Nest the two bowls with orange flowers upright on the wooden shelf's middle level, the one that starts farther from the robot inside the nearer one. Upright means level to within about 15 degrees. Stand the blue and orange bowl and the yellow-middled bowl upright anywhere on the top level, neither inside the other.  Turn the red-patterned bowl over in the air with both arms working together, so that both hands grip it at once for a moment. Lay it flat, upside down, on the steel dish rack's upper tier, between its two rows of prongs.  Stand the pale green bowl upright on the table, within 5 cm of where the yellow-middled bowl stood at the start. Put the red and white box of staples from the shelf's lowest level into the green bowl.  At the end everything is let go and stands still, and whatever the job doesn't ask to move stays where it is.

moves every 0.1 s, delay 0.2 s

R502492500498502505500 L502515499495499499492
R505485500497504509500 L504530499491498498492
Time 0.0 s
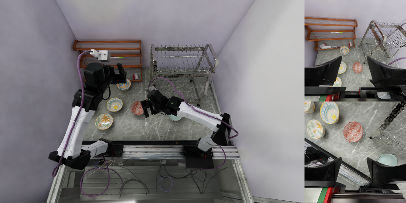C560 R504697349459577548585512552091 L459637373519522596597483485090

R507478501495505513500 L505544498487498497494
R507476501496505513500 L504536497489498497500
R506469500496506516500 L504533495490497496492
R505468498496506517500 L505531495490497495492
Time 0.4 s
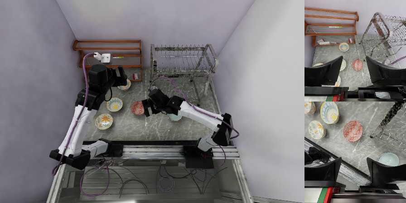C560 R506696349458578547585517549091 L460646374518532593597481487083

R506467498495507518500 L506539495488496495494
R504472499496505515500 L504531496491496496500
R504471499496505516495 L504532496490496496492
R503471499496505517495 L505534497490496496492
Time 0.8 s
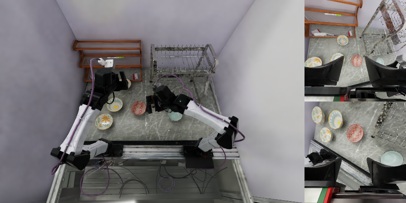C560 R508689350450573546585531542091 L462660373517544588597476493075

R505468499495506519500 L505541497488496496494
R503470500497505517500 L505534497490497497500
R501467500497505518500 L506534498489497496491
R500466500497505519500 L507535499489497496492
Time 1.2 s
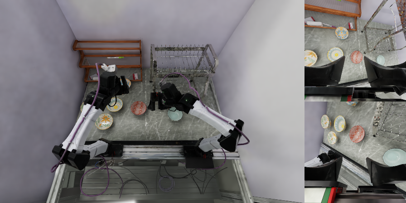C560 R511685350446571545584541536086 L462669372516552584596473498068

R502465501496506520500 L509544498486497495494
R502469501497505517500 L508536498489498496500
R502467500498505518500 L509535499489498495492
R501466500497505518500 L509534499489497495492
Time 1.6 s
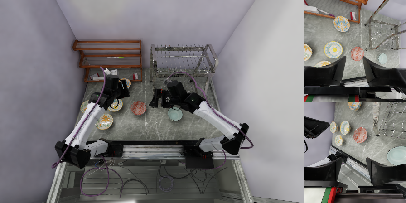C560 R512679350440565546580553529086 L463681371515562577596471504060

R503464500496506520500 L510541499488497494494
R502467501498505517500 L508534501490497495500
R502466500498505518495 L509534501490498495491
R502465500498505518495 L509532503491497495492
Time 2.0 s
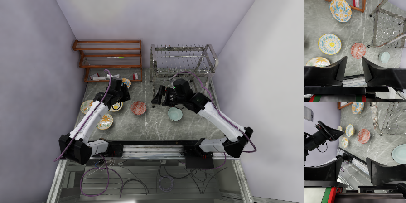C560 R514673350435560547574564521086 L465694369515572568595470511052

R503464501497505520500 L509540502489497494494
R502467501498504517500 L507533501491497495500
R502466500498504518500 L507533501491497495492
R502465499498504518500 L508532503491497495492
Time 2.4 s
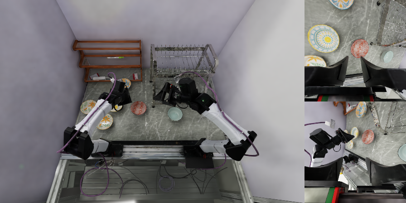C560 R516667351431554548566574513082 L467706368516579559594469516044

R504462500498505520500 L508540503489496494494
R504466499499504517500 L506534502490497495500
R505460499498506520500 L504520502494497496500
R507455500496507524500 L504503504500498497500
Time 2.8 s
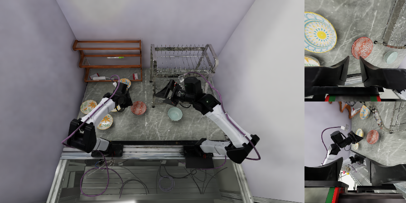C560 R518661351427547550557582506082 L468717368517585549592469522036

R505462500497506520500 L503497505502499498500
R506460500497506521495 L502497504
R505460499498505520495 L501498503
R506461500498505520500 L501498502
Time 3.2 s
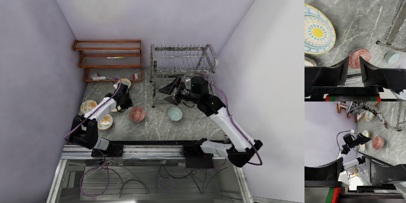C560 R520653352425538554544590497081 L469720368518587547591468525036

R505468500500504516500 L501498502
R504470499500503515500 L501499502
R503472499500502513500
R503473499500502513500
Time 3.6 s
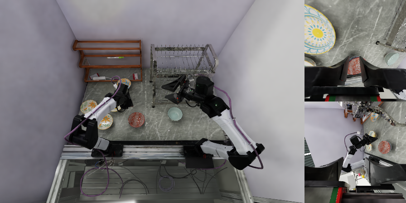C560 R522647352423530557530595490077 L469720368518586547591467525036

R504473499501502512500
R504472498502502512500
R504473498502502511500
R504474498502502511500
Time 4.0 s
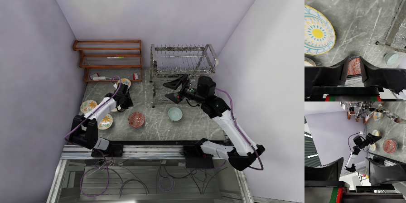C560 R522643353423527558523596486077 L469720368518586548591467525036

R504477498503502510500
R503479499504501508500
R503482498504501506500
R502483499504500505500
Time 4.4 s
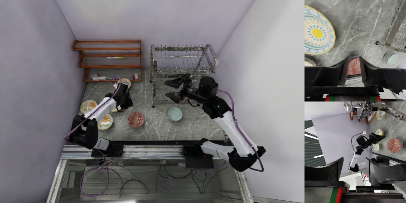C560 R523641352423524559517597484077 L469720368518586548591467525036

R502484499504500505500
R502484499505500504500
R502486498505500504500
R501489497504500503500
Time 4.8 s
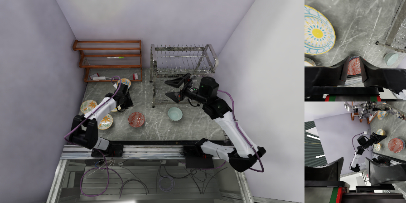C560 R523640353423522560515598484077 L469720368518586548591467525036

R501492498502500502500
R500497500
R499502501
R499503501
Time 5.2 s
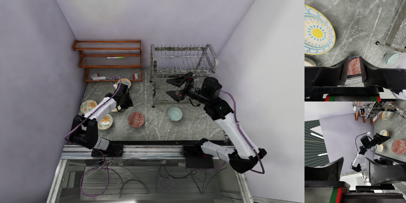C560 R524636352422517561512599488077 L469720368518586547591467525036

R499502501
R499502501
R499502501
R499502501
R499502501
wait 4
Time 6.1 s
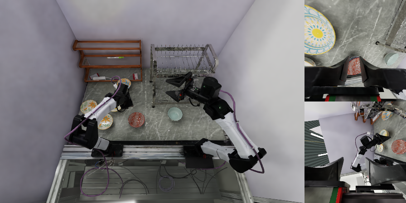C560 R524637352422517560512598487077 L469720368518586548591467525036

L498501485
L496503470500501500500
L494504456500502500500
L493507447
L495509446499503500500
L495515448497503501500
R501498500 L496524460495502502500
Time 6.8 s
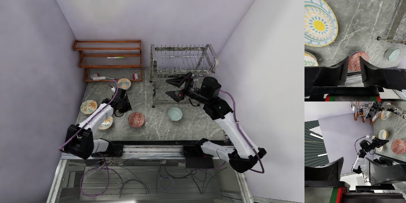C560 R524637352422518560513598487077 L468719359520584550591465523036

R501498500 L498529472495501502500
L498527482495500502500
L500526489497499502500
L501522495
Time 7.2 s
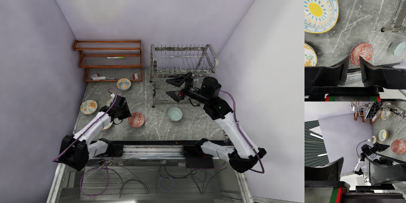C560 R524637352422518560512598487077 L467723349522585548591465521036

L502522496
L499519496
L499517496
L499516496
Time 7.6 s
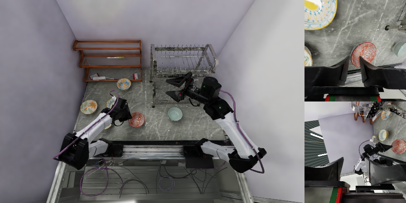C560 R524637352422518560512598487077 L468727348522585547591465521036

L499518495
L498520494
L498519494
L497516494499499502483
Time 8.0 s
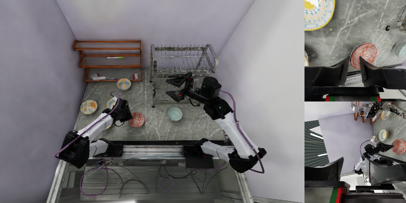C560 R524637352422518560512598487077 L469729349522585548591464521036

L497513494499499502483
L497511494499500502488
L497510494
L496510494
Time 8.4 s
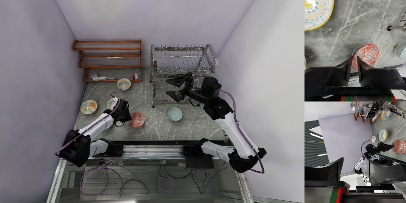C560 R524637352422518560512598487077 L470731349522585548591464522020

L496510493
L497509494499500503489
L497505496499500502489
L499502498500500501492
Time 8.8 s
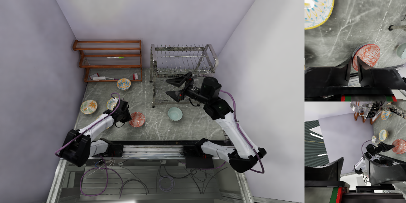C560 R524637352422518560512598487077 L469733348522585547591465522018

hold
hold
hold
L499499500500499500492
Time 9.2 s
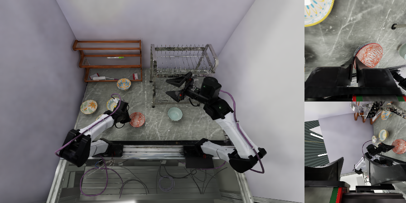C560 R524637352422518560512598487077 L469734347521586547592466522008

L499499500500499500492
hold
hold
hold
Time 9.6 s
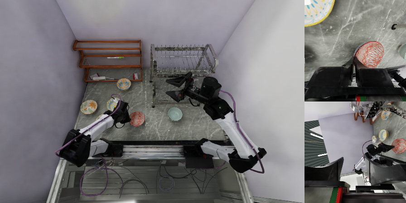C560 R524637352422518560512598487077 L469734347520586547591466522004

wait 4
L501478500501500499497
L503456500502500497497
L509440500506501490497
L519430505512502481497
L525435504515502475497
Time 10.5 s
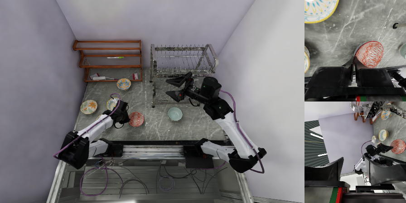C560 R524637352422518560512598487077 L468730346519587546592468523004

L528442501514504472497
L530444502514504471497
L531444504515505470497
L533442505516505469497
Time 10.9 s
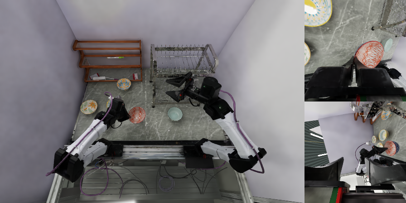C560 R524637352422518560512598487077 L471714345532575557585450518004

L534441506518505468497
L534440505518505467497
L533437505519506467497
L533433505521506467497
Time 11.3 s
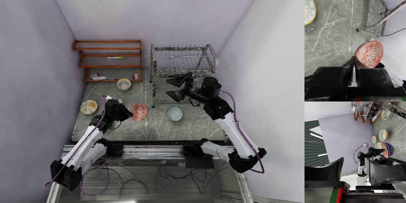C560 R524637352422518560512598487077 L476703345547559565572431511004

L533429504522507467497
L533427502523507467497
L532425501523507467497
L530422500524507466497
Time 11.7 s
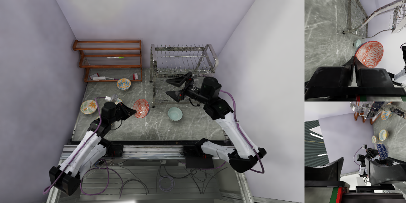C560 R524637352422518560512598487077 L482692346559538572553415501004

L528420500525506466497
L525418499526504466497
L523416498526503465497
L515428498522502472497
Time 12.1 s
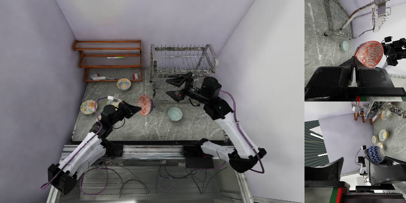C560 R524637352422518560512598487077 L490681346568513572531406487004

L511427498522501471497
L509426497522500470497
L512422494524501467497
L513418491525502465497
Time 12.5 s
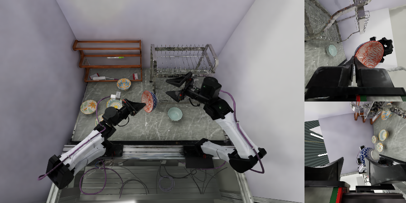C560 R524637352422518560512598487077 L496670347569491572513404476004

L504428491522501471497
L495439490518500477497
L488448488515500482497
L490455488513501485497
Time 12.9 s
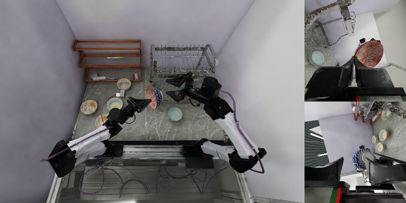C560 R524637352422518560512598487077 L503659348566469569494407464004

L492463488511502488497
L494467489510502490497
L495471490509502491497
L496476491508502493497
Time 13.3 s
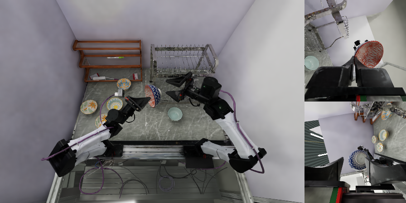C560 R524637352422518560512598487077 L501655347563463568489409460004

L497480493506502494497
L498486495504501496497
L500491497502501498497
L501495499
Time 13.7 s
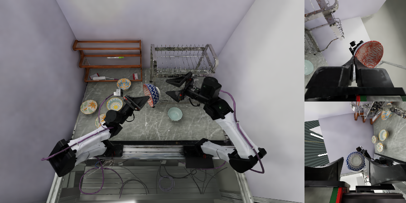C560 R524637352422518560512598487077 L500650346560455566484412455004

hold
L502502501
L502504501
L501504501
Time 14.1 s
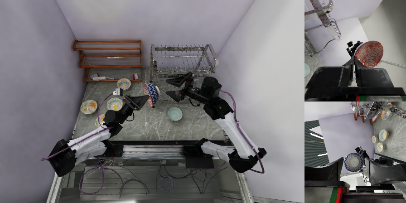C560 R524637352422518560512598487077 L500647345560452564481414453004

L501504501
L501504501
L501504501
L501504501
L501503501
hold
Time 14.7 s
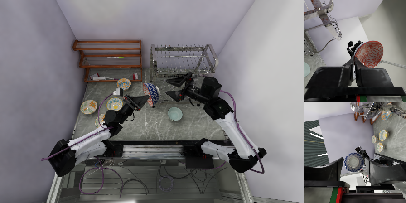C560 R524637352422518560512598487077 L500647345560453564482413454004

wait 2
R491499495501500499492
R485499490501501498492
R481498487501501498494
R482498489501502498500
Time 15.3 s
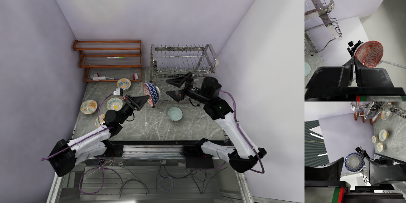C560 R523637352422518560513598487072 L500648345560453565482413454004

R487500496500504498500
R490503501499505498500
R491505502499504498500
R490507502498504498500
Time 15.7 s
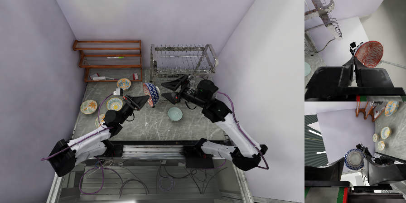C560 R517635346421516560513599491070 L500648345560453565482413454004

R489507502498503498500
R488506501498502499500
R490506502498502499500
R492504502498502500500
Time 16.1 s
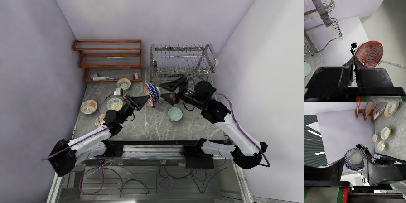C560 R515635345422517561514599491070 L500648345561454565482413454004

R494503503
R495503503498502500460
R495503503498502500460
R495503503498501500460
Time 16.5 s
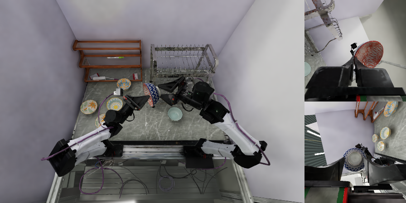C560 R514636345423518561515598490064 L500648345561454565482413454004

R495501503499501500460
R496501503499500500460
R496501502499500501460
R497501501 L501501498
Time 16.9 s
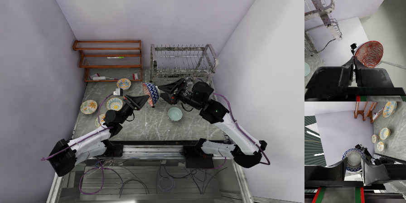C560 R514636345424519562516598490049 L500648345560453565482413454004

R497501500 L502501498
R497501500 L502501498
R497501500 L502501498
R497501500 L502501498
R498501499 L502501498
R498501499 L502501497
R498501499 L502501497
R498501500 L502501497
R498501500 L502501497
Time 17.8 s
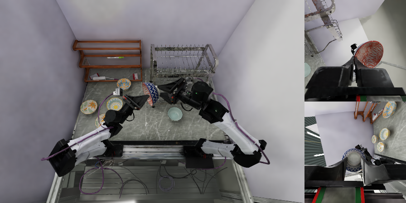C560 R514636346424519563516598490049 L499648346559453566482413454004

R498501500 L502501497
L502501497
L502501497
L502501497
L502501497501501501527
L502501497501501501527
L502501498501501501523
R505494498 L498503504
R508490497504500501490 L497503506499497501500
R508490497504501500490 L497503506498497500500
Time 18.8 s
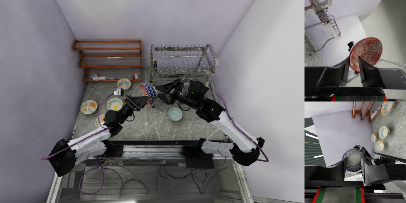C560 R511639347424522561516598485049 L501647344562452562480414453030

R508491497504501500490 L497503506498497500500
R506492497504500500490 L485504500498497500500
R505495499 L474505494499497500500
R502498500 L463507487
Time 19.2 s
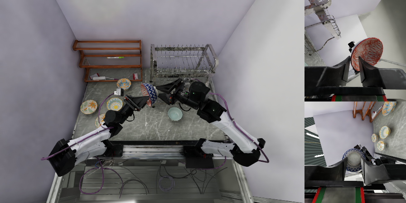C560 R512638346424520561515598487049 L500647343562452562480414453030

L461512483497500502500
R499504502499501498479 L467515484495503503500
R508501509502502491492 L472525490495504511500
R517497516506503483500 L478541500493504520500
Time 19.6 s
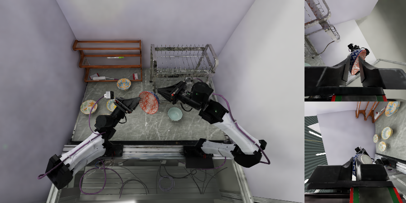C560 R513635345423516562513599490005 L487644339556447563481417447030

R500500500500500500500 L500500500500500500500
R500500500500500500500 L500500500500500500500
R493515495496498500500 L507494494501503496500
R497510502496500498500 L490498507501494499500
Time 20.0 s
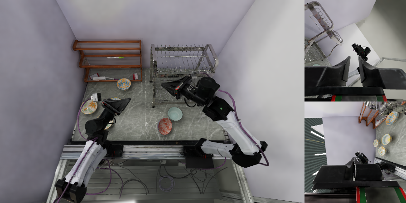C560 R516629347425512565514599497000 L480644334560446559484420442030

R497509502496500498500 L492499507500495499500
R497509502496500498500 L499501504
R497509502496500498500 L500502504
R497509502496500498500 L500502504
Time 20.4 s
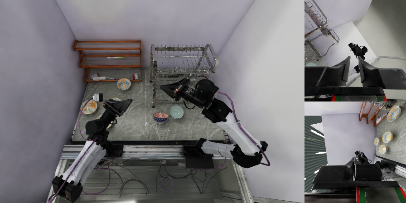C560 R516630346425513564514599497000 L478643335556444561487421440030

R497509502496500498500 L500502504
R498508502497500498500 L500502504
R499506501 L500502504
R500503499 L500502503
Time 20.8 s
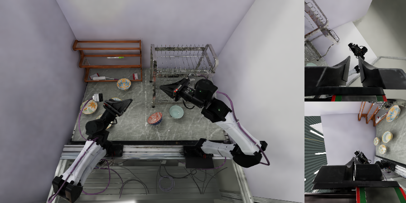C560 R515631347425515564515599495000 L477643335555444562487421440030

L500501502
hold
hold
hold
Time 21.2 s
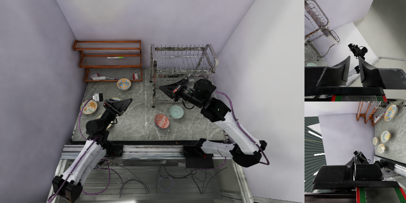C560 R515632347425516564516599493000 L477643336555445562487420441030

hold
hold
hold
hold
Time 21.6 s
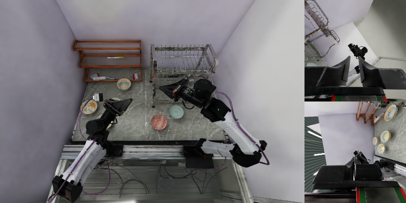C560 R515632347425516564516599493000 L477643336555445562487420441030

R505502503499500501519 L506513502496501508506
R508506505498499501519 L511525504493502515506
R511510507496498501535 L516537506490502521500
R512513507495497501520 L517540504490503525500
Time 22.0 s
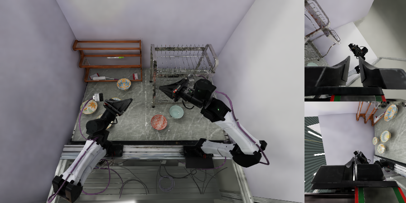C560 R515632348425516564516599493009 L478645336556447564489419442033

R511518505494496500532 L518540502491504526500
R509522504494495500520 L518540502491504527500
R508523504493495500532 L518542502490504527500
R508523504493495500520 L519545503489505528500
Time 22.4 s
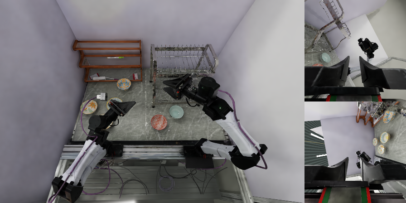C560 R520633351425517564514599490048 L482656339566467568506412452035

R505517501495495500514 L519546502489505528500
R501513498497496500500 L518545502489504528500
R498510496498496500500 L517544502490504527500
R498510497498497500500 L514541503491503527500
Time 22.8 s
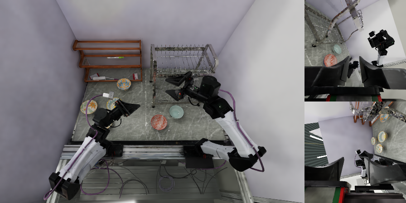C560 R523637354424519562514598486074 L488669342573494568527411463035

R499509498 L512540505492502526500
R499509498 L511538505492502526500
R500507500 L511537505493502526500
R500503500 L510535506493502525500
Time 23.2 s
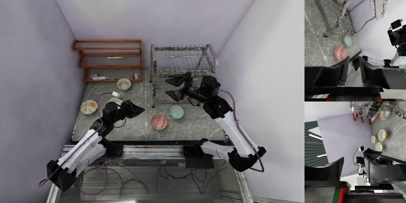C560 R523638353423520560514598485074 L494683343574523563549417473035

L510534506494502525500
R500498500 L510534506493502525500
R500498500 L510531506494502524500
L511531507494502524500
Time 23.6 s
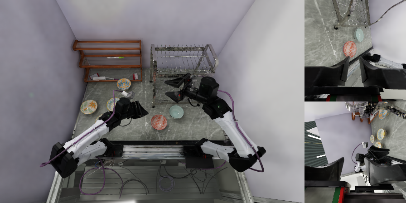C560 R523640352422521559514598484074 L498698345566550556569430481035

L509530506494502523500
L507526505495502520500
L505520504496501517500
L502509503498501511500
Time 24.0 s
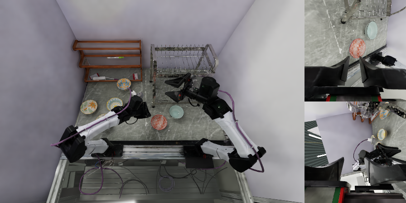C560 R523639352422520560514598485074 L503710347553570548583447485035

L503506502499501509500
L503504502499501508500
L504504501499501508500
L504505501499502507500
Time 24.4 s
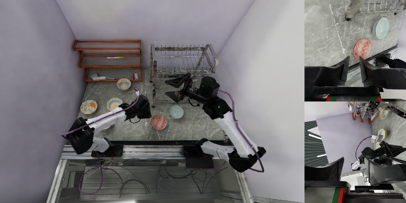C560 R523639352422520560514598485074 L504716348543579544590458487035

L503504500499501506500
L503503501499501506500
L504502501499501506500
L504501500499501505500
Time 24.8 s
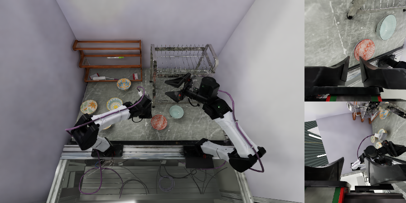C560 R523639352422520560514598485074 L505719348539582541592463487035

L502498499500501504500
L501496499
L501494499
L502494500
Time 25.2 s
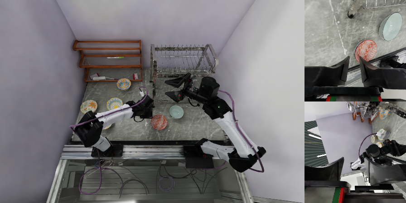C560 R523639352422520560514598485074 L505721348535585539594467488035

L502495499
L502496499
L500497500
L499499500
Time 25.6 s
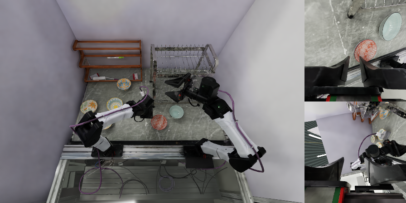C560 R523639352422520560514598485074 L506720348535585540594468487035

hold
hold
hold
L504510499499500499500
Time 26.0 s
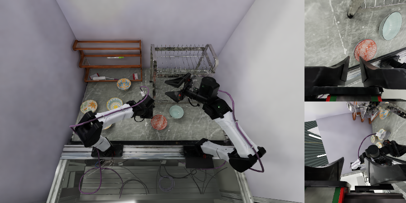C560 R523639352422520560514598485074 L506720348534585540594469486035

L507519498498500498500
L508524498498500498500
L508529496497500498500
L507527494497500498500
L508523495497500498500
L508518495498500497500
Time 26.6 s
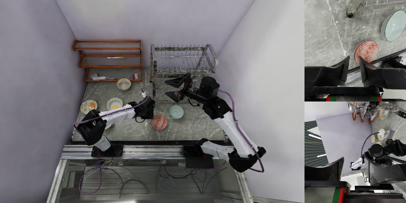C560 R523639352422520560514598485074 L507725349534586539594469486035

L507517495498499497500
L505517495498499497500
L504517494497499498500
L504517495497499498500
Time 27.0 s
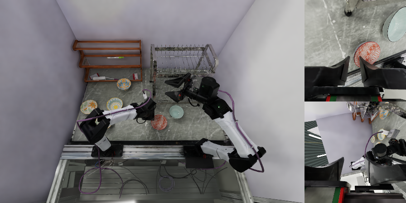C560 R523639352422520560514598485074 L509729349535585539594469485035

L504516494497499498500
L502514494497499498484
L501512493497498498484
L500510494497498498488
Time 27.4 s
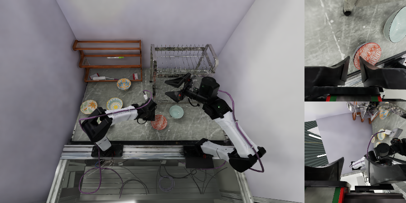C560 R523639352422520560514598485074 L510731349535585539594469485031

L500509494497498498500
L500509494497499499500
L499509493497499499500
L499508494497499499489
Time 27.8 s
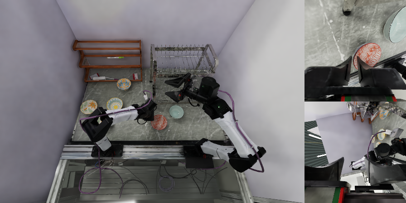C560 R523639352422520560514598485074 L510731349535585539594468485020

L500505495498499499489
L502502498499500499492
hold
hold
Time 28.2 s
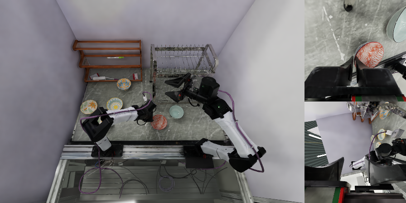C560 R523639352422520560514598485074 L510733347535586538594467487008

hold
L499500500500500500492
L499499500500500500492
hold
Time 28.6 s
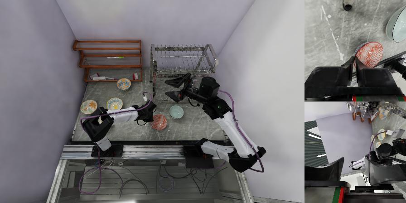C560 R523639352422520560514598485074 L510734347536586537593467487006

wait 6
L500476500501500498496
L499454500502499496496
L498438500505498488496
L502424504509497478496
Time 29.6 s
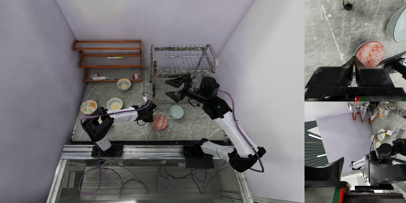C560 R523639352422520560514598485074 L509734346535586536594468487004

L504425506512497471496
L502435505511496470496
L501448503510496470496
L504450503510497470496
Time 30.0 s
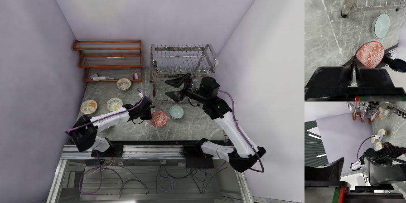C560 R523639352422520560514598485074 L507715346547577543588455486004

L507444505512497467496
L509435507514497465496
L510431508515497463496
L509429507515497463496
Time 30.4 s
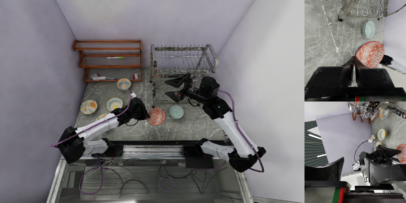C560 R523639352422520560514598485074 L504705344561561551575436486004

L507429507515498463496
L506427506515498463496
L504425505516498463496
L503423504517498463496
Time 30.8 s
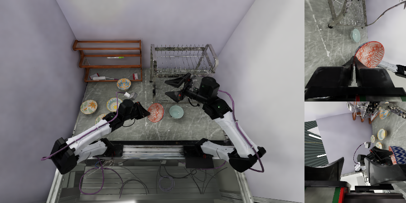C560 R523639352422520560514598485074 L503695344571541558559421483004

L501421502517497463496
L499419502518497462496
L497418501518497462496
L494417501519496462496
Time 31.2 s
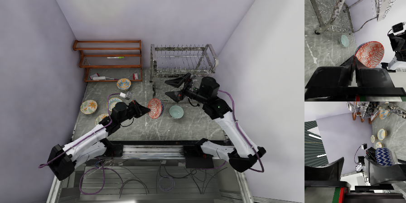C560 R523639352422520560514598485074 L503683345576517563538410478004

L492416500519496461496
L489415499519495461496
L487415497519494460496
L486417495518495461496
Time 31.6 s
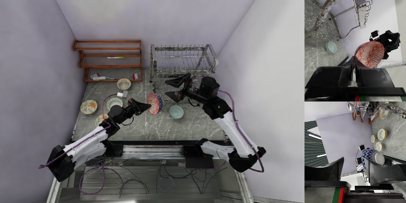C560 R523639352422520560514598485074 L503670346575491566515406470004

L486432495515496468496
L485446495512496476496
L486459495509497483496
L489468494508498487496
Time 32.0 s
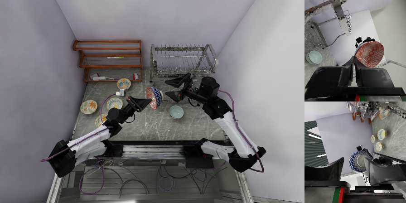C560 R523639352422520560514598485074 L503657346567466566493408460004

L491474494506499489496
L492476495506499490496
L493479495505499492496
L494484496504499494496
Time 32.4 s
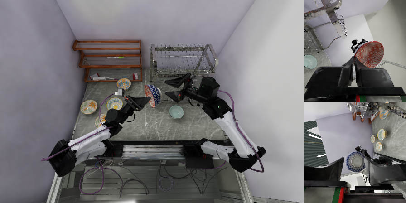C560 R523639352422520560514598485074 L501652346563460566488411457004

L496489497503500496496
L498493498502500498496
L499496499
hold
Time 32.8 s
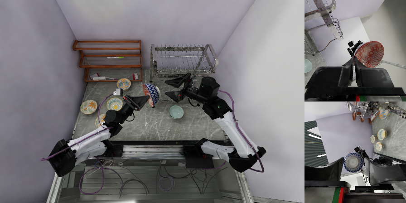C560 R523639352422520560514598484074 L500648345560453565482413454004

hold
hold
R493496495501500498495
R487494490501500497495
R483491488501500496500
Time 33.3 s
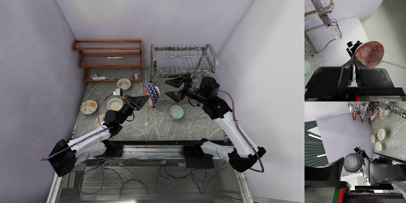C560 R523639352422520560514598484074 L500648345560453565482413453004

R484487489503500497500
R489485493504502498500
R493487496504503499500
R494488497503503499500
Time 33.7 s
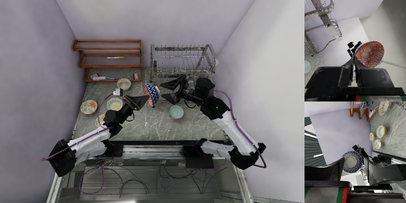C560 R517640348422524557518597483070 L500648345560453565482413454004

R494488498503502500500
R494488497503502501500 L499498500
R493488496503502501500 L499497500
R494488496503501502500 L499497499
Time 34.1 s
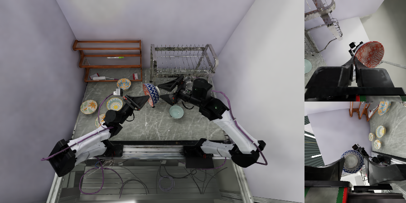C560 R514640347423526558520597484070 L500648345560454565483413454004

R495488496503500502500 L500497499
R496489497 L500498499
R496489498502499502460 L500498500
R496489497502499502460 L500498500
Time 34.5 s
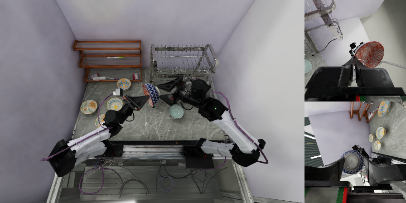C560 R514640347424526560520597484070 L500648345560454565483413454004

R497492497501498501460 L500496499
R496499495500497499467 L499495498
R497498496500498499473 L500497499
R498496495501498500489
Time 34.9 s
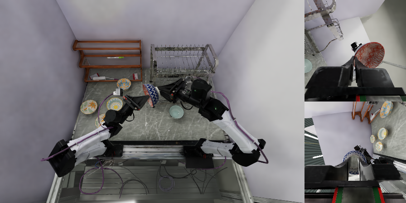C560 R513637347425523562518597486019 L500648345560454565483413454004

R499494496 L501502500
R500496497 L501504501
R500497498 L502505502
R500497498 L502504502
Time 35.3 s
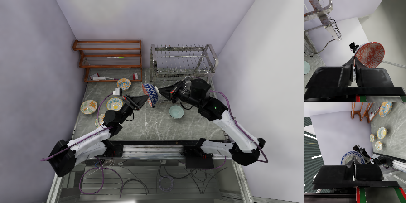C560 R513638347425524561519597485000 L499647345560452564482414453004

R500497498 L501504502
R500497498 L501504501
R500497498 L501504501
R500497498 L501504501
R500497498 L501504501
R500497498 L501504501
R500497498 L501504501
R500497498 L501504501
R500498498 L501504501
R500498498 L501504501
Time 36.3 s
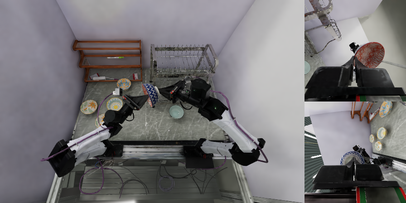C560 R513638347425524561520597486000 L499647345560452564482414453004

L501504501
L501503501
L501503501
L501503501
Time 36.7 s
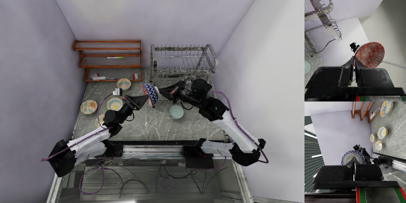C560 R513637346424524561519597486000 L499647345560452565482414453004

L501503501
L501503501
L501503501
L501502501
L501502501
L501502501
L501502501
R502498503 L501502501
R505496504 L501502501
R505496504 L501502501
R505496503 L501502501
R504496503499500500540
R504496503500500500540
R504497502499500499540
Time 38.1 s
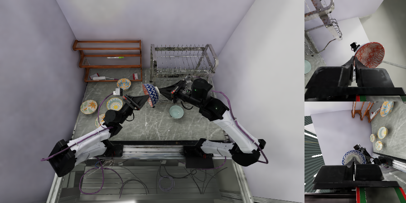C560 R514637347424523560519597487003 L500648345560453565483413454004

R503501502498500498530 L498497498
R502502501498500498526 L498496498
R502506502498501498515 L498495498
R501511504497501497500 L497494498502500498496
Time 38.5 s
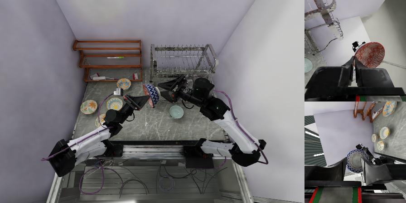C560 R514633346422520560516598489066 L500649346561455565484412455004

R501511504498502497500 L497494498502500498496
R501509504498502497500 L497494498502500498496
R501507504499502498500 L498495498502500498496
R501505503 L497495498502500498496
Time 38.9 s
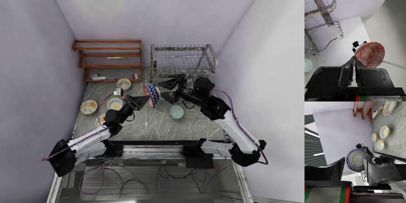C560 R514634346422522559518598487067 L500649346561455565484412455004

R501502503 L498495498
R502499503 L498496498
R502499503 L498496498
R502499503 L499498499
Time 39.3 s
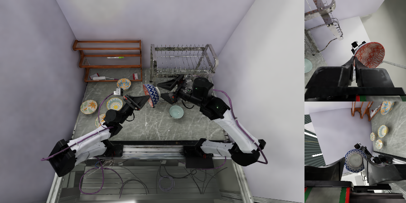C560 R514636346422524558519597485067 L500648345561454565483413454004

R502499503
R502499502
R501498502
R501497501
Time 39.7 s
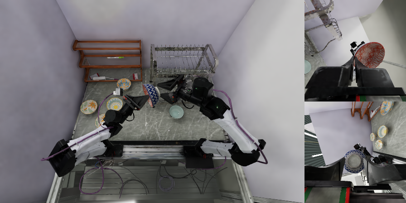C560 R514636346423524559519597485067 L500647345560453564482413453004

R501496500
R501496500
R500497499
R500497499
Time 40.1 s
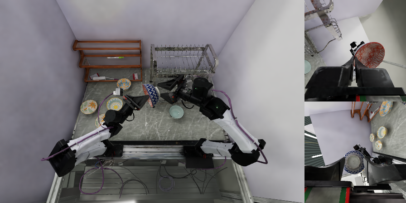C560 R514636347424525560520597485067 L500647345560453564482413453004

R501498499
hold
hold
hold
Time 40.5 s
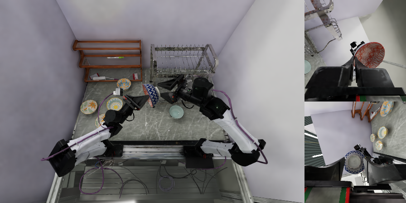C560 R514636347423524560519597486067 L500647345560453564482413453004

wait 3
R497501498
R495501496500501500500
R494501496
R494501495500503500500
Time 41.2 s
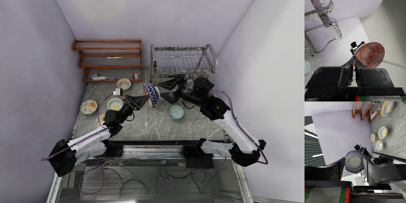C560 R514636346423523560519597486067 L500647345560453564482413453004

R495500496500504500500
R496500497500504500500
R498499499499504501500
R500499502499504501500
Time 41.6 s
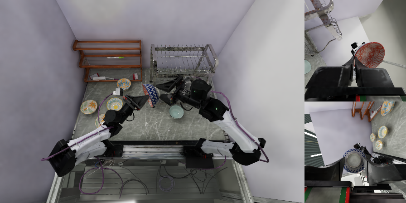C560 R512636344424523560520597487067 L500647345560453564482413453004

R501499502498503501500
hold
hold
hold
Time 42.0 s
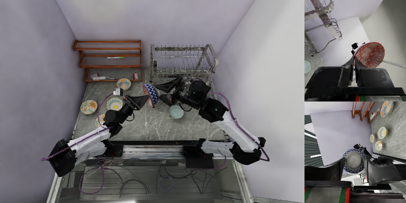C560 R512636344425523562520597488067 L500647345560453564482413453004

hold
hold
hold
hold
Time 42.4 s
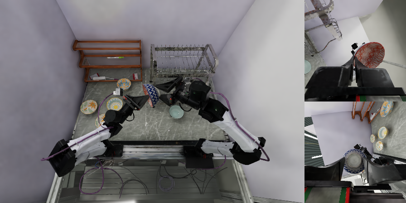C560 R512636345426523562519597486067 L500647345560453564482413453004

R500500500500500500490
R500500500500500500490
R500500500500500500492
hold
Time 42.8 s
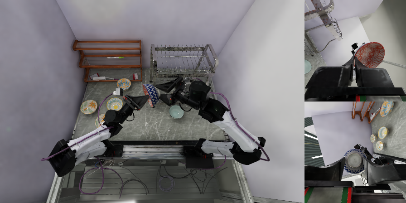C560 R512636345426524563519597486058 L500648345560453564482413453004

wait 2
R500499499501500500493
R500499499501500500493
R500499499501499500494
hold
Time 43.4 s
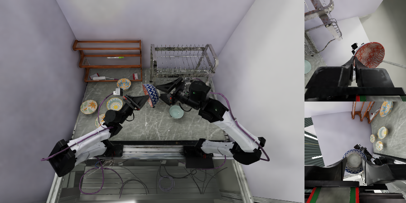C560 R512636345426524563519597485053 L500647345560453564482413453004

hold
hold
R499499499501499500460
R499499499500499500460
R499499499500499500460
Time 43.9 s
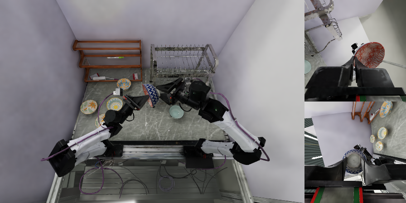C560 R512636345426524563519597485050 L500647345560453564482413453004

R499499499500499500460
R499499499500499500460
hold
hold
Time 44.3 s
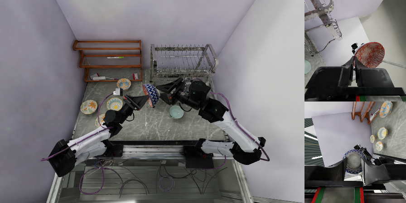C560 R512636345426524563519597486050 L500647345560453564482413453004

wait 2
L500500500500500500540
L500500500500500500540
L500501500500500500540
R501495503 L501502501499500500514
R501492504502503503490 L501503501499500501510
R502492504502503503490 L501503501
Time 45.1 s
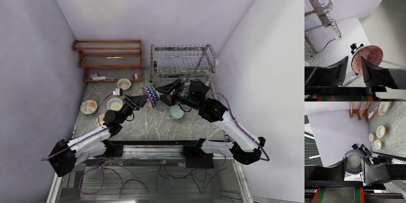C560 R511638344425527561522596485050 L499647345560452564482414453048

R502492504502503503490 L501503501
R501492503502502503490 L501503501
R501492503501502503490 L501503501
R501493502501501502490 L492508500
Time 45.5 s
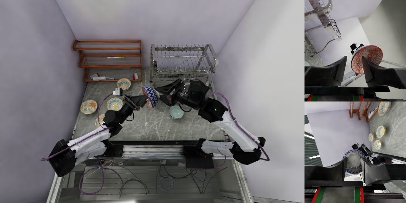C560 R511638344425526561522596485050 L499647345560452564482414452055

R501495501 L484512498
R501496501 L474516496
R501497501 L470519494
R507496505503501497490 L467518488499502503496
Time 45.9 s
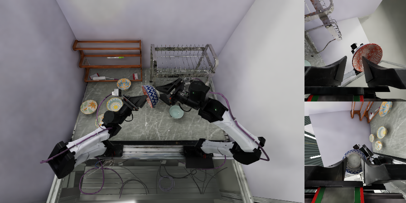C560 R511637344425525562521597486050 L496648344559452565482414453055

R513495510506502492490 L466518484499503505500
R519495514508502487490 L465517481498504507500
R515502511506502486490 L480517486497506506500
R518510513506501480490 L489530497495506514500
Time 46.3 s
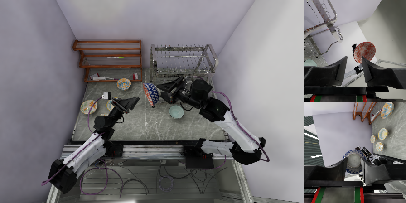C560 R513633346427522564520597490050 L483649341555449566483416448051

R521516516506501474490 L496542507493506522500
R528516522508502470490 L493547513494504528500
R532514523510503468490 L494545512497503530500
R533515520510502467490 L500543509499505531495
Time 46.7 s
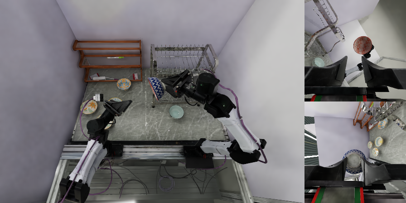C560 R519628351432523570531595498050 L474653340560454566494416447051

R533516518510501466490 L501540509502505532495
R533517520510501466490 L497534510505503532500
R534518521509502466490 L494530511507501533500
R534517522509502466490 L493531512507501533500
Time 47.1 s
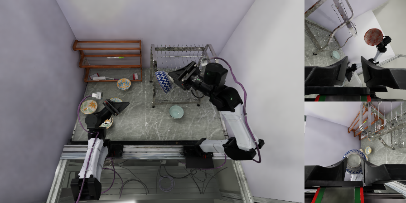C560 R529624359443527577552585509050 L472666344570474567516415450047

R535515523509503466490 L492532513507500533500
R535513523509503466490 L490535515506500532500
R536512523509503466490 L489538516505499532500
R536511523509504466490 L488538517505498532500
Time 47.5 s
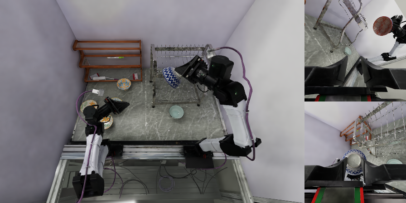C560 R540622368455529584574565517050 L470674349575494566542428445047

R537511523510504466490 L487537517506498533500
R537510524510504467490 L485536517507497533495
R537509525510504467490 L486535517507498533495
R536505532511504469490 L486534517507498533495
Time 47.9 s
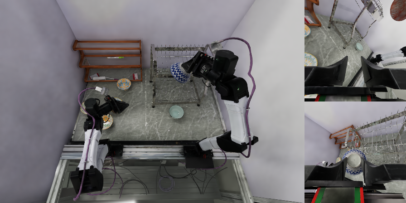C560 R548621374466528590588544520050 L468683353573510568559441445046

R533502537512504470490 L485532518507498533500
R523501530509502477490 L487521514506498525500
R518503533507501481490 L486521515506497525500
R515506536505500483490 L486519516507497527500
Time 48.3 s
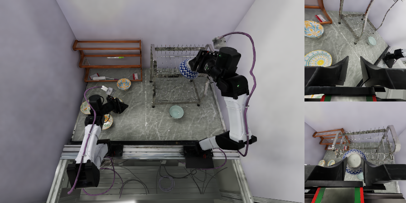C560 R558620382477525594597518518050 L465694357567529569574461445041

R512509542503500486490 L486522519508498530500
R508510545502499489490 L484525521508498532500
R502509541501497493490 L481525522508497532500
R500508538501497495490 L480525523508496532500
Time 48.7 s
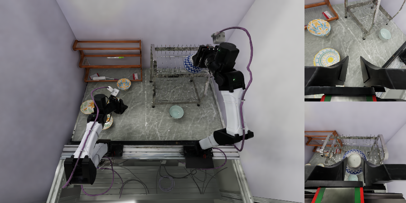C560 R564621392484523596599505515050 L463703361558541570581482444041

R500506533501497496490 L480524524509496532500
R499505529501497497490 L480523523509497531500
R499504521501496497490 L483517519508497524500
R500505516500497497490 L484515516507497521495
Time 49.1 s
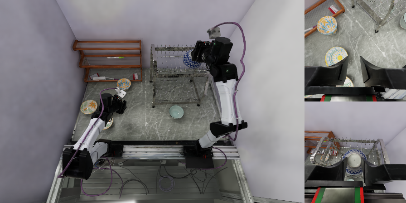C560 R565624404485523596599502515050 L460711365543553573583507445041

R500504513500497497490 L487512515507498519495
R500503511500497497490 L489512514506498517500
R500504510500497497490 L491511512505499515500
R500507509499497497490 L491509510505499512500
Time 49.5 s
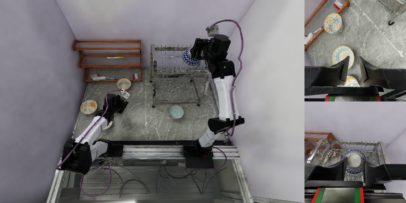C560 R565624410484522596599502516050 L456717369531558575580527446036

R500507510499498497490 L493504508505499509500
R500507511499498497490 L496501506504499506500
R500506510499498497490 L498500505503500503500
R501507508499498497490 L499500504502500502500
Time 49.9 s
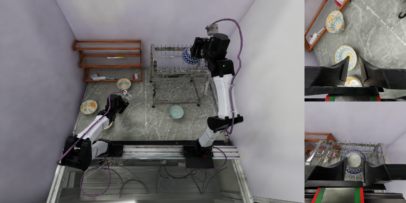C560 R564624412484522596599501516050 L455720370525559577578535448036

R501506507499498497490 L499501503
R501506505499498498490 L499501503
R501505505499498498490 L499501503
R501506504498497497490
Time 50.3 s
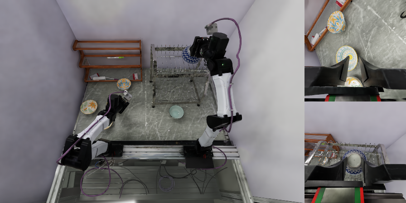C560 R564625414484521596599501516050 L454719371524559578578537449036

R500506503498497497490
R500507502498498497490
R500510501497498497490
R501510501497498497490
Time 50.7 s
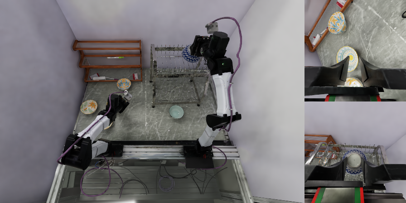C560 R565623415484520597599501516050 L454720372523558578577538449036

R500510501497498498490
R500510501497499499490
R499510501497500499490
R499510501497500499490
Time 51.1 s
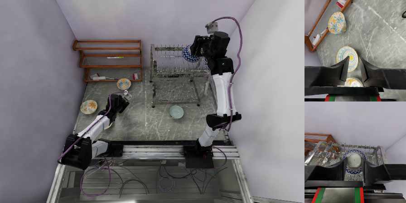C560 R565623415483520596598500518050 L454720372523558578577538449036

R500508500
R500504500
hold
hold
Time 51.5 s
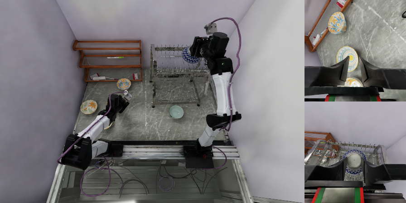C560 R565626415483523596598499518050 L454720372523558578577538449036

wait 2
R500501501500500500490 L499507500
R500505503499500500490 L499514500
R500512506496501500490 L498519501
R500520510494501499490 L499518503
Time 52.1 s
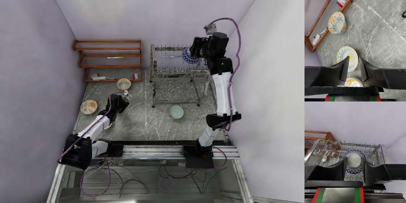C560 R565626415483523596598499518050 L454721371523559578577538448036

R500529514491501499490 L498512507503501499500
R501530514490501499490 L498507509504501499500
R502521509493501499490 L499502509505501499500
R503512504495501500490 L501501508504501499500
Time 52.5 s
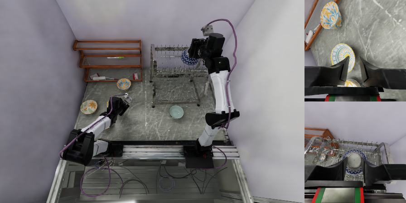C560 R564635419483532593598499518050 L453729371522561576577537448036

R504503501497501500490 L502500507504502499500
R504500500499502500490 L501501506503502499500
R503500501499501500490 L500502505502502499500
R503503500498501500490 L500502504
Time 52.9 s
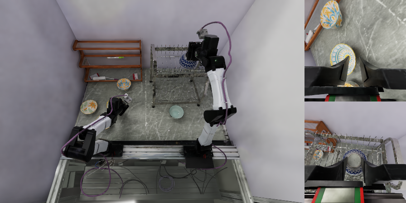C560 R564641421484539591598499518050 L452730372522560577577538449036

R503505501497501500490 L500502504
R503504501 L501501503
R503502500498501500490 L501502504
R503500499 L500503505
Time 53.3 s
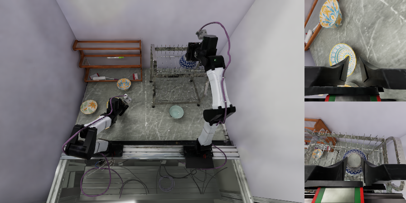C560 R564644422484541590598499518050 L452732372522560577577538449036

R504501499 L500503504
R503501499 L501501503502501499483
R503501499 L503498503502502499483
R503500499 L503496503503502499488
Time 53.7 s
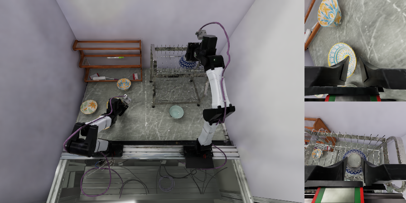C560 R564644422484542590598499518050 L451734373522560577577538449034

R504501499 L502497503
R504500499 L503498502
R503500499 L502498502
R503500499 L502499501500501499489
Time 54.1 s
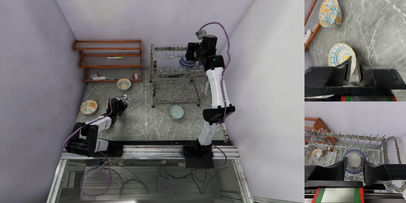C560 R564644422484542590598499518050 L451733373523558578577538449020

R502500499 L501500500500500500489
R502500499 L500500500500500500492
R501500498
hold
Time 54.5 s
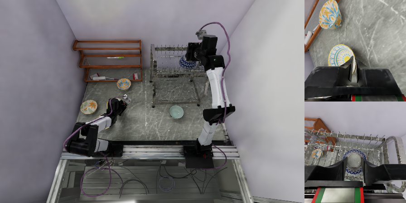C560 R564644422484542590598499518050 L452733373524558578577538448009

hold
L499500500500500500492
L499500500500500500492
L499500500500500500495
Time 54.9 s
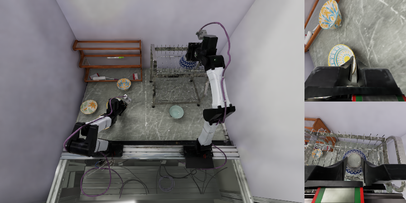C560 R564644422484542589598499518050 L452733373524558578577538448006

hold
hold
hold
hold
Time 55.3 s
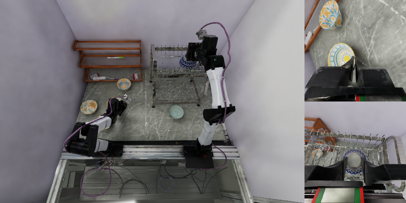C560 R564644422484542589598499518050 L452733373524557578576539448004

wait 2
R500500499499500500523 L500486501
R500500499499500500523 L499471502
R500500500499500500522 L499462503
R499504503 L497452515504500500496
R499508504 L496446528509500500496
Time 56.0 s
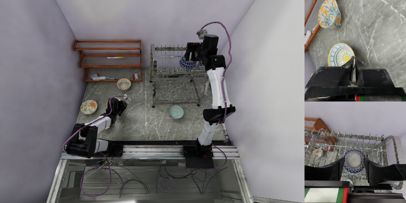C560 R565643421484542590598499518071 L451732372524560576576537447004

R499508504 L495445535511500500496
R499507504 L497454529510501501496
R500504502 L497455532511502502496
L496456534512503502496
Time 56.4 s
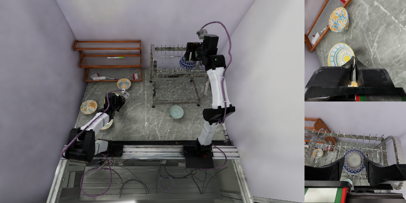C560 R565644421484543589598499518072 L449720378522557579578538451004

L493452540513502502496
L495453537514502502496
R500495499502500501500 L496449538515503502496
R500491499503500501500 L497447539515503503496
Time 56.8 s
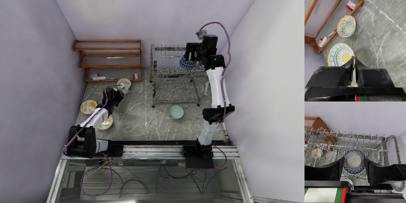C560 R564644421484543589598499518072 L447715384522555581578540452004

R500488498504500501500 L495443544517503503496
R500487498504500501500 L495447539516502503496
R501481497506500501500 L495447538516503502496
R501475495508500502500 L495445539517503502496
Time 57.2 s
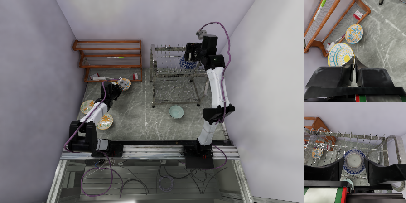C560 R564644421484543589598499518072 L445707393521550584577544454004

R501469494509500502500 L494438545518503503496
R501468494509500502500 L495442538517502503496
R502465489509500502500 L496441538518503503496
R503468484507500501500 L495441537518503503496
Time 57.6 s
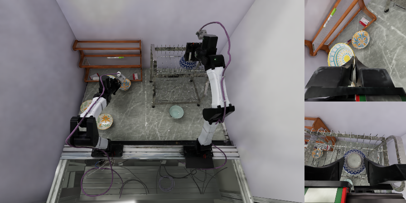C560 R564643421484542589598499518072 L442700401521546586577547457004

R504473481505500501500 L493438542519502503496
R504475480504500501500 L494441537518502503496
R504474476504500501500 L495438537519502503496
R505471472504500501500 L495436537519503503496
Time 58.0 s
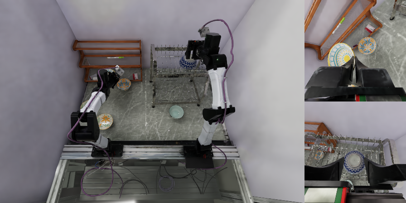C560 R565638420484538591598499518072 L440693410521540589577550459004

R506468468505500501500 L494431542520502503496
R505468471505500501500 L495437535519502504496
R505470470505500501500 L495437533519502504496
R505473470505500501500 L495437533519502504496
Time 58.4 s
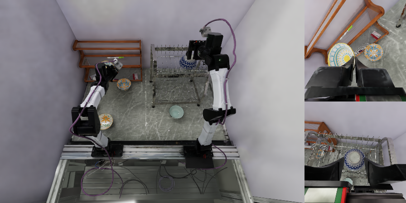C560 R565636417484539591598499518072 L437685420521534592576553463004

R506478469503500501500 L493432539520502504496
R505481473 L494437532518502504496
R504483474 L494438528518502504496
R504487477 L496442524517502504496
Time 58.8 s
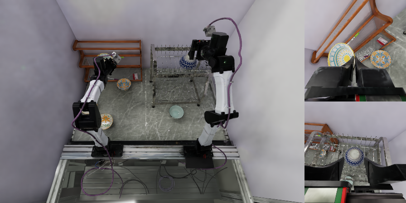C560 R567629410484535592598499518072 L434676431521526594576557468004

R504487477 L497443524516502504496
R504484476 L497446522515502504496
R504483477503500501500 L498452516514502503496
R504483477503500501500 L499454512513502503496
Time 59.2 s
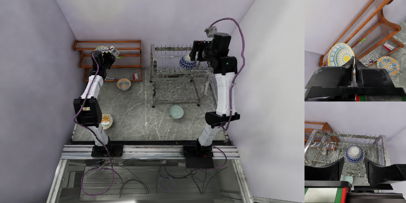C560 R567630407484537591598499518072 L433670437521520596575559471004

R504486479 L500456510512501503496
R503488481 L500456510512501503496
R503489482 L500455510513501503496
R503490482 L500457508513501503496
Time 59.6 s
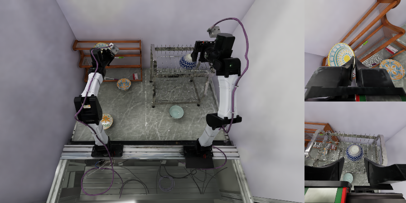C560 R568627403484536592598499518072 L432667440521518596575560472004

R503488481 L500458508512501503496
R503485480503500501500 L500457508512501503496
R503487482503500501500 L500457507512501503496
R502490486 L501459504512501503496
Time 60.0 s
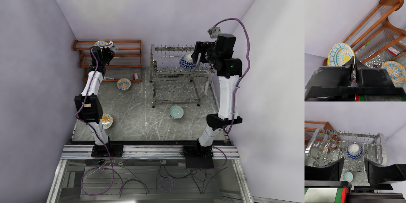C560 R568626401484537592598499518072 L431665443521517596575560473004

R502493489 L501462502511501503496
R501495491 L501463501511501503496
R501496492 L501463501511501503496
R501494492 L501463501511501503496
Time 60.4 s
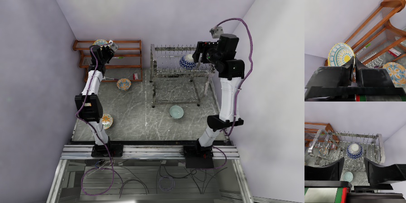C560 R569625399484535592598499518072 L431664444521516596575561474004

R501494492 L501465501511501503496
R500495494 L501471501509501503496
R500498497 L501481500506501502496
L501489499504500501496
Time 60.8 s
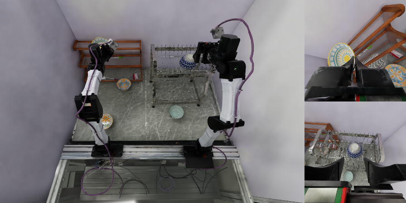C560 R569624397484535592598499518072 L431659444522511597574563476004

R499502504 L501495499
R499503504 L500498498
R499502504 L500500498
R499502504 L500501498
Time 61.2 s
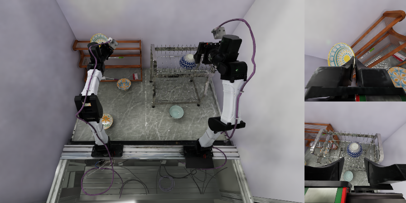C560 R569623396484534593598499518072 L431655445522506597573565479004

R499501503 L500502498
R499501503 L500502498
R499501503 L499502498
R499501503 L500502498
R499501503 L499502498
L500502498
R500498500
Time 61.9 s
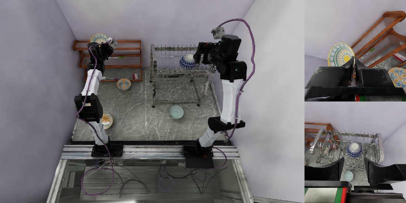C560 R569624397484535592598500517072 L431655445522506597573565479004

R500497499 L500498498
R500497499 L500497498
R500497499 L500496498
R500497499 L500497499
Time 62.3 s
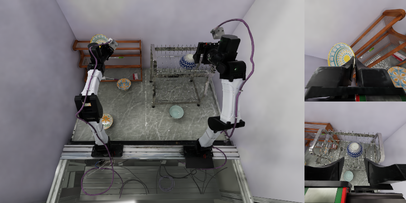C560 R569624397484535592598500517072 L431656445522507597573565479004

R500497499 L500499499
R500497499
R501498499
R501498499
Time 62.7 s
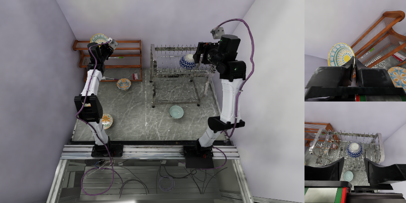C560 R569624397484535592598500517072 L431654444522506597573565479004

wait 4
L500501503
L499501505
L498500508
L497500511498500500496
L497499517
L496500523
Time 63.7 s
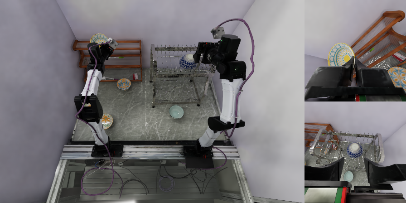C560 R569624397484534592598500517072 L431654444522507597573565479004

L495509528497500499496
L494519530494500499496
L493524531492500499496
L493523529493500499496
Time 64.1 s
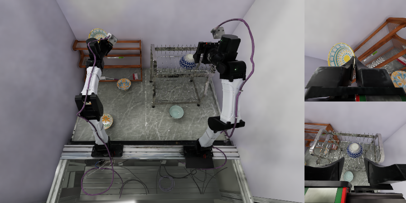C560 R569624397484534592598500517072 L431648448522503597573566481004

L494522527494500499496
L496522526495500499496
L497522525495501499496
L497523524495501499496
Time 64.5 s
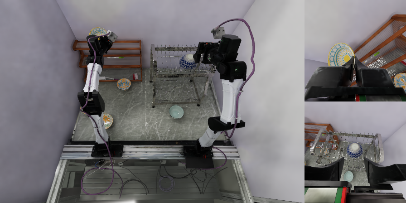C560 R569623397484534593598500517072 L429650454521506598573566480004

L497526521495501499496
L498528518494501499496
L498530515494501499496
L499528513494502499496
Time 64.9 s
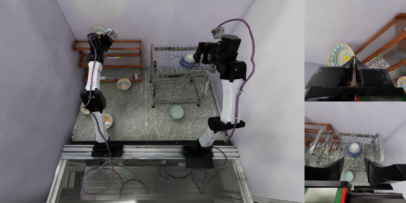C560 R569623397484534593598500517072 L428651459521507597573565480004

L499527511494502500496
L499525510495502500496
L499525510495502500496
L500525510495502500496
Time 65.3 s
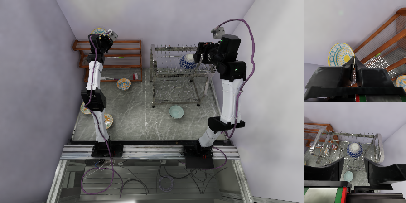C560 R569623397484534593598500517072 L428655461522510597573564477004

L500525510495502500496
L500524510496501500496
L500521509496501500496
L500518509497501500496
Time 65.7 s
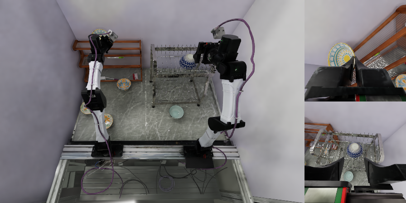C560 R569623397484534593598500517072 L428657461522512597573564475004

L499518509497501500496
L499517509
L500517507
L500513504
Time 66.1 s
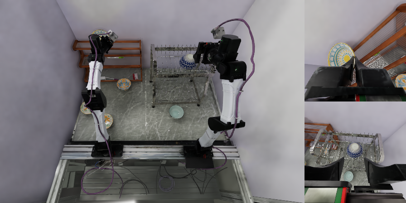C560 R569623397484534593598500517072 L428658462522513597573563475004

L500505501
L500498500
L500496500
L500497500
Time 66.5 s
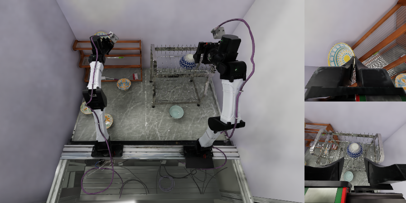C560 R569623397484534593598500517072 L428663463523516596573562472004

L500497500
hold
hold
L500500500501500500530
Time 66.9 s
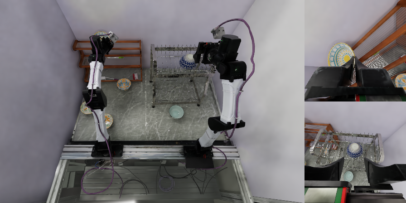C560 R569623397484534593598500517072 L428662463523515596573563473004

L500500500501500500530
L500500500500500500526
L500508498496500499500
L500511498495500499500
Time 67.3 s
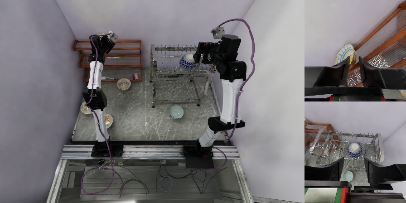C560 R569623397484534593598500517072 L428659464523511597572565475033

L501511498495500499500
L500509498496500499500
L501506497
L501504496
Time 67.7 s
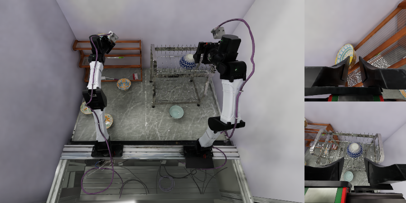C560 R569623397484534593598500517072 L428660464523513597572564474033

L501502495499500499500
L501501494
L502497490500500499500
L502492488501500499500
L503485484503500500500
L504478482505500500500
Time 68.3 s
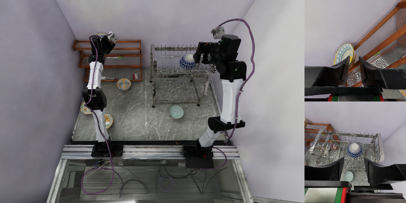C560 R569623397484534593598500517072 L428661462523514596572564474033

L504471479508500500500
L505464478510500500500
L506461477511500500500
L506461477511500500500
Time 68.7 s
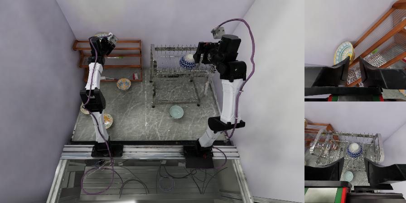C560 R569623397484534593598500517072 L429659457523512596572564474033

L506461476511500500500
L505461475511499500500
L505463473510499500500
L504465472508499499500
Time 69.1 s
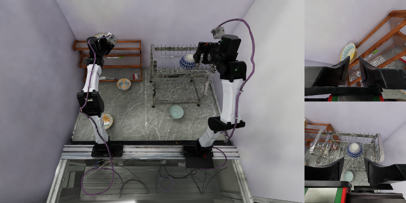C560 R569623397484534593598500517072 L429651451523507597572566478033

L504470471506499499500
L504475471505499499500
L504483468504499499500
L504488466503499499500
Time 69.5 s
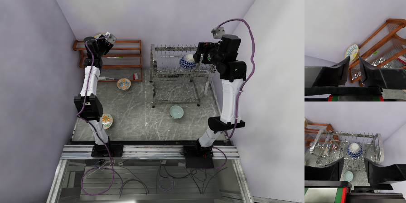C560 R569623397484534593598500517072 L430644444523503597571567481033

L509495462502500499500
L514498459501500499500
L514498467
L522502471500501500500
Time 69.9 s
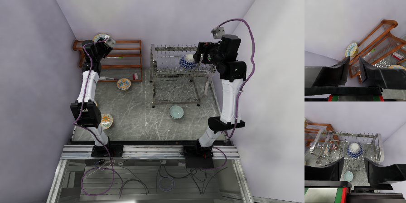C560 R569623397484534593598500517072 L431643434523503597571567480033

L527509474499501500500
L531520473496501500500
L524517479496500500500
L523514478497499501500
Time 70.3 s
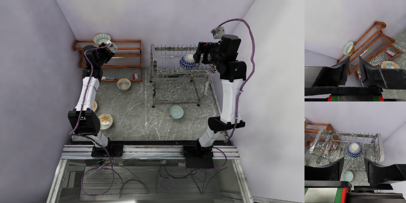C560 R569623397484534593598500517072 L437644424526505596571567477033

L523517476496499501500
L528526472493499501500
L523521478494499501500
L522520478494499501500
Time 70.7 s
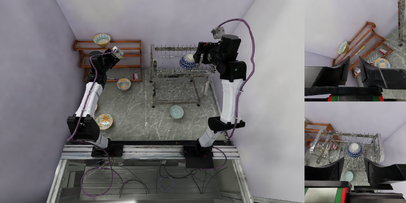C560 R569623397484534593598500517072 L446648416528509596570566473033

L521524476494498501500
L526530472492499501500
L522525477493499501500
L521522477494498501500
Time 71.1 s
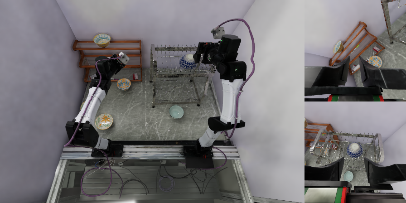C560 R569623397484534593598500517072 L455654408530515594568566467033

L520524477493498500500
L526531472492498500500
L521526477493498500500
L520525477493498500500
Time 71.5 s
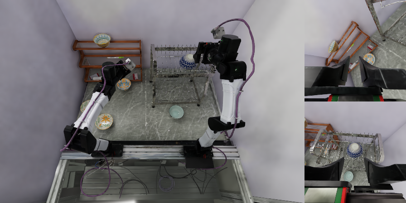C560 R569623397484534593598500517072 L462658402532519593566566464033

L519526476492497500500
L524530472491497500500
L520526476493498499500
L518526477493497500500
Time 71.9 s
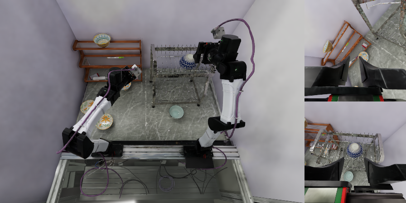C560 R569623397484534593598500517072 L470663394533525591564565459033

L518527476493496500500
L524530472492497500500
L519526477493497500500
L517526479493496500500
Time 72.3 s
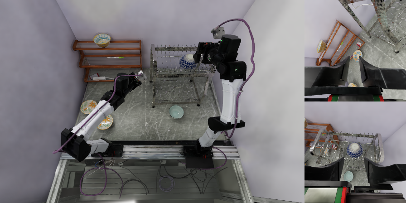C560 R569623397484534593598500517072 L478669387535530589563563454033

L519526480493496500500
L527530476492497500500
L521528481492497501500
L522531485492496501500
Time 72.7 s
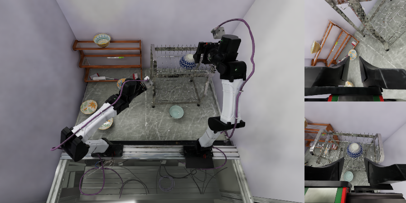C560 R569623397484534593598500517072 L486673380537535586561561449033

L524535488491495502500
L532537486491497502500
L526530488492497502500
L526524491494496501500
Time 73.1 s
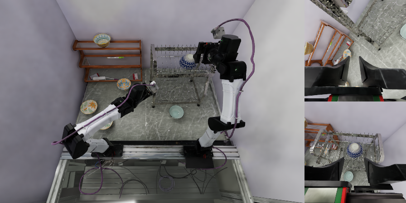C560 R569623397484534593598500517072 L495679374538541583560558445033

L528520493495496500500
L537519492495497499500
L530516493495497499500
L530517493495496500500
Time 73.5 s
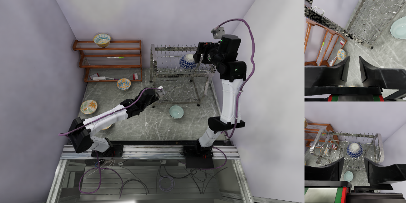C560 R569623397484534593598500517072 L504687370538548579557555440033

L531517493495496500500
L538520492495497500500
L530519492495497500500
L528521492495497501500
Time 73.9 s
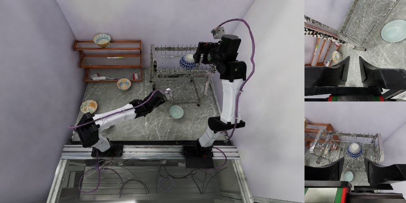C560 R569623397484534593598500517072 L516692368539553576556552435033

L530519492495496500500
L538520491495497500500
L531519491496497501500
L529522490495498502500
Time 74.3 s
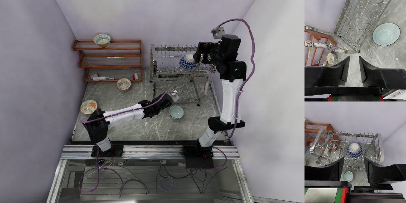C560 R569623397484534593598500517072 L525697366539557573555549432033

L529521490495497502500
L536522490495497501500
L530520490496498501500
L528524489495498502500
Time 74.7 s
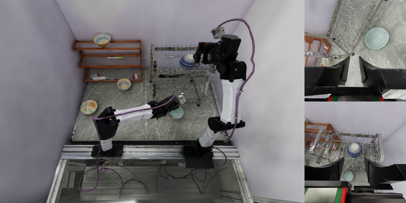C560 R569623397484534593598500517072 L535702363539561569554545429033

L529524489495498502500
L534522490495498501500
L536525487494499502500
L534528485493499503500
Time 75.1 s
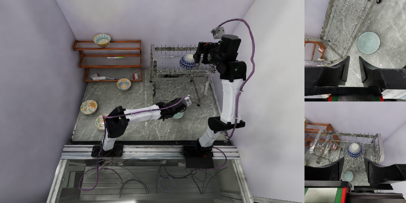C560 R569623397484534593598500517072 L545707361539564566553542427033

L530525485494499502500
L526524486494500502500
L515520488495499502500
L515517489496499502500
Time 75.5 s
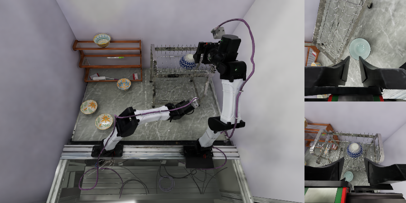C560 R569623397484534593598500517072 L557713358540568562552539424033

L514516490496499502500
L514516490497500502500
L513518489497500502500
L510518489497500503500
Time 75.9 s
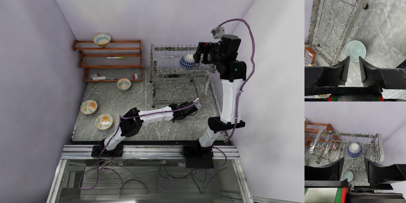C560 R569623397484534593598500517072 L561714358540570560552536423033

L511516490497499502500
L509514491498499502500
L508514491
L507514491498500502500
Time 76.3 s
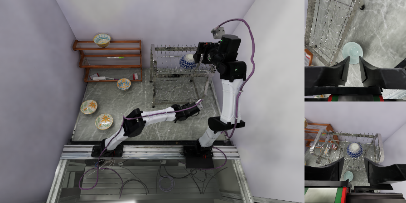C560 R569623397484534593598500517072 L564716357540571558552535422033

L508514492
L508514492
L506513492
L504513492
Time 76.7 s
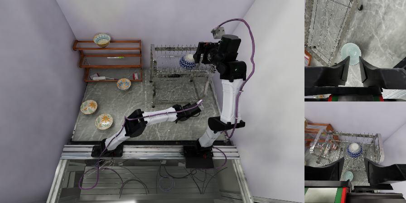C560 R569623397484534593598500517072 L565717356540572557551535421033

L503512492
L502511493
L503511493
L503511493
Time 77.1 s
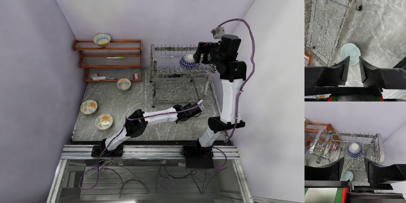C560 R569623397484534593598500517072 L566717356540572557551534421033

L502510494
L501507497
L499502500
L499498503
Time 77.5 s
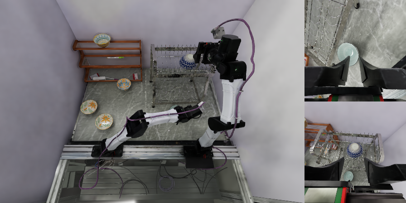C560 R569623397484534593598500517072 L567720354539573556550534421033

L499497503
L499497503
L499498503
L499498503
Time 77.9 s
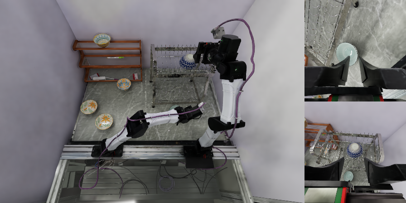C560 R569623397484534593598500517072 L567721353539573556551534421033

L499498502
L499498502
L500498501
hold
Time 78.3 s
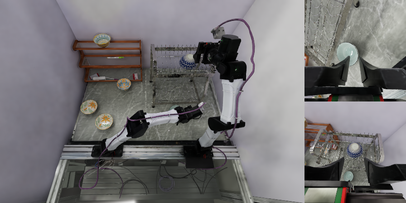C560 R569623397484534593598500517072 L567721354538573557551535421033

L500510502
L500519503
L500522503
L498527503
L499526503
L499526503
L498525504
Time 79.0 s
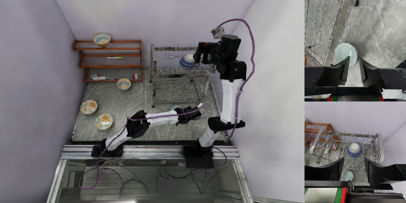C560 R569623397484534593598500517072 L567724354539572557551534421033

L497523504
L496522504
L496522504
L495522504
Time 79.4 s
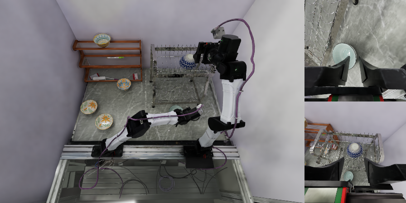C560 R569623397484534593598500517072 L567727354539572557552534422033

L495523504499501503500
L495521503499501503486
L496519502499501503486
L496516501499502503490
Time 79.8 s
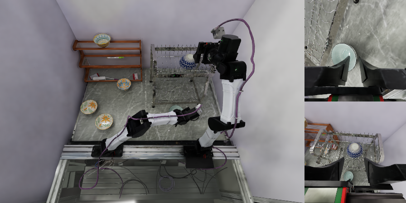C560 R569623397484534593598500517072 L567730355539572558553534422030

L496515500499502502500
L496515500499502503500
L495515500499502503500
L496512500499502502489
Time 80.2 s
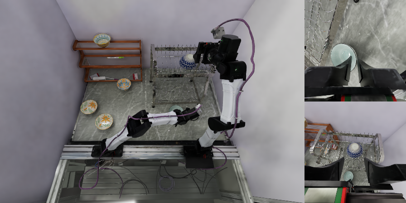C560 R569623397484534593598500517072 L567731356539572558553534422020

L498508500499501501489
L500504499499501501492
hold
hold
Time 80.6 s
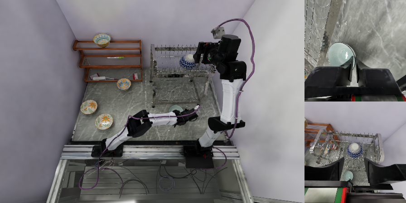C560 R569623397484534593598500517072 L565734356538573557551535421009

L502498500
L502497500500500499491
L502496500500500499491
L501496500
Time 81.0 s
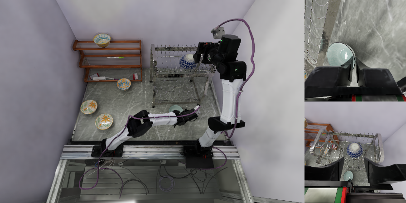C560 R569623397484534593598500517072 L565735356538573557551535421006

L501496500
L501496500
L501496500
L501496500
L501496500
L501497500
L501497500
L501497500
L501497501
L501497501
L501497501
L501497501
L501497501
L501497501
L501497501
L501495500
L500492499
L498485498
L496479496
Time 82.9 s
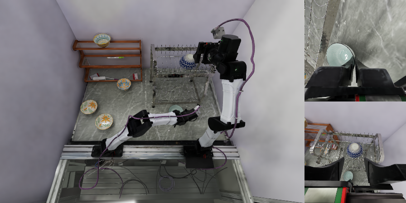C560 R569623397484534593598500517072 L565735356538573556550535421005

L493471494
L491464493
L486459491501499497496
L483456489502499496496
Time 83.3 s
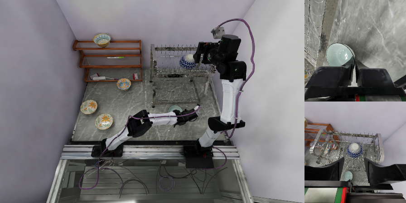C560 R569623397484534593598500517072 L564735355536575555549535420005

L475463485502500496496
L467475481
L461486478
L461490477
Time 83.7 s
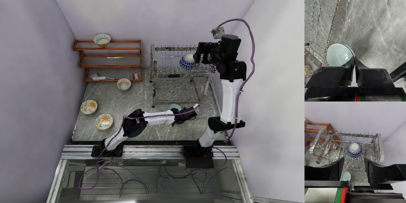C560 R569623397484534593598500517072 L559726353537574556550534421005

L465489479502500496496
L465486484503499495496
L464485488503499494496
L460487491503499494496
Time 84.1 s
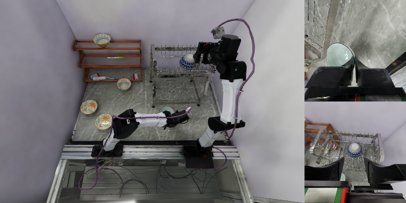C560 R569623397484534593598500517072 L544726346535577554549535420005

L468489494503499495496
L467491501503499496496
L465494506502499496496
L456497509502499497496
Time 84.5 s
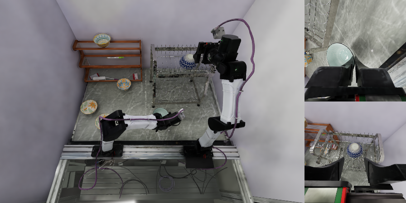C560 R569623397484534593598500517072 L534723342536575555549534420005

L463497508
L466496509502502498496
L467497510502503498496
L459501511502504499496
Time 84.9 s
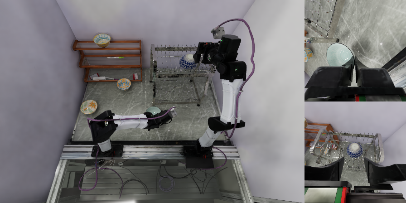C560 R569623397484534593598500517072 L522723345535575556553533422005

L465500510502503500496
L467499510502504499496
L468500509502505499496
L461503509501505499496
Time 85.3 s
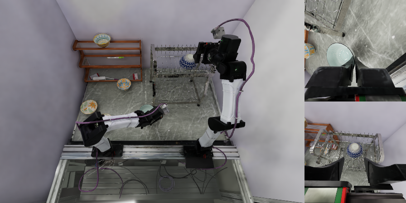C560 R569623397484534593598500517072 L510722349535574557554533423005

L467503508501504500496
L468501509502504500496
L469502508502506500496
L461505508501506500496
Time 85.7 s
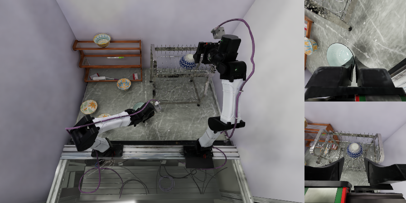C560 R569623397484534593598500517072 L498721353535574557555533423005

L468504507501505500496
L470504507502506500496
L469506506501507500496
L463508506500507500496
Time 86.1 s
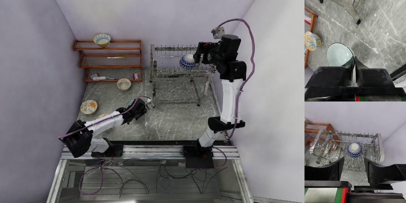C560 R569623397484534593598500517072 L487721357535573558556533424005

L469506506501505500496
L472505505501507500496
L472507503500508501496
L465509504499508500496
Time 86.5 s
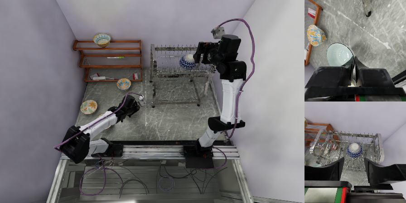C560 R569623397484534593598500517072 L475721361535573559558533425005

L470509502499507501496
L472509502500508500496
L474509501500510500496
L470508503500510499496
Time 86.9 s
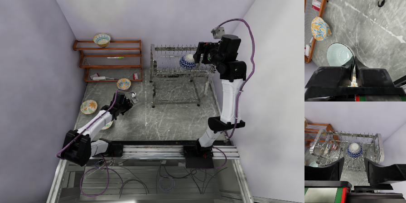C560 R569623397484534593598500517072 L462721365533573559558533426005

L475508502500508500496
L485514501500510499496
L493518501500510498496
L495522502499510498496
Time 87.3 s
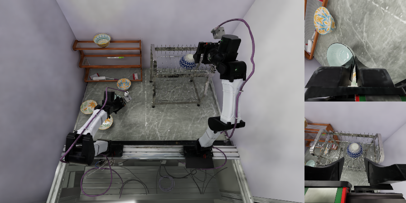C560 R569623397484534593598500517072 L451721367533573560558534426005

L494521503500508498496
L500517502501508498496
L505515500502507497496
L508515499503507497496
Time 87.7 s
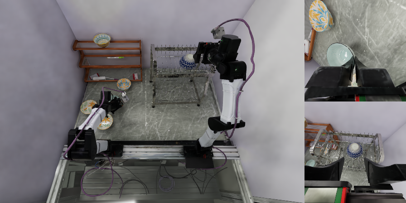C560 R569623397484534593598500517072 L446726368534575556556532423005

L508517499502506497496
L507518499501505497496
L507517500501505497496
L507516499502505497496
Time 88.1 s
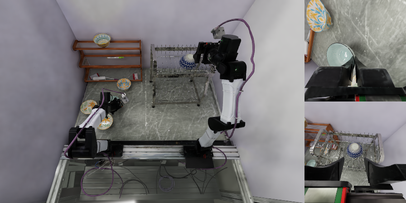C560 R569623397484534593598500517072 L446729368535575556555532423005

L507514499502505497496
L507511499502505497496
L507508499502505497496
L507507499502505497496
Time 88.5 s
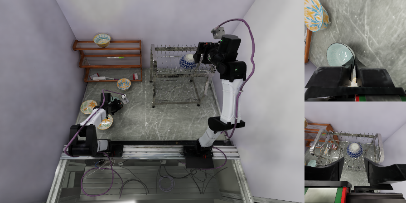C560 R569623397484534593598500517072 L446731368536575556554532423005

L508507497501505497496
L508508497501505497496
L507507497500504497496
L505504498500503498496
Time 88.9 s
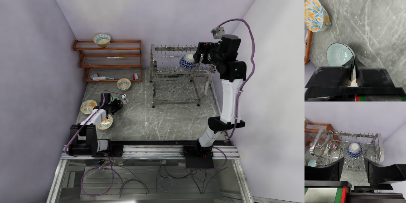C560 R569623397484534593598500517072 L446731369537574557554533422005

L503501500
hold
hold
hold
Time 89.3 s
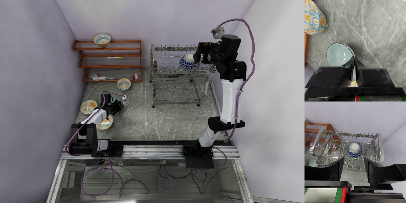C560 R569623397484534593598500517072 L448733368540573556552532421005

hold
hold
L499501499500499500530
L499500499500499500530
L499501499499499500526
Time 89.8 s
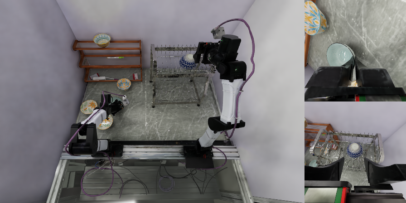C560 R569623397484534593598500517072 L448733368540572556552532421006

L499503495
L499504494497499500500
L499504494497499500500
L499504494497499500500
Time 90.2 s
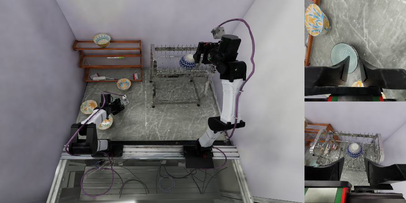C560 R569623397484534593598500517072 L448732369540571558552534421034

L502495490497499500500
L504485487
L505476485
L506472486
L511472499500496499500
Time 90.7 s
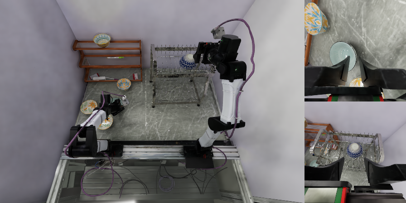C560 R569623397484534593598500517072 L448730367540572557552533421034

L514473513502492498500
L515480530504488497500
L514486542506485497500
L513490552508483496500
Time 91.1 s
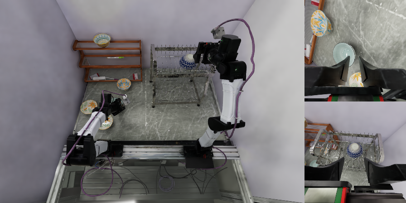C560 R569623397484534593598500517072 L451723365540571558553534422034

L512488559510483496500
L512482563512484496500
L512478566513485496500
L513478566513487496500
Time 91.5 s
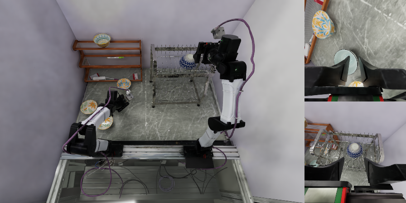C560 R569623397484534593598500517072 L455725375534571562562533429034

L514481564511489496500
L514483562510490496500
L514484561509492497500
L515485559509493497500
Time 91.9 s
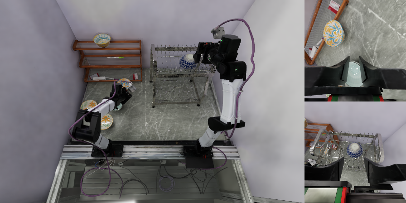C560 R569623397484534593598500517072 L458724391529567569569535437034

L514485556508493497500
L512487543508494498500
L511487538507495498500
L511488533506496498500
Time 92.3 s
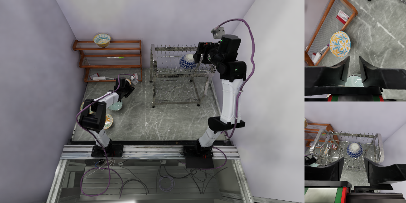C560 R569623397484534593598500517072 L461723406526564572573536442034

L511488534506496498500
L510490530505496498500
L509492524505497499500
L509492522504497499500
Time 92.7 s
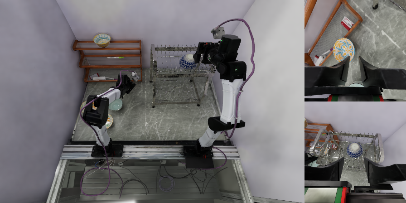C560 R569623397484534593598500517072 L463722413525562575575537445034

L509492521504497499500
L509492521504497499500
L509493519504497499500
L508494517503497499500
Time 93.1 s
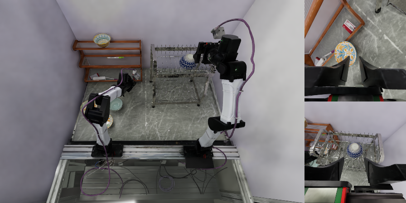C560 R569623397484534593598500517072 L464722418524561576575537446034

L508494515503498499500
L507494512503498499500
L506494510503498499500
L506495509503498499500
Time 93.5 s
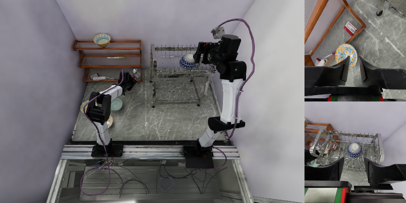C560 R569623397484534593598500517072 L464722420524560576576538447034

L506495509503498499500
L506495509503498499500
L506495508503499499500
L504494507
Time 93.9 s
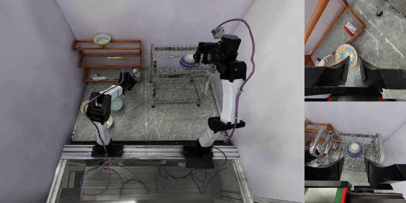C560 R569623397484534593598500517072 L464722420523560576576537447034

L502494505
L500495504
L500497502
hold
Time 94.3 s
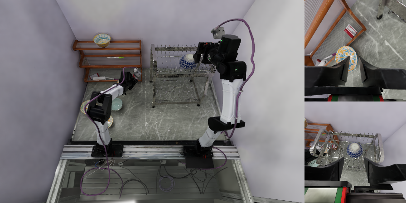C560 R569623397484534593598500517072 L466721422523559578577538448034

hold
hold
L498512500
L497521501
L496526501
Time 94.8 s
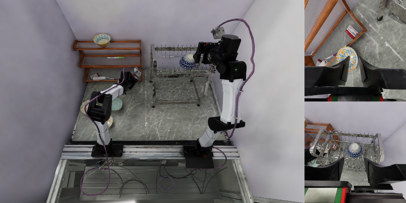C560 R569623397484534593598500517072 L466720422523558578577538449034

L494530498
L491529496
L491525496
L492521496
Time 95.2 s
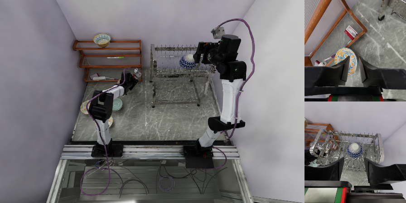C560 R569623397484534593598500517072 L466725424523557579577539450034

L491520496
L490520496
L490521495497500501500
L490522494497501501500
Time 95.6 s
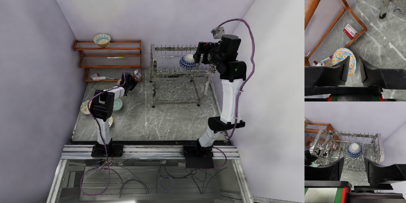C560 R569623397484534593598500517072 L466728425523556580578539450034

L492521493496501501500
L492518493497501501486
L494515493497501501486
L494513492497502501490
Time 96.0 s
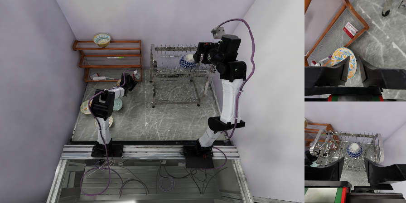C560 R569623397484534593598500517072 L465730426522556580578539451032

L494513492497502501500
L494513492497502501500
L494513491496502501500
L495512492497501501489
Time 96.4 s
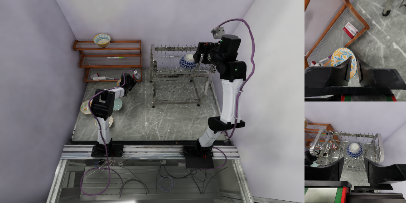C560 R569623397484534593598500517072 L465731426523556580578539451020

L498507495498501501489
L500504497499501501492
hold
hold
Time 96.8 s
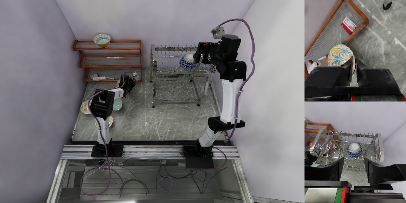C560 R569623397484534593598500517072 L463734424523558578577538449009

hold
L500500500500500500491
L500500500499500500491
L500501499499500500493
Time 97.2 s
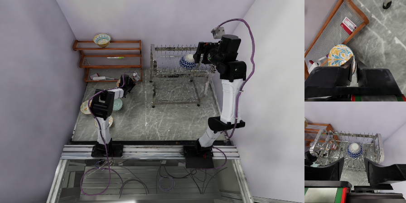C560 R569623397484534593598500517072 L463734424523558578577539449008

L501501499499500500493
L501501499499500500493
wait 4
L500481500
L499461500
L499438502502500500493
L499417505505501499494
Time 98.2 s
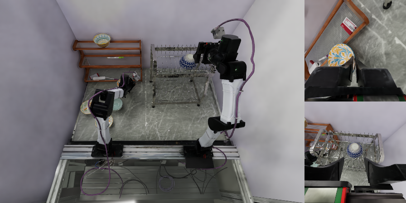C560 R569623397484534593598500517072 L463733424523558578577539449007

L500423508508501499495
L501430511511501498495
L499420514515501499495
L498410516517502499495
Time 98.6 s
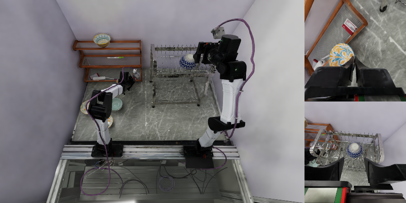C560 R569623397484534593598500517072 L463723423524561575576537446005

L497414516517502500495
L497420516517501499495
L496411517521502499495
L497425514518502499495
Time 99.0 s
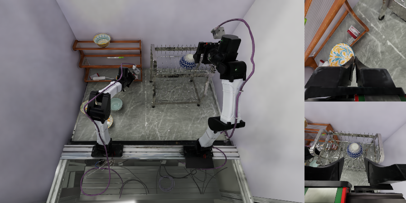C560 R569623397484534593598500517072 L463714425525558577575539447005

L496409519523503500495
L497416516521503500495
L498421514520502499495
L497408516525503499495
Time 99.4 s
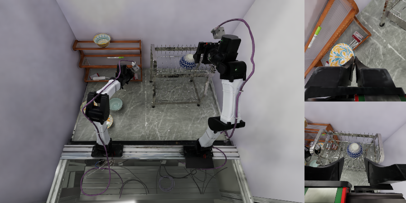C560 R569623397484534593598500517072 L462706428527554580574542447005

L497417513522503499495
L497422513521502499495
L498427510520501499495
L498410515525503499495
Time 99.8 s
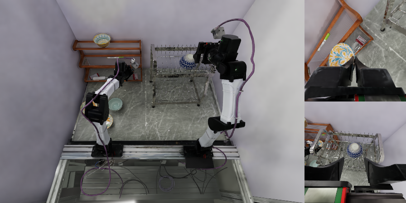C560 R569623397484534593598500517072 L462701430529550582573544447005

L498412514525503499495
L498413514524502499495
L498424510522501499495
L497409513526502499495
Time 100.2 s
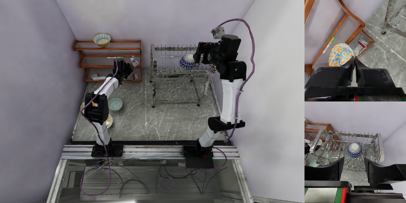C560 R569623397484534593598500517072 L462696432531546584571547448005

L497412512525502499495
L497413512525502498495
L497422508522501499495
L497409512527503499495
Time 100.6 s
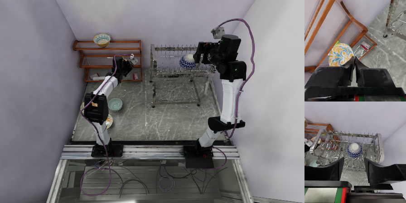C560 R569623397484534593598500517072 L462690434532541586571550450005

L498411510525502499495
L497413510525502499495
L497424506522501499495
L497415509525503499495
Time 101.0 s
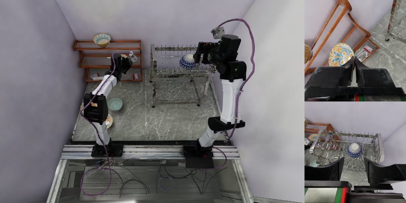C560 R569623397484534593598500517072 L461684436534534588570553452005

L497418508524502499495
L497419508523502499495
L496409512527503500495
L497421508524503500495
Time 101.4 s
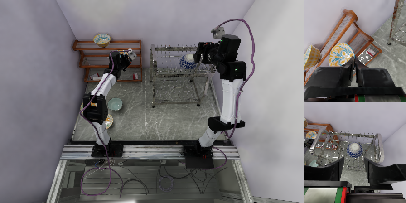C560 R569623397484534593598500517072 L461675439536526590570557456005

L497428507522502500495
L497436506520501500495
L498439506519501500495
L498440505518501500495
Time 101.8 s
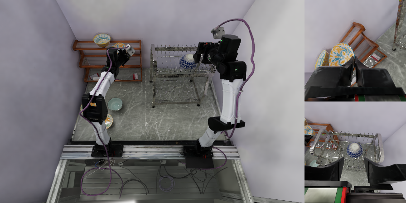C560 R569623397484534593598500517072 L460667441538518591569560459005

L498444504517501500495
L497449502516500500495
L498452501515500500495
L498453501515500500495
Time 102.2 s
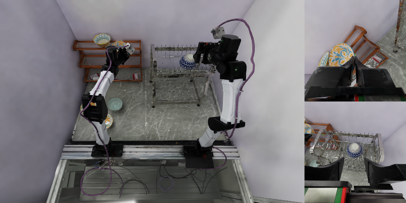C560 R569623397484534593598500517072 L460664442539516591568561460005

L498453501515500500495
L498456501514500500495
L498464500512499500495
L498477499507499500495
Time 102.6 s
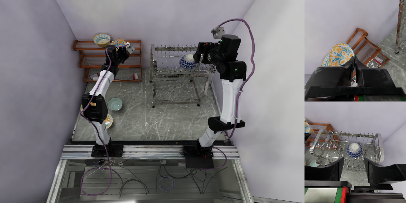C560 R569623397484534593598500517072 L460659442540511591568563463005

L499489498503500500495
L499495497
L499497497
L499497497
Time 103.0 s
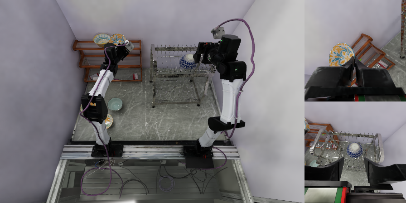C560 R569623397484534593598500517072 L460653443540504592568566468005

L500497497
L500497497
L500497497
L500497497
L500497497
L500498498
L500499498
hold
L500502500
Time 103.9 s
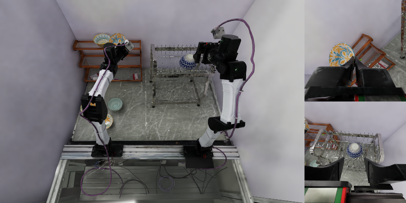C560 R569623397484534593598500517072 L460652443540503592568566468005

L500503500
L500503501
L500502501
hold
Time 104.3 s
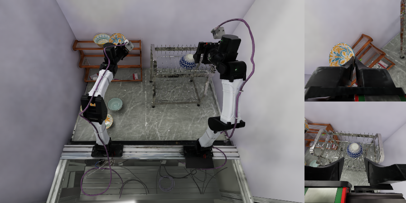C560 R569623397484534593598500517072 L460652443540503592568566468005

hold
L500501503
L500501505
L500502508
L500504512
L500510518498500501495
L500518524496500502495
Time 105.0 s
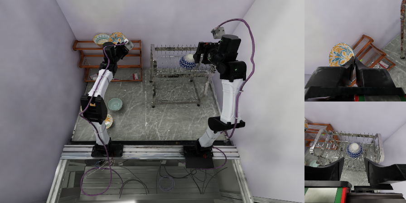C560 R569623397484534593598500517072 L460649442540502592568566469005

L501528530494500503495
L501537533492500503495
L501540533491500503495
L501538531491500503495
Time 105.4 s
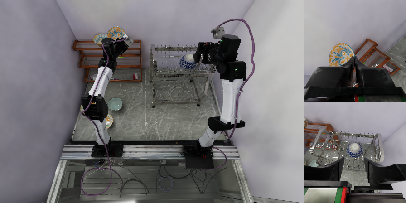C560 R569623397484534593598500517072 L459644446539498592568568472005

L501534529493500503495
L501532527494500503495
L501532527494501502495
L502534527494501502495
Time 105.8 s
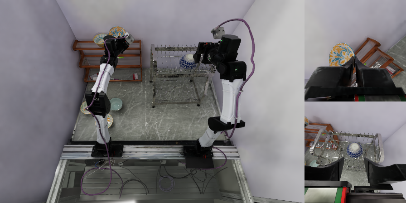C560 R569623397484534593598500517072 L459647453539502592567568470005

L502536526494501502495
L502538524493500502495
L503539521493500502495
L503539519492500502495
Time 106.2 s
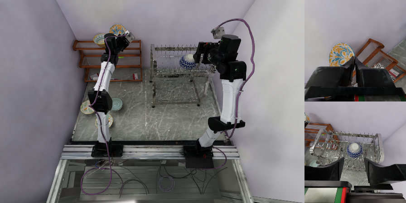C560 R569623397484534593598500517072 L459648459540502592567568470005

L502541516492501502495
L502540514492501502495
L502541512492501502495
L502539512492501502495
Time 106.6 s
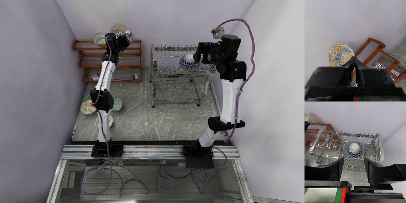C560 R569623397484534593598500517072 L459650461540504592566568468005

L502539512493501502495
L501540513493501502495
L501539512493501501495
L501537512493500501495
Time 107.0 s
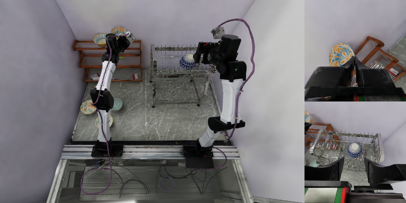C560 R569623397484534593598500517072 L460652461540506591566567466005

L502537512494500501495
L502535511494500501495
L502534511494500501495
L502533511495500501495
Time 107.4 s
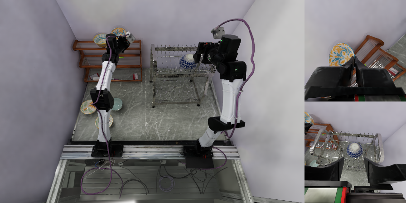C560 R569623397484534593598500517072 L459653461541507591565567465005

L502531510495500501495
L501523507496500501495
L501511503
hold
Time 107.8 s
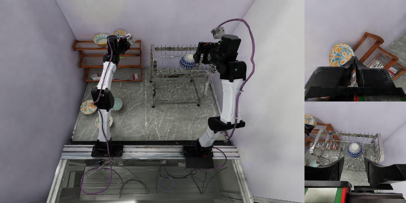C560 R569623397484534593598500517072 L460660464541511591565566463005

L500497499
L499497499
L499497499
L499497499
L500497499
L500497499
L500497499
L499497499
L499497499
L500497499
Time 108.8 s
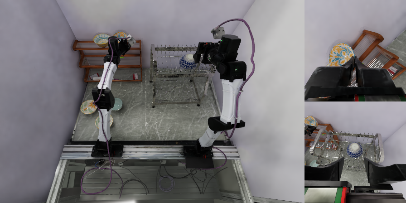C560 R569623397484534593598500517072 L460663464541513590565566462005

L500496499
L500496499501500500529
L500496499501500500529
L500497499501500500525
L500502498
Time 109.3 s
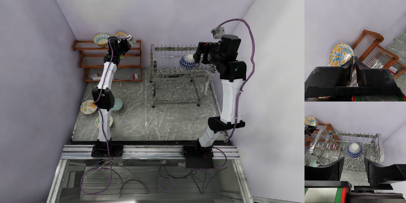C560 R569623397484534593598500517072 L460662465541512591564567462020

L500503498
L500504498
L500504498
L500503496
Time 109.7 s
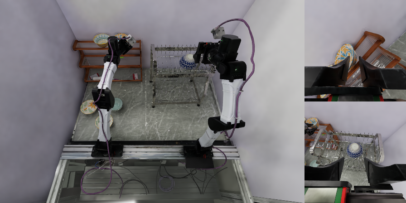C560 R569623397484534593598500517072 L460661465541510591564568464033

L501502495
L501500494
L501500495
L501499493500500499500
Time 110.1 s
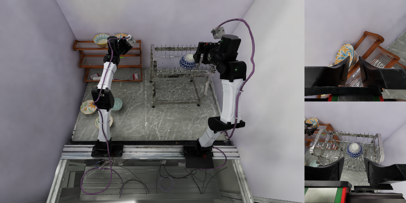C560 R569623397484534593598500517072 L460660464541511591564567463033

L501498491
L501492488502500499500
L502485486504500499500
L503483484505500498500
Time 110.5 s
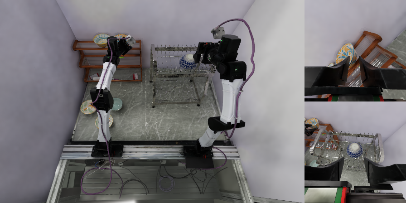C560 R569623397484534593598500517072 L459660461541511591564567463033

L504480483506500498500
L506478483507500498500
L507478482507500498500
L508478481507500498500
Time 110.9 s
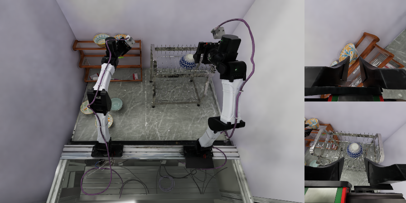C560 R569623397484534593598500517072 L459655456541508591564568465033

L510479481507500498500
L510479480507500498500
L509479479506500498500
L506482478504500498500
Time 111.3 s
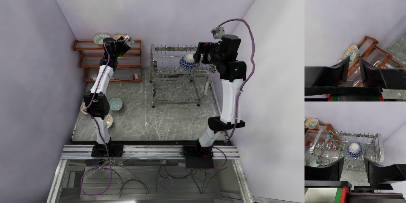C560 R569623397484534593598500517072 L460648449541502591565570470033

L504484477
L502489474
L502494472
L500504467498499498500
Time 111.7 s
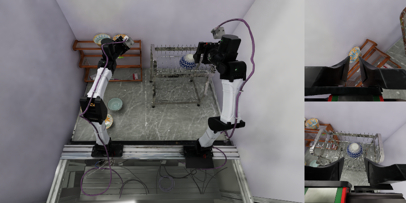C560 R569623397484534593598500517072 L460640440541497591565571473033

L497510464497498498500
L499513477497498498500
L494520483495496497500
L489530488493493496500
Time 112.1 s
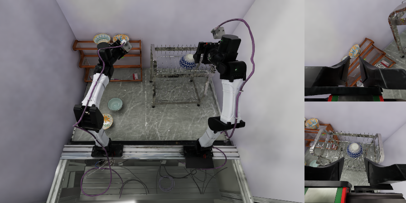C560 R569623397484534593598500517072 L458638426540497592565571474033

L483547486488490496500
L485539491490492496500
L482534491491490495500
L480537490490489495500
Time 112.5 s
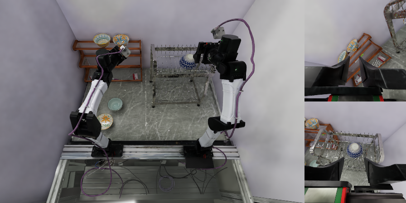C560 R569623397484534593598500517072 L456643421536501593567569474033

L476546487488487494500
L479539491489489495500
L478540491489489495500
L477542490488488495500
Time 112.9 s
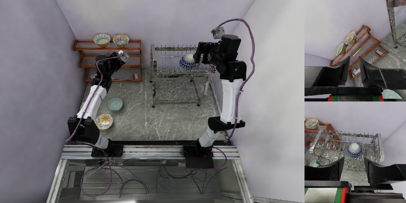C560 R569623397484534593598500517072 L451651415528507596571566475033

L474551486486487495500
L479544490487489495500
L479545489487489495500
L478546488487488495500
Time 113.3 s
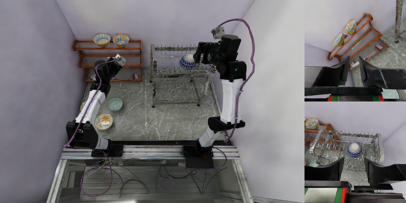C560 R569623397484534593598500517072 L444660409517514598576561478033

L475553484485487495500
L479546487487489495500
L479545487487488495500
L478547486487488495500
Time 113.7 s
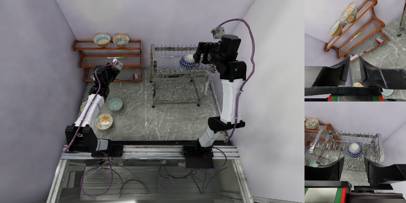C560 R569623397484534593598500517072 L439668405509521597579558480033

L475552482485487494500
L479546485487489495500
L479545485487488495500
L480546484487488495500
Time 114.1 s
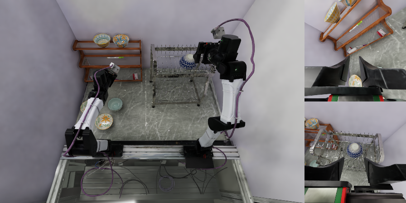C560 R569623397484534593598500517072 L433677399500529596583554483033

L476551481486487495500
L479546484487489495500
L480546483487489495500
L480545482487488495500
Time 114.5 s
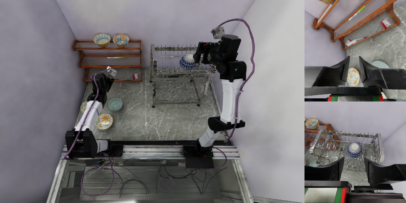C560 R569623397484534593598500517072 L426688393491538592586550488033

L477550478486487495500
L481544482487489495500
L480545481487489495500
L480545480487488495500
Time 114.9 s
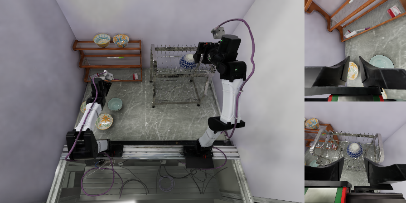C560 R569623397484534593598500517072 L421695389484545588588547492033

L478550477486487495500
L482545480487489495500
L485541482488490496500
L487538485489491496500
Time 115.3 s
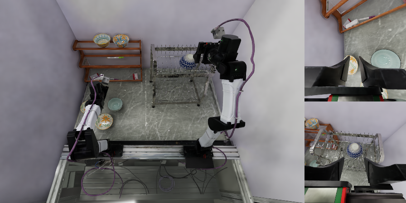C560 R569623397484534593598500517072 L415704383477553582590544497033

L488538486489492496500
L489537487489493496500
L491535488489494496500
L493534489490494496500
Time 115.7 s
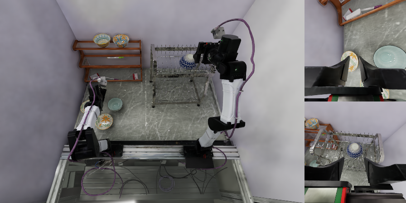C560 R569623397484534593598500517072 L410709380472557577591542502033

L494532490490495496500
L494532490490495497500
L494531490490495497500
L495532490490495497500
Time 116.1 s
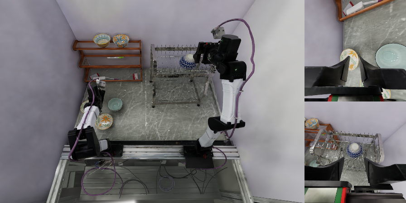C560 R569623397484534593598500517072 L409712378471559575591541503033

L496529491491496497500
L497527492491496497500
L498524493492497497500
L499523494492497497500
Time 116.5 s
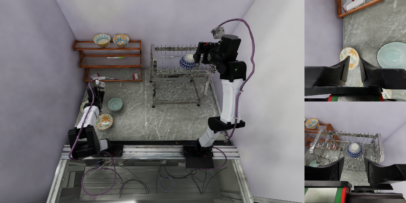C560 R569623397484534593598500517072 L407714377470561573591541504033

L499523494492497497500
L499523494493497497500
L499520495493498498500
L499513496496498499500
L500506498
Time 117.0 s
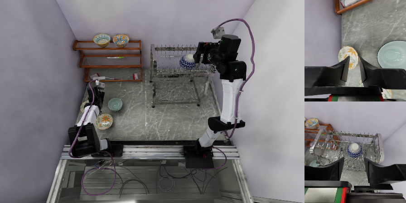C560 R569623397484534593598500517072 L407718376469564570592539504033

L500501499
hold
hold
hold
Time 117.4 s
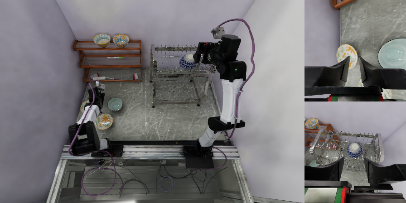C560 R569623397484534593598500517072 L407720375469566568592539505033

L498510500
L497519499
L496522500
L495518503
L494509508504502501500
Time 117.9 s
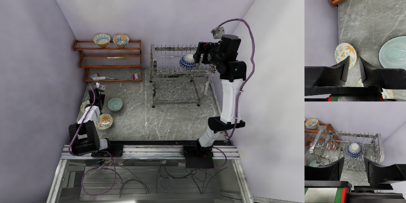C560 R569623397484534593598500517072 L407725373469568566592538505033

L494505510505503501500
L496503510505503501500
L497504509504504501500
L498503508503504501500
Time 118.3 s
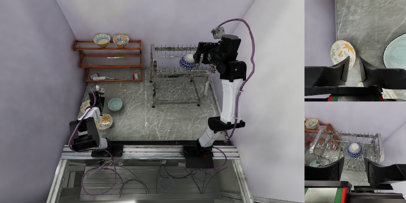C560 R569623397484534593598500517072 L405730372467569565592538507033

L497503508503504501500
L496504508503504501500
L498502507503504501500
L499500507503504501486
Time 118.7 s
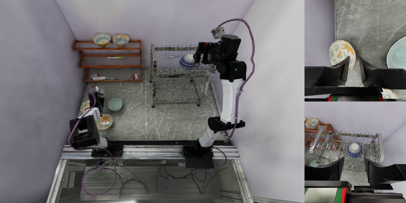C560 R569623397484534593598500517072 L404733373467568566592538507033

L500497508503504502486
L500496508503504502490
L500496507502504501500
L501497506502504501500
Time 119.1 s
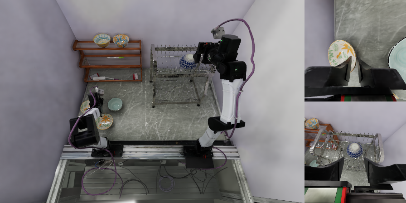C560 R569623397484534593598500517072 L403734373467568566592538507020

L501498505501503501500
L501498504501502501489
L500499502500501500489
L500499502500501500492
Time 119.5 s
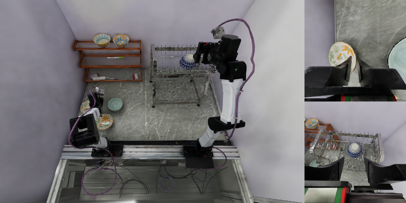C560 R569623397484534593598500517072 L403733374468567568592538505018

L500498501
L500498501
L499498501
L499498501501499500492
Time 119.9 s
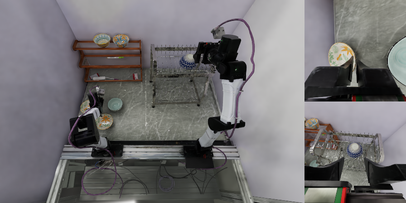C560 R569623397484534593598500517072 L403734374469567568592538504008

L499498501501499500492
L499498501501499500495
L499498501501499500496
L499498501
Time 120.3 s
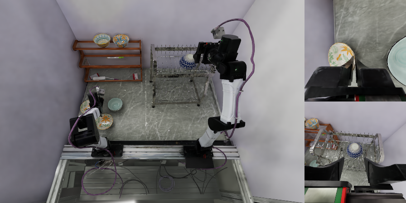C560 R569623397484534593598500517072 L404734374469567568592538504005

L500498501
hold
L500498501
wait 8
L501477499
L503456497500501500496
L514438489500504501496
L522428483501508501496
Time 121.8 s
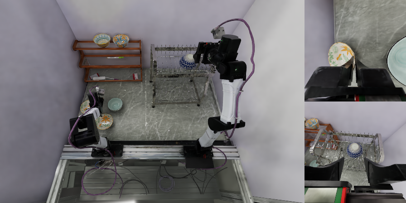C560 R569623397484534593598500517072 L404732374470567567593537504005

L522451483500507501496
L516481484496506500496
L509505489492504499496
L506512493492503499496
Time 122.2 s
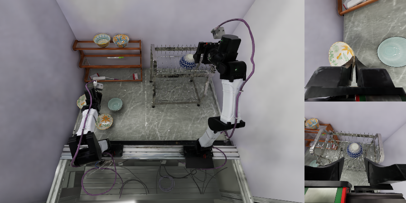C560 R569623397484534593598500517072 L408710371471561574592539504004

L504506498495503500496
L503501501498503501496
L502499503
L502497504
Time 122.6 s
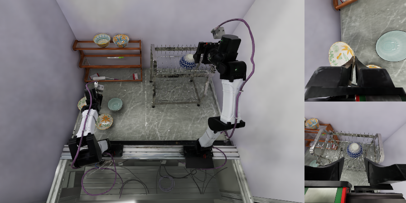C560 R569623397484534593598500517072 L409714368473567569593537501004

L501496504
L500496503
L499496502
L499498501
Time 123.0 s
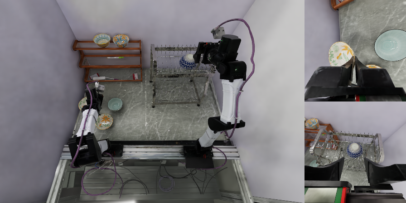C560 R569623397484534593598500517072 L410714369474567569593537499004

L499498501
hold
hold
hold
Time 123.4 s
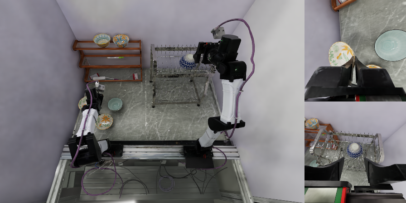C560 R569623397484534593598500517072 L410713369474567570592538498004

hold
L511497491
L522494482
L531492473
L533496464499497500496
L531506457496494500496
L529516454492493500496
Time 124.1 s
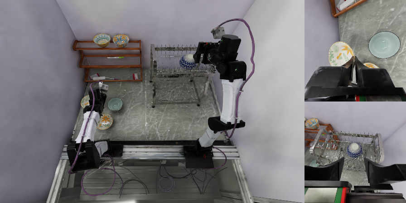C560 R569623397484534593598500517072 L417707368477563574592540495004

L526524452491492500496
L523527452491491501496
L520529453492489501496
L515537457493489502496
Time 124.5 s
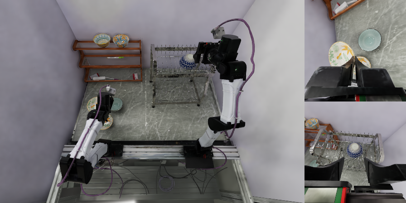C560 R569623397484534593598500517072 L431705359480562576592539492004

L509544461494488503496
L497541469494487504496
L488537478496487505496
L483531486498488505496
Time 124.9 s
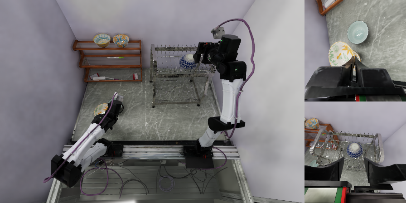C560 R569623397484534593598500517072 L443714349482566573592537489004

L482534489498490505496
L486534491498492505496
L488526494499493504496
L488518495499494504496
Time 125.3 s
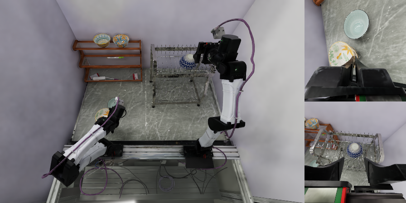C560 R569623397484534593598500517072 L441720347478567571592538493004

L488512495500494504496
L488510494499494505514
L487511492498494505507
L486512491498494505506
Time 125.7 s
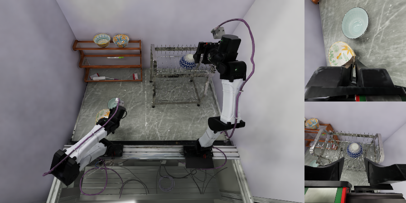C560 R569623397484534593598500517072 L442722347478566572593537494005

L490514490497496504500
L493512490496498503500
L496506494497499501500
L499503496
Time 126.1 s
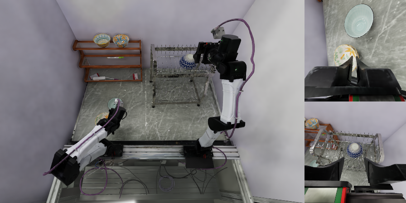C560 R569623397484534593598500517072 L439724346473565571591541498011

L499502496498500500506
L500500497498500500506
L502493498499500500513
L505486500499501499509
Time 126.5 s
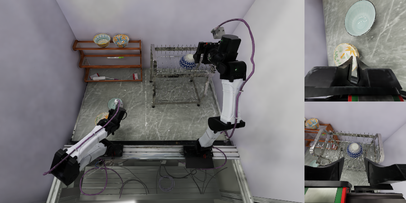C560 R569623397484534593598500517072 L438725346471565570591542499014

L508482506503503497527
L511479512507504494521
L510484511507504494515
L509486510506504495500
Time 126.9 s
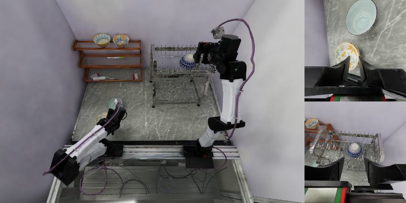C560 R569623397484534593598500517072 L438723345470566569591542499038

L508489509504503496500
L508491508503503497500
L507491507503503497500
L507492507503503497500
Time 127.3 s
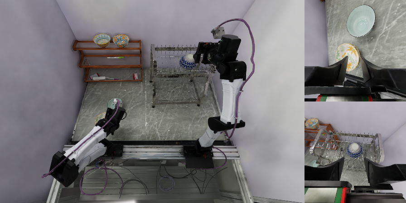C560 R569623397484534593598500517072 L439721346472564572592540500045

L507492507502503497500
L506492506502503498500
L504493505
L502497502
hold
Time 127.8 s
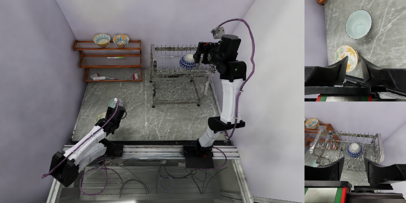C560 R569623397484534593598500517072 L440720347476563574592538498045

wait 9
L497511500
L496521501
L496522501
L495526499
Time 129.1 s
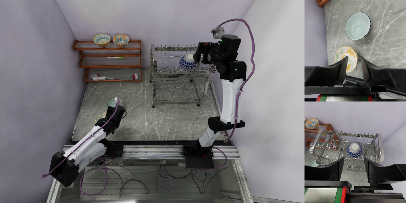C560 R569623397484534593598500517072 L441719348476562574593538498045

L496524500
L496520500
L496520499
L497518499
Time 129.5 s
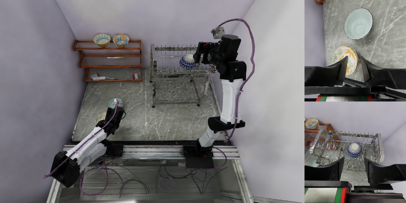C560 R569623397484534593598500517072 L439724348476562574593538499045

L496519499
L497516498
L498515498
L498515498
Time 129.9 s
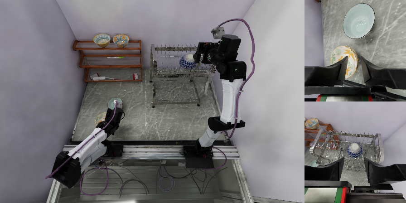C560 R569623397484534593598500517072 L438728348475562574593538499045

L497517497
L496518497
L497515497
L499512498499501500484
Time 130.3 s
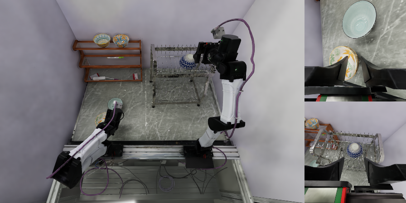C560 R569623397484534593598500517072 L437730348476562574593538499045

L499511497499501500484
L499510497499501500488
L499511496
L499510496
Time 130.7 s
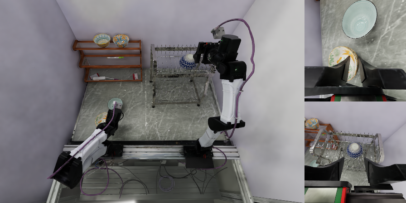C560 R569623397484534593598500517072 L437731349476562575593537499030

L499508496
L500504498499500500490
L500502500499500500490
L500500500500500500493
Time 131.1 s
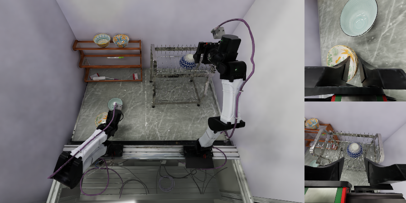C560 R569623397484534593598500517072 L437733348476563574593538498027

hold
hold
hold
L499500500500499501489
L499500500500499501489
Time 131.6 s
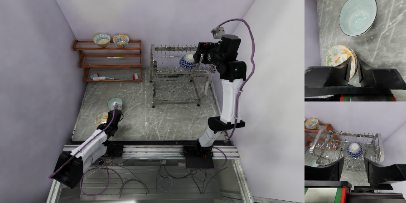C560 R569623397484534593598500517072 L437733348477563574593537497021

L499500500500499501492
hold
hold
hold
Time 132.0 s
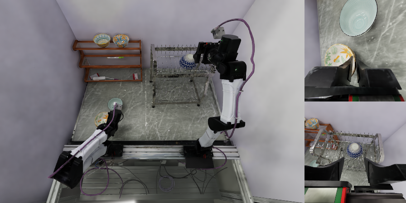C560 R569623397484534593598500517072 L437733348477563574593537498012

L499500500500499500488
L499499500500499500488
L501500500500500499491
L502501500500501499491
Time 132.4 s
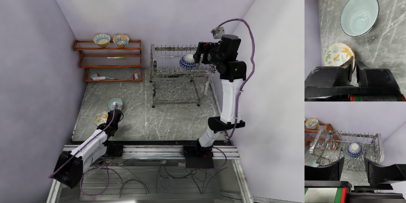C560 R569623397484534593598500517072 L436733348475562574592538499009

L501501500499501499491
L501501499
L502501499
L502501500
L502501499
L502501499
L502500500
L502501499
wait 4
L501481500
L501461501
L501441510501502500491
L498424523505502501492
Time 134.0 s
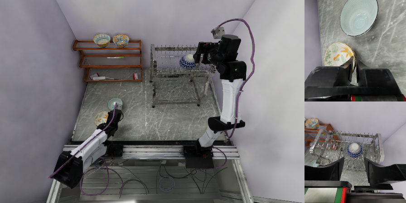C560 R569623397484534593598500517072 L437732347477565573592538496009

L496420540508505503492
L496424552509509505492
L497442556508512506492
L499454556509513506492
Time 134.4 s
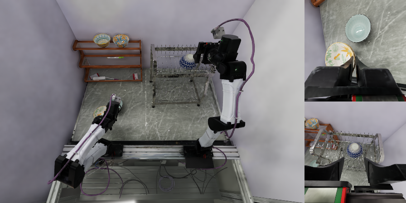C560 R569623397484534593598500517072 L439713354484568572594532490008

L500459557511514506492
L501460550514511505492
L501456556517511504492
L501453561519511504492
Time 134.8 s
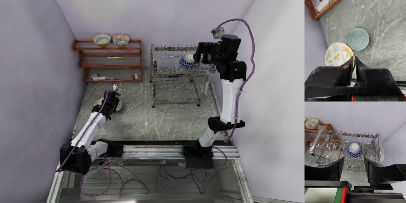C560 R569623397484534593598500517072 L439710363492573568592532477008

L499453569520511504492
L498455558520508504492
L498457547520506504492
L498454549520507504492
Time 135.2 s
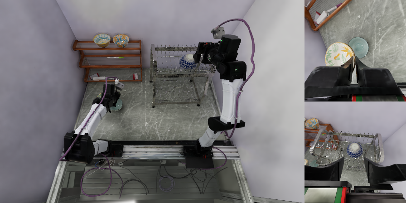C560 R569623397484534593598500517072 L441709374501573568590530467008

L497452559520508504492
L495454556520506504492
L496453559520508504492
L497454548520507505492
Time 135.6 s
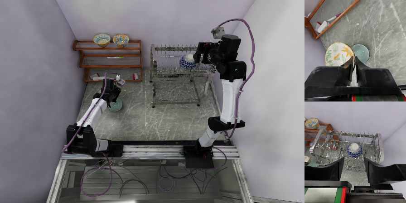C560 R569623397484534593598500517072 L442707382507572569587529461008

L498452557520508505492
L498452562520509505492
L498450568520511504492
L496453556520508504492
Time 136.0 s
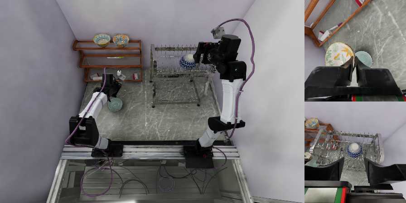C560 R569623397484534593598500517072 L443705391513571569584529454008

L496454543520506505492
L497455541519507505492
L498453549519508505492
L497452555519508504492
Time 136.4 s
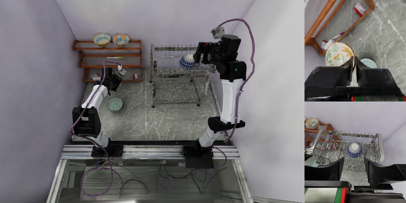C560 R569623397484534593598500517072 L443704401519569569581529448008

L496454550519507504492
L496456541518506505492
L496457535517505505492
L496458530517504505492
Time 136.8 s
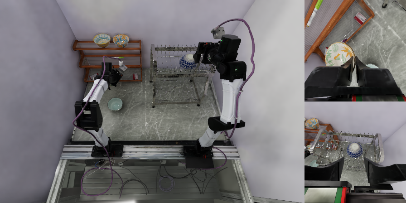C560 R569623397484534593598500517072 L444702411525567569577530444008

L495458529517503504492
L494458528517503504492
L494458530517503504492
L495457531518503505492
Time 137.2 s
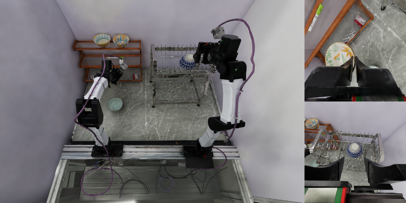C560 R569623397484534593598500517072 L445701414528567568575529440008

L495457531518503505492
L495458529518502504492
L495458526517502504492
L494458523517501504492
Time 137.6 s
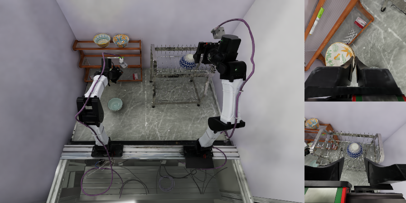C560 R569623397484534593598500517072 L445701417530567568573529439008

L494458522517500504492
L494458522518500504492
L494458522518500504492
L494460521517500504492
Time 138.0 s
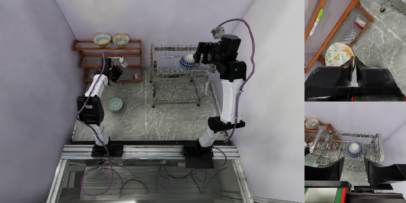C560 R569623397484534593598500517072 L445701418531567567573529438008

L495464519516499504492
L496471515513499503492
L497478510510499502492
L498482506507499501492
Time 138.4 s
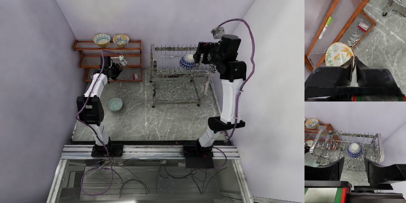C560 R569623397484534593598500517072 L444696421530563572571535439008

L499485503506499500492
L499487501504499500492
L500490500
L501496499
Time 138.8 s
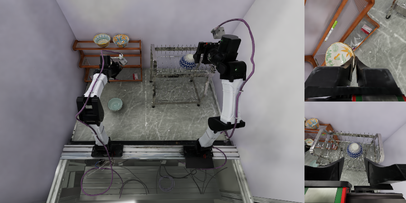C560 R569623397484534593598500517072 L443692424529558576571540442008

L501502499
L501505499
L500506499
L500506499
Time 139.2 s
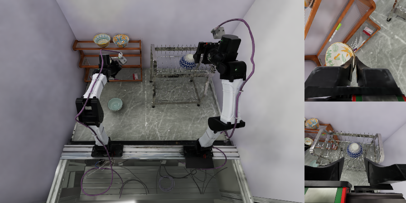C560 R569623397484534593598500517072 L443690424528556578571542444008

L500506499
L501505499
L501505499
L501505499
L500505500
L500505504
L500504508
L501503515498501499492
L501503523497502499492
L502507527496502499492
L503512525495503499492
L503516520493503498492
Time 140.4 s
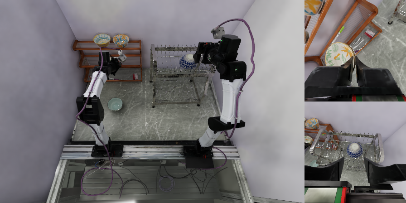C560 R569623397484534593598500517072 L443686428528555579571543445008

L504516518493504498492
L503513518494504498492
L503512519495503498492
L503512520497503499492
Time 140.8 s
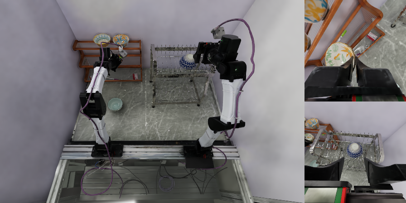C560 R569623397484534593598500517072 L443686437529556578571541443008

L503513521498503499492
L502513522500503499492
L502513524501503499492
L502512525502502500492
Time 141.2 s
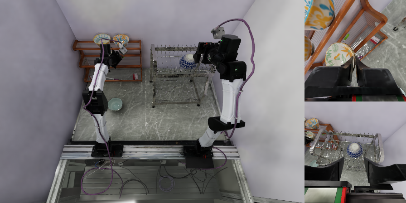C560 R569623397484534593598500517072 L443685442530554578571542444008

L501510527503502500492
L502510519
L502512518502502500492
L502513516502502500492
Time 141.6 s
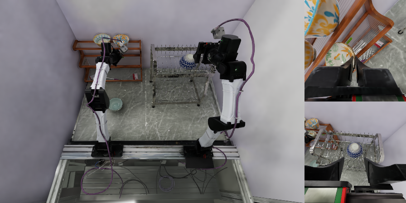C560 R569623397484534593598500517072 L443686450530552580571544445008

L502512518504502500492
L502513517503502500492
L501513515503502500492
L501513514
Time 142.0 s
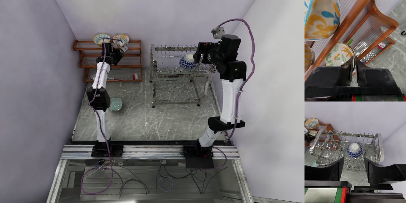C560 R569623397484534593598500517072 L443688453530551581571544446008

L502513513
L502512512501502500492
L501512511
L501510509
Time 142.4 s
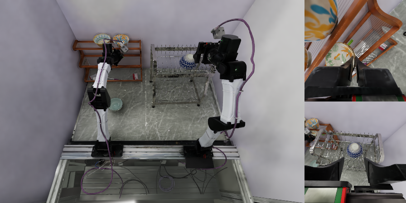C560 R569623397484534593598500517072 L443690454530550581571545446008

L502510506
L502508506
L502508506
L502508505
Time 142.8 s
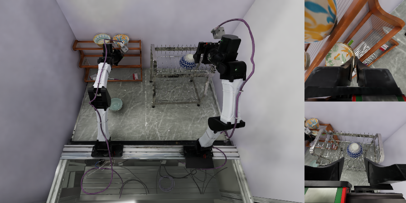C560 R569623397484534593598500517072 L443691456530550581571545446008

L502508505
L501507505
L501505504
L500502503
L500497502
L500497501
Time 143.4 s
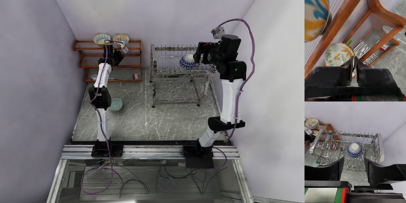C560 R569623397484534593598500517072 L444694456531550580571544445008

L500497500
L500498500
hold
hold
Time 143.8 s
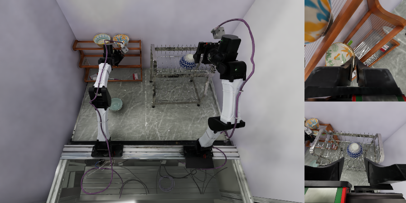C560 R569623397484534593598500517072 L444693457532550581571545445008

L500499500500500500532
L500499500500500500532
L500501499499499500528
L500516493493499499500
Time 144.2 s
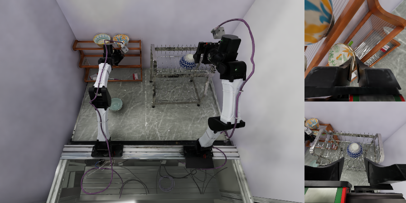C560 R569623397484534593598500517072 L444691458532547582570547446024

L500523490490499499500
L500523490491499499500
L500522491491499499500
L500518491493499499500
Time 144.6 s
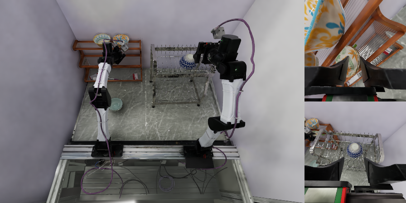C560 R569623397484534593598500517072 L444687459532544584569550448039

L499508492495499499500
L499498492497499499500
L499484491
L499472488502499499500
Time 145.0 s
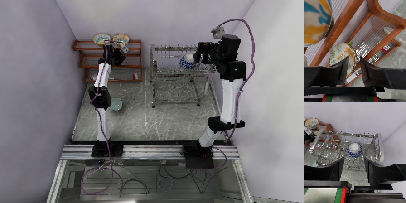C560 R569623397484534593598500517072 L444693457532549581569546444039

L499461486504499499500
L498451484506499499500
L498449483506499499500
L498460481504499499500
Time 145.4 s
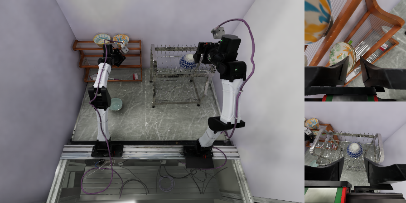C560 R569623397484534593598500517072 L444690455532549581569546444039

L498474480
L498484478
L498487477
L498487476
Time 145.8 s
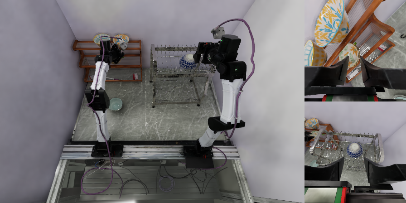C560 R569623397484534593598500517072 L444678451532545583569549447039

L498484477
L498484478
L498483480504499499500
L499487480504499499500
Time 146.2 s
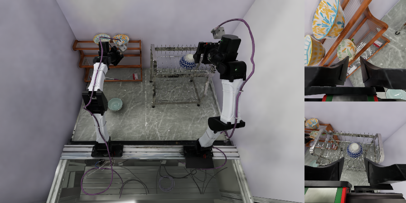C560 R569623397484534593598500517072 L443678444532548582569547445039

L499489481504498499500
L502494484504497497500
L504498486504495496500
L510509491503491493500
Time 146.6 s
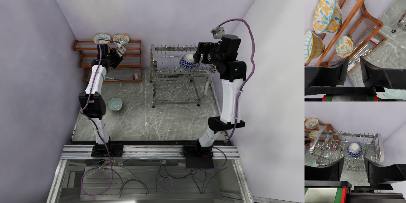C560 R569623397484534593598500517072 L443677437532548582569547445039

L515518495502488490500
L523524500502486488507
L528527504503485487507
L526524506504484487505
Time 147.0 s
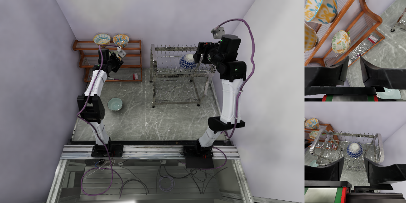C560 R569623397484534593598500517072 L445685432527548583577541451041

L524521507505482486500
L522521508505481486500
L522522509505481486500
L523528508503481485508
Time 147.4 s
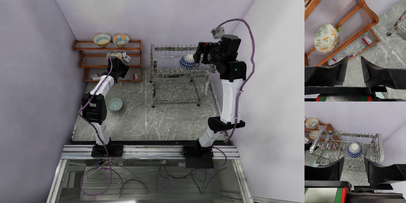C560 R569623397484534593598500517072 L454696432521547586586533461046

L523536509502481485508
L522544508500482486506
L522551507499482486500
L522550506499482486500
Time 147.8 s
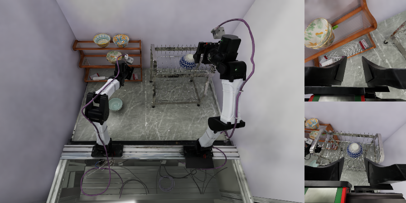C560 R569623397484534593598500517072 L461703433513543589594523475053

L520543506500483487500
L516533505500486489500
L512528504500487491507
L510525503500488492507
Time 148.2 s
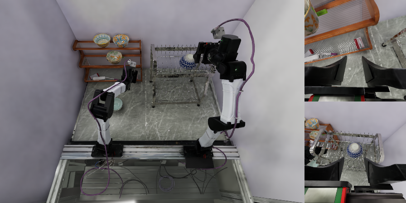C560 R569623397484534593598500517072 L466714433506545589598514486053

L510525503500489493505
L511525502500491494500
L510523501500493495500
L508520502500494496500
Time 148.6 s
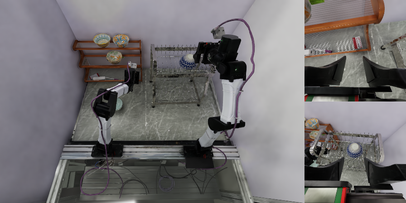C560 R569623397484534593598500517072 L469719434501545589600507496060

L508519501500494496500
L508521501500494497500
L509521501499495497500
L508519501499496497500
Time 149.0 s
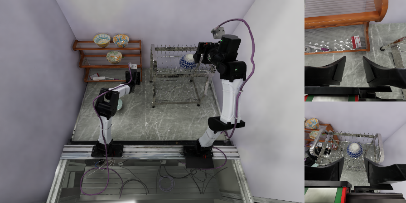C560 R569623397484534593598500517072 L471722434498545590600503501060

L506515501500497498500
L504511501500497499500
L504510501
L504511501
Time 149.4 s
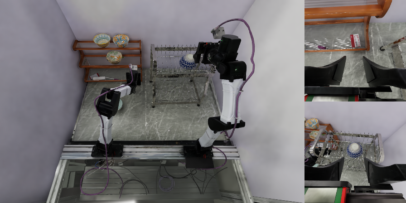C560 R569623397484534593598500517072 L472724434497545589600502502060

L504511501
L504510501
L503506501
hold
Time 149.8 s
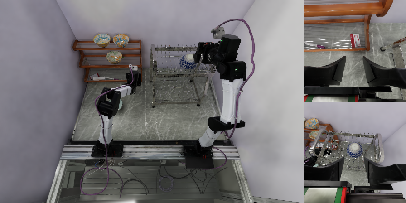C560 R569623397484534593598500517072 L472726434496545589600502504060

L500496502
L500496502
L500496501
L500497501
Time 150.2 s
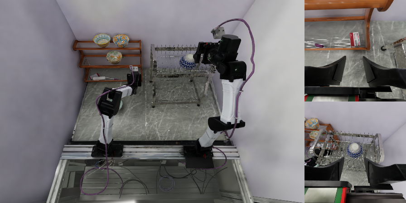C560 R569623397484534593598500517072 L472727434495546589600502505060

L500497501
L500497501
L500497501
L500497501
L500497501
L500498501
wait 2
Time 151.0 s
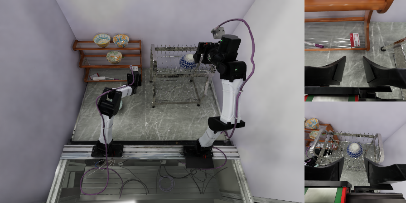C560 R569623397484534593598500517072 L473727434495545589600501505060

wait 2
L499500510501500500500
L498501520503500500500
L497503529504500500500
L495511530503500501500
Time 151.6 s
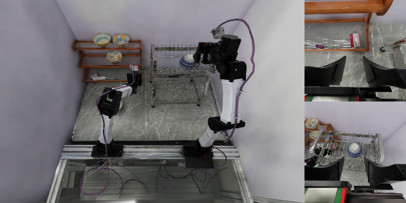C560 R569623397484534593598500517072 L473725436495544590600501505060

L493518527
L493518526
L494517524
L496517521
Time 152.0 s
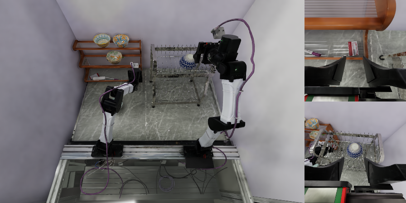C560 R569623397484534593598500517072 L473726445495540591600500506060

L496516513
L496519509497501502500
L495520507497501502500
L495520508497501502500
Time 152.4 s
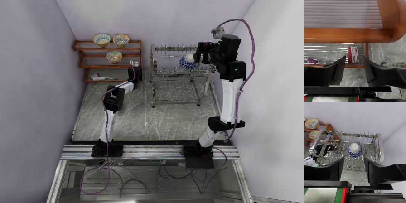C560 R569623397484534593598500517072 L473728452495538592600499506060

L494519505496501502500
L494519504496501502500
L494518504497501502500
L495518504497502502500
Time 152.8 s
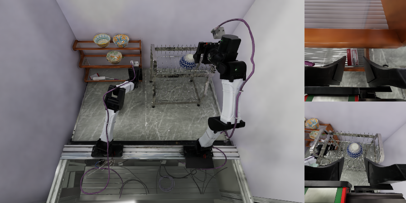C560 R569623397484534593598500517072 L473730454495538592600499506060

L495520504497502502500
L495519504497502502500
L495515502497501502500
L495512501497501502500
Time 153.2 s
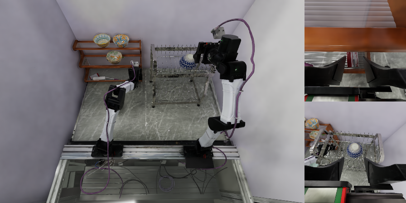C560 R569623397484534593598500517072 L473732455495538592600499506060

L496511500497501502500
L496511499497501502500
L495513499497501502500
L495513498497501502500
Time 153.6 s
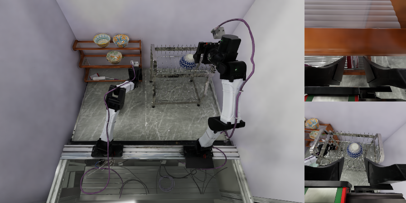C560 R569623397484534593598500517072 L473732456495538592600499506060

L496511498497501502500
L498507498
L500502499
hold
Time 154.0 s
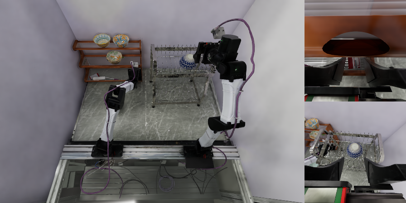C560 R569623397484534593598500517072 L472735456495540591600501505060

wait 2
L501501500
L501503500
L501503500500500500460
L500503500500500500460
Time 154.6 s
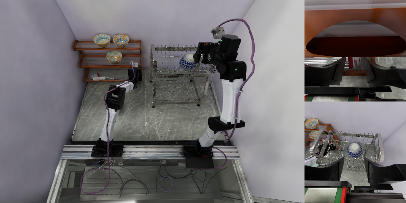C560 R569623397484534593598500517072 L472736456495541591600501505060

L500502500501500500460
L500502500501500500460
L500502500501500500460
L500502500501499499460
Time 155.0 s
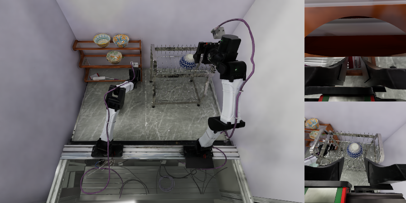C560 R569623397484534593598500517072 L472736456495541591600501505043

L500496500
L500490500502499499490
L500479501503499499490
L499468502505499498490
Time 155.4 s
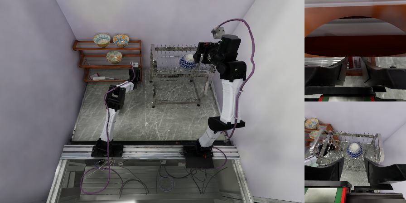C560 R569623397484534593598500517072 L472736456495541591600501505043

L499457500506499498490
L499447499507499497490
L500442491507499497490
L500438483507499497490
L501439472507499498490
L504442466507499498490
L506451460507499498490
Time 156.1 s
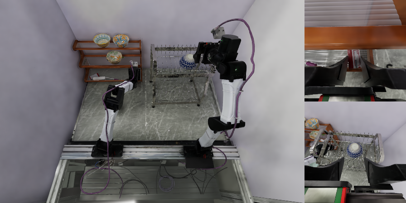C560 R569623397484534593598500517072 L470729452495540592600501505043

L508456457507499497490
L507461462508498497490
L501463462507498497490
L496465463507498496490
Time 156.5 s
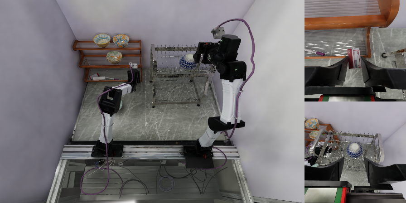C560 R569623397484534593598500517072 L471725440496541591600502503043

L493467461506498496490
L488468462505498496490
L484469464504498496490
L481473463503499496490
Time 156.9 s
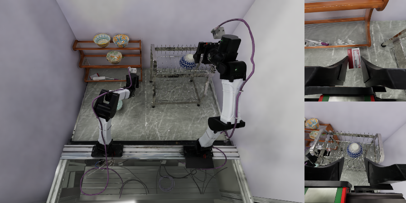C560 R569623397484534593598500517072 L469723425497542590600503502043

L484477474503499496490
L483481473502500496490
L480484472500500496490
L476488463498501497490
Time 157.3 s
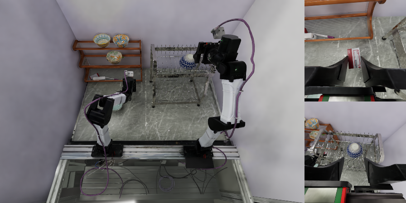C560 R569623397484534593598500517072 L465720416497543590600503502043

L481485471
L481486470499501498490
L481492467498502498490
L477498459495502499490
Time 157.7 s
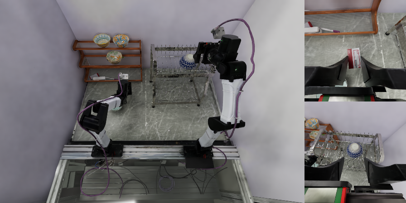C560 R569623397484534593598500517072 L458719407498545589600501502043

L481497467496502500490
L482495468496503500490
L482497466496503500490
L479501460494503500490
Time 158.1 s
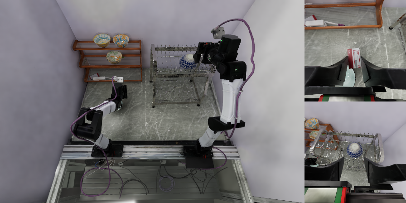C560 R569623397484534593598500517072 L450718397498548588600500502043

L481500465495502500490
L486499471496503500490
L490502475496504500490
L491505476495503500490
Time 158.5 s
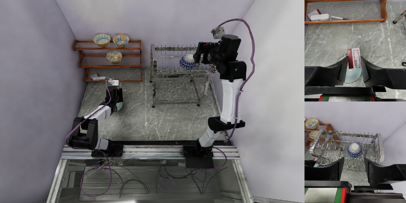C560 R569623397484534593598500517072 L444718389499551586600500502043

L492503478496503500490
L495501481497503500490
L496501483498502500490
L496501485
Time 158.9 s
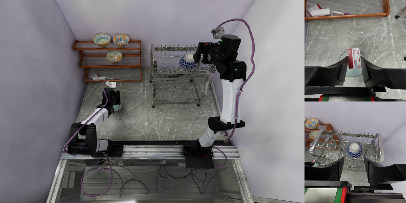C560 R569623397484534593598500517072 L441719384500554584600500500043

L496502485498502500490
L495501486
L496500487
L498500489
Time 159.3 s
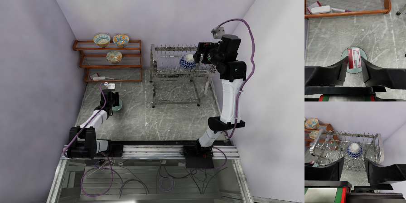C560 R569623397484534593598500517072 L439719380501556583600500499043

L500500491
L501500493
L501500494
L501500494
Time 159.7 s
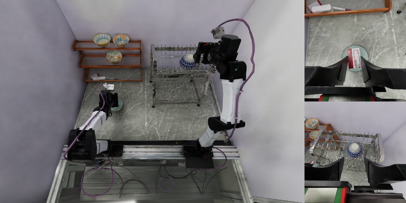C560 R569623397484534593598500517072 L438719379501556583600500498043

L501499494
L500499495
L500500497
hold
L500502499
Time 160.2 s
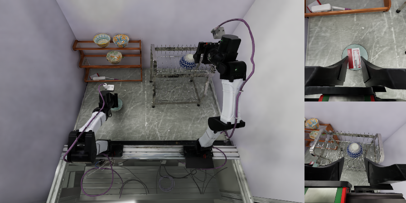C560 R569623397484534593598500517072 L439719378502556583600500498043

hold
hold
hold
L500509502
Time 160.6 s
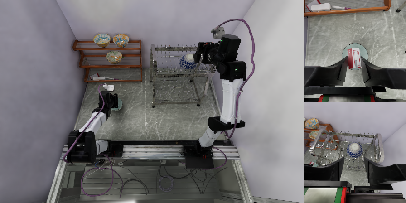C560 R569623397484534593598500517072 L439719377502556583600500498043

L500517503
L500521505
L500519507
L500512509
L500505510504500500490
L500503509504500500490
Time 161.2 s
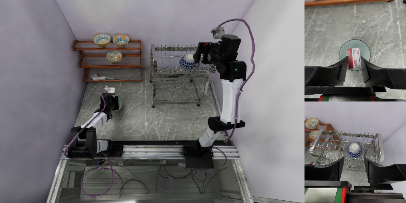C560 R569623397484534593598500517072 L439727376502560580600500498043

L500503508503500500490
L500505507
L500507506
L500506506
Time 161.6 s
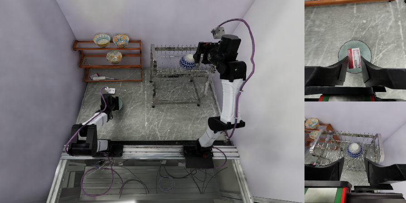C560 R569623397484534593598500517072 L439729377502558581600500498043

L500503505
L500500506503500500490
L500498506503500500490
L500499505
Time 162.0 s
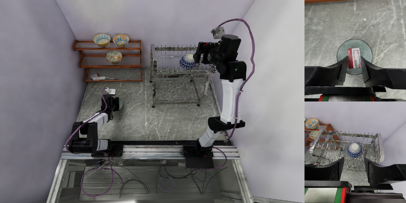C560 R569623397484534593598500517072 L439731377502559581600500498043

L500499504
L500500504
L500500503
L500500503
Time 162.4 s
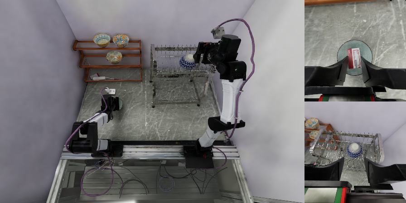C560 R569623397484534593598500517072 L439731378502557582600500498043

hold
hold
hold
hold
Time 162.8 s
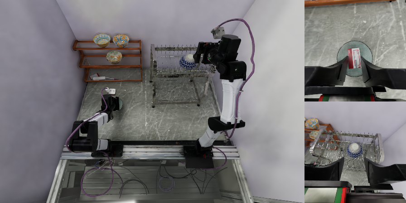C560 R569623397484534593598500517072 L439731379502557582600500498043

L500500500500500500514
L500500500500500500513
L500500500500500500513
hold
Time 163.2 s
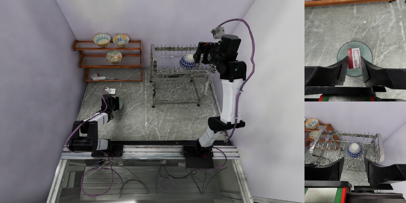C560 R569623397484534593598500517072 L439731379502557582600500498049

hold
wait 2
L500484494
L499468489
L499449481500500500507
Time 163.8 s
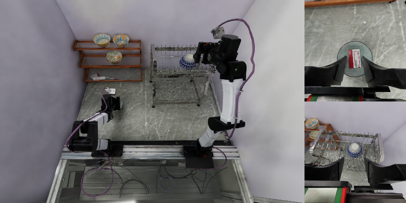C560 R569623397484534593598500517072 L439731379502557582600500497055

L499434477501500500507
L500432471499500500513
L500440462495500500509
L500468467492500500506
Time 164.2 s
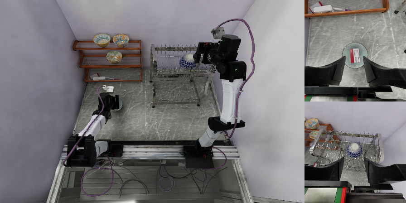C560 R569623397484534593598500517072 L438715375502552585600500497063

L500491475491500500500
L500508484490500500500
L501509489492500500500
L501503494496500500500
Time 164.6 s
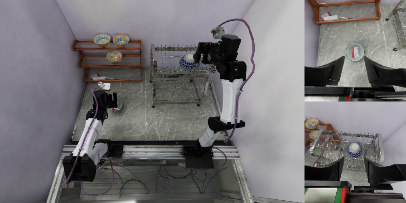C560 R569623397484534593598500517072 L438702369502552585600500497070

L501498497
L500495499
L499494500
L499493502
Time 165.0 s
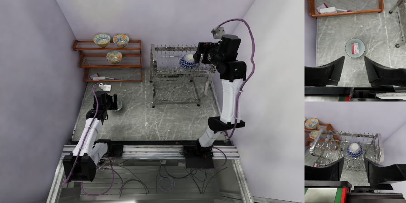C560 R569623397484534593598500517072 L438705366502557582600500497070

L500495501
L500497501
hold
hold
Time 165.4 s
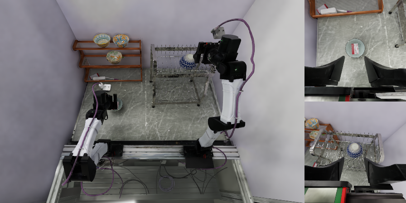C560 R569623397484534593598500517072 L438704366502557582600500497070

hold
hold
hold
hold
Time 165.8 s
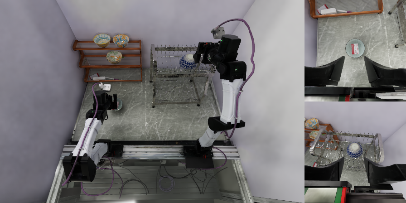C560 R569623397484534593598500517072 L438704366502557582600500497070

hold
hold
hold
hold
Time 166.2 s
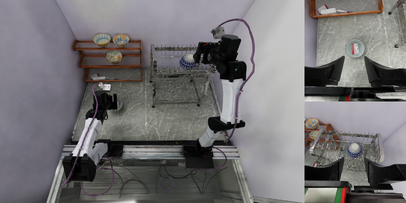C560 R569623397484534593598500517072 L438704366502557582600500497070

hold
hold
hold
hold
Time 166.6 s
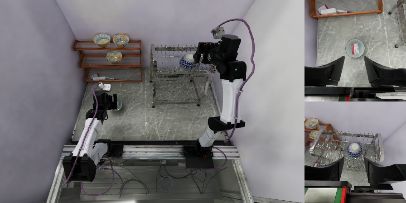C560 R569623397484534593598500517072 L438704366502557582600500497070

done
